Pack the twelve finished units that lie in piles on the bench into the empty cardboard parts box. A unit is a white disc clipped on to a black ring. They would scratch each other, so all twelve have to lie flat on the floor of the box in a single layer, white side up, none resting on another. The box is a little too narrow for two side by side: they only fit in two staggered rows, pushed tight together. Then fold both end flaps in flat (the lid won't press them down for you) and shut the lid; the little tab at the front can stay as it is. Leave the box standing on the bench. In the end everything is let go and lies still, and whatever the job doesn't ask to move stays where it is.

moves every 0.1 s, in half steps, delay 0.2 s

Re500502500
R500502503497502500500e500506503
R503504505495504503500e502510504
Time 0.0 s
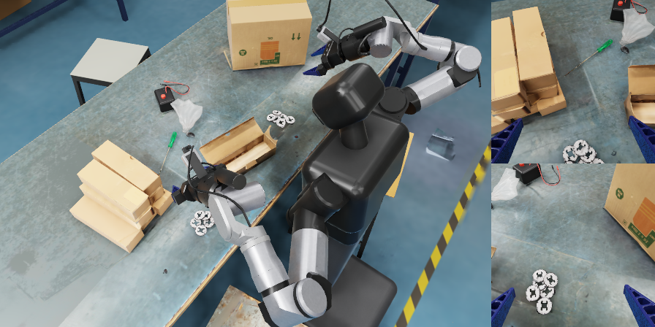C555 R558743527426559532538498593104e671708486 L459741402449556565579500561103e526715303

R504504508492504504500e503516505
R505504509488506506500e504522508
R502508510487508507500e501528511
R502512510484510507500e501532514
R502514510481508508500e500534516
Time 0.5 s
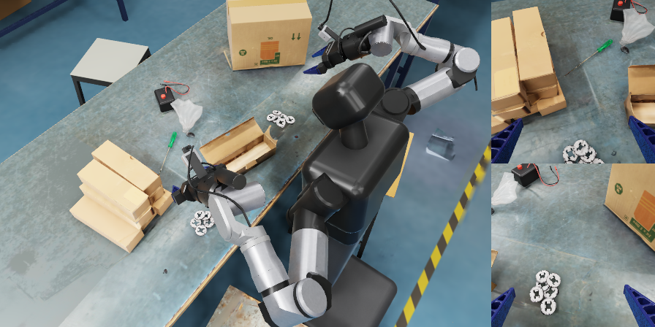C555 R559744528425559530542506591104e671712487 L459741402449556565579500561103e526715303

R500516510481508508500e498538519
R497520507478508508500e495542522
R492524504475508508500e490544525
R487528500472508506500e486544527
R484532495472504503500e480544531
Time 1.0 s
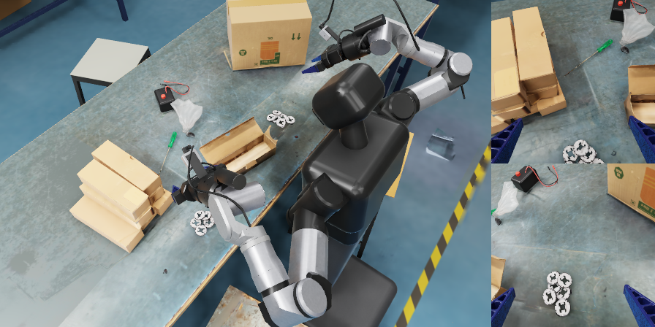C555 R559749530423559525547526584104e670722492 L459741402449556565579500561103e526715303

R478534490472502503500e475544534
R473536486473502501500e471542536
R469538480473500499500e465538536
R466538475473498496500e461536538
R465540474474496494500e456532539
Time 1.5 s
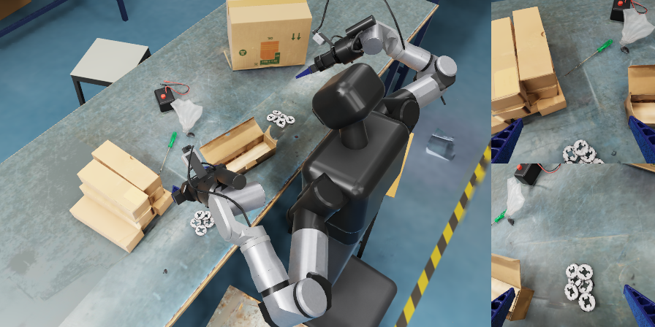C555 R554758527423562512550547573104e664733500 L459741402449556565579500561103e526715303

R464538468476494491500e451526538
R464538465477494487500e446520538
R465536464479494485500e443514539
R468536464483494483500e444508534
R471536466488494480500e442502533
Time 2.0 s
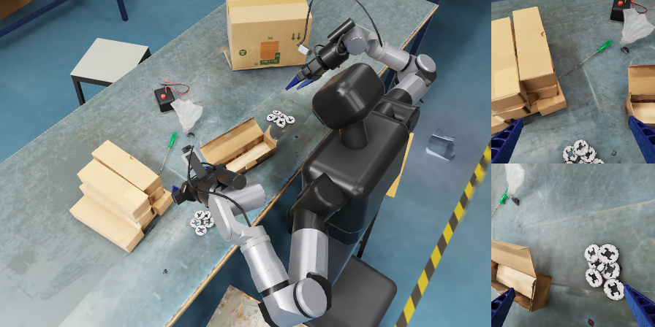C555 R545768519428570494552559562104e652740510 L459741402449556565579500561103e526715303

R475534467491494480500e439496531
R480530471492494478500e442490527
R486528476496494476500e441486525
R490526484502496476500e444480522
R493522489502498476500e446476518
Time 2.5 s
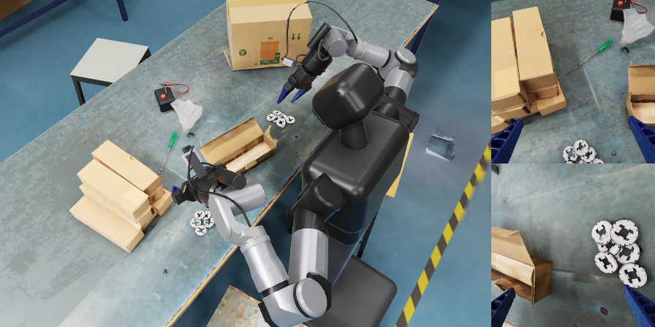C555 R538777510444581483560554559104e637739518 L459741402449556565579500561103e526715303

R498518496505500475500e450474514
R503516503508502478500e456472510
R505512507509502479500e460472509
R506510512510504478500e461470507
R506504515511504480500e465470505
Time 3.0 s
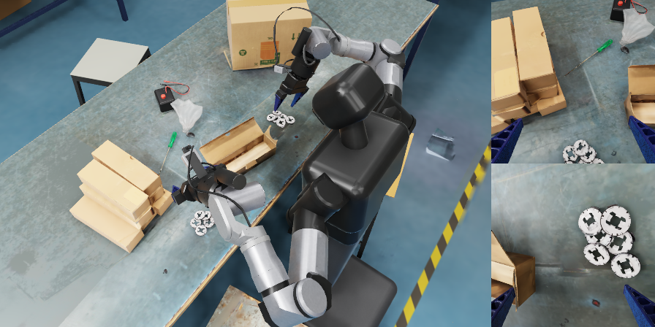C555 R538783509463592486570538561104e624733522 L459741402449556565579500561103e526715303

R509502518511504483500e473472501
R509500520511506486500e479474501
R508498519510506488500e482476501
R509498518509506489500e484480500
R507498516509504492500e488484498
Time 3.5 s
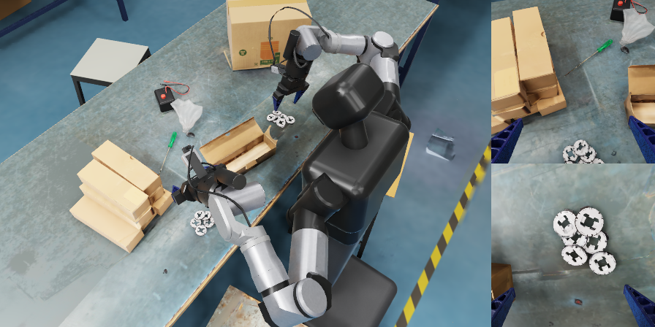C555 R540784512477597496577520560104e617726523 L459741402449556565579500561103e526715303

R506498512507502495500e493488499
R502498507e496492499
R502498504e497496500
hold
hold
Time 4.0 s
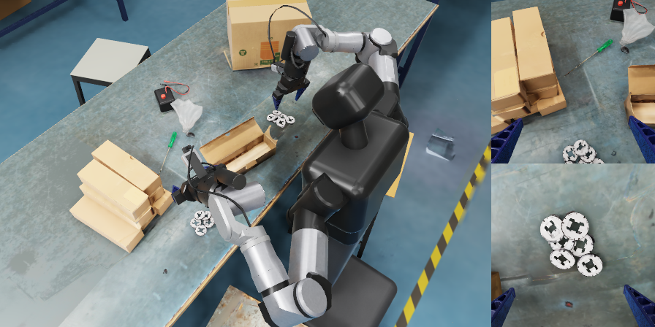C555 R541783515482598501579513559104e614723523 L459741402449556565579500561103e526715303

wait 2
Le500502500
L500504503501500498500e497504500
L502508504504500495500e492508501
L504512508503502493500e487512500
L506514512503504493500e483516502
L506518515505504491500e479518504
L506520518504504488500e475522505
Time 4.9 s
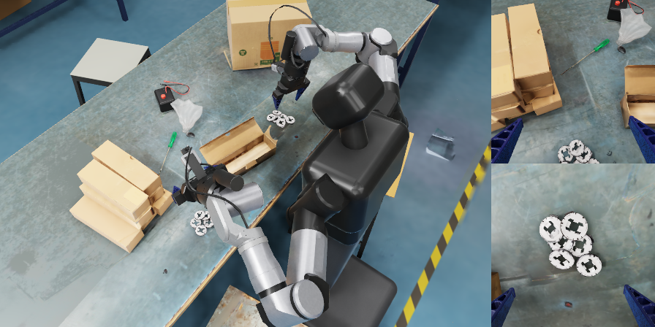C555 R542783515483598501580513559104e614723523 L459743403452557567580496560103e524717303

L509524520504504485500e471522507
L513526526504506485500e470524509
L516528528504508485500e466526511
L516530531503508484500e464524512
L519532534501508483500e461522517
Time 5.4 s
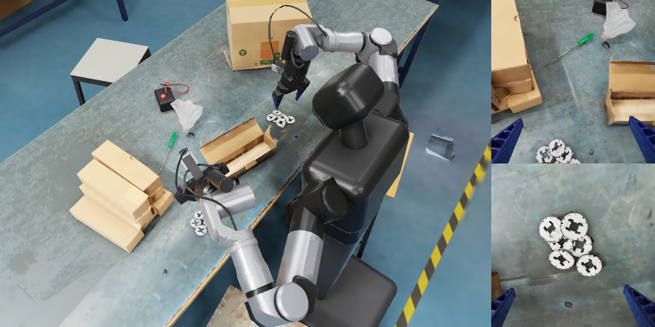C555 R542783515483598501580513559104e614723523 L462749409462559571581484556103e517723305

L524534534501510483500e461520520
L526536534498512483500e460518521
L529538534495512483500e456514526
L531536535493512484500e456510529
L529536531490512487500e456504532
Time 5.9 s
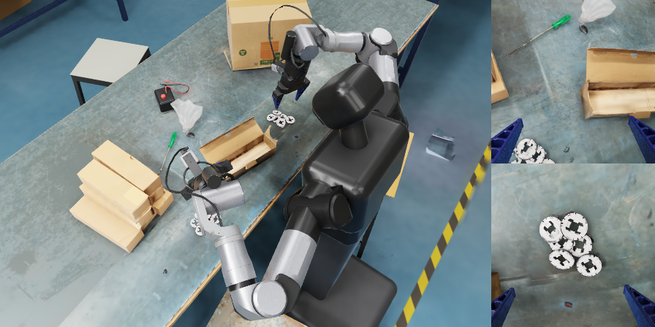C555 R542783515482598501580513559104e614723523 L468758417478564574582472549103e507728309

L528536525489512488500e462500531
L529538521486510489500e464496532
L526538516485510490500e465492534
L521538509482510493500e468488533
L516536503479506494500e471484533
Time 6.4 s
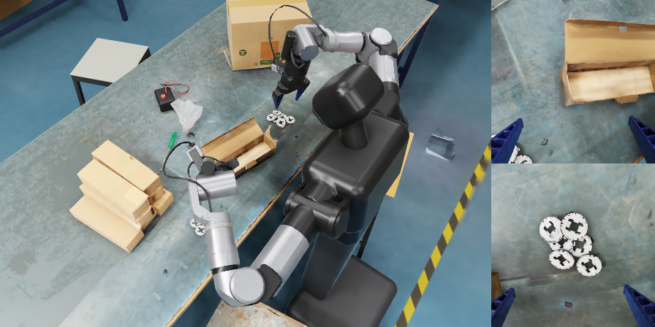C555 R542783515482598501580513559104e614723523 L476768424494573568583466544103e497729317

L510534498480504496500e475480531
L505532491480504499500e480476528
L501530483477502500500e483474525
L495526478477500500500e487474523
L487522474479498501500e491472518
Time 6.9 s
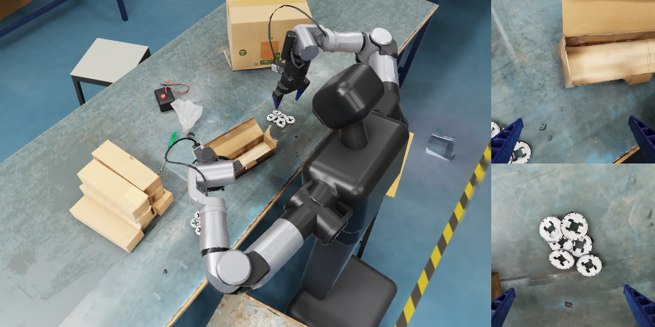C555 R542783515482598501580513559104e614723523 L480778423501585553584471545103e491724325

L484520469480494502500e496472515
L481516466479494504500e498474512
L479512462479494504500e498474512
L475508461483490505500e503476505
L476506460485488503500e506478502
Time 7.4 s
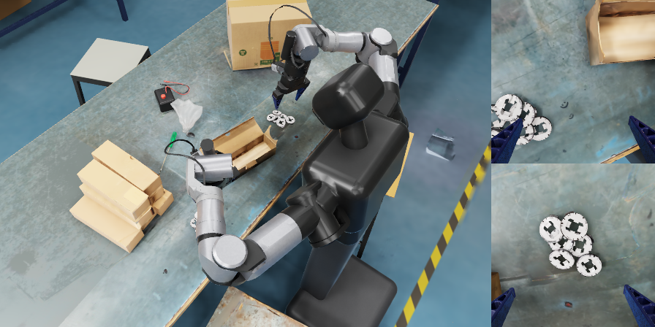C555 R542783515482598501580513559104e614723523 L476783415498594535583482553103e489717329

L476504460485490503500e506480502
L475502461486490504500e506480502
L477502461487488503500e507482498
L481500464489488501500e507486498
L482498468490490502500e507488498
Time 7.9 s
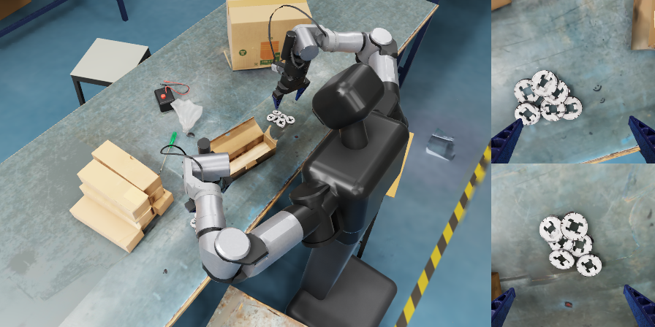C555 R542783515482598501580513559104e614723523 L470785405493597522578492562103e490712330

L484498472493492502500e507490495
L486498473493492502500e507492495
L488498477493492502500e505494497
L491498482496494502500e505496497
L493498487e505496497
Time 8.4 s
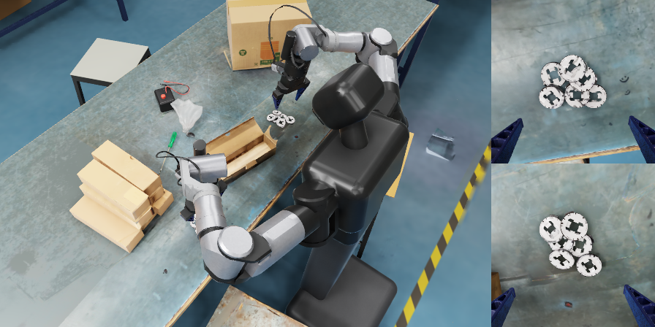C555 R542783515482598501580513559104e614723523 L467785397490599513573498569103e491709329

L496500492499496502500e503498497
L497500497e500500500
hold
hold
hold
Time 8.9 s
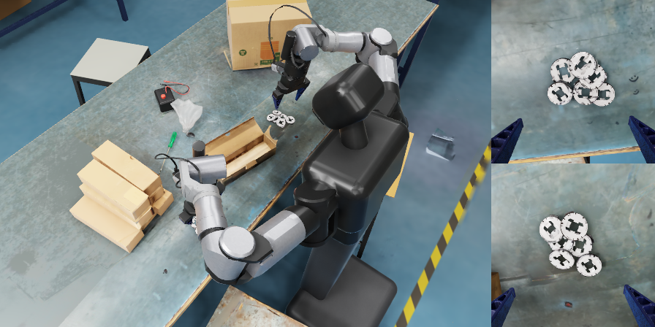C555 R542783515482598501580513559104e614723523 L466785395489599511570500571103e492708328

hold
L498508493503518500460
L496516489504534501460
L495522483504536501460
L498522483504536501476
L497522482504534501489
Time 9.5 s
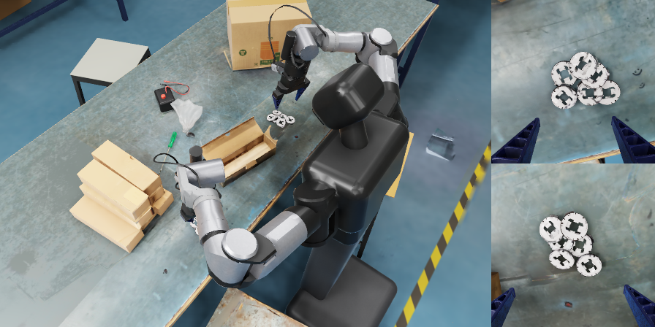C555 R542783515482598501580513559104e614723523 L464787394490598515582500558064e494708326

L498522483506536502500
L495522483507536501500
L495522483506536499500
L494526485504534501500
L496530486506534502500
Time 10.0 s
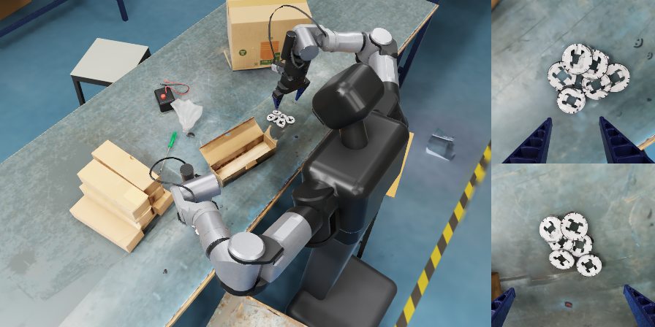C555 R542783515482598501580513559104e614723523 L463792390495597524597499524047e498706322

L498548496504524501500
L498564506500512500500
L502552510500506500500
L502534507
L502518504
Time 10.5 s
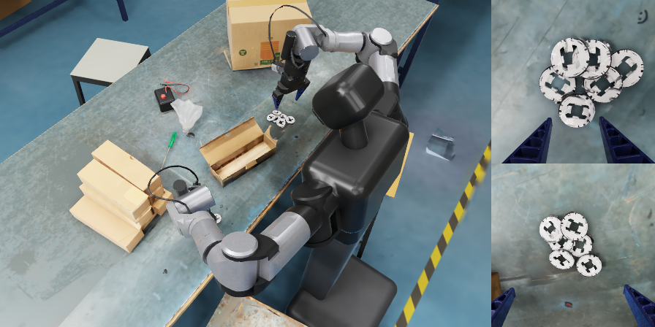C555 R542783515482598501580513559104e614723523 L462803390499596527600500501047e497708323

L504508501
L501502498501500498482
L501500498500500497482
L498500499498500499490
L502500501500500500493
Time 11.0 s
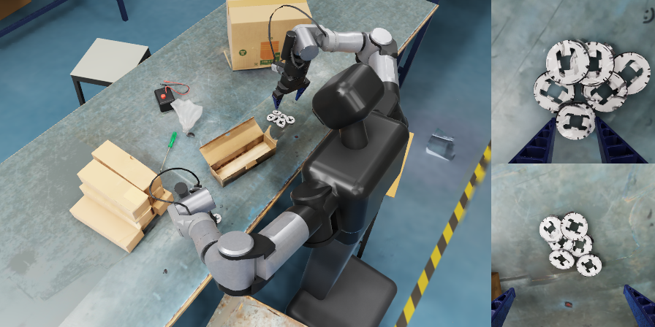C555 R542783515482598501580513559104e614723523 L462806390500596528600500501038e495709324

L502464507500496500493
L507426511500494500493
L512416536499486502490
L524428553496476499490
L532450562496480499504
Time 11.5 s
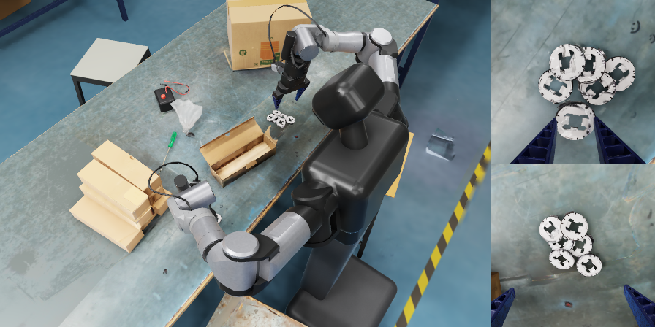C555 R542783515482598501580513559104e614723523 L464797392499596526600499507037e496708324

L529468560497482500500
L532484559497484500490
L533492560497484500490
L535494562496486499504
L533494560496486499500
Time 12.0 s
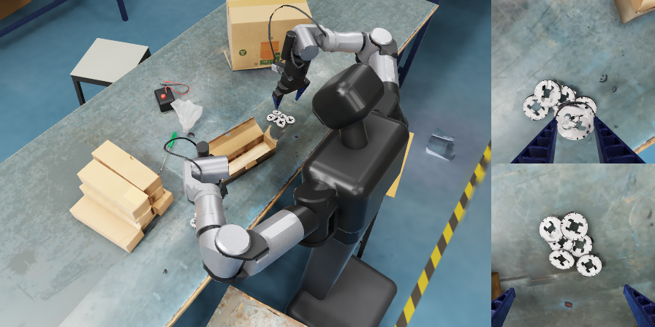C555 R542783515482598501580513559104e614723523 L471788407495597522596499528036e489710332

L531494561498486499490
L529494560498486499490
L531494561497486500504
L531494561497488500500
L530496558497488500490
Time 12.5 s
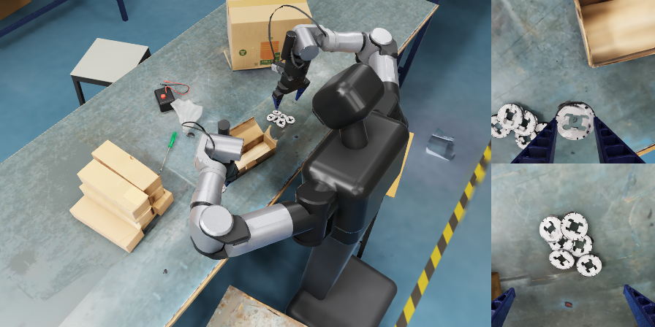C555 R542783515482598501580513559104e614723523 L480787423493598519591498542036e480715348

L530496558497486500490
L532496559496488499504
L527496555496488499500
L514498534497492500490
L511498527499494502490
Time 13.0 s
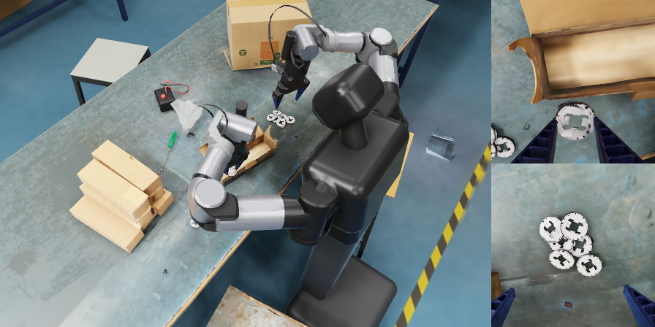C555 R542783515482598501580513559104e614723523 L489787438492599515585499553036e477717368

L515498530498492499504
L516496531498494499500
L511498524497492500490
L514488527
L516476531500500500504
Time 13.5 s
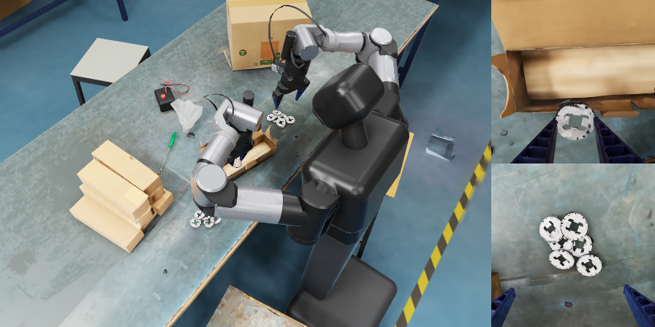C555 R542783515482598501580513559104e614723523 L493786447491599513581499559036e477717379

L511482522
L502494507500500500490e505486507
Le503488500
L498498499499500502504
hold
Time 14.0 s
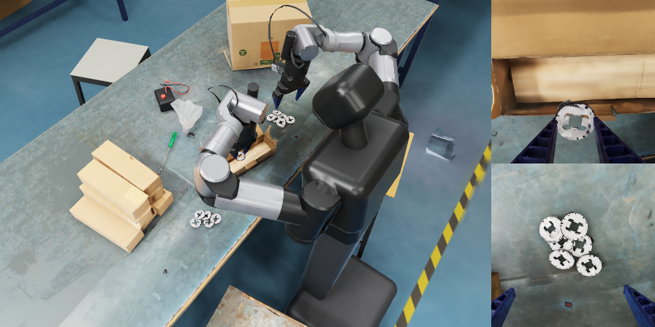C555 R542783515482598501580513559104e614723523 L496784451491599513580499559036e479715384

L501498498500500500490
hold
L500500500500500500504
hold
L500500500500500500490
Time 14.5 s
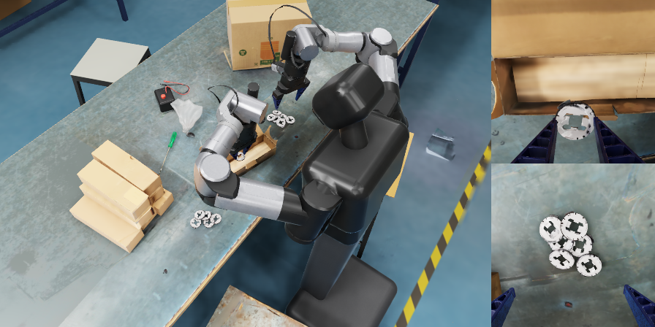C555 R542783515482598501580513559104e615723523 L496784451491599513580500560036e479715385

R511516499507486501460 L482512501493498512490
R522530495514472501460 L460524501487494523504
R529538490517466501460 L453530501484494526500
R527540489517464501476 L452532499483494527490
R527546489517464501488 L460540499485496521490e517496537
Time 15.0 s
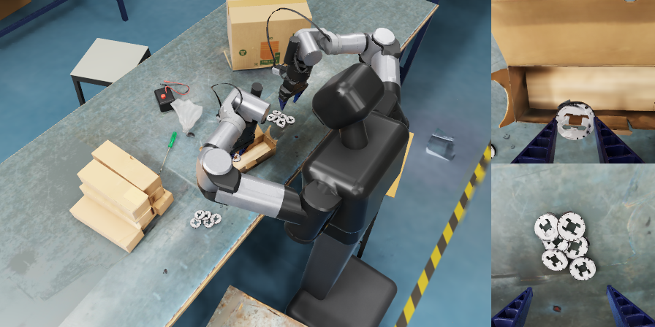C555 R544787515480598506571510570065e618723523 L490787452480598507578512561036e480715389

R527548489517464501500 L465546495490496515504e513498526
R515560494510476500500 L471550492495498509500
R500570500503490500500 L480554489497500503490
R496556499 L486546491
R496538499 L491534495498500499504
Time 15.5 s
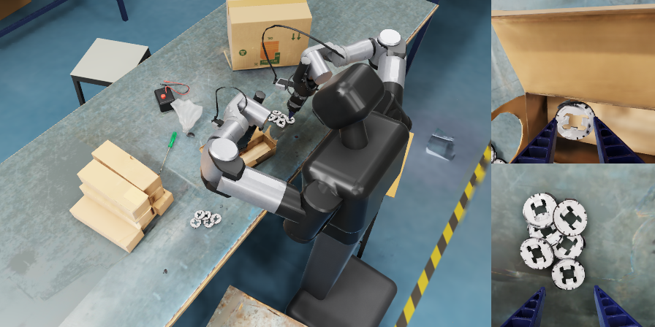C555 R548799514475596514550500587048e624724522 L481798451466594498573528562036e483716396

R497520500 L493518499500500500514
R501510498 L497508497500500500510
R501504498500500500482 L505504494500500500496
R500502497500500500482 L511504486500500500492
R501502496500498500490 L504504485500500500489
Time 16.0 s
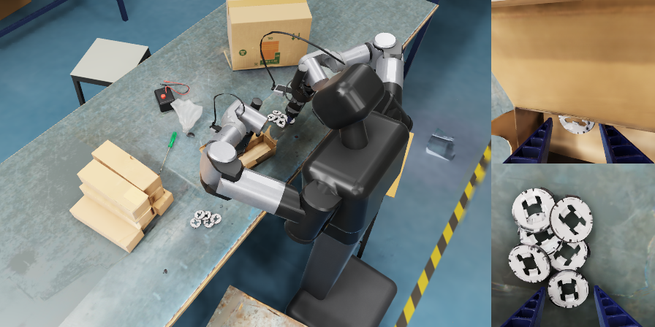C555 R547805515476596514549500587044e623728523 L480803450466594497574528562044e482719396

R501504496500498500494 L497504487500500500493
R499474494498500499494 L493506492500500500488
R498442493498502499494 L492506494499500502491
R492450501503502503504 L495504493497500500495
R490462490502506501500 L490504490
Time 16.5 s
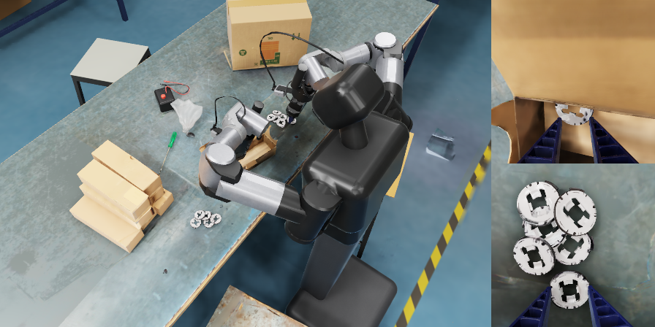C555 R548802513477597513549500587036e622727523 L480804448466594498574528562026e481719394

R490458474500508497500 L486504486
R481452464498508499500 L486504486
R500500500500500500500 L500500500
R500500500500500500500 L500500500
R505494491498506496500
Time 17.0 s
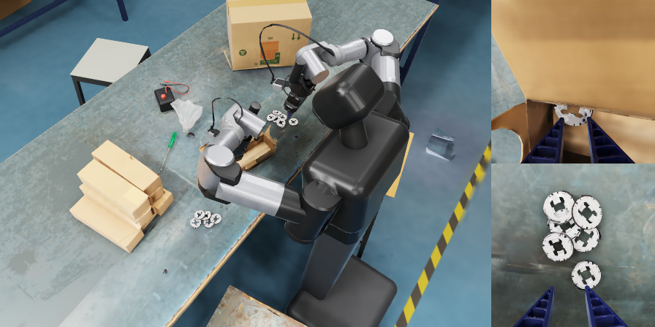C555 R546793509478597514554500584031e617724523 L478804446466594497573528562024e481719393

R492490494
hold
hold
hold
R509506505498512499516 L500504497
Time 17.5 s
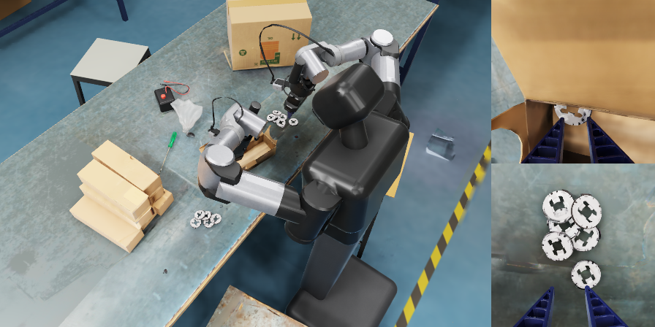C555 R546793509480597514555500583031e617724523 L478804447466594497574529561024e481719393

R519514508494524495516 L498506496503500500500
R524522512493528492510 L495504493
R526528513495530491500 L493504492
R517540511495520493500 L498502496
R505552509497508497500 L504500498
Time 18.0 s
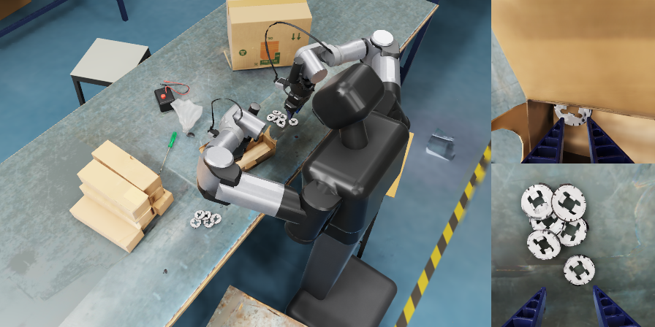C555 R550796510486598513569500573046e618725523 L478804446466594498574527562024e480719392

R502544504 L512472502
R500532500 L521444506
R499518502 L516448513
R500510500 L498454493504492498523
R500504500 L485448475507484495523
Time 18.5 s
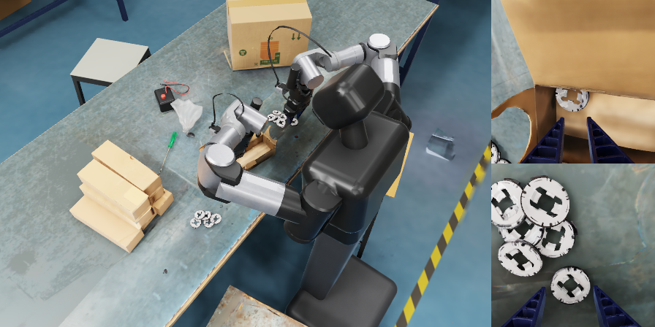C555 R551805512488599512573500568046e618729523 L480798446466594498574528562024e481716391

R500502500501500498483 L469460465509478495513
R500502500501500498483 L463482457509476492500e490480436
R500500500500500500490 L461496450510476490500e491486431
R500500500500500500494 L461494450509476492500
R498470496500502500494 L472498449506478492500
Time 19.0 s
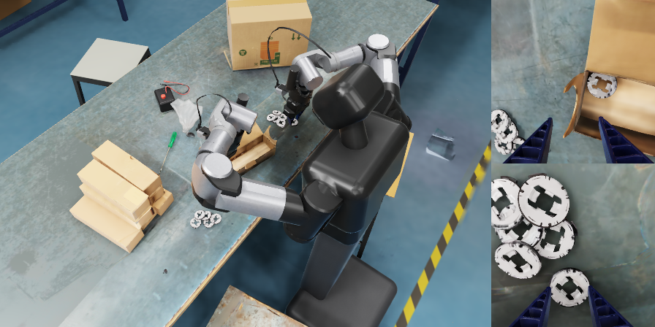C555 R551806512489599512573500568037e617729523 L474789438472596499563519575046e479711379

R496440492500502500494 L476500450508480493500
R491444498502500501504 L488500464507486495500
R483454483 L492502465504486495500
R475450467500502500500 L494502459505486494500
R474452466 L491502460507488495500
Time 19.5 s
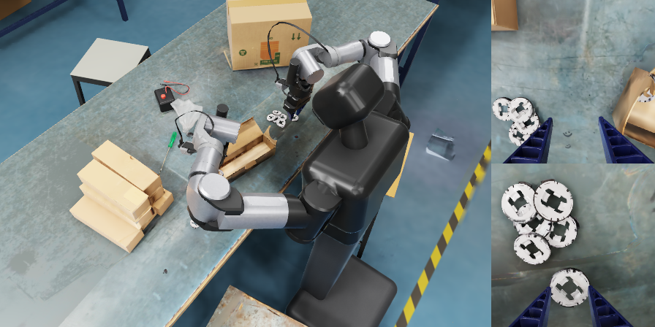C555 R550797510490599512574499567037e615726523 L467789426478598501549510586046e479710363

R471464463500502503500e463474495 L494502454507486495500
R467472455499504502500e451472494 L494504444508482493500
R463482450500502500500 L492506437508480493500
R463492447501502498500 L493506435506480492500
R464494445500502500500 L494492447504490495500
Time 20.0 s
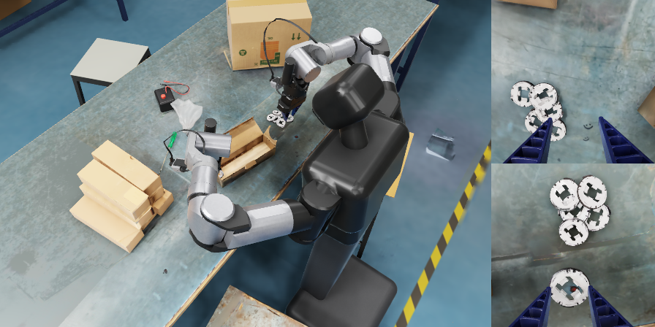C555 R542787500489599512576500565037e605722522 L465789413483598504536502593046e481709349

R463494447502502501500e444478483 L495480455
R462496449e442470479 L499486479
R462496449501502498500 L500494497
R461496450
R458498453500502500500
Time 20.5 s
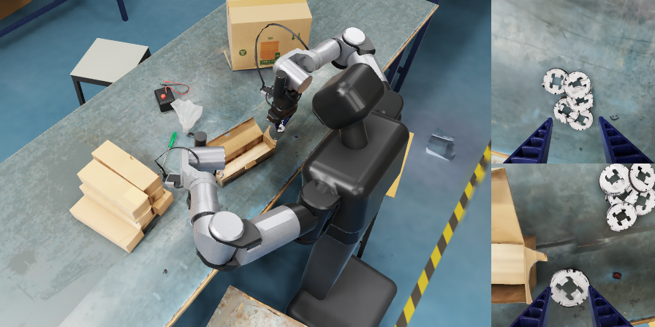C555 R533786486490599513578500563037e589719518 L463787402485599505530499595046e486708337

R454500455e447478467
R454500455500502500500e448474463
R453498459
R454500458500502500500
R472500475
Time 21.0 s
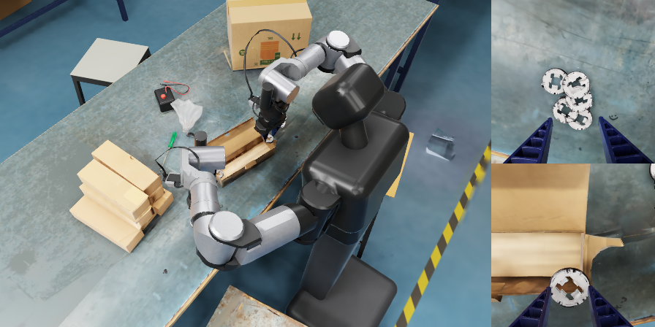C555 R521786473490599512579500562037e574716510 L463787402485599506530499595046e486708337

R477500481
R472502477503502500500e474482471
R473500476e475480470
R481498485
R486496489
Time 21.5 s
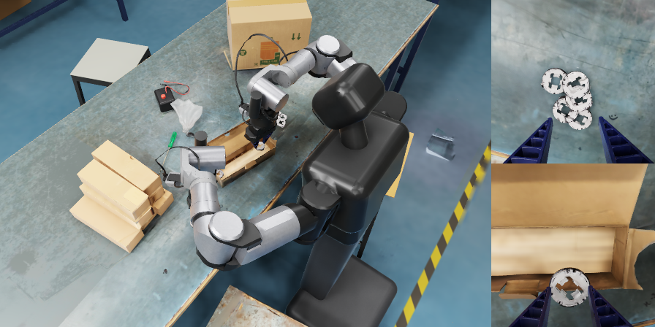C555 R513786466490599513580500561037e566714503 L463787402485599506530499595046e486708337

R489494488
R490492490
R493492492
R493492492e498484490
R493492492e498484490
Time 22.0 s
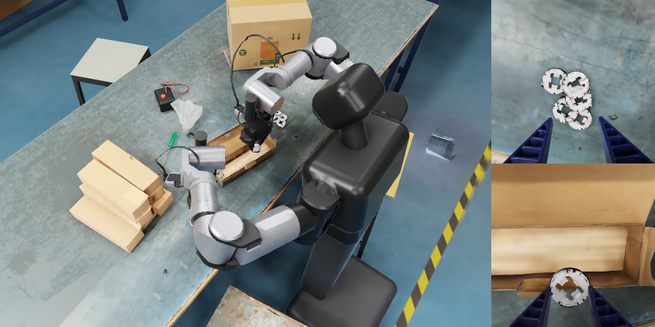C555 R510785463490599514580500560037e562713499 L463787402485599506530499595046e486708337

R491494495
R494496495
R498496496
hold
hold
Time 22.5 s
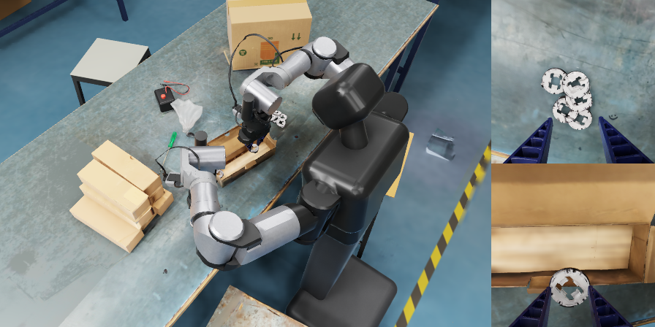C555 R508784461490599513580500560037e561711496 L463787402485599506530499595046e486709338

hold
R511510509506502489500 L497522503493498502500
R521522519513504477500 L495542506487498503500
R523528526514506473500 L495554503486498501500
R521528528516506474500 L492554501487496503500
R524536524514506480500 L491554498493498502500
R523544519508504483500e486506479 L490554497
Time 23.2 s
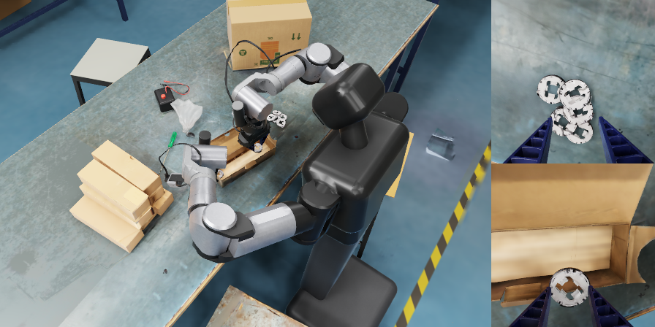C555 R512788465506597522580482557037e557713491 L462795404483598498529507595046e482711344

R521552515505502491500e495504493 L492544494
R516552513 L494534495
R516544505 L495520496
R515532504 L498510496
R506516502501500498514 L497502497499500502483
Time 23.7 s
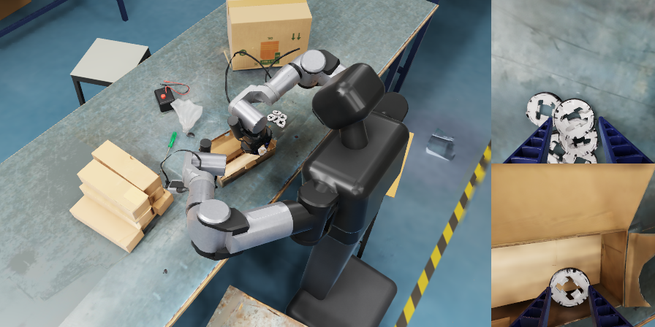C555 R517800469515595527579472554037e554716489 L461805404482598496529509595046e480714347

R503508503501500498511 L498502499497500500483
R497504503500500500496 L500502497498500499490
R494504508500500500492e500492497 L500500497500498500493
R497504510500500500489e501490498 L501472498500500500493
R501502511500500500492 L503442503500504500493
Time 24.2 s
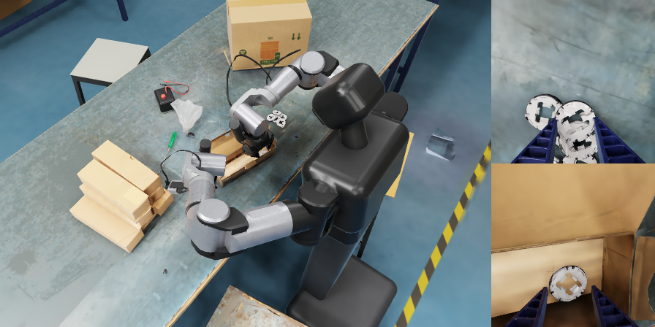C555 R518803469516595527579471554041e554717489 L460806404482598496529509595036e480714348

R507504511500500500487 L506438515502508501490
R509504508500500500491 L514452521503512500490
R511504509500500500495 L520462524503516500504
R514504511 L520462524503516500500
R512504510 L523468526504518498500
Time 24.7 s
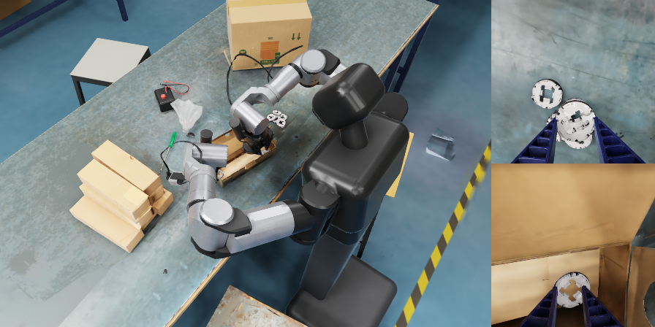C555 R519803471516595527579471555025e555716490 L463795406483598497535509593036e481711347

R509502508 L525472530504518498490
R505500504 L529480534503518500490
R500500500 L529484537503518500504
R491470495 L530490532501516498500
R483442492 L527494530501514498500
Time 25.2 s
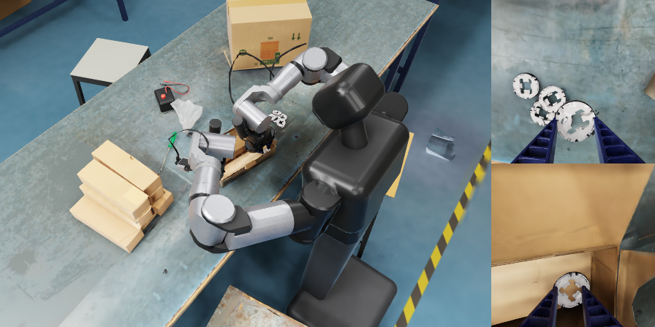C555 R520803473515595527579471555025e557715492 L469789413484599502549506587036e481709349

R479446491 L521496522501510498490
R504454508498504506523 L523496526503512500490
R524448522495506509523 L529494534503516500504
R539462534494506513513 L531494538503516500500
R549484537494506513500 L528496538503516500500
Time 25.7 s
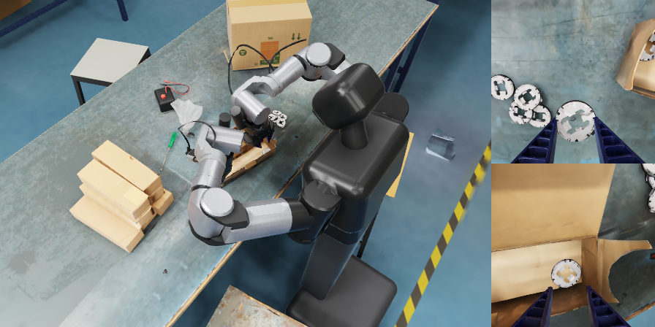C555 R520791473514595526580473553039e559710493 L476788420486599505559504581036e480709355

R555494540496508512500 L527496540501516498490
R554494538494508513500 L527496540501514498490
R548498546493506512500 L526494541503512500504
R540500553493506512500 L524496543503512500500
R529504560494506513500 L522496543503512500500
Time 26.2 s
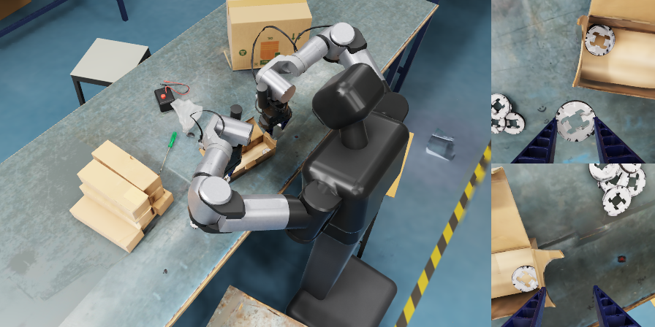C555 R532787484504598520587486548046e579704508 L484787430488599509570502572036e479709363

R519508562496506512500 L522496543503510500490
R515510561495506509500e561522526 L520496545503510500490
R512510558495506509500e552520522 L517496539503510500504
R505508538496506505500 L510496526501506498500
R503494528 L511496527501506498500
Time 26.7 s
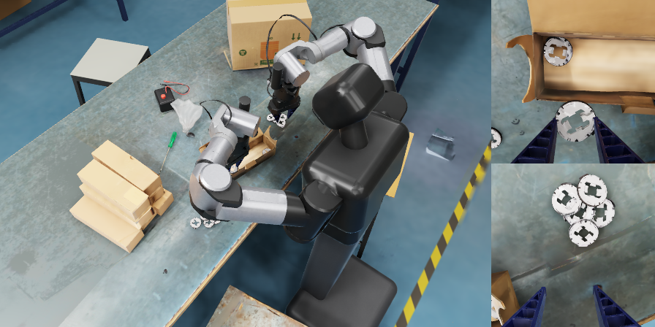C555 R538788500495599516590498543046e597706517 L490787440490599511577501564036e479709373

R504486527 L515496530503508500500
R504484527 L514496527502508501500
R500490516 L507496516500504500490
R499496507 L504492514
R500498500 L504488514500500500504
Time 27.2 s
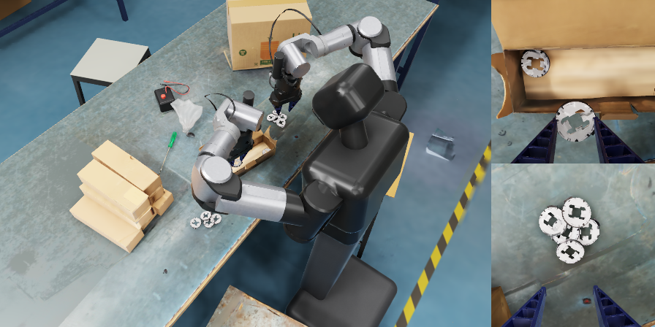C555 R539786507494599515591499542046e602707519 L493787446491599513580500560036e479710378

L507488513
L505490509
L505492509502500501490
L505492509502500501504
L504490511
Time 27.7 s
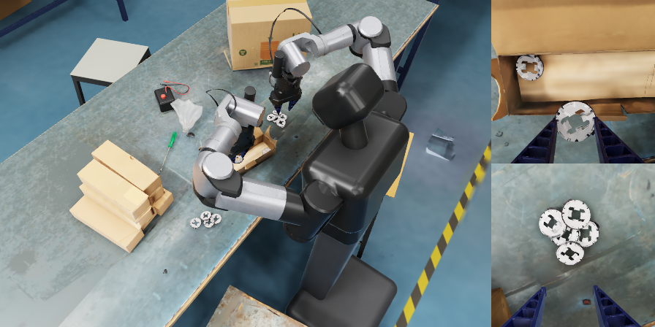C555 R539786508494599515591500542046e603707519 L494785449491599513581500559036e480709381

L504490511500500500490
L503494505
L502496501500500500504
hold
hold
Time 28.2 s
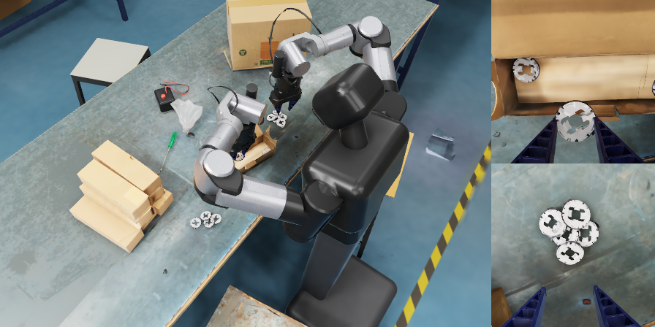C555 R539786508494599515591500542046e603707519 L495784451491599513581500559036e480709383

R499520502509500505500 L481514492488498511490
R499542502518500509500 L461530484477494522504
R507556498519498508500 L461546481477494522500
R507558498518498507500 L464552481481496521490
R502558501510496503500 L475562480488498511490
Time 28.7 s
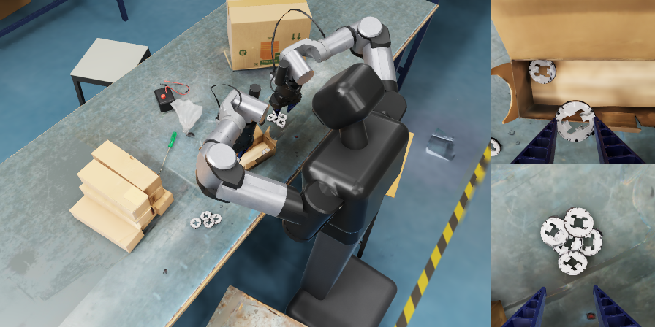C555 R538791509488596524591501541046e603708519 L490788448481598503578514560036e481710388

R499558507 L484568482496500502504
R500546510 L493552484
R498534509 L499534486
R499518504 L499516494499500502514
R502510501 L498506496499500502511
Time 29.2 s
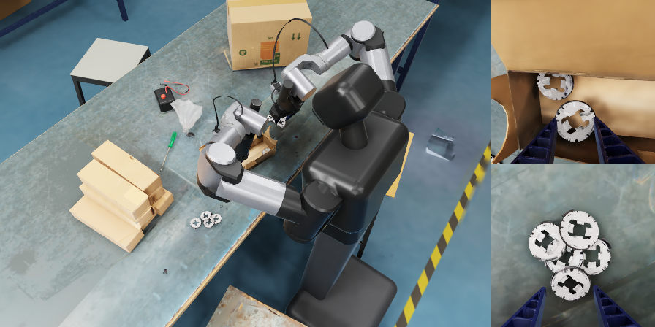C555 R537803510485594530591501542046e601713520 L485802444474597496577523560036e481715392

R500504500501500498483 L499502504500500500496
R500504500501500498483 L498502509500500500491
R502502501500500500490 L497504510500500500487
R502502501500500500494 L498504506500500500491
R501472498500500500494 L491504498500500500495
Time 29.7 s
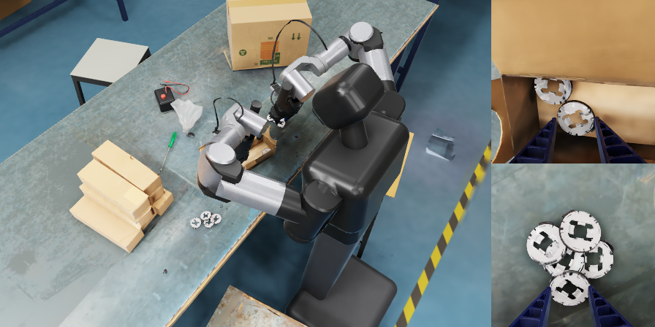C555 R537804510486594530591500542037e600713520 L485804445474596496577523560037e481716392

R499442494498500499494 L488502493
R493454497500500500504 L489500494
R492468488499498502500 L494502495
R496466473497494500500 L494502495
R491460467497494500500 L498500499
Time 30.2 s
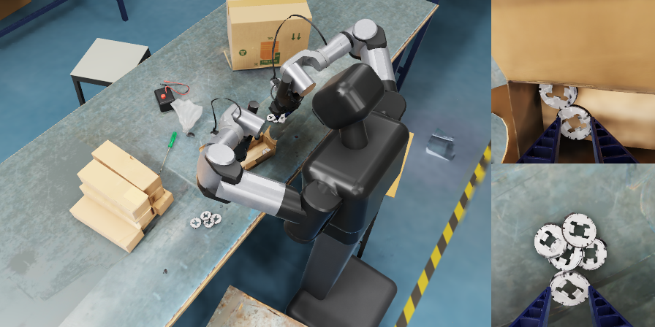C555 R537797509487595529591500542037e601710519 L483804445474596496577523560030e481716392

R492462462497494497500 L503496503
R489472460497492497500 L508468509
R490478461497494500500 L510440513
R494486469497496500500 L507444516
R493492464497494497500 L490452497504492498516
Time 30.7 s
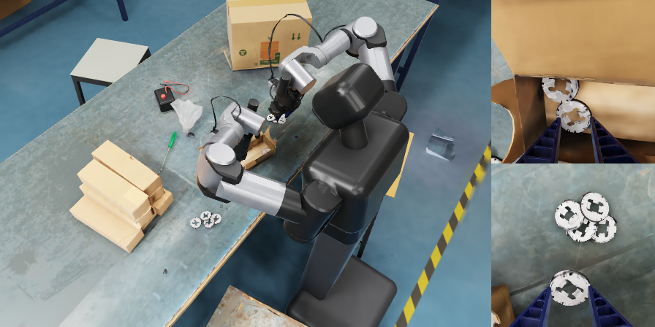C555 R536789500487596526589499547037e597706517 L484800445474596495577524560030e481715391

R491494454497494497500 L474448481505484497516
R486492450496494499500 L457464470507478498510
R486494450496494499500 L453486462510478498500
R479496452497494497500 L454496452509478495500
R475496454497494497500e457510486 L457496452508478493500
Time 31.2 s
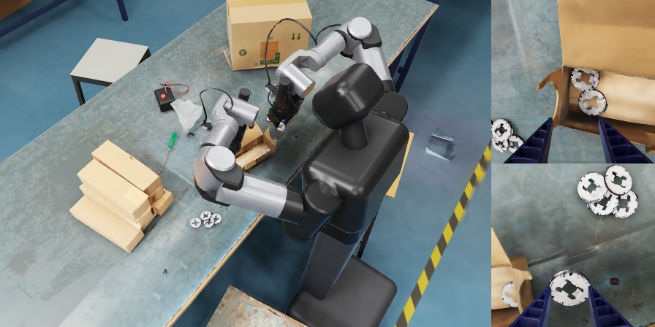C555 R534788489488597522586499551037e591705515 L478789441476597497569519570046e481709383

R469494459496496499500e459512484 L461498450508478496500
R466498460496496499500 L466500447508478496500
R463498463496496499500 L474502440507480495500
R462496464496496499500 L481502438507480495500
R461496466498496499500 L486502437508482496500
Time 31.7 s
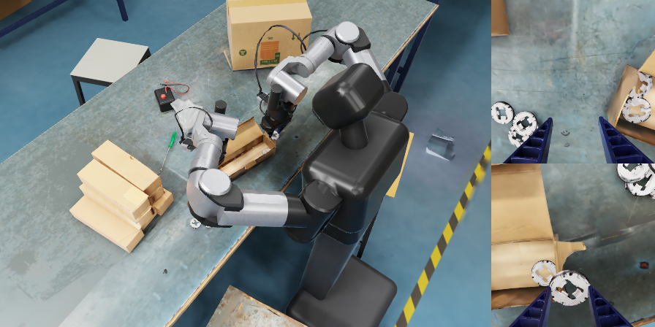C555 R527787478489598518584499555037e580707511 L467788427480598500554511584046e479709365

R459496464498496499500 L489504437508482496500
R459496464496496499500 L490506436507482495500
R462496467 L489506437505484497500
R478498480498498499500 L493504461503490497500
R481498482 L498504468503492497500
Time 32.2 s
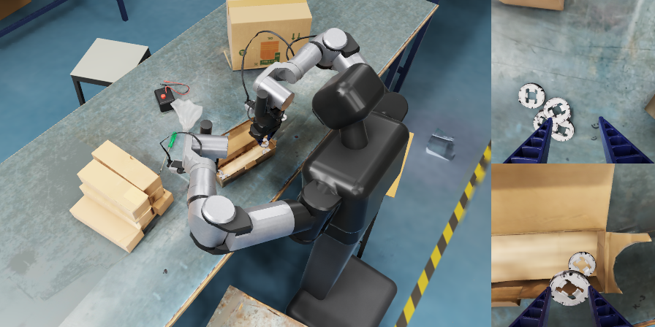C555 R517787469490598515582500558037e570708504 L463789411483599504539503592046e482709347

R478498480497498500500 L495502465504490498500
R478496480e480516486 L495504462501490498500
R483496483498498499500e483514489 L497504475501494498500
R479488478 L497492469
R473478473 L493480461
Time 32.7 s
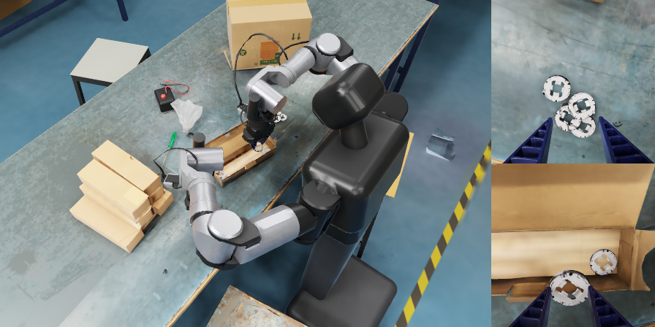C555 R511787465490599514580500559037e565710500 L461789402484599505531500595046e486708338

R479482481 L495484475
R494492495 L498494496
hold
hold
hold
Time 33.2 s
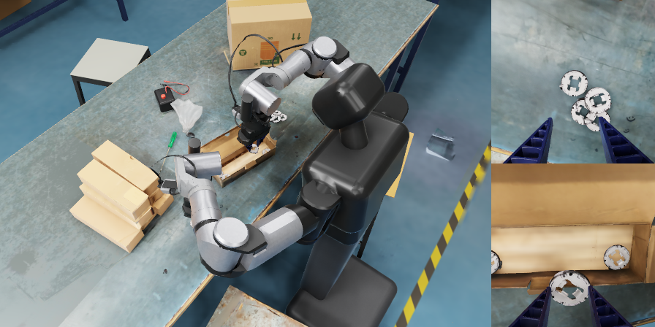C555 R508784461491599513580499560037e561710495 L460787396485599505530500595046e489708333

R505508517505502491500 L497520503500496500500
R511520537511504480500 L495542503500492500500
R512530546513504477500 L496556499498492499500
R512532546513506477500 L494558498498492499500
R514542537509506482500 L493558499498490499500
R513548528506504487500 L493558499498490499500
R512554520503502493500e496514499 L496546499
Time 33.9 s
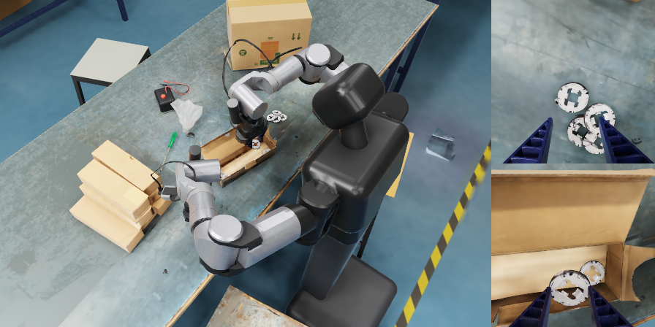C555 R510790470507597523580481557037e557713491 L459798397484599505524499597046e487710335

R511556514e501510506 L497534497
R510542513 L496518499
R506532512 L497508497
R502518507500500500514 L498502499500500500483
R503510503500500500511 L500502497500500500483
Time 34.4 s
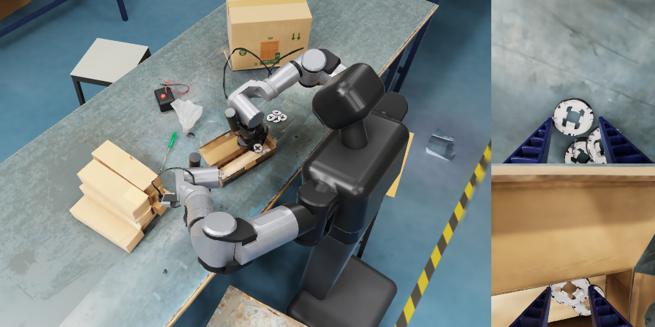C555 R513802475512596524580476555037e556717491 L458806397485599504521499598046e484713338

R505504494500500500496 L500502497500500500490
R507504488500500500491 L500502497500500500493
R506504489500498500487 L502472501500500500493
R505504494500498500491 L503442503500502500493
R503504497500500500495 L499454507
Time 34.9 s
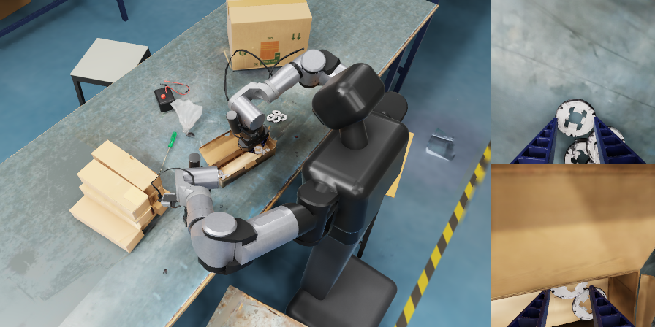C555 R514803474512596524580476555037e556718492 L458806397485599503520500598037e485712338

R507502503 L506466515502508501490
R514502509e508488509 L518462519500514500490
R512502510 L520456529502518501504
R509500508 L525460530502520501500
R502500501 L528466535502522501490
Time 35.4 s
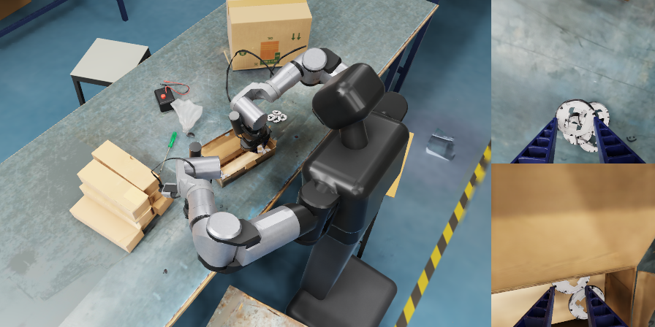C555 R515804474512596524580476555031e557717493 L460795399485599504528500596037e486710337

R497498497 L531472538500522500490
R493468492 L531484538501518498504
R490440487 L528490535503516500500
R487444487 L523494526500512500490
R510452503497500503516 L526496531500514500490
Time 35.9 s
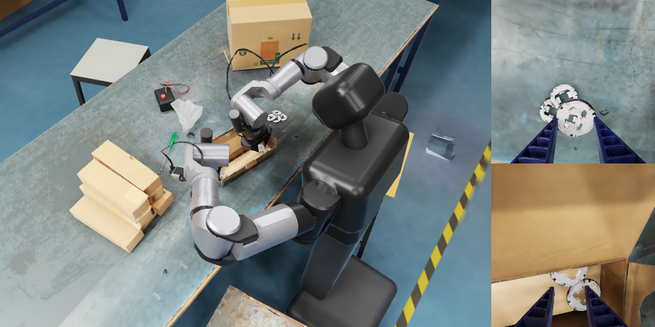C555 R516800474512596524580476555031e558715493 L467789408486599507544499590037e484708341

R531452515496498505516 L533496539500518500504
R547466528497498507510 L536494542502520501500
R556486532497498507500 L534494540502518501490
R559494538497498507500 L532496544500518500490
R558496537495496509500 L530496545500518500504
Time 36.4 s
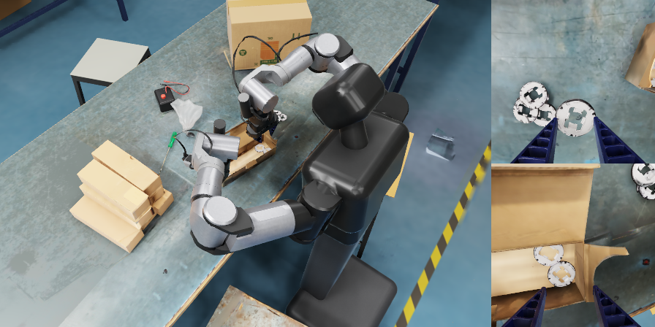C555 R522788477508597522581481556046e566707499 L475788417487599509557500582037e482708348

R551498542495496509500 L530494545502516501500
R545498549495498506500 L528494545502514501490
R530500558495498506500 L525494546500514500490
R517504562497500507500 L523494547500512500504
R507506565497500507500 L525494549503512500500
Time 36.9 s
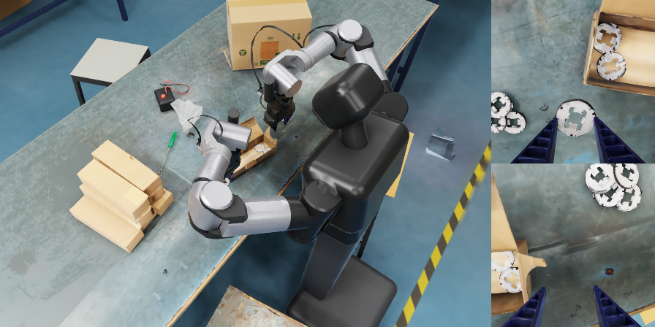C555 R534787490500598518580489558046e585705512 L483788428489599511568500573037e480708359

R503508567495500506500e546522522 L525494549503512500490
R502508568495502506500e542522518 L523494547500512500490
R500508564498502506500 L522494546500512500504
R499504540 L513494528500508500500
R499504533497500503500 L512494523500506500490
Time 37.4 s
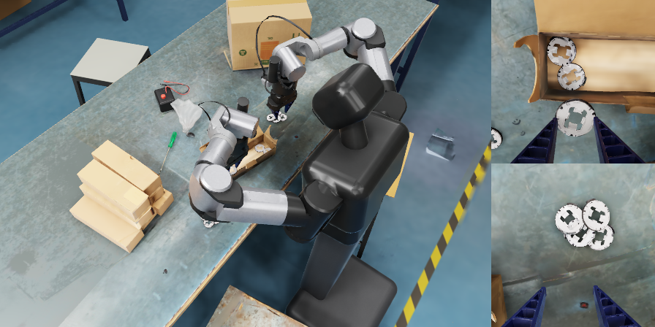C555 R536788507494599515580496560046e598708518 L489787440490599512576500565037e479708371

R500504538 L514496527502506501490
R503504538497502503500 L514496527503506500504
R500504528 L509494520501506498500
R500492531 L513484528500504500490
R500480538 L519474536
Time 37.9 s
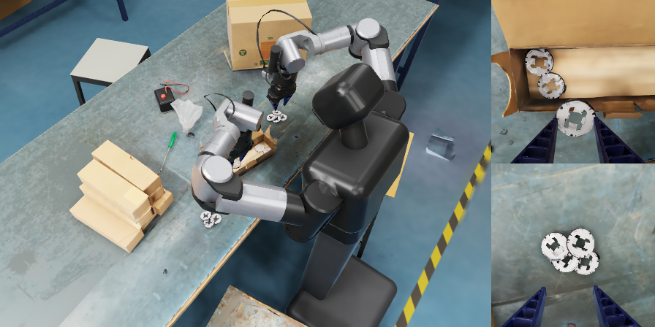C555 R535788516491599514580499560046e602710520 L492787446491599513580499560037e480709378

R500486526 L513480526502500501504
R498494509 L504492508
L500498500500498500490
hold
R500512503491510505500 L484516510493496512504
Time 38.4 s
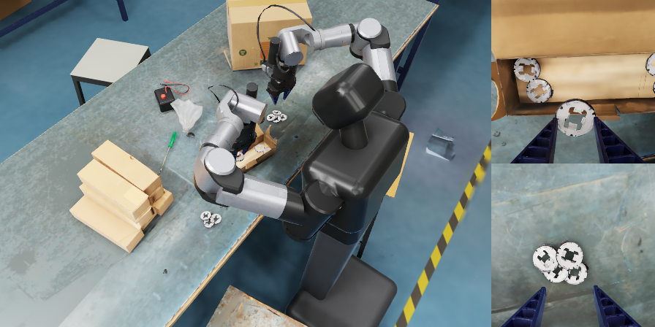C555 R535786522491599513580499560046e603710520 L495784451491599513581500559037e481708384

R501522506482520509500 L467534522484494526500
R504530511479526506500 L466548519484496526490
R501530508478526508500 L467554512488494521490
R501532508480524509500 L476560501493496512504
R502534510481524508500 L484566495
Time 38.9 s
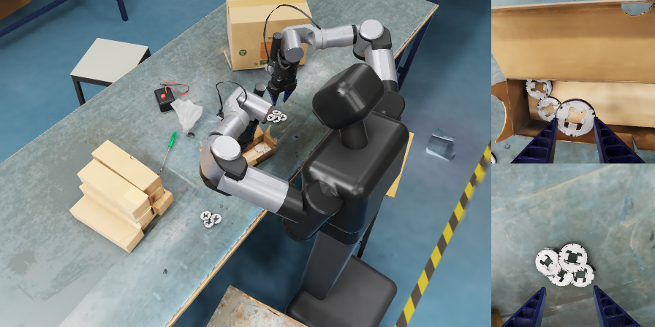C555 R535791522486599502587511548046e606712521 L489791455475597504577517561037e484710394

R498546506486518504500 L487550494498498499490
R493556502492510504500 L493534497
R495548496 L496516502500500500514
R500536497 L500508500500500500511
R498520499 L503502493500500500506
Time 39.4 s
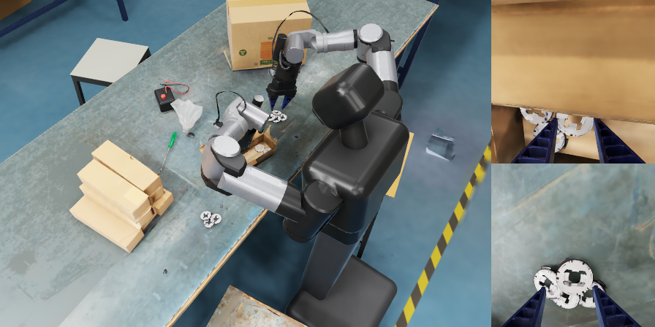C555 R534801524480598492592521532046e609717522 L485803454472596501576521562038e484715397

R501510498 L505502484
R502504501500500500483 L494502479
R502502501500500500483 L484502479
R502502501500500500490 L486502486
R502502501500500500494 L493502492
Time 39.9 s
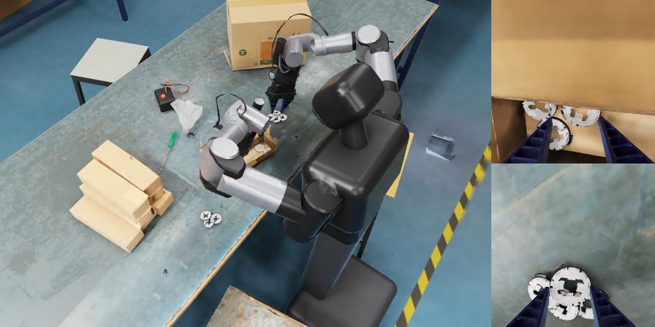C555 R534804523480598492592521532038e608719522 L484803451472596501576522562047e483715396

R501472496501500498494 L500500497
R502442491501500498494 L503498500
R495444491502498501504
R497450469506494499500 L512462504
R502444443508490496500 L519426505
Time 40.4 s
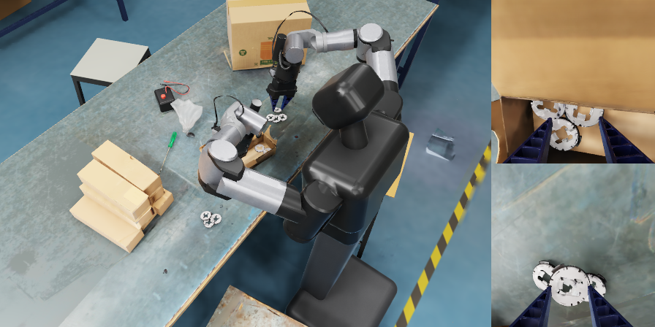C555 R534798523481598493593520532037e609716522 L483803450472596501576522562047e482714393

R499452435510486498500 L508422491504498498500
R499472440508488499500 L495440465507496495500
R500486462504492498500 L493468471504498495500
R500492459504492498500 L489482466504496495500
R502494443507492498500 L484486446505494494500
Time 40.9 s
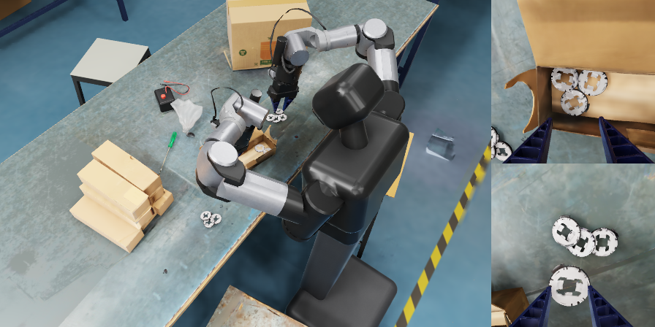C555 R534788510484599497591516539037e608711520 L484789446474597502575519564047e482708386

R503494430508488496500 L479488437506492492500
R501494432508488496500 L481490438506494492500
R498494432508488499500 L479496437506494492500
R497494433508488499500 L480500435505494491500
R490494436507488498500 L480506435503494493500
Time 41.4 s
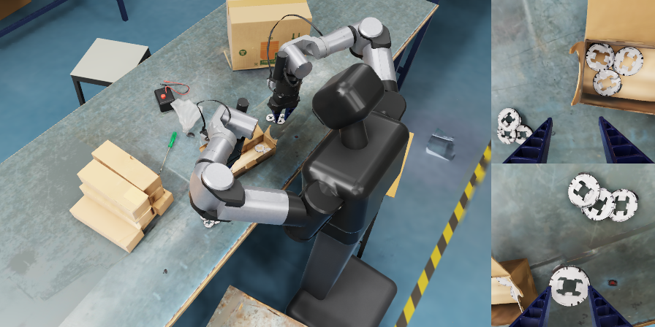C555 R535787495487599502588511546037e602708519 L479786432479598506572511569047e480706368

R481494438507488498500 L478510438505494494500
R468496444507490498500e430504479 L479512437506494492500
R459498449507492498500e426506474 L480514435505492491500
R451498455506494499500 L480514435503492493500
R447498460506494499500 L480514435505494494500
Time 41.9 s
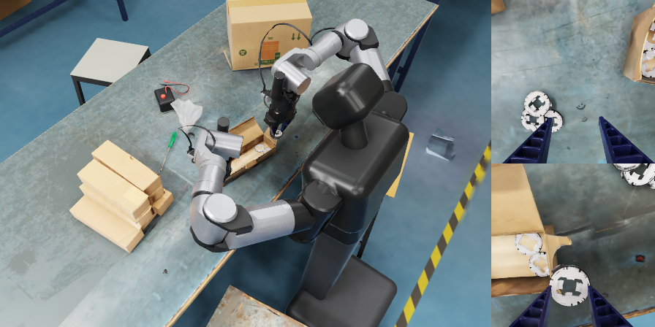C555 R530786479489599507584505554036e588707514 L473787415485598510569503573047e483707347

R448500463505494497500 L483498445503496497500
R449500464505496497500 L488482457
R469498478 L494484479
R475498483503498500500 L497494495
R472500480503496500500
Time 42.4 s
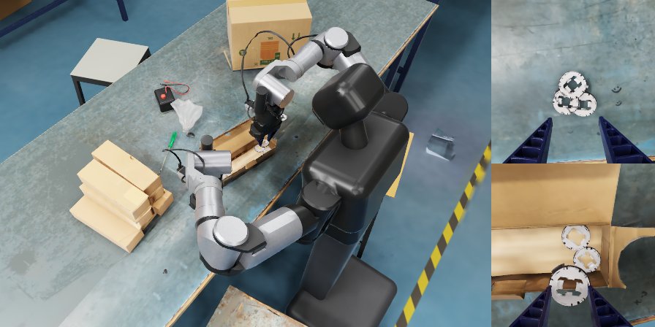C555 R517787469490599511581502558036e571708505 L469787401488599511566500575047e489707334

R472500477
R479500485503498500500
R485494490e482512488
R488490493e486512491
R488492490
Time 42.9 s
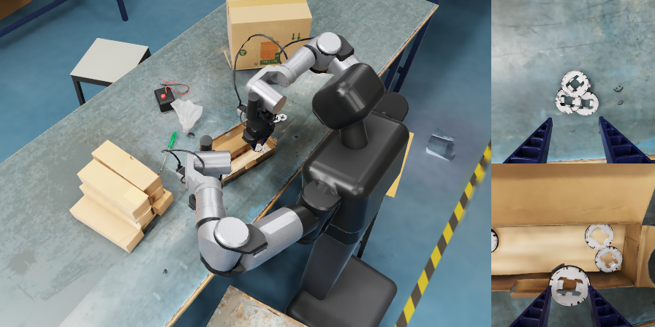C555 R512787464490599513580500560036e565708500 L468787401488599511566500575047e489707333

R491494492
R492492494
R493490492
R492492491
R493492492
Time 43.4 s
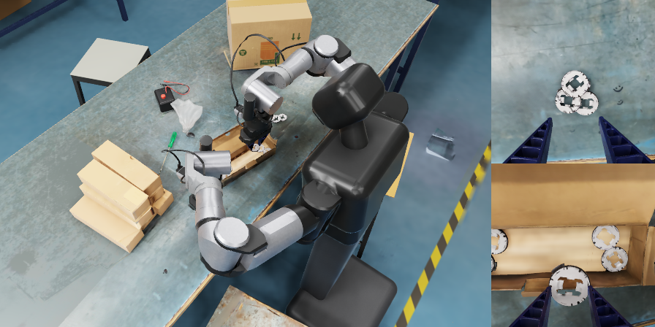C555 R509785463490599513580500560036e563710498 L468787401488599511566500575047e489707333

R495494496
R497496497
hold
hold
hold
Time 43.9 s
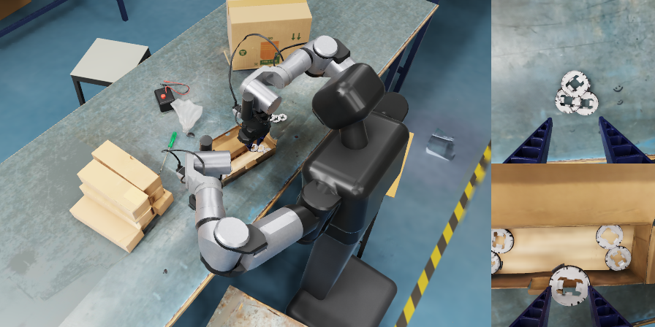C555 R508784462490599513580500560036e561710496 L468787401488599511566500575047e489708334

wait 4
R507516508509502486500 L495520506493506492500
R513532516514504473500 L491542511486512486500
R516548518514506473500 L489554507483512483500
R515554520513508477500 L489554504484512485500
R517564514509504486500 L492556501490506490500
R515566510 L498558499494500495500
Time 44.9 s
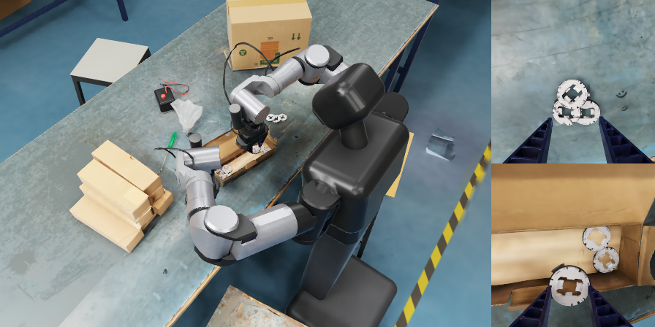C555 R511791464507597521580482557036e556713490 L467795404498600503573499569047e484710342

R516552505 L499546494
R514536501 L503534497
R506518502500500500514e503496503 L500520497
R503508503500500500511e503490500 L501510496
R500502513500500500506 L500504497500500500483
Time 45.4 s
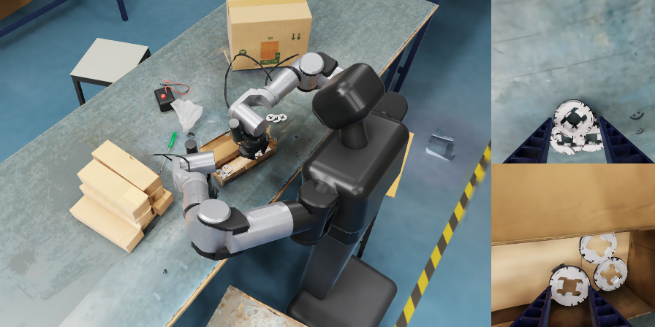C555 R514803465511597523580478556038e554719489 L466805404501600500574499568047e480714347

R499502517 L500502497500500500483
R508502519 L501502496498500499491
R516502521 L501502496498500499494
R516504515 L503472500500500500493
R510504510 L505442504500500500494
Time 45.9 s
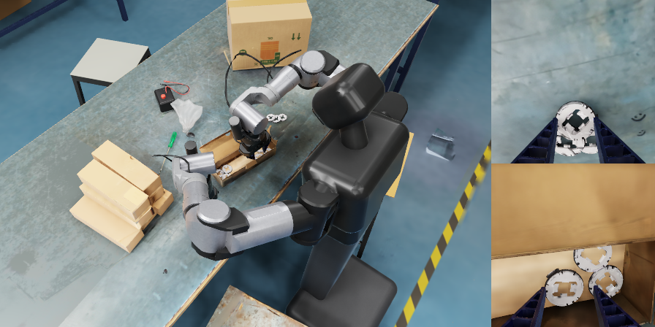C555 R514803468510597523580478556047e555718490 L466806404501600500574499568036e480714347

R506504505 L500454510502502501504
R500502503 L506464518503502503500
R497498500 L517458524505502504500
R491470498 L520456532506504505500
R487442494 L520464532505504504500
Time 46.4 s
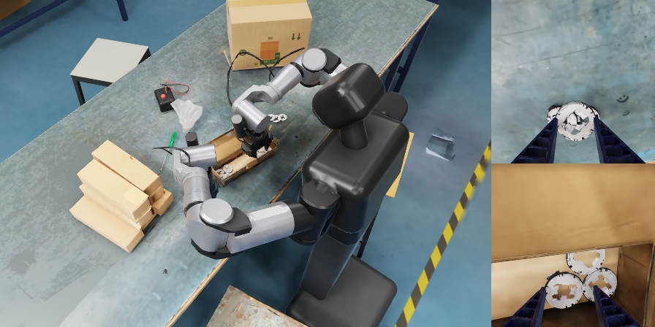C555 R516803469511597523580478556047e556717492 L468796405501600500574499567036e481711347

R484446495 L517474527
R496452515499500504500 L520482529503504503500
R508446532498500506500 L527486537505504504500
R506458528 L522488530503504503500
R513474531498498506500 L522492533503504503500
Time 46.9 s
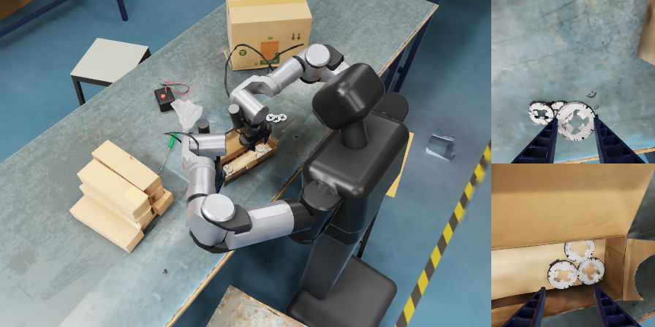C555 R514791470509597523580479556047e558712492 L473789413498600504575499566036e481709350

R525476549497498507500 L529494544505504504500
R527478558495500509500 L533494552506506505500
R527484555495498509500 L531494551505504504500
R526492560495498509500 L531494551505504504500
R525500561495498509500 L530494552505504504500
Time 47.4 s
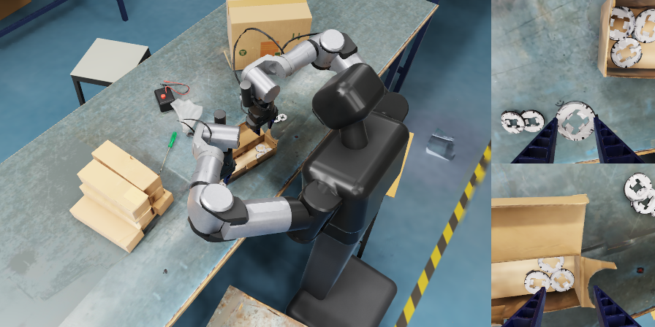C555 R519783482503598520581486558047e569707503 L480788423495600507577499563036e480708357

R525512561497500507500 L528494554505504504500
R523518560495500506500 L526494554505504504500
R522524562495500506500 L526494554503504503500
R521524560498500506500 L524494553503504503500
R515516535 L514494534
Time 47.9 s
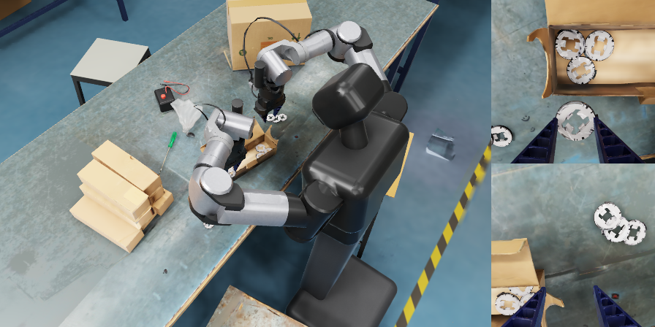C555 R525784498495599515580495559047e585708513 L488787437493599510579499561036e479708369

R513514528499500502500 L511494527
R512516533497500503500 L513494531503500503500
R515516535497502503500 L515496530
R510512526 L510496523
R512496530 L513484528
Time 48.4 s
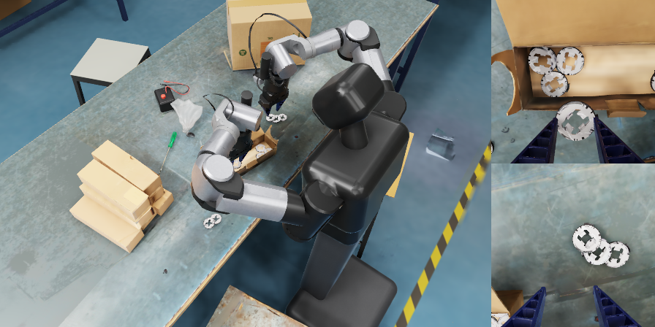C555 R528788508491599514580499560047e593710517 L492787445491599512580500560036e480707378

R514482540 L517474537
R509486528 L511480524
R502496507 L502492507
hold
hold
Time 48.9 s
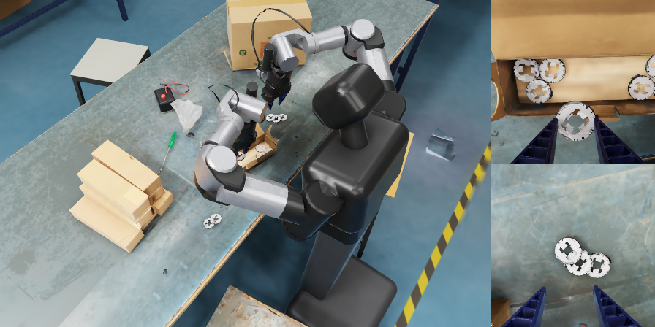C555 R530786515491599513580499560047e597710519 L495784451491599513580500560036e482706385

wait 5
R497522503503484500500 L499518504490498512500
R493544505505470497500 L497536507480496522500
R496556505506466492500 L499552504478500521500
R495556506508464491500 L493558499481498518500
R497554507508466491500 L492564491488498511500
R496554505506466492500 L490566487
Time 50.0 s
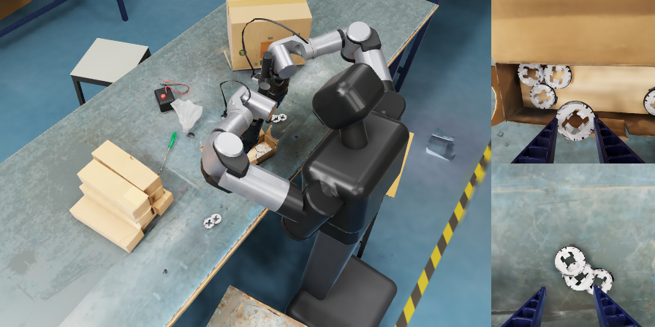C555 R528794515490598515565495576047e595713519 L495791453478598500578517560036e485708395

R498544506504482495500 L495552483
R501536506 L500536487
R499520504 L501520493498502499514
R502510501 L501510496498500499511
R500502500500500500483 L496506502500500500506
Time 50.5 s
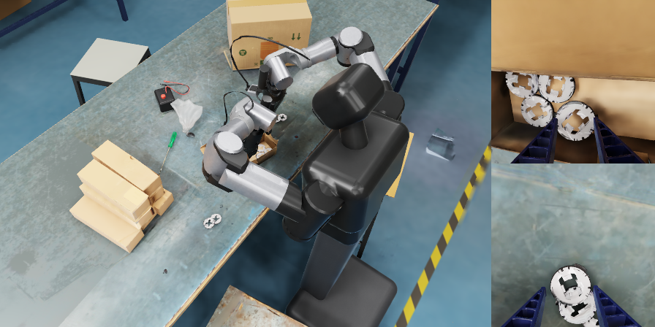C555 R527805517491598517550489586047e591718519 L493803450475597497577522561038e485713399

R502502501500500500483 L492504504
R502502501500500500491 L486504499
R502502501500500500494 L481504492
R501472498500500500493 L485504490
R499442494500502500493 L491504492
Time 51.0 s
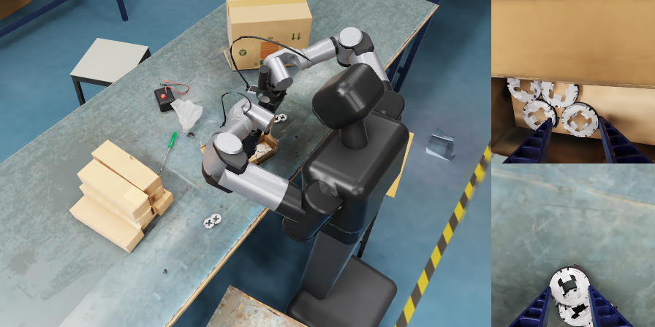C555 R527805517491598517550490586037e591718519 L491803450475597497577522560047e485714399

R493452497500500503504 L497504495
R491464485499504502500 L501502498
R491460472497510500490 L504500501
R481456466499510504490 L508470506
R485462467499510504504 L511442512
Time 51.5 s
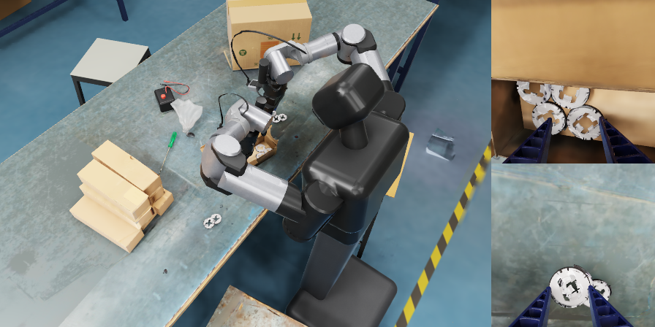C555 R528796514492598517553490584037e591714518 L489803449475597497576522561047e484713397

R491472472 L507446516
R487472469499506502500 L497456487504494498500
R486468457497510503500 L491456464505488497500
R479468452497510503500 L482470449508484496500
R481472451499510502500 L481490441508482496500e475502426
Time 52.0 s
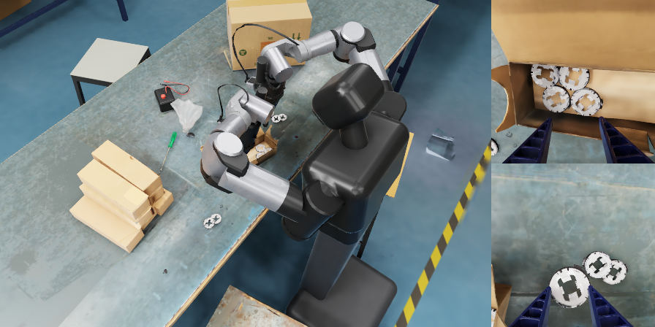C555 R524787506491598516561492579037e588710516 L490792448476597497574520564047e484708393

R480478448497510503500 L482500434507482495500e478508423
R480482448497510503500 L483500438507484495500
R482492446499508502500 L481500438507484495500
R480498445497508503500 L482500436507484495500
R481504444497508503500 L482502436507484495500
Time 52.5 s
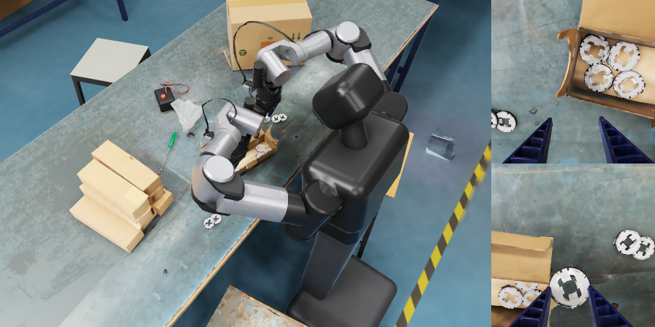C555 R520782493491598515570495572037e581707512 L484788433480598501563513577047e480707374

R481506444499508502500 L482504436507484495500
R481508444499506502500 L482504436507484495500
R482508446497506503500 L482506436504486495500
R480508448499508502500 L482508436504488495500
R482508449499508502500e466514478 L483510438505488497500
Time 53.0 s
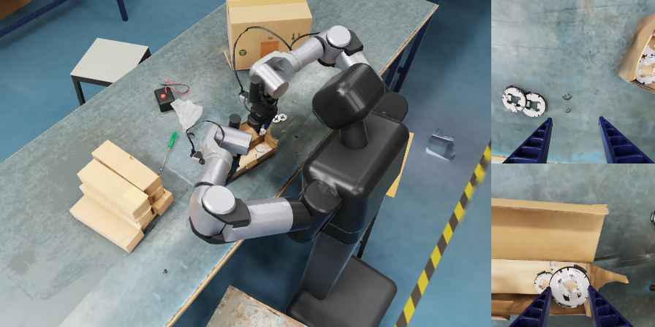C555 R515784479491599514575498566037e573707506 L479788416483598504550505586047e481707352

R488504470e480514489 L490508461503492497500
R492504475497504500500 L492506468501494498500
R489504473 L489504466503494497500
R490504468499504502500 L491506464503494497500
R490500477 L493506474501494498500
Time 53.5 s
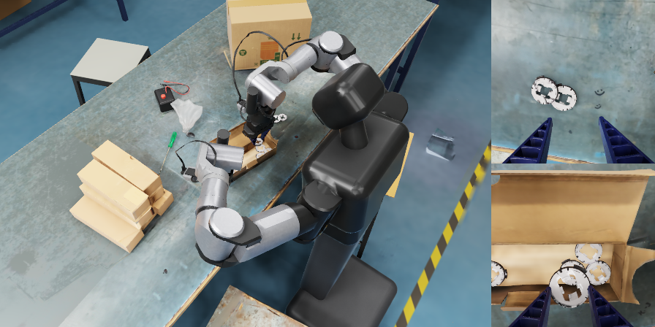C555 R512786469491599513579499561037e567709502 L475789404485599507543501590047e486707338

R489488473 L494494469
R486476463 L489482463
R490480474 L492486478
R495492493 L498496496
hold
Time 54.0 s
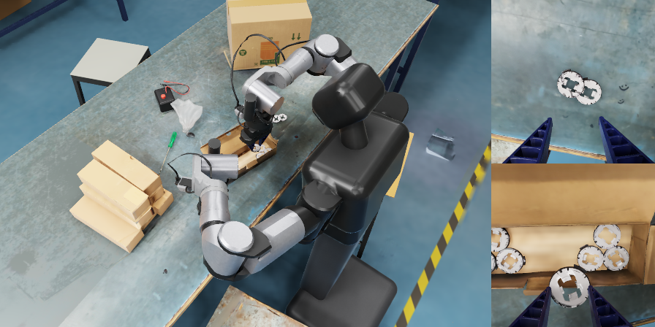C555 R510784462490599513580500560037e562709497 L472787396486599507540500592047e491707330

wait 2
R490514512515504494500 L496520499503490490500
R483528525530508488500 L490540500507480482500
R483544530533508488500 L487552494506476479500
R485552534530508488500 L488552496506476479500
R497562526516504493500 L490556497503484487500
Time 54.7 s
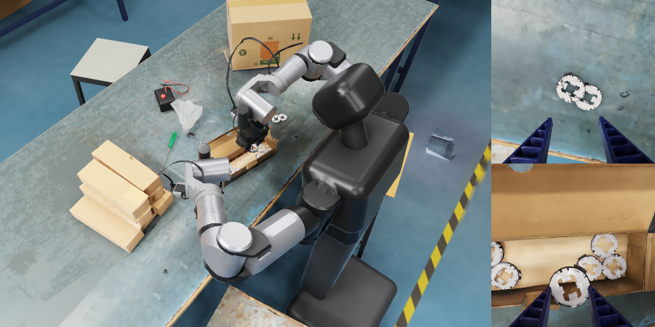C555 R507788464496596526582488556037e557710490 L471792396493599510531493595047e491708330

R506566518507502498500 L494560501501492493500
R510552513 L500548500
R507534508 L500536497
R501516506500498500514 L500520500
R502508501500500500511 L501510498
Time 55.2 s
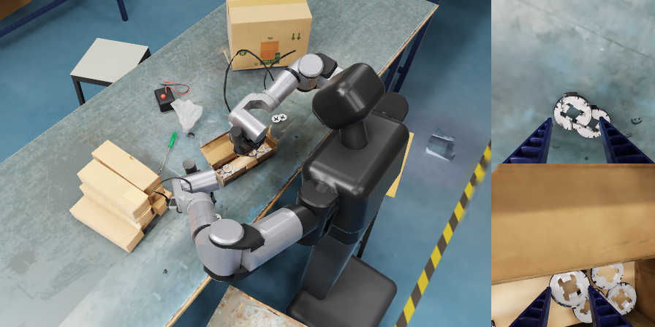C555 R507802470501593537583478552037e552716485 L469804397501599512520488597047e488711332

R509504495500500500506 L498504499499500502483
R516504490 L500502497499500502483
R521502499 L501502498498500499490
R524500509 L501502498498500499493
R515502510 L503472503500504500493
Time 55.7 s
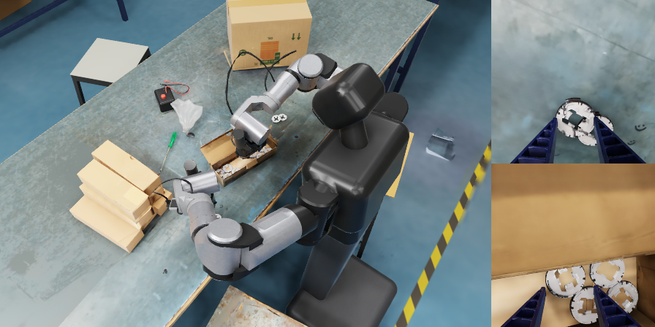C555 R509803469501593537583478552047e552717486 L469806397500599512520489597037e488711333

R509504505 L507442508500506500493
R506502505 L501442511
R503502503 L511452524501512506490
R500500500 L521452538499520507490
R498500499 L520458539501518506504
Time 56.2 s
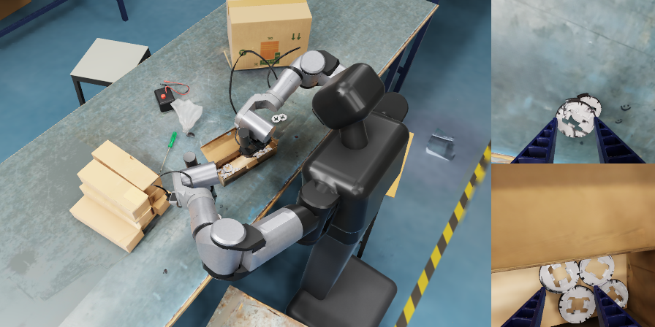C555 R512803470501593537582479552047e554716488 L471797398501599511524489597037e488709333

R495470493 L521472538502514504500
R492442488 L524480543502516504490
R487444487 L522486536500514503490
R512456504495500503500 L524490540499514504504
R536456519492498504500 L531494554499516504500
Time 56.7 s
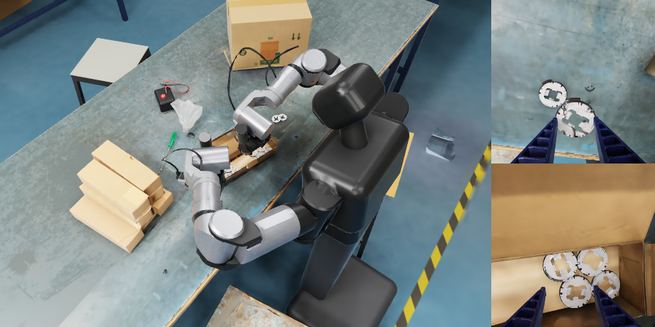C555 R511796469501593537582478552047e555713488 L476789408498599511539490592037e486708339

R547470528492498504500 L535494559501518506490
R554486528492496504500 L533494558501518506490
R559496532490496502500 L535494559499518504504
R559496532490496502500 L533494558499518504500
R558496534490498502500 L532494559501518506490
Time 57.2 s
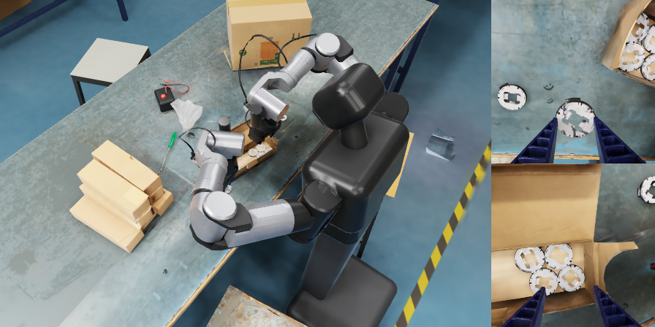C555 R521788475498595531582484555047e566707499 L485788421496599511552493585037e482707352

R558496534489498504500 L532494559501516506490
R550498540489498504500 L533494558502516504504
R543498548492496504500 L532494559502516504500
R527502555492498504500 L532494559501518506490
R512504561492498504500 L532492559501518506490
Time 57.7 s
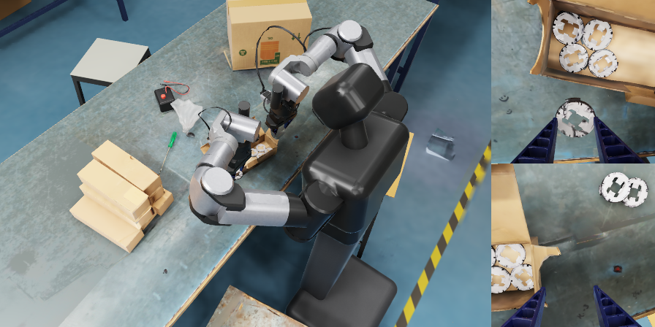C555 R535787486494597522581492557047e585706513 L494788436494599512565495575037e480706369

R501506565492500504500 L532492559501516506504
R495506563493502502500 L530494558501516506500
R494506539 L519496536500510503490e507508539
R495506532496502502500 L515496530500508503490e506510531
R495506537 L518498532500508503504
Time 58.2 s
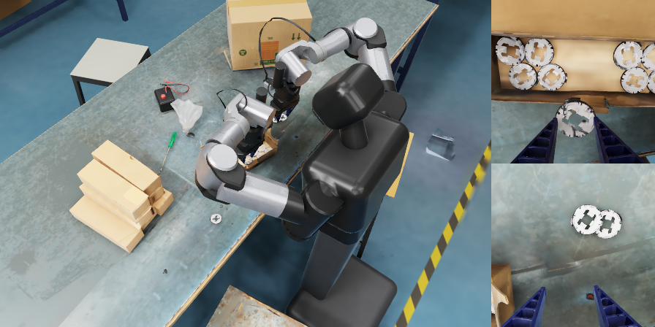C555 R537788501491598516580497559047e599708518 L503787450492599513576498565037e482706385

R498504537 L519496531502508501500
R499504527497500500500 L511494524502506501490
R496492533 L515484530
R496480540 L518474535500502500504
R497484526 L512480523
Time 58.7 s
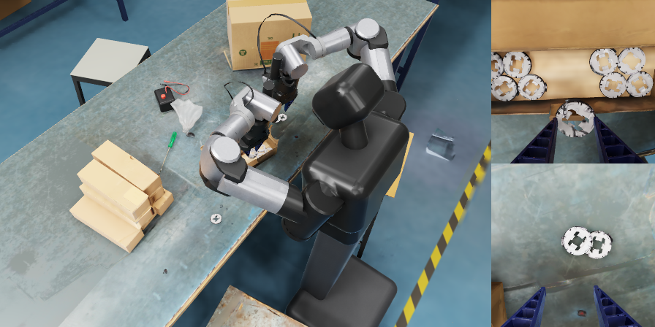C555 R536788509491599513580499560047e601710519 L507786457491599513580499560037e484707392

R497494507 L502494510502498501490
L499498502
L500498500500500500504
hold
L500498500500500500490
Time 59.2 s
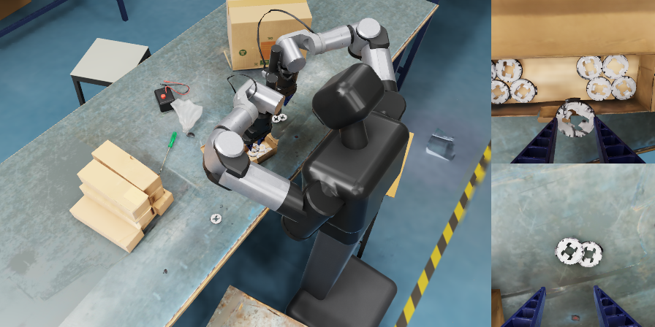C555 R535786513491599513580500560047e602710519 L509783461491599514580499559037e486707396

R499508502500488497500 L488516498507502488490
R496518502499474492500 L477534494514504473504
R497524503500470487500 L478554490513502472500
R498526506500470487500 L489560494512502476490
R498526506500470490500 L504564498506502487490
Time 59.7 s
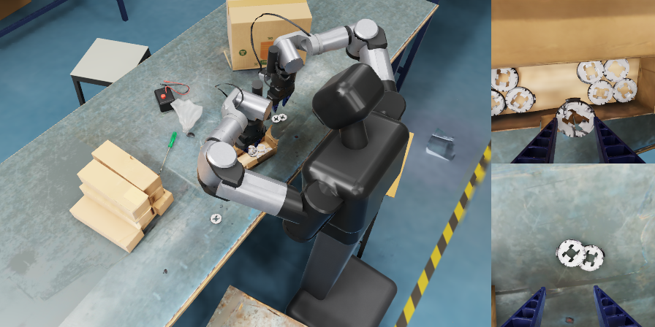C555 R534788513493599512572497570047e600711519 L506788461503598520581486557037e482711389

R499526504500470490500 L510564500501500496504
R499528504500470487500 L517550498
R498532506500470487500 L511536496498500499490
R499546507500480490500 L507518501500500500514
R502558507499490494500 L504508498500500500511
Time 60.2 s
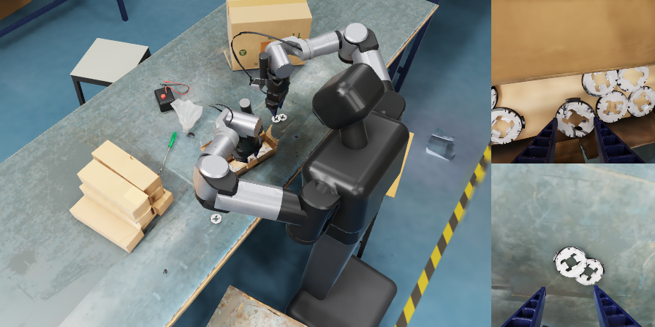C555 R533795514499599511547491588047e593714519 L507802461511596524580477555037e478720385

R503550505 L501502506500500500506
R505534504 L498502512
R503518503 L506502515
R504510501 L513500516
R502504501501500498483 L512500510
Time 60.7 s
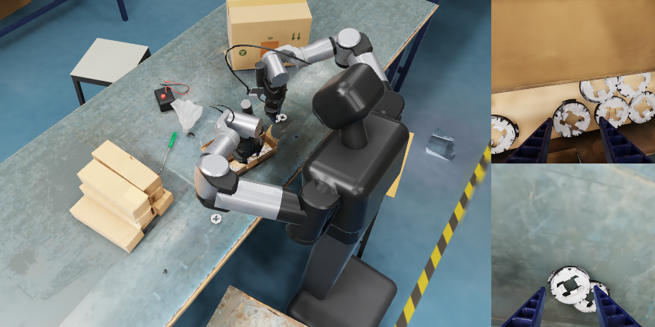C555 R533805515501599510540490591047e590719519 L508804462511596524580477555047e478721387

R503502500501500498483 L508500506
R503502500500500500490 L502498501
R502502501500498500494 L494496498
R498466496500500500494 L487464494
R496432492500504500494 L482430493
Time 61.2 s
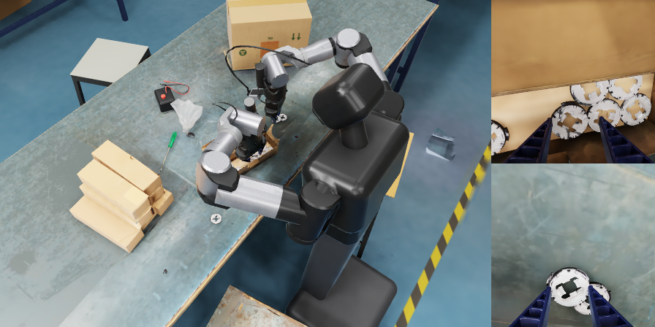C555 R533805515502599511540490591037e590719518 L510804464512596524580477555047e479721389

R480426476501510506504 L478434490
R473440463501514508500 L478456477500500503500
R474450459501512506500 L481468472
R474456456501512506500 L481480464499500504500
R472462452501514506500 L476494447498498506500
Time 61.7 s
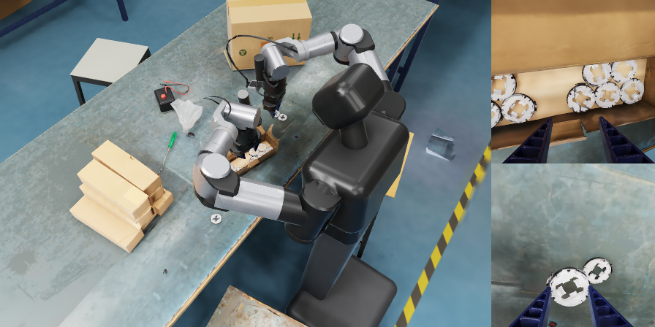C555 R530792510500599511548490587037e588713517 L505791459511597523580478556047e479715383

R469466446501512506500 L474500440495498506500
R467470445499510507500 L475504439495500506500
R467478445499512507500 L474502440498500506500
R468486444499512504500 L473502437496500505500
R465494441499510504500 L475502439496500505500
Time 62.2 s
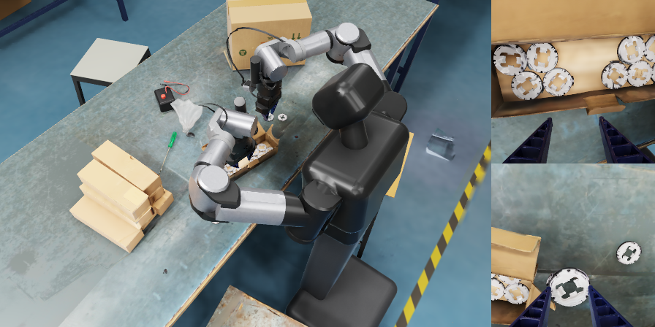C555 R523783497497599511560493580037e582709512 L498789446505598521581483557047e478712371

R464500443501510506500 L477504440496498505500
R466504444501510506500 L474504440495498506500
R466504444499510504500 L474502440495500506500
R466506444499510504500 L475502439498500506500
R466506444499510504500 L473502437498498506500
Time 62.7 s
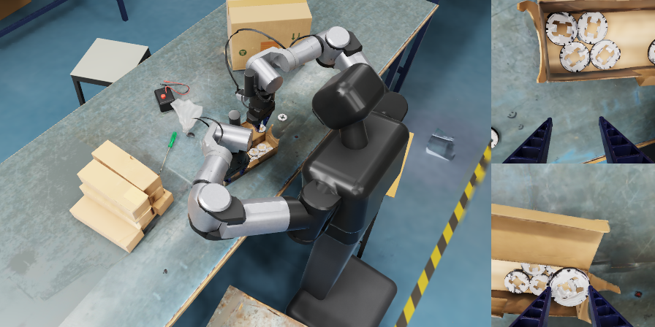C555 R515783482494599512569495573037e572708506 L491789430500598518581489558047e479710357

R467506445502510504500 L475502439496498505500
R467508445502510504500 L474502440496500505500
R466508444499508504500 L474504440496500505500
R467506448499510504500 L475504441496498505500
R480502468500506503500 L488502464
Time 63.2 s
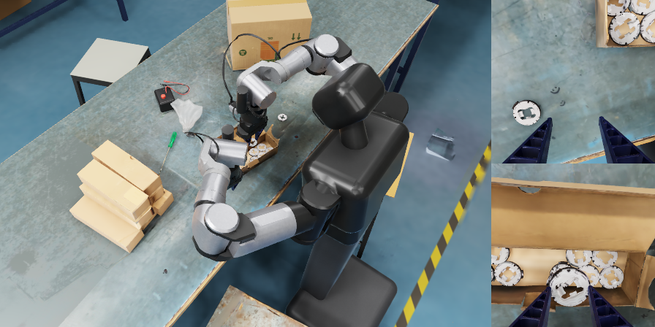C555 R506785467492599512576498565037e563709497 L484789415495599516581495558047e484709342

R483502473502504501500e481516482 L488502470497500503500
R481504472500506503500e479520478 L486502466
R485506465497504503500 L486502466497498503500
R485502477499504502500 L490502477
R483488471 L489490473
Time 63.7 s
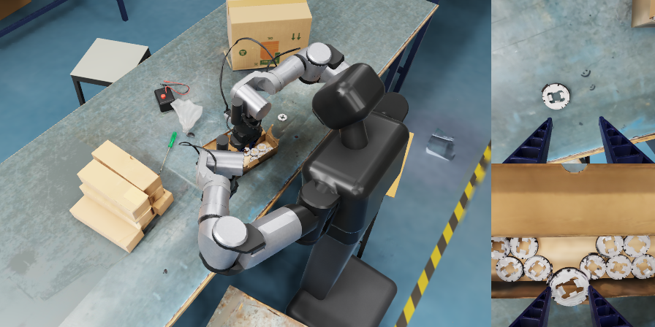C555 R501786459491599513580499561037e556711490 L479789405492599514581498559047e489708334

R479476465 L483480463
R486482476 L488484477
R495492493 L495494496
hold
hold
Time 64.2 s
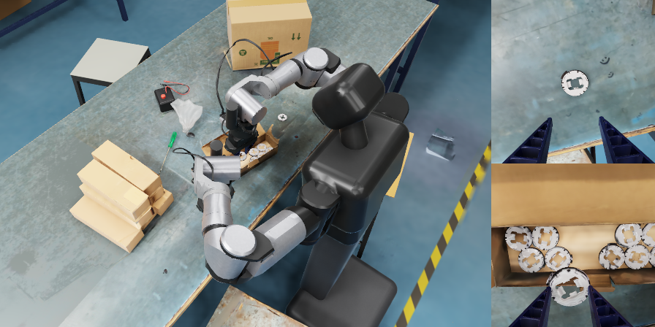C555 R497784453490599513580500560037e554711486 L477787398491599513580499560047e492707329

hold
R502514520490498512500 L497522503
R503530544481494523500 L497544507
R508550548481494521500 L500556503
R505558529483494517500 L499556504
R500564510491496508500 L499558504
R496568499 L499558504
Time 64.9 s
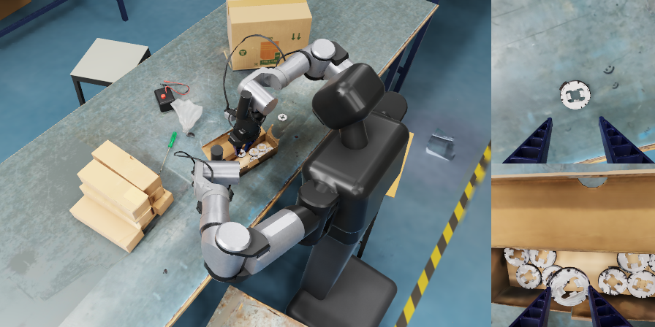C555 R496790460475597501577519561037e562715499 L475795400491599514581499559047e490709331

R492552494 L500546503
R493536502 L500534500
R494518501499500502514 L498518499
R500510500500500500511 L501508498
R503504493500500500506 L500502500500498500483
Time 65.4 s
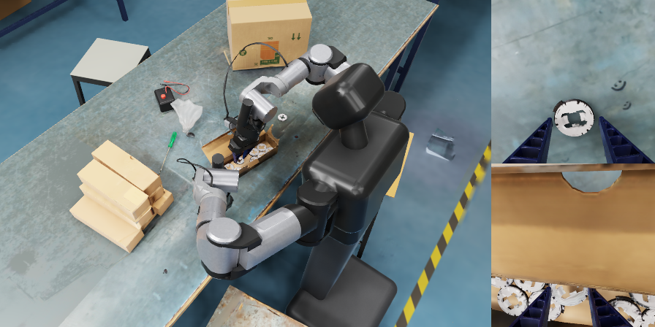C555 R494802461473596498576522561038e563723502 L475806401491599514581499559047e487712334

R505504484 L500502500500498500483
R499502479 L500502500500500500490
R488502480 L500502500500500500494
R486500489 L502472501500500500494
R492500494 L503442503500500500494
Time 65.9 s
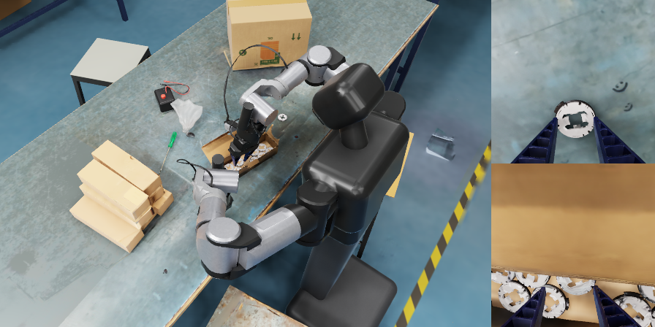C555 R494803458473596498576522561047e562723501 L475807401491599514580499560036e487712334

R500498500 L500440516502500501504
R503496503 L505456522
R512468504 L508466525
R516440505 L508468525
R509444502 L506476521
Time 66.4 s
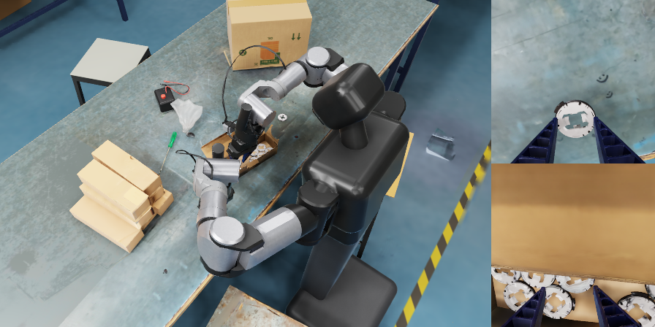C555 R494802457474596498576522561047e562722500 L477796403492599513580499560036e487710335

R524456512503500500500 L508478525
R541456523 L512476530
R526470516 L508482522
R531490520503500497500 L510488523
R547496531504500495500 L515488533
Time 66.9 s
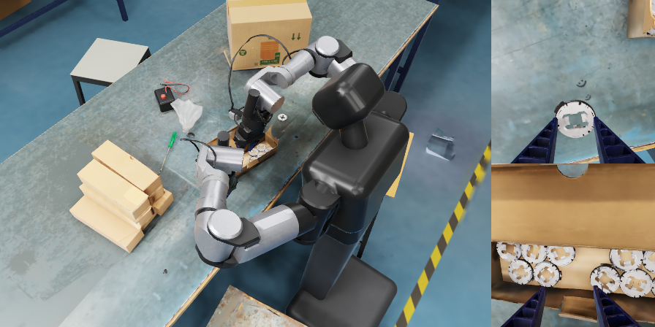C555 R500790461474597499576521561047e567715504 L479790410491599513580499560036e485709340

R554496538504502495500 L517488539
R556498535502500494500e539504529 L517492539
R556498535504500495500e540504527 L519494541
R554498536504500495500 L517494542
R554498536505500494500 L516494541
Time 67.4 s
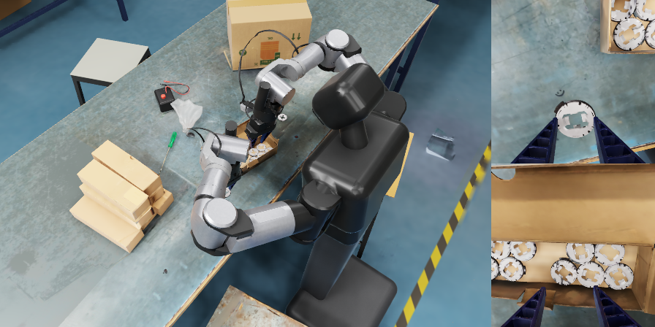C555 R512788469478597503578516561047e576714510 L484789418492599513580499560036e482709348

R555498537505502494500 L516494541
R556498535504500495500 L516494541
R556498535504500495500 L516494541
R555498537504502495500 L516494541
R553498540504500495500 L516494541
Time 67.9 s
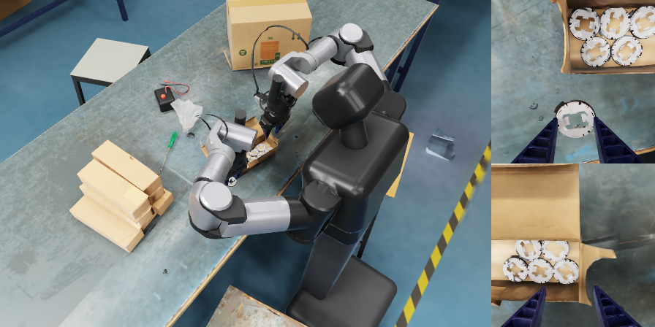C555 R526787479482598507579510561047e588712516 L489788428492599513580499560036e479709359

R548500546502500494500 L516494541
R541502551502502494500 L516494541
R529504557504502495500 L516494541
R522506559 L517494542
R514508565503502497500 L517494542
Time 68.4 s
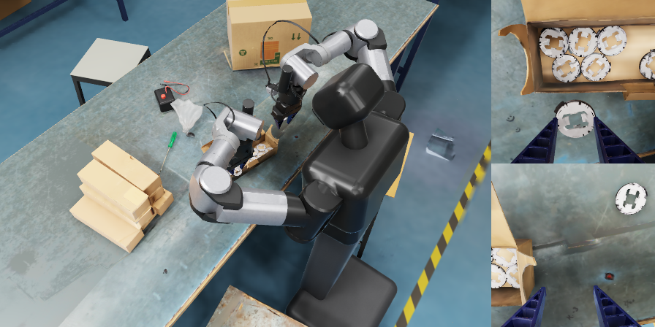C555 R538787491487599510579504561047e600711519 L493787439492599513580499560036e479709371

R510510564 L515494538
R507508539 L510494523
R506506533501502498500 L506496521
R504506537 L508496522
R505506538503504497500 L510496523
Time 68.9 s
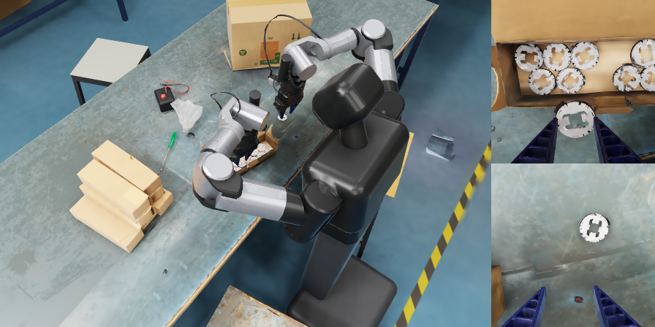C555 R541788505489599512579502561047e607712521 L497787447492599513580499560036e480709380

R506504528 L506496518
R505492532 L510486523
R506482541 L515474533
R503486525 L511480524
R499494507 L502492510
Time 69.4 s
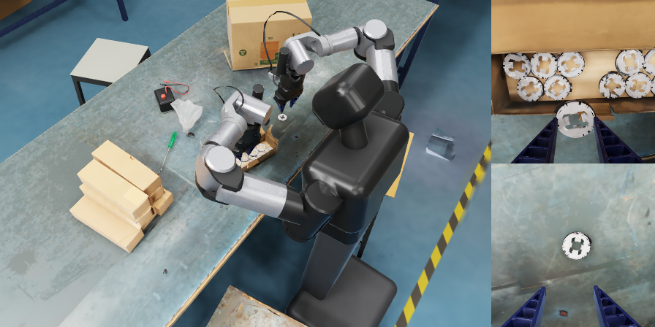C555 R542788514490599513580500560047e608712521 L500785453491599513580499560036e481709386

hold
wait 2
R497520503 L499520504498500499500
R496544505 L498544512495500496500
R499558504 L499558507494500498500
R499560504 L500558503
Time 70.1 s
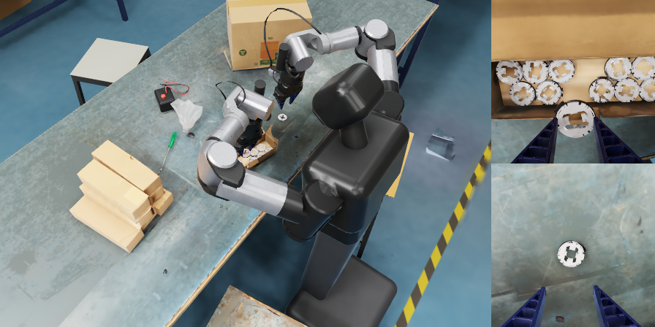C555 R541789517489598514580500560047e609713521 L501786456492599513580499560036e482709389

R498560506 L503558497
R499560507 L505558491
R500548503 L506546492
R502536501 L505532494
R499520502 L503516497
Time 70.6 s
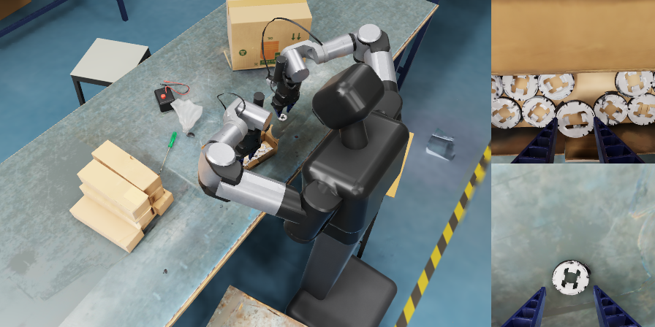C555 R540803518490599514580500560047e607718522 L501801456492599511580500560036e481716392

R502510501 L501508498
R500504500500500500483 L500504500500500500514
R501504498500500500483 L500502500498500499511
R501504498498500499490 L500500500500500500506
R503504500498498499494
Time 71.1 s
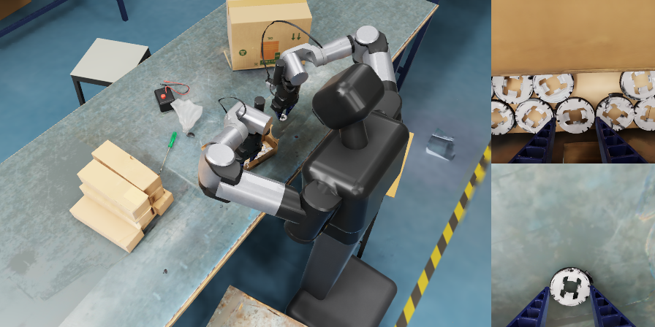C555 R540806518490599513580500560038e606719522 L502804456493599511580500560043e481717393

R501466493500500500494 L497466503
R501428486500500500494 L495434506
R489412463500498503504 L477426502507500498460
R488422442 L464436491509502495460
R490446433 L452462479512502494467
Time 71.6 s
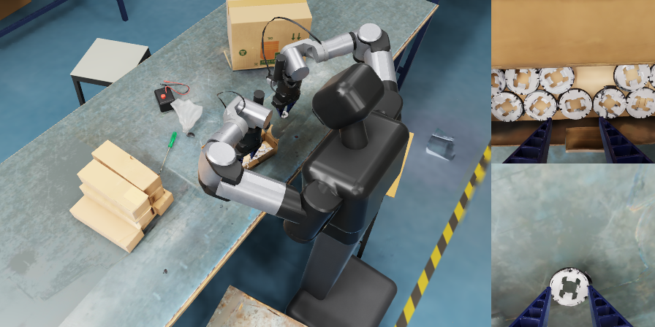C555 R540797516491599513581500559037e606716522 L501796456493599511580499559039e481714391

R489466434 L450484475516502493487
R491480431 L448496468515502491500
R491486428 L448496468515502491500
R488488429 L447496470515502491500
R484488431 L447496470515502491500
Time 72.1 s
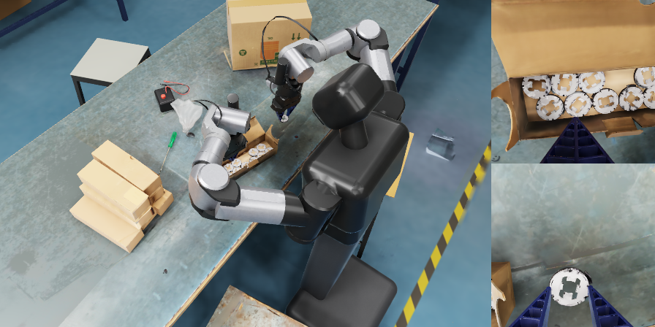C555 R538787499490599513581500559037e600711520 L487789450500597524582487556000e478713372

R476492434 L446496472512500492500
R469494436 L443496472511500493500
R458496443 L442498476508498496500
R451496450 L442502476
R448500456 L459492500
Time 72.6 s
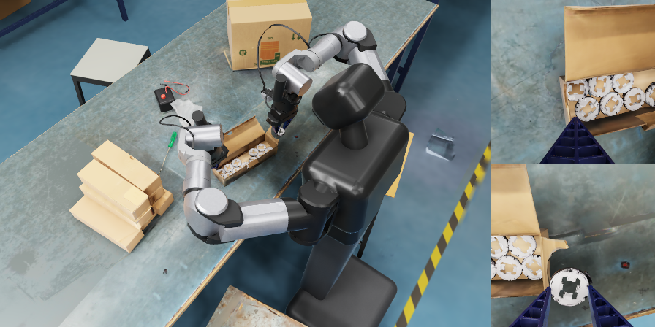C555 R532786481490599513580500560037e587710515 L473788442507594534582475552000e478715358

R444500458 L472480519
R444500458 L489482520
R447500460 L497490507
R469500478
R474500481
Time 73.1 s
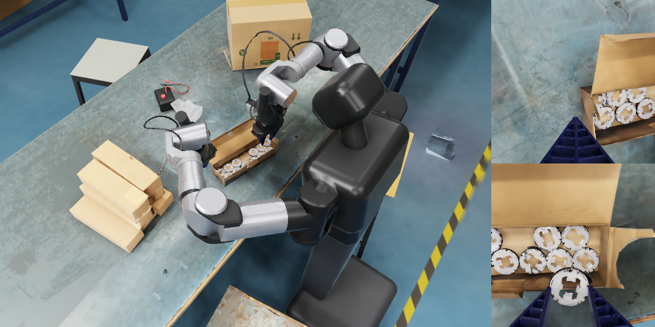C555 R519786469490599512580501560037e572711506 L465786443506593535581475553000e477716358

R469500478
R470500476
R477498484
R482494488
R485490490
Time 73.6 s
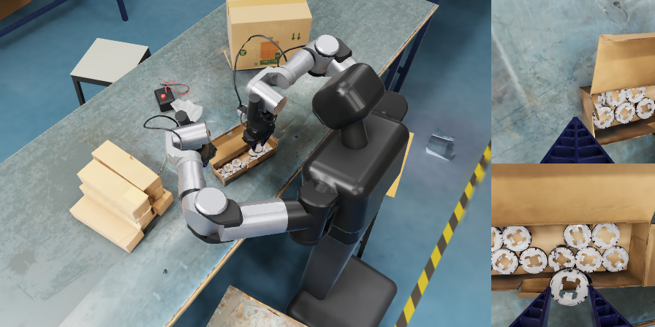C555 R511787463490599512580501560037e564712500 L465786443507593535581474553000e477716358

R489490491
R491490492
R492490494
R492490494
R492490491
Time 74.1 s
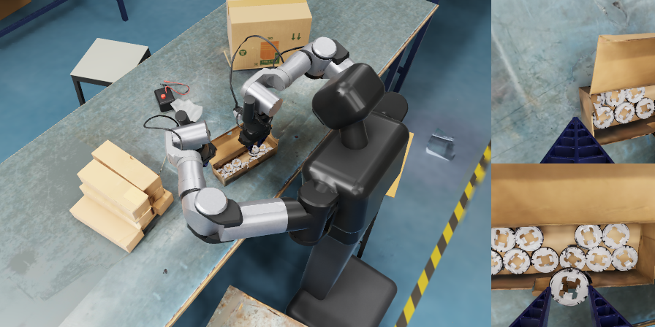C555 R508786461490599513580500560037e561711497 L465785443507593535581474553000e477716358

R492490491
R497494495
R500496497
R500496497
R500496497
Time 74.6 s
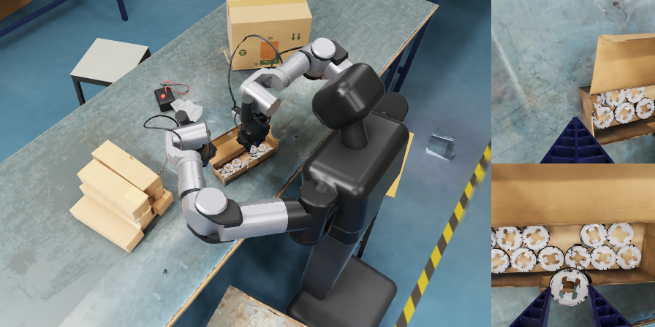C555 R507784460490599513580500560037e560711496 L465785443507593535581474553000e477716358

R500496497
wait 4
R484516513
R467532528
R472552529
R480558522
R491564514
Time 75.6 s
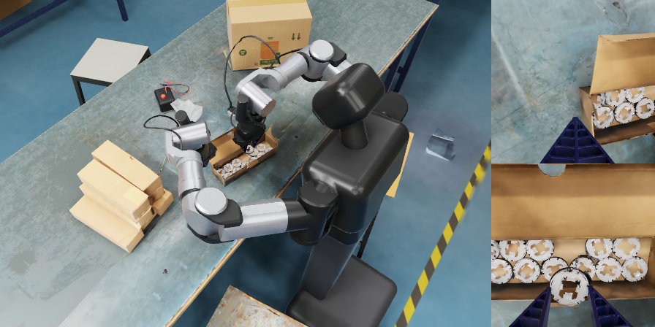C555 R503788463489599513580501561037e559713495 L465785443507593535581474553000e477716358

R497566507
R501552506
R501536506
R498520506
R500512503
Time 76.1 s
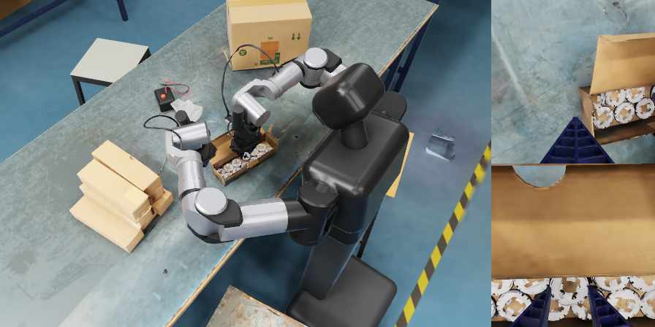C555 R501801465490599513580501560037e558721495 L465785443507593535581474553000e477716358

R500504503503500500514
R502502501503500500511
R500502503502500501506 L508512506
L517522514
R503472500 L521514512
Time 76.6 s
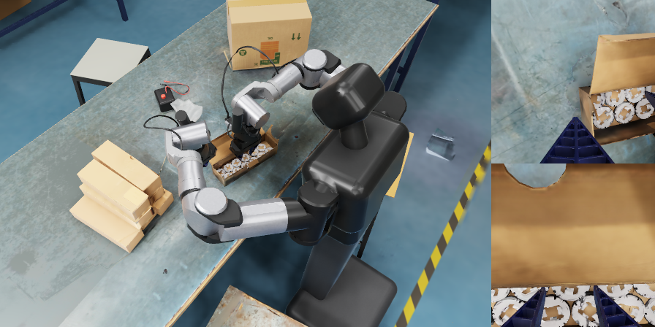C555 R500803465490599513580500560047e557721495 L466786443507593535581474553000e477716359

R505442497 L520502511
R499442494 L512496507
R516452505498500506460 L515498510
R536450516497498510460 L518500512
R525466510498498509467 L515500510
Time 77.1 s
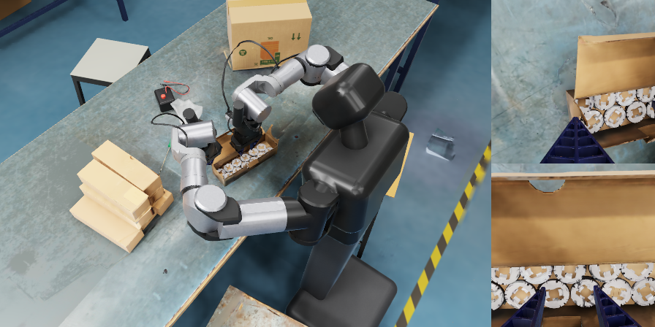C555 R502794465489599513580501560040e560717496 L470787446507593535581474553000e477716361

R533488514495496509486 L512504510
R547494528494496513500 L516508513
R557494538495496516500 L520514514
R557496531495494516500 L518518512
R558496534495496516500 L515520510
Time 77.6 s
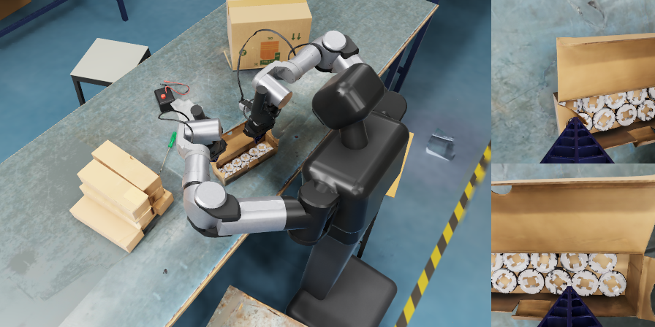C555 R512788472479597510579511561000e574713509 L474787450507593535581474553000e477716363

R557496531495496516500 L513522506
R555498537496496512500 L509522502
R554500538497496507500 L504520501
R550502540 L503520500
R547502543 L503520500
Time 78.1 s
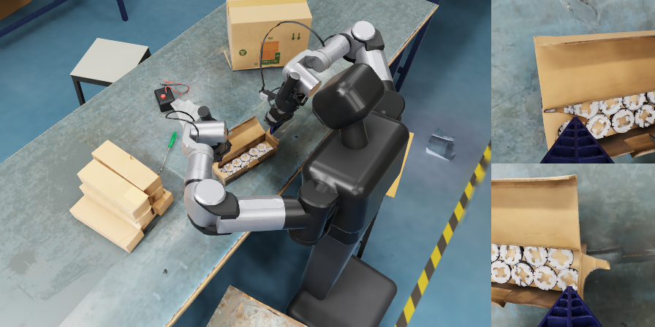C555 R526787482466594504574524563000e599713520 L477792452507593536581474553000e476717365

R521510540 L516494487501502496500
R498518534 L529468474503504490500
R482516516 L540476463508504483500
R476510501 L552496457511504480500
R484504495 L532506470504502488500
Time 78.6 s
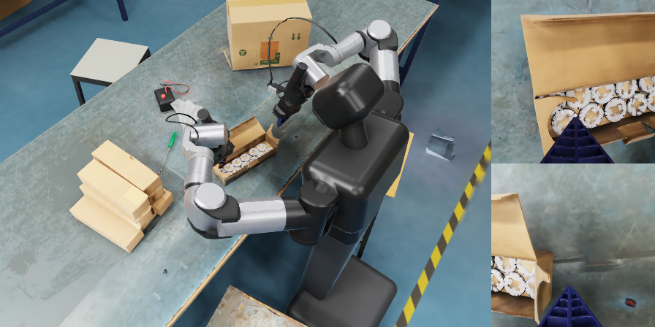C555 R532789492465594504573525563000e611713521 L482790449513592538580468550000e477717361

R488494496 L534510476506504489500
R486484491 L550514471511506483500
R481482485 L545538480504502488500
R479484485 L533552501
R477488484 L521538506
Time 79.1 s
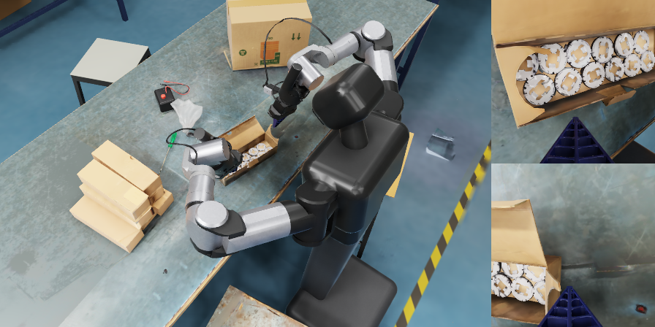C555 R528789490466594504574525563000e607714521 L493792442526586544577454544000e479718350

R477488484 L502516507
R478492482 L495504506
R478496482e473512499 L497502500
R478502482e471514497
R479506481
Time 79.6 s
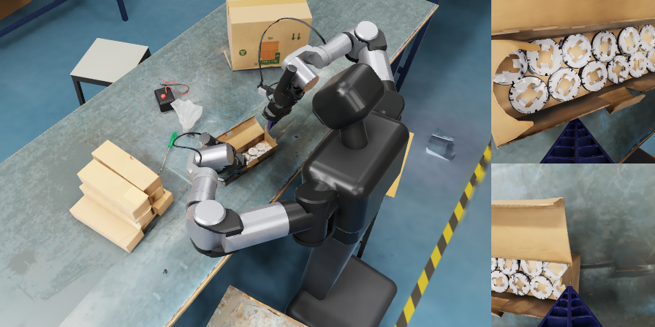C555 R522787486465594504574525563000e600714520 L496798444527586544577453544000e478721351

R483512483
R484516487
R486518491
R491518492
R494516495
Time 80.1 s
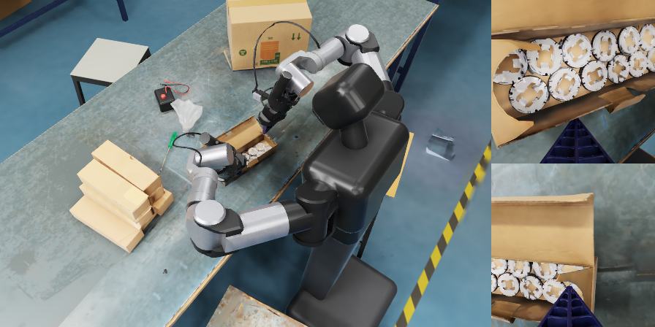C555 R518789482465594504573525563000e594716519 L496798443527586544577453544000e478721351

R495516496
R497516497
R500518497
R495486483
R493454471499500502500
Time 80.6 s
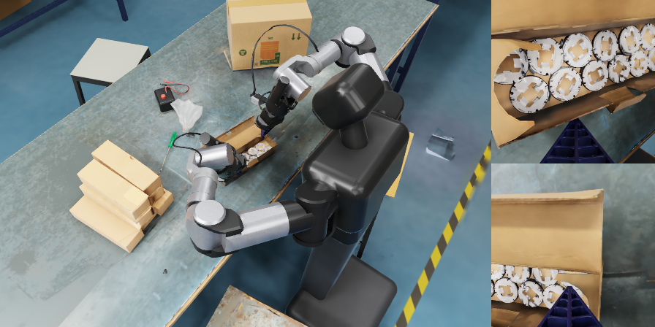C555 R516793481465594504574525563000e591718519 L496798443527586544577454544000e478721351

R474448459495498506500
R465464451493498505500
R478482470
R480484474497498503500
R480482468
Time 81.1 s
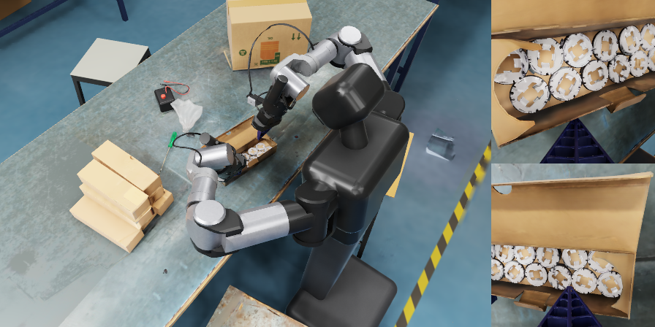C555 R512786473464593500573528563000e586716516 L496798443527586544577454544000e478721351

R476480466496498505500
R487488481
R489490486
R487488481
R487488481499500502500
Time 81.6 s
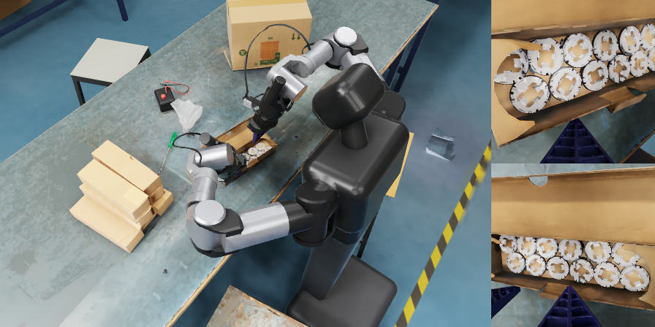C555 R508783467462592498572531562000e582715514 L496798443527586544577454544000e478721351

R491490485
R492492488497500500500
R493494489
R493494489499500502500
R493492489
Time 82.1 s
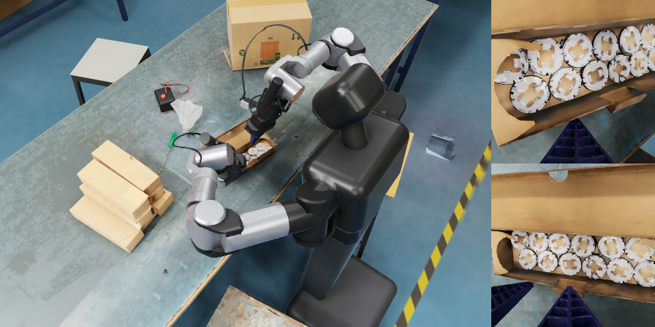C555 R506781463462592497572532562000e578714512 L496798443527586544577454544000e478721351

R492492491499498502500
R493494492
R497496495
R500498497
hold
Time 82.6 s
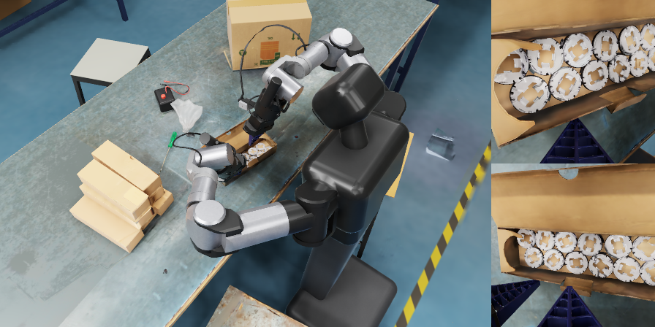C555 R504780462461592496571533562000e577714511 L496798443527586544577454544000e478721351

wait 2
R479494514494500498500
R459490529488498493500
R447492540486502491500
R448492543488502490500
R449492541486502489500
R448492543486502489500
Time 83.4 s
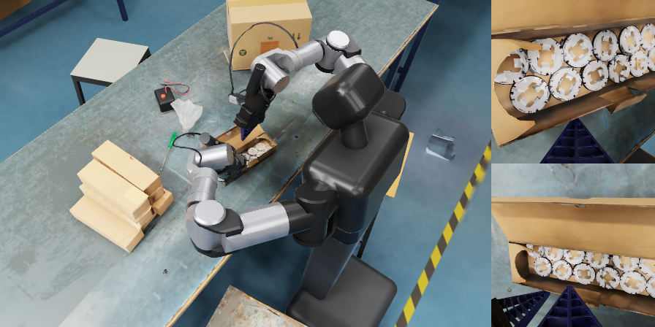C555 R496778467466593488571534562000e574716510 L496798443527586544577454544000e478721351

R449496547486502489500
R451498548485504490500
R454506548485504490500
R456514544488504490500
R470534525492506494500
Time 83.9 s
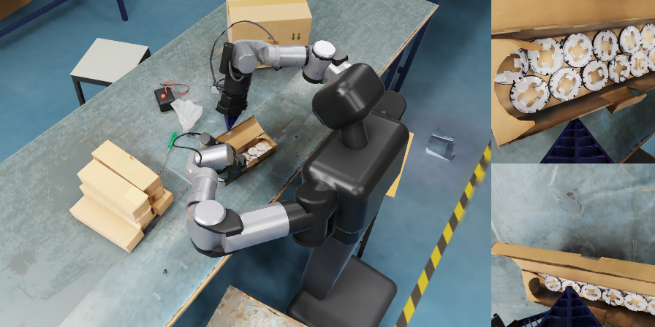C555 R484777478476594476573534559000e562720500 L496798443527586544577454544000e478721351

R482554506495506496500e466526450
R490564497
R490564490
R499528492505502504500e528514554
R509502495507500503500e542500572
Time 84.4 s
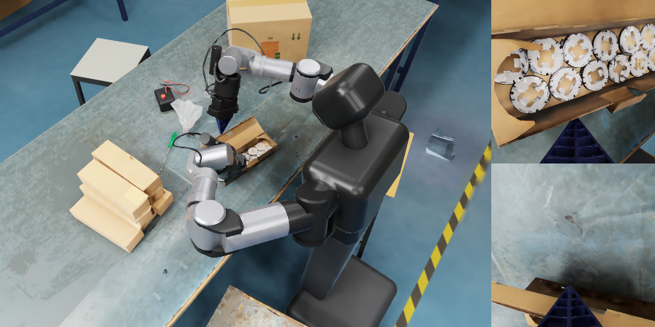C555 R477788480478593471576534556000e552724486 L496798443527586544577454544000e478721351

R521484486512496507500e549488573
R521478481518496512500
R521470481523494516500
R523472475521496515500
R525472472521496515500
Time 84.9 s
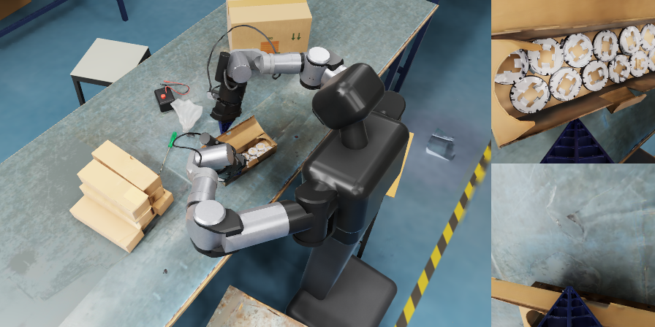C555 R479786478470594482574535558000e561723500 L496798443527586544577454545000e478721351

R528478469517496511500
R529484467511496506500
R528488471506498502500
R528490471
R528496471
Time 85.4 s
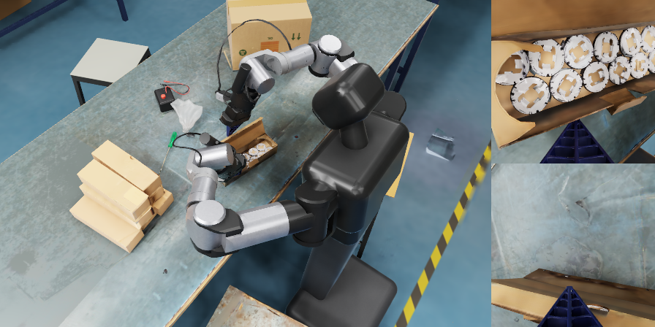C555 R485779471461592494570534563000e568716506 L496798443527586543577454545000e478721351

R528498471
R527502470
R527506470
R528514469 L495480483500498500500
R527520470 L494458467500494500500
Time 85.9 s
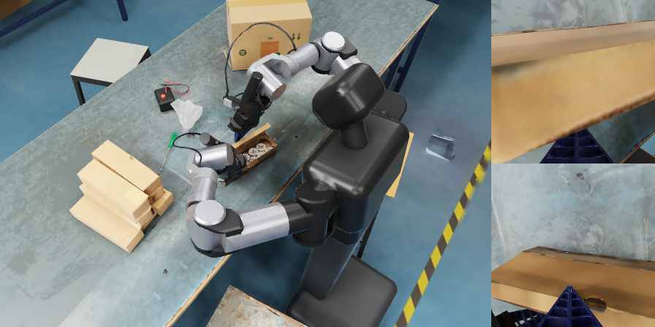C555 R492778462461592495570533563000e570714507 L496798443527586544577454545000e478720351

R524526473 L483446463500496500540
R520528478 L478446464500500500540
R515526484 L478458477502500501536
R513528487 L476460476500500500516
R513534487 L471454466500500500505
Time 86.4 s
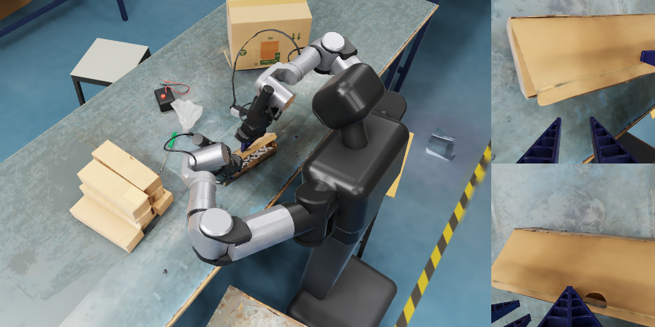C555 R497783456460592495570534563000e570714507 L492787435526586544575454547035e482715343

R513532487 L470460476
R509530492 L488482490
R507530495 L498494499
R508530496
R505528497
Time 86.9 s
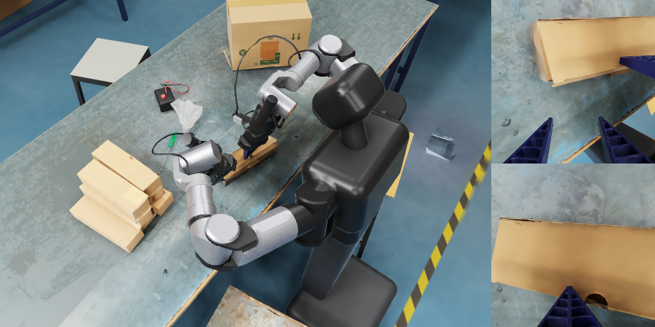C555 R499790453460592495570534563000e570717507 L487780430525586544575454547046e484712338

R512494502
R519460505
R527448514500498503540
R535460518500498503540
R535470518501500498536
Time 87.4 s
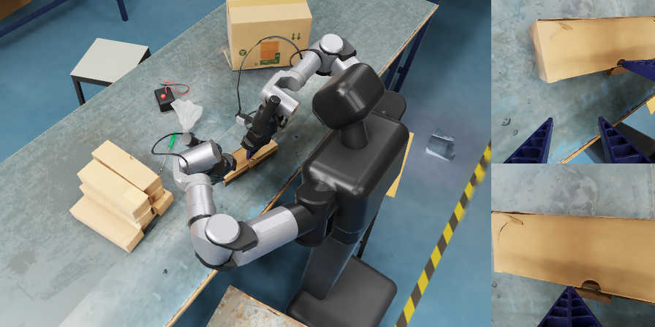C555 R503788453461592495570533563005e571716508 L487780430525586544575454547046e484712338

R519482508500500500517
R515486507500500500506
R518486509
R517484511
R514486509
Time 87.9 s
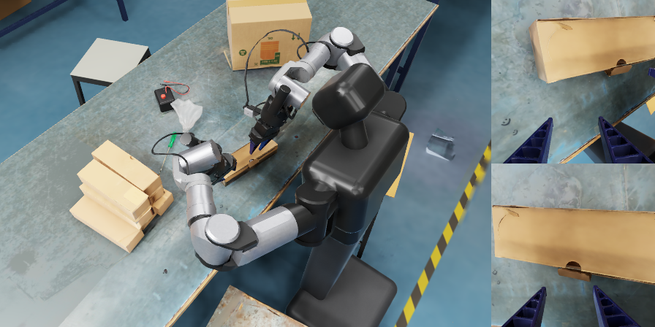C555 R509782456461592494570533563046e578713511 L487780430526586544575454547046e484712338

R511490506
R509492505
R509494505
R509494505
R509492505
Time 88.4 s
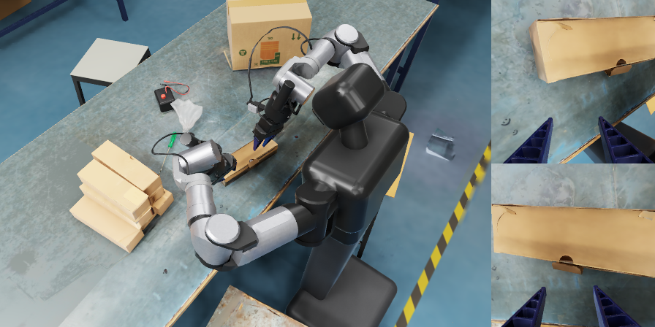C555 R512779458461592494570533563046e581711513 L487780430526586544575454547046e484712338

R508492506
R505496504e505506504
hold
hold
hold
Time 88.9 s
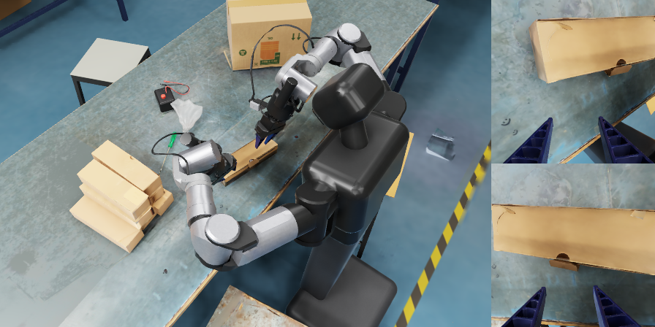C555 R514777459461592495570533564046e583711514 L487780430526586544575454547046e484712338

hold
hold
hold
hold
hold
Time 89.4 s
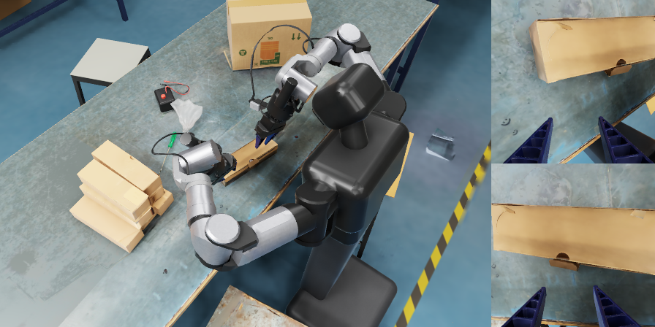C555 R514777459461592495570533564046e583711514 L487780430526586544575454547046e484712338

hold
hold
hold
hold
hold
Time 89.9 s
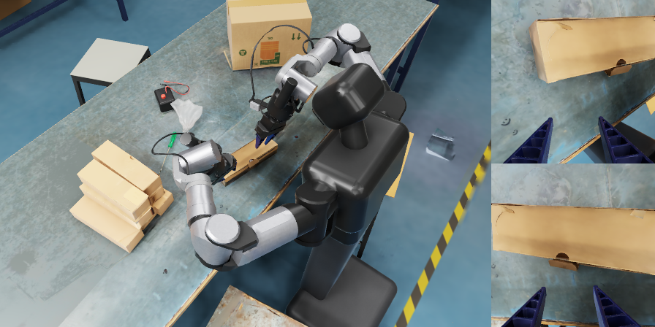C555 R514778459461592495570533564046e583711514 L487780430526586544575454547046e484712338

hold
hold
hold
hold
hold
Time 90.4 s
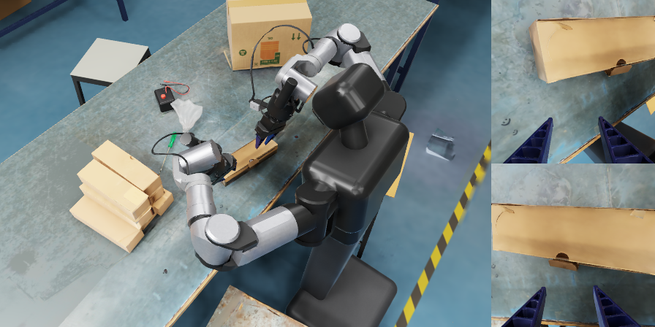C555 R514778459461592495570533564046e583711514 L487780430526586544575454547046e484712338

done
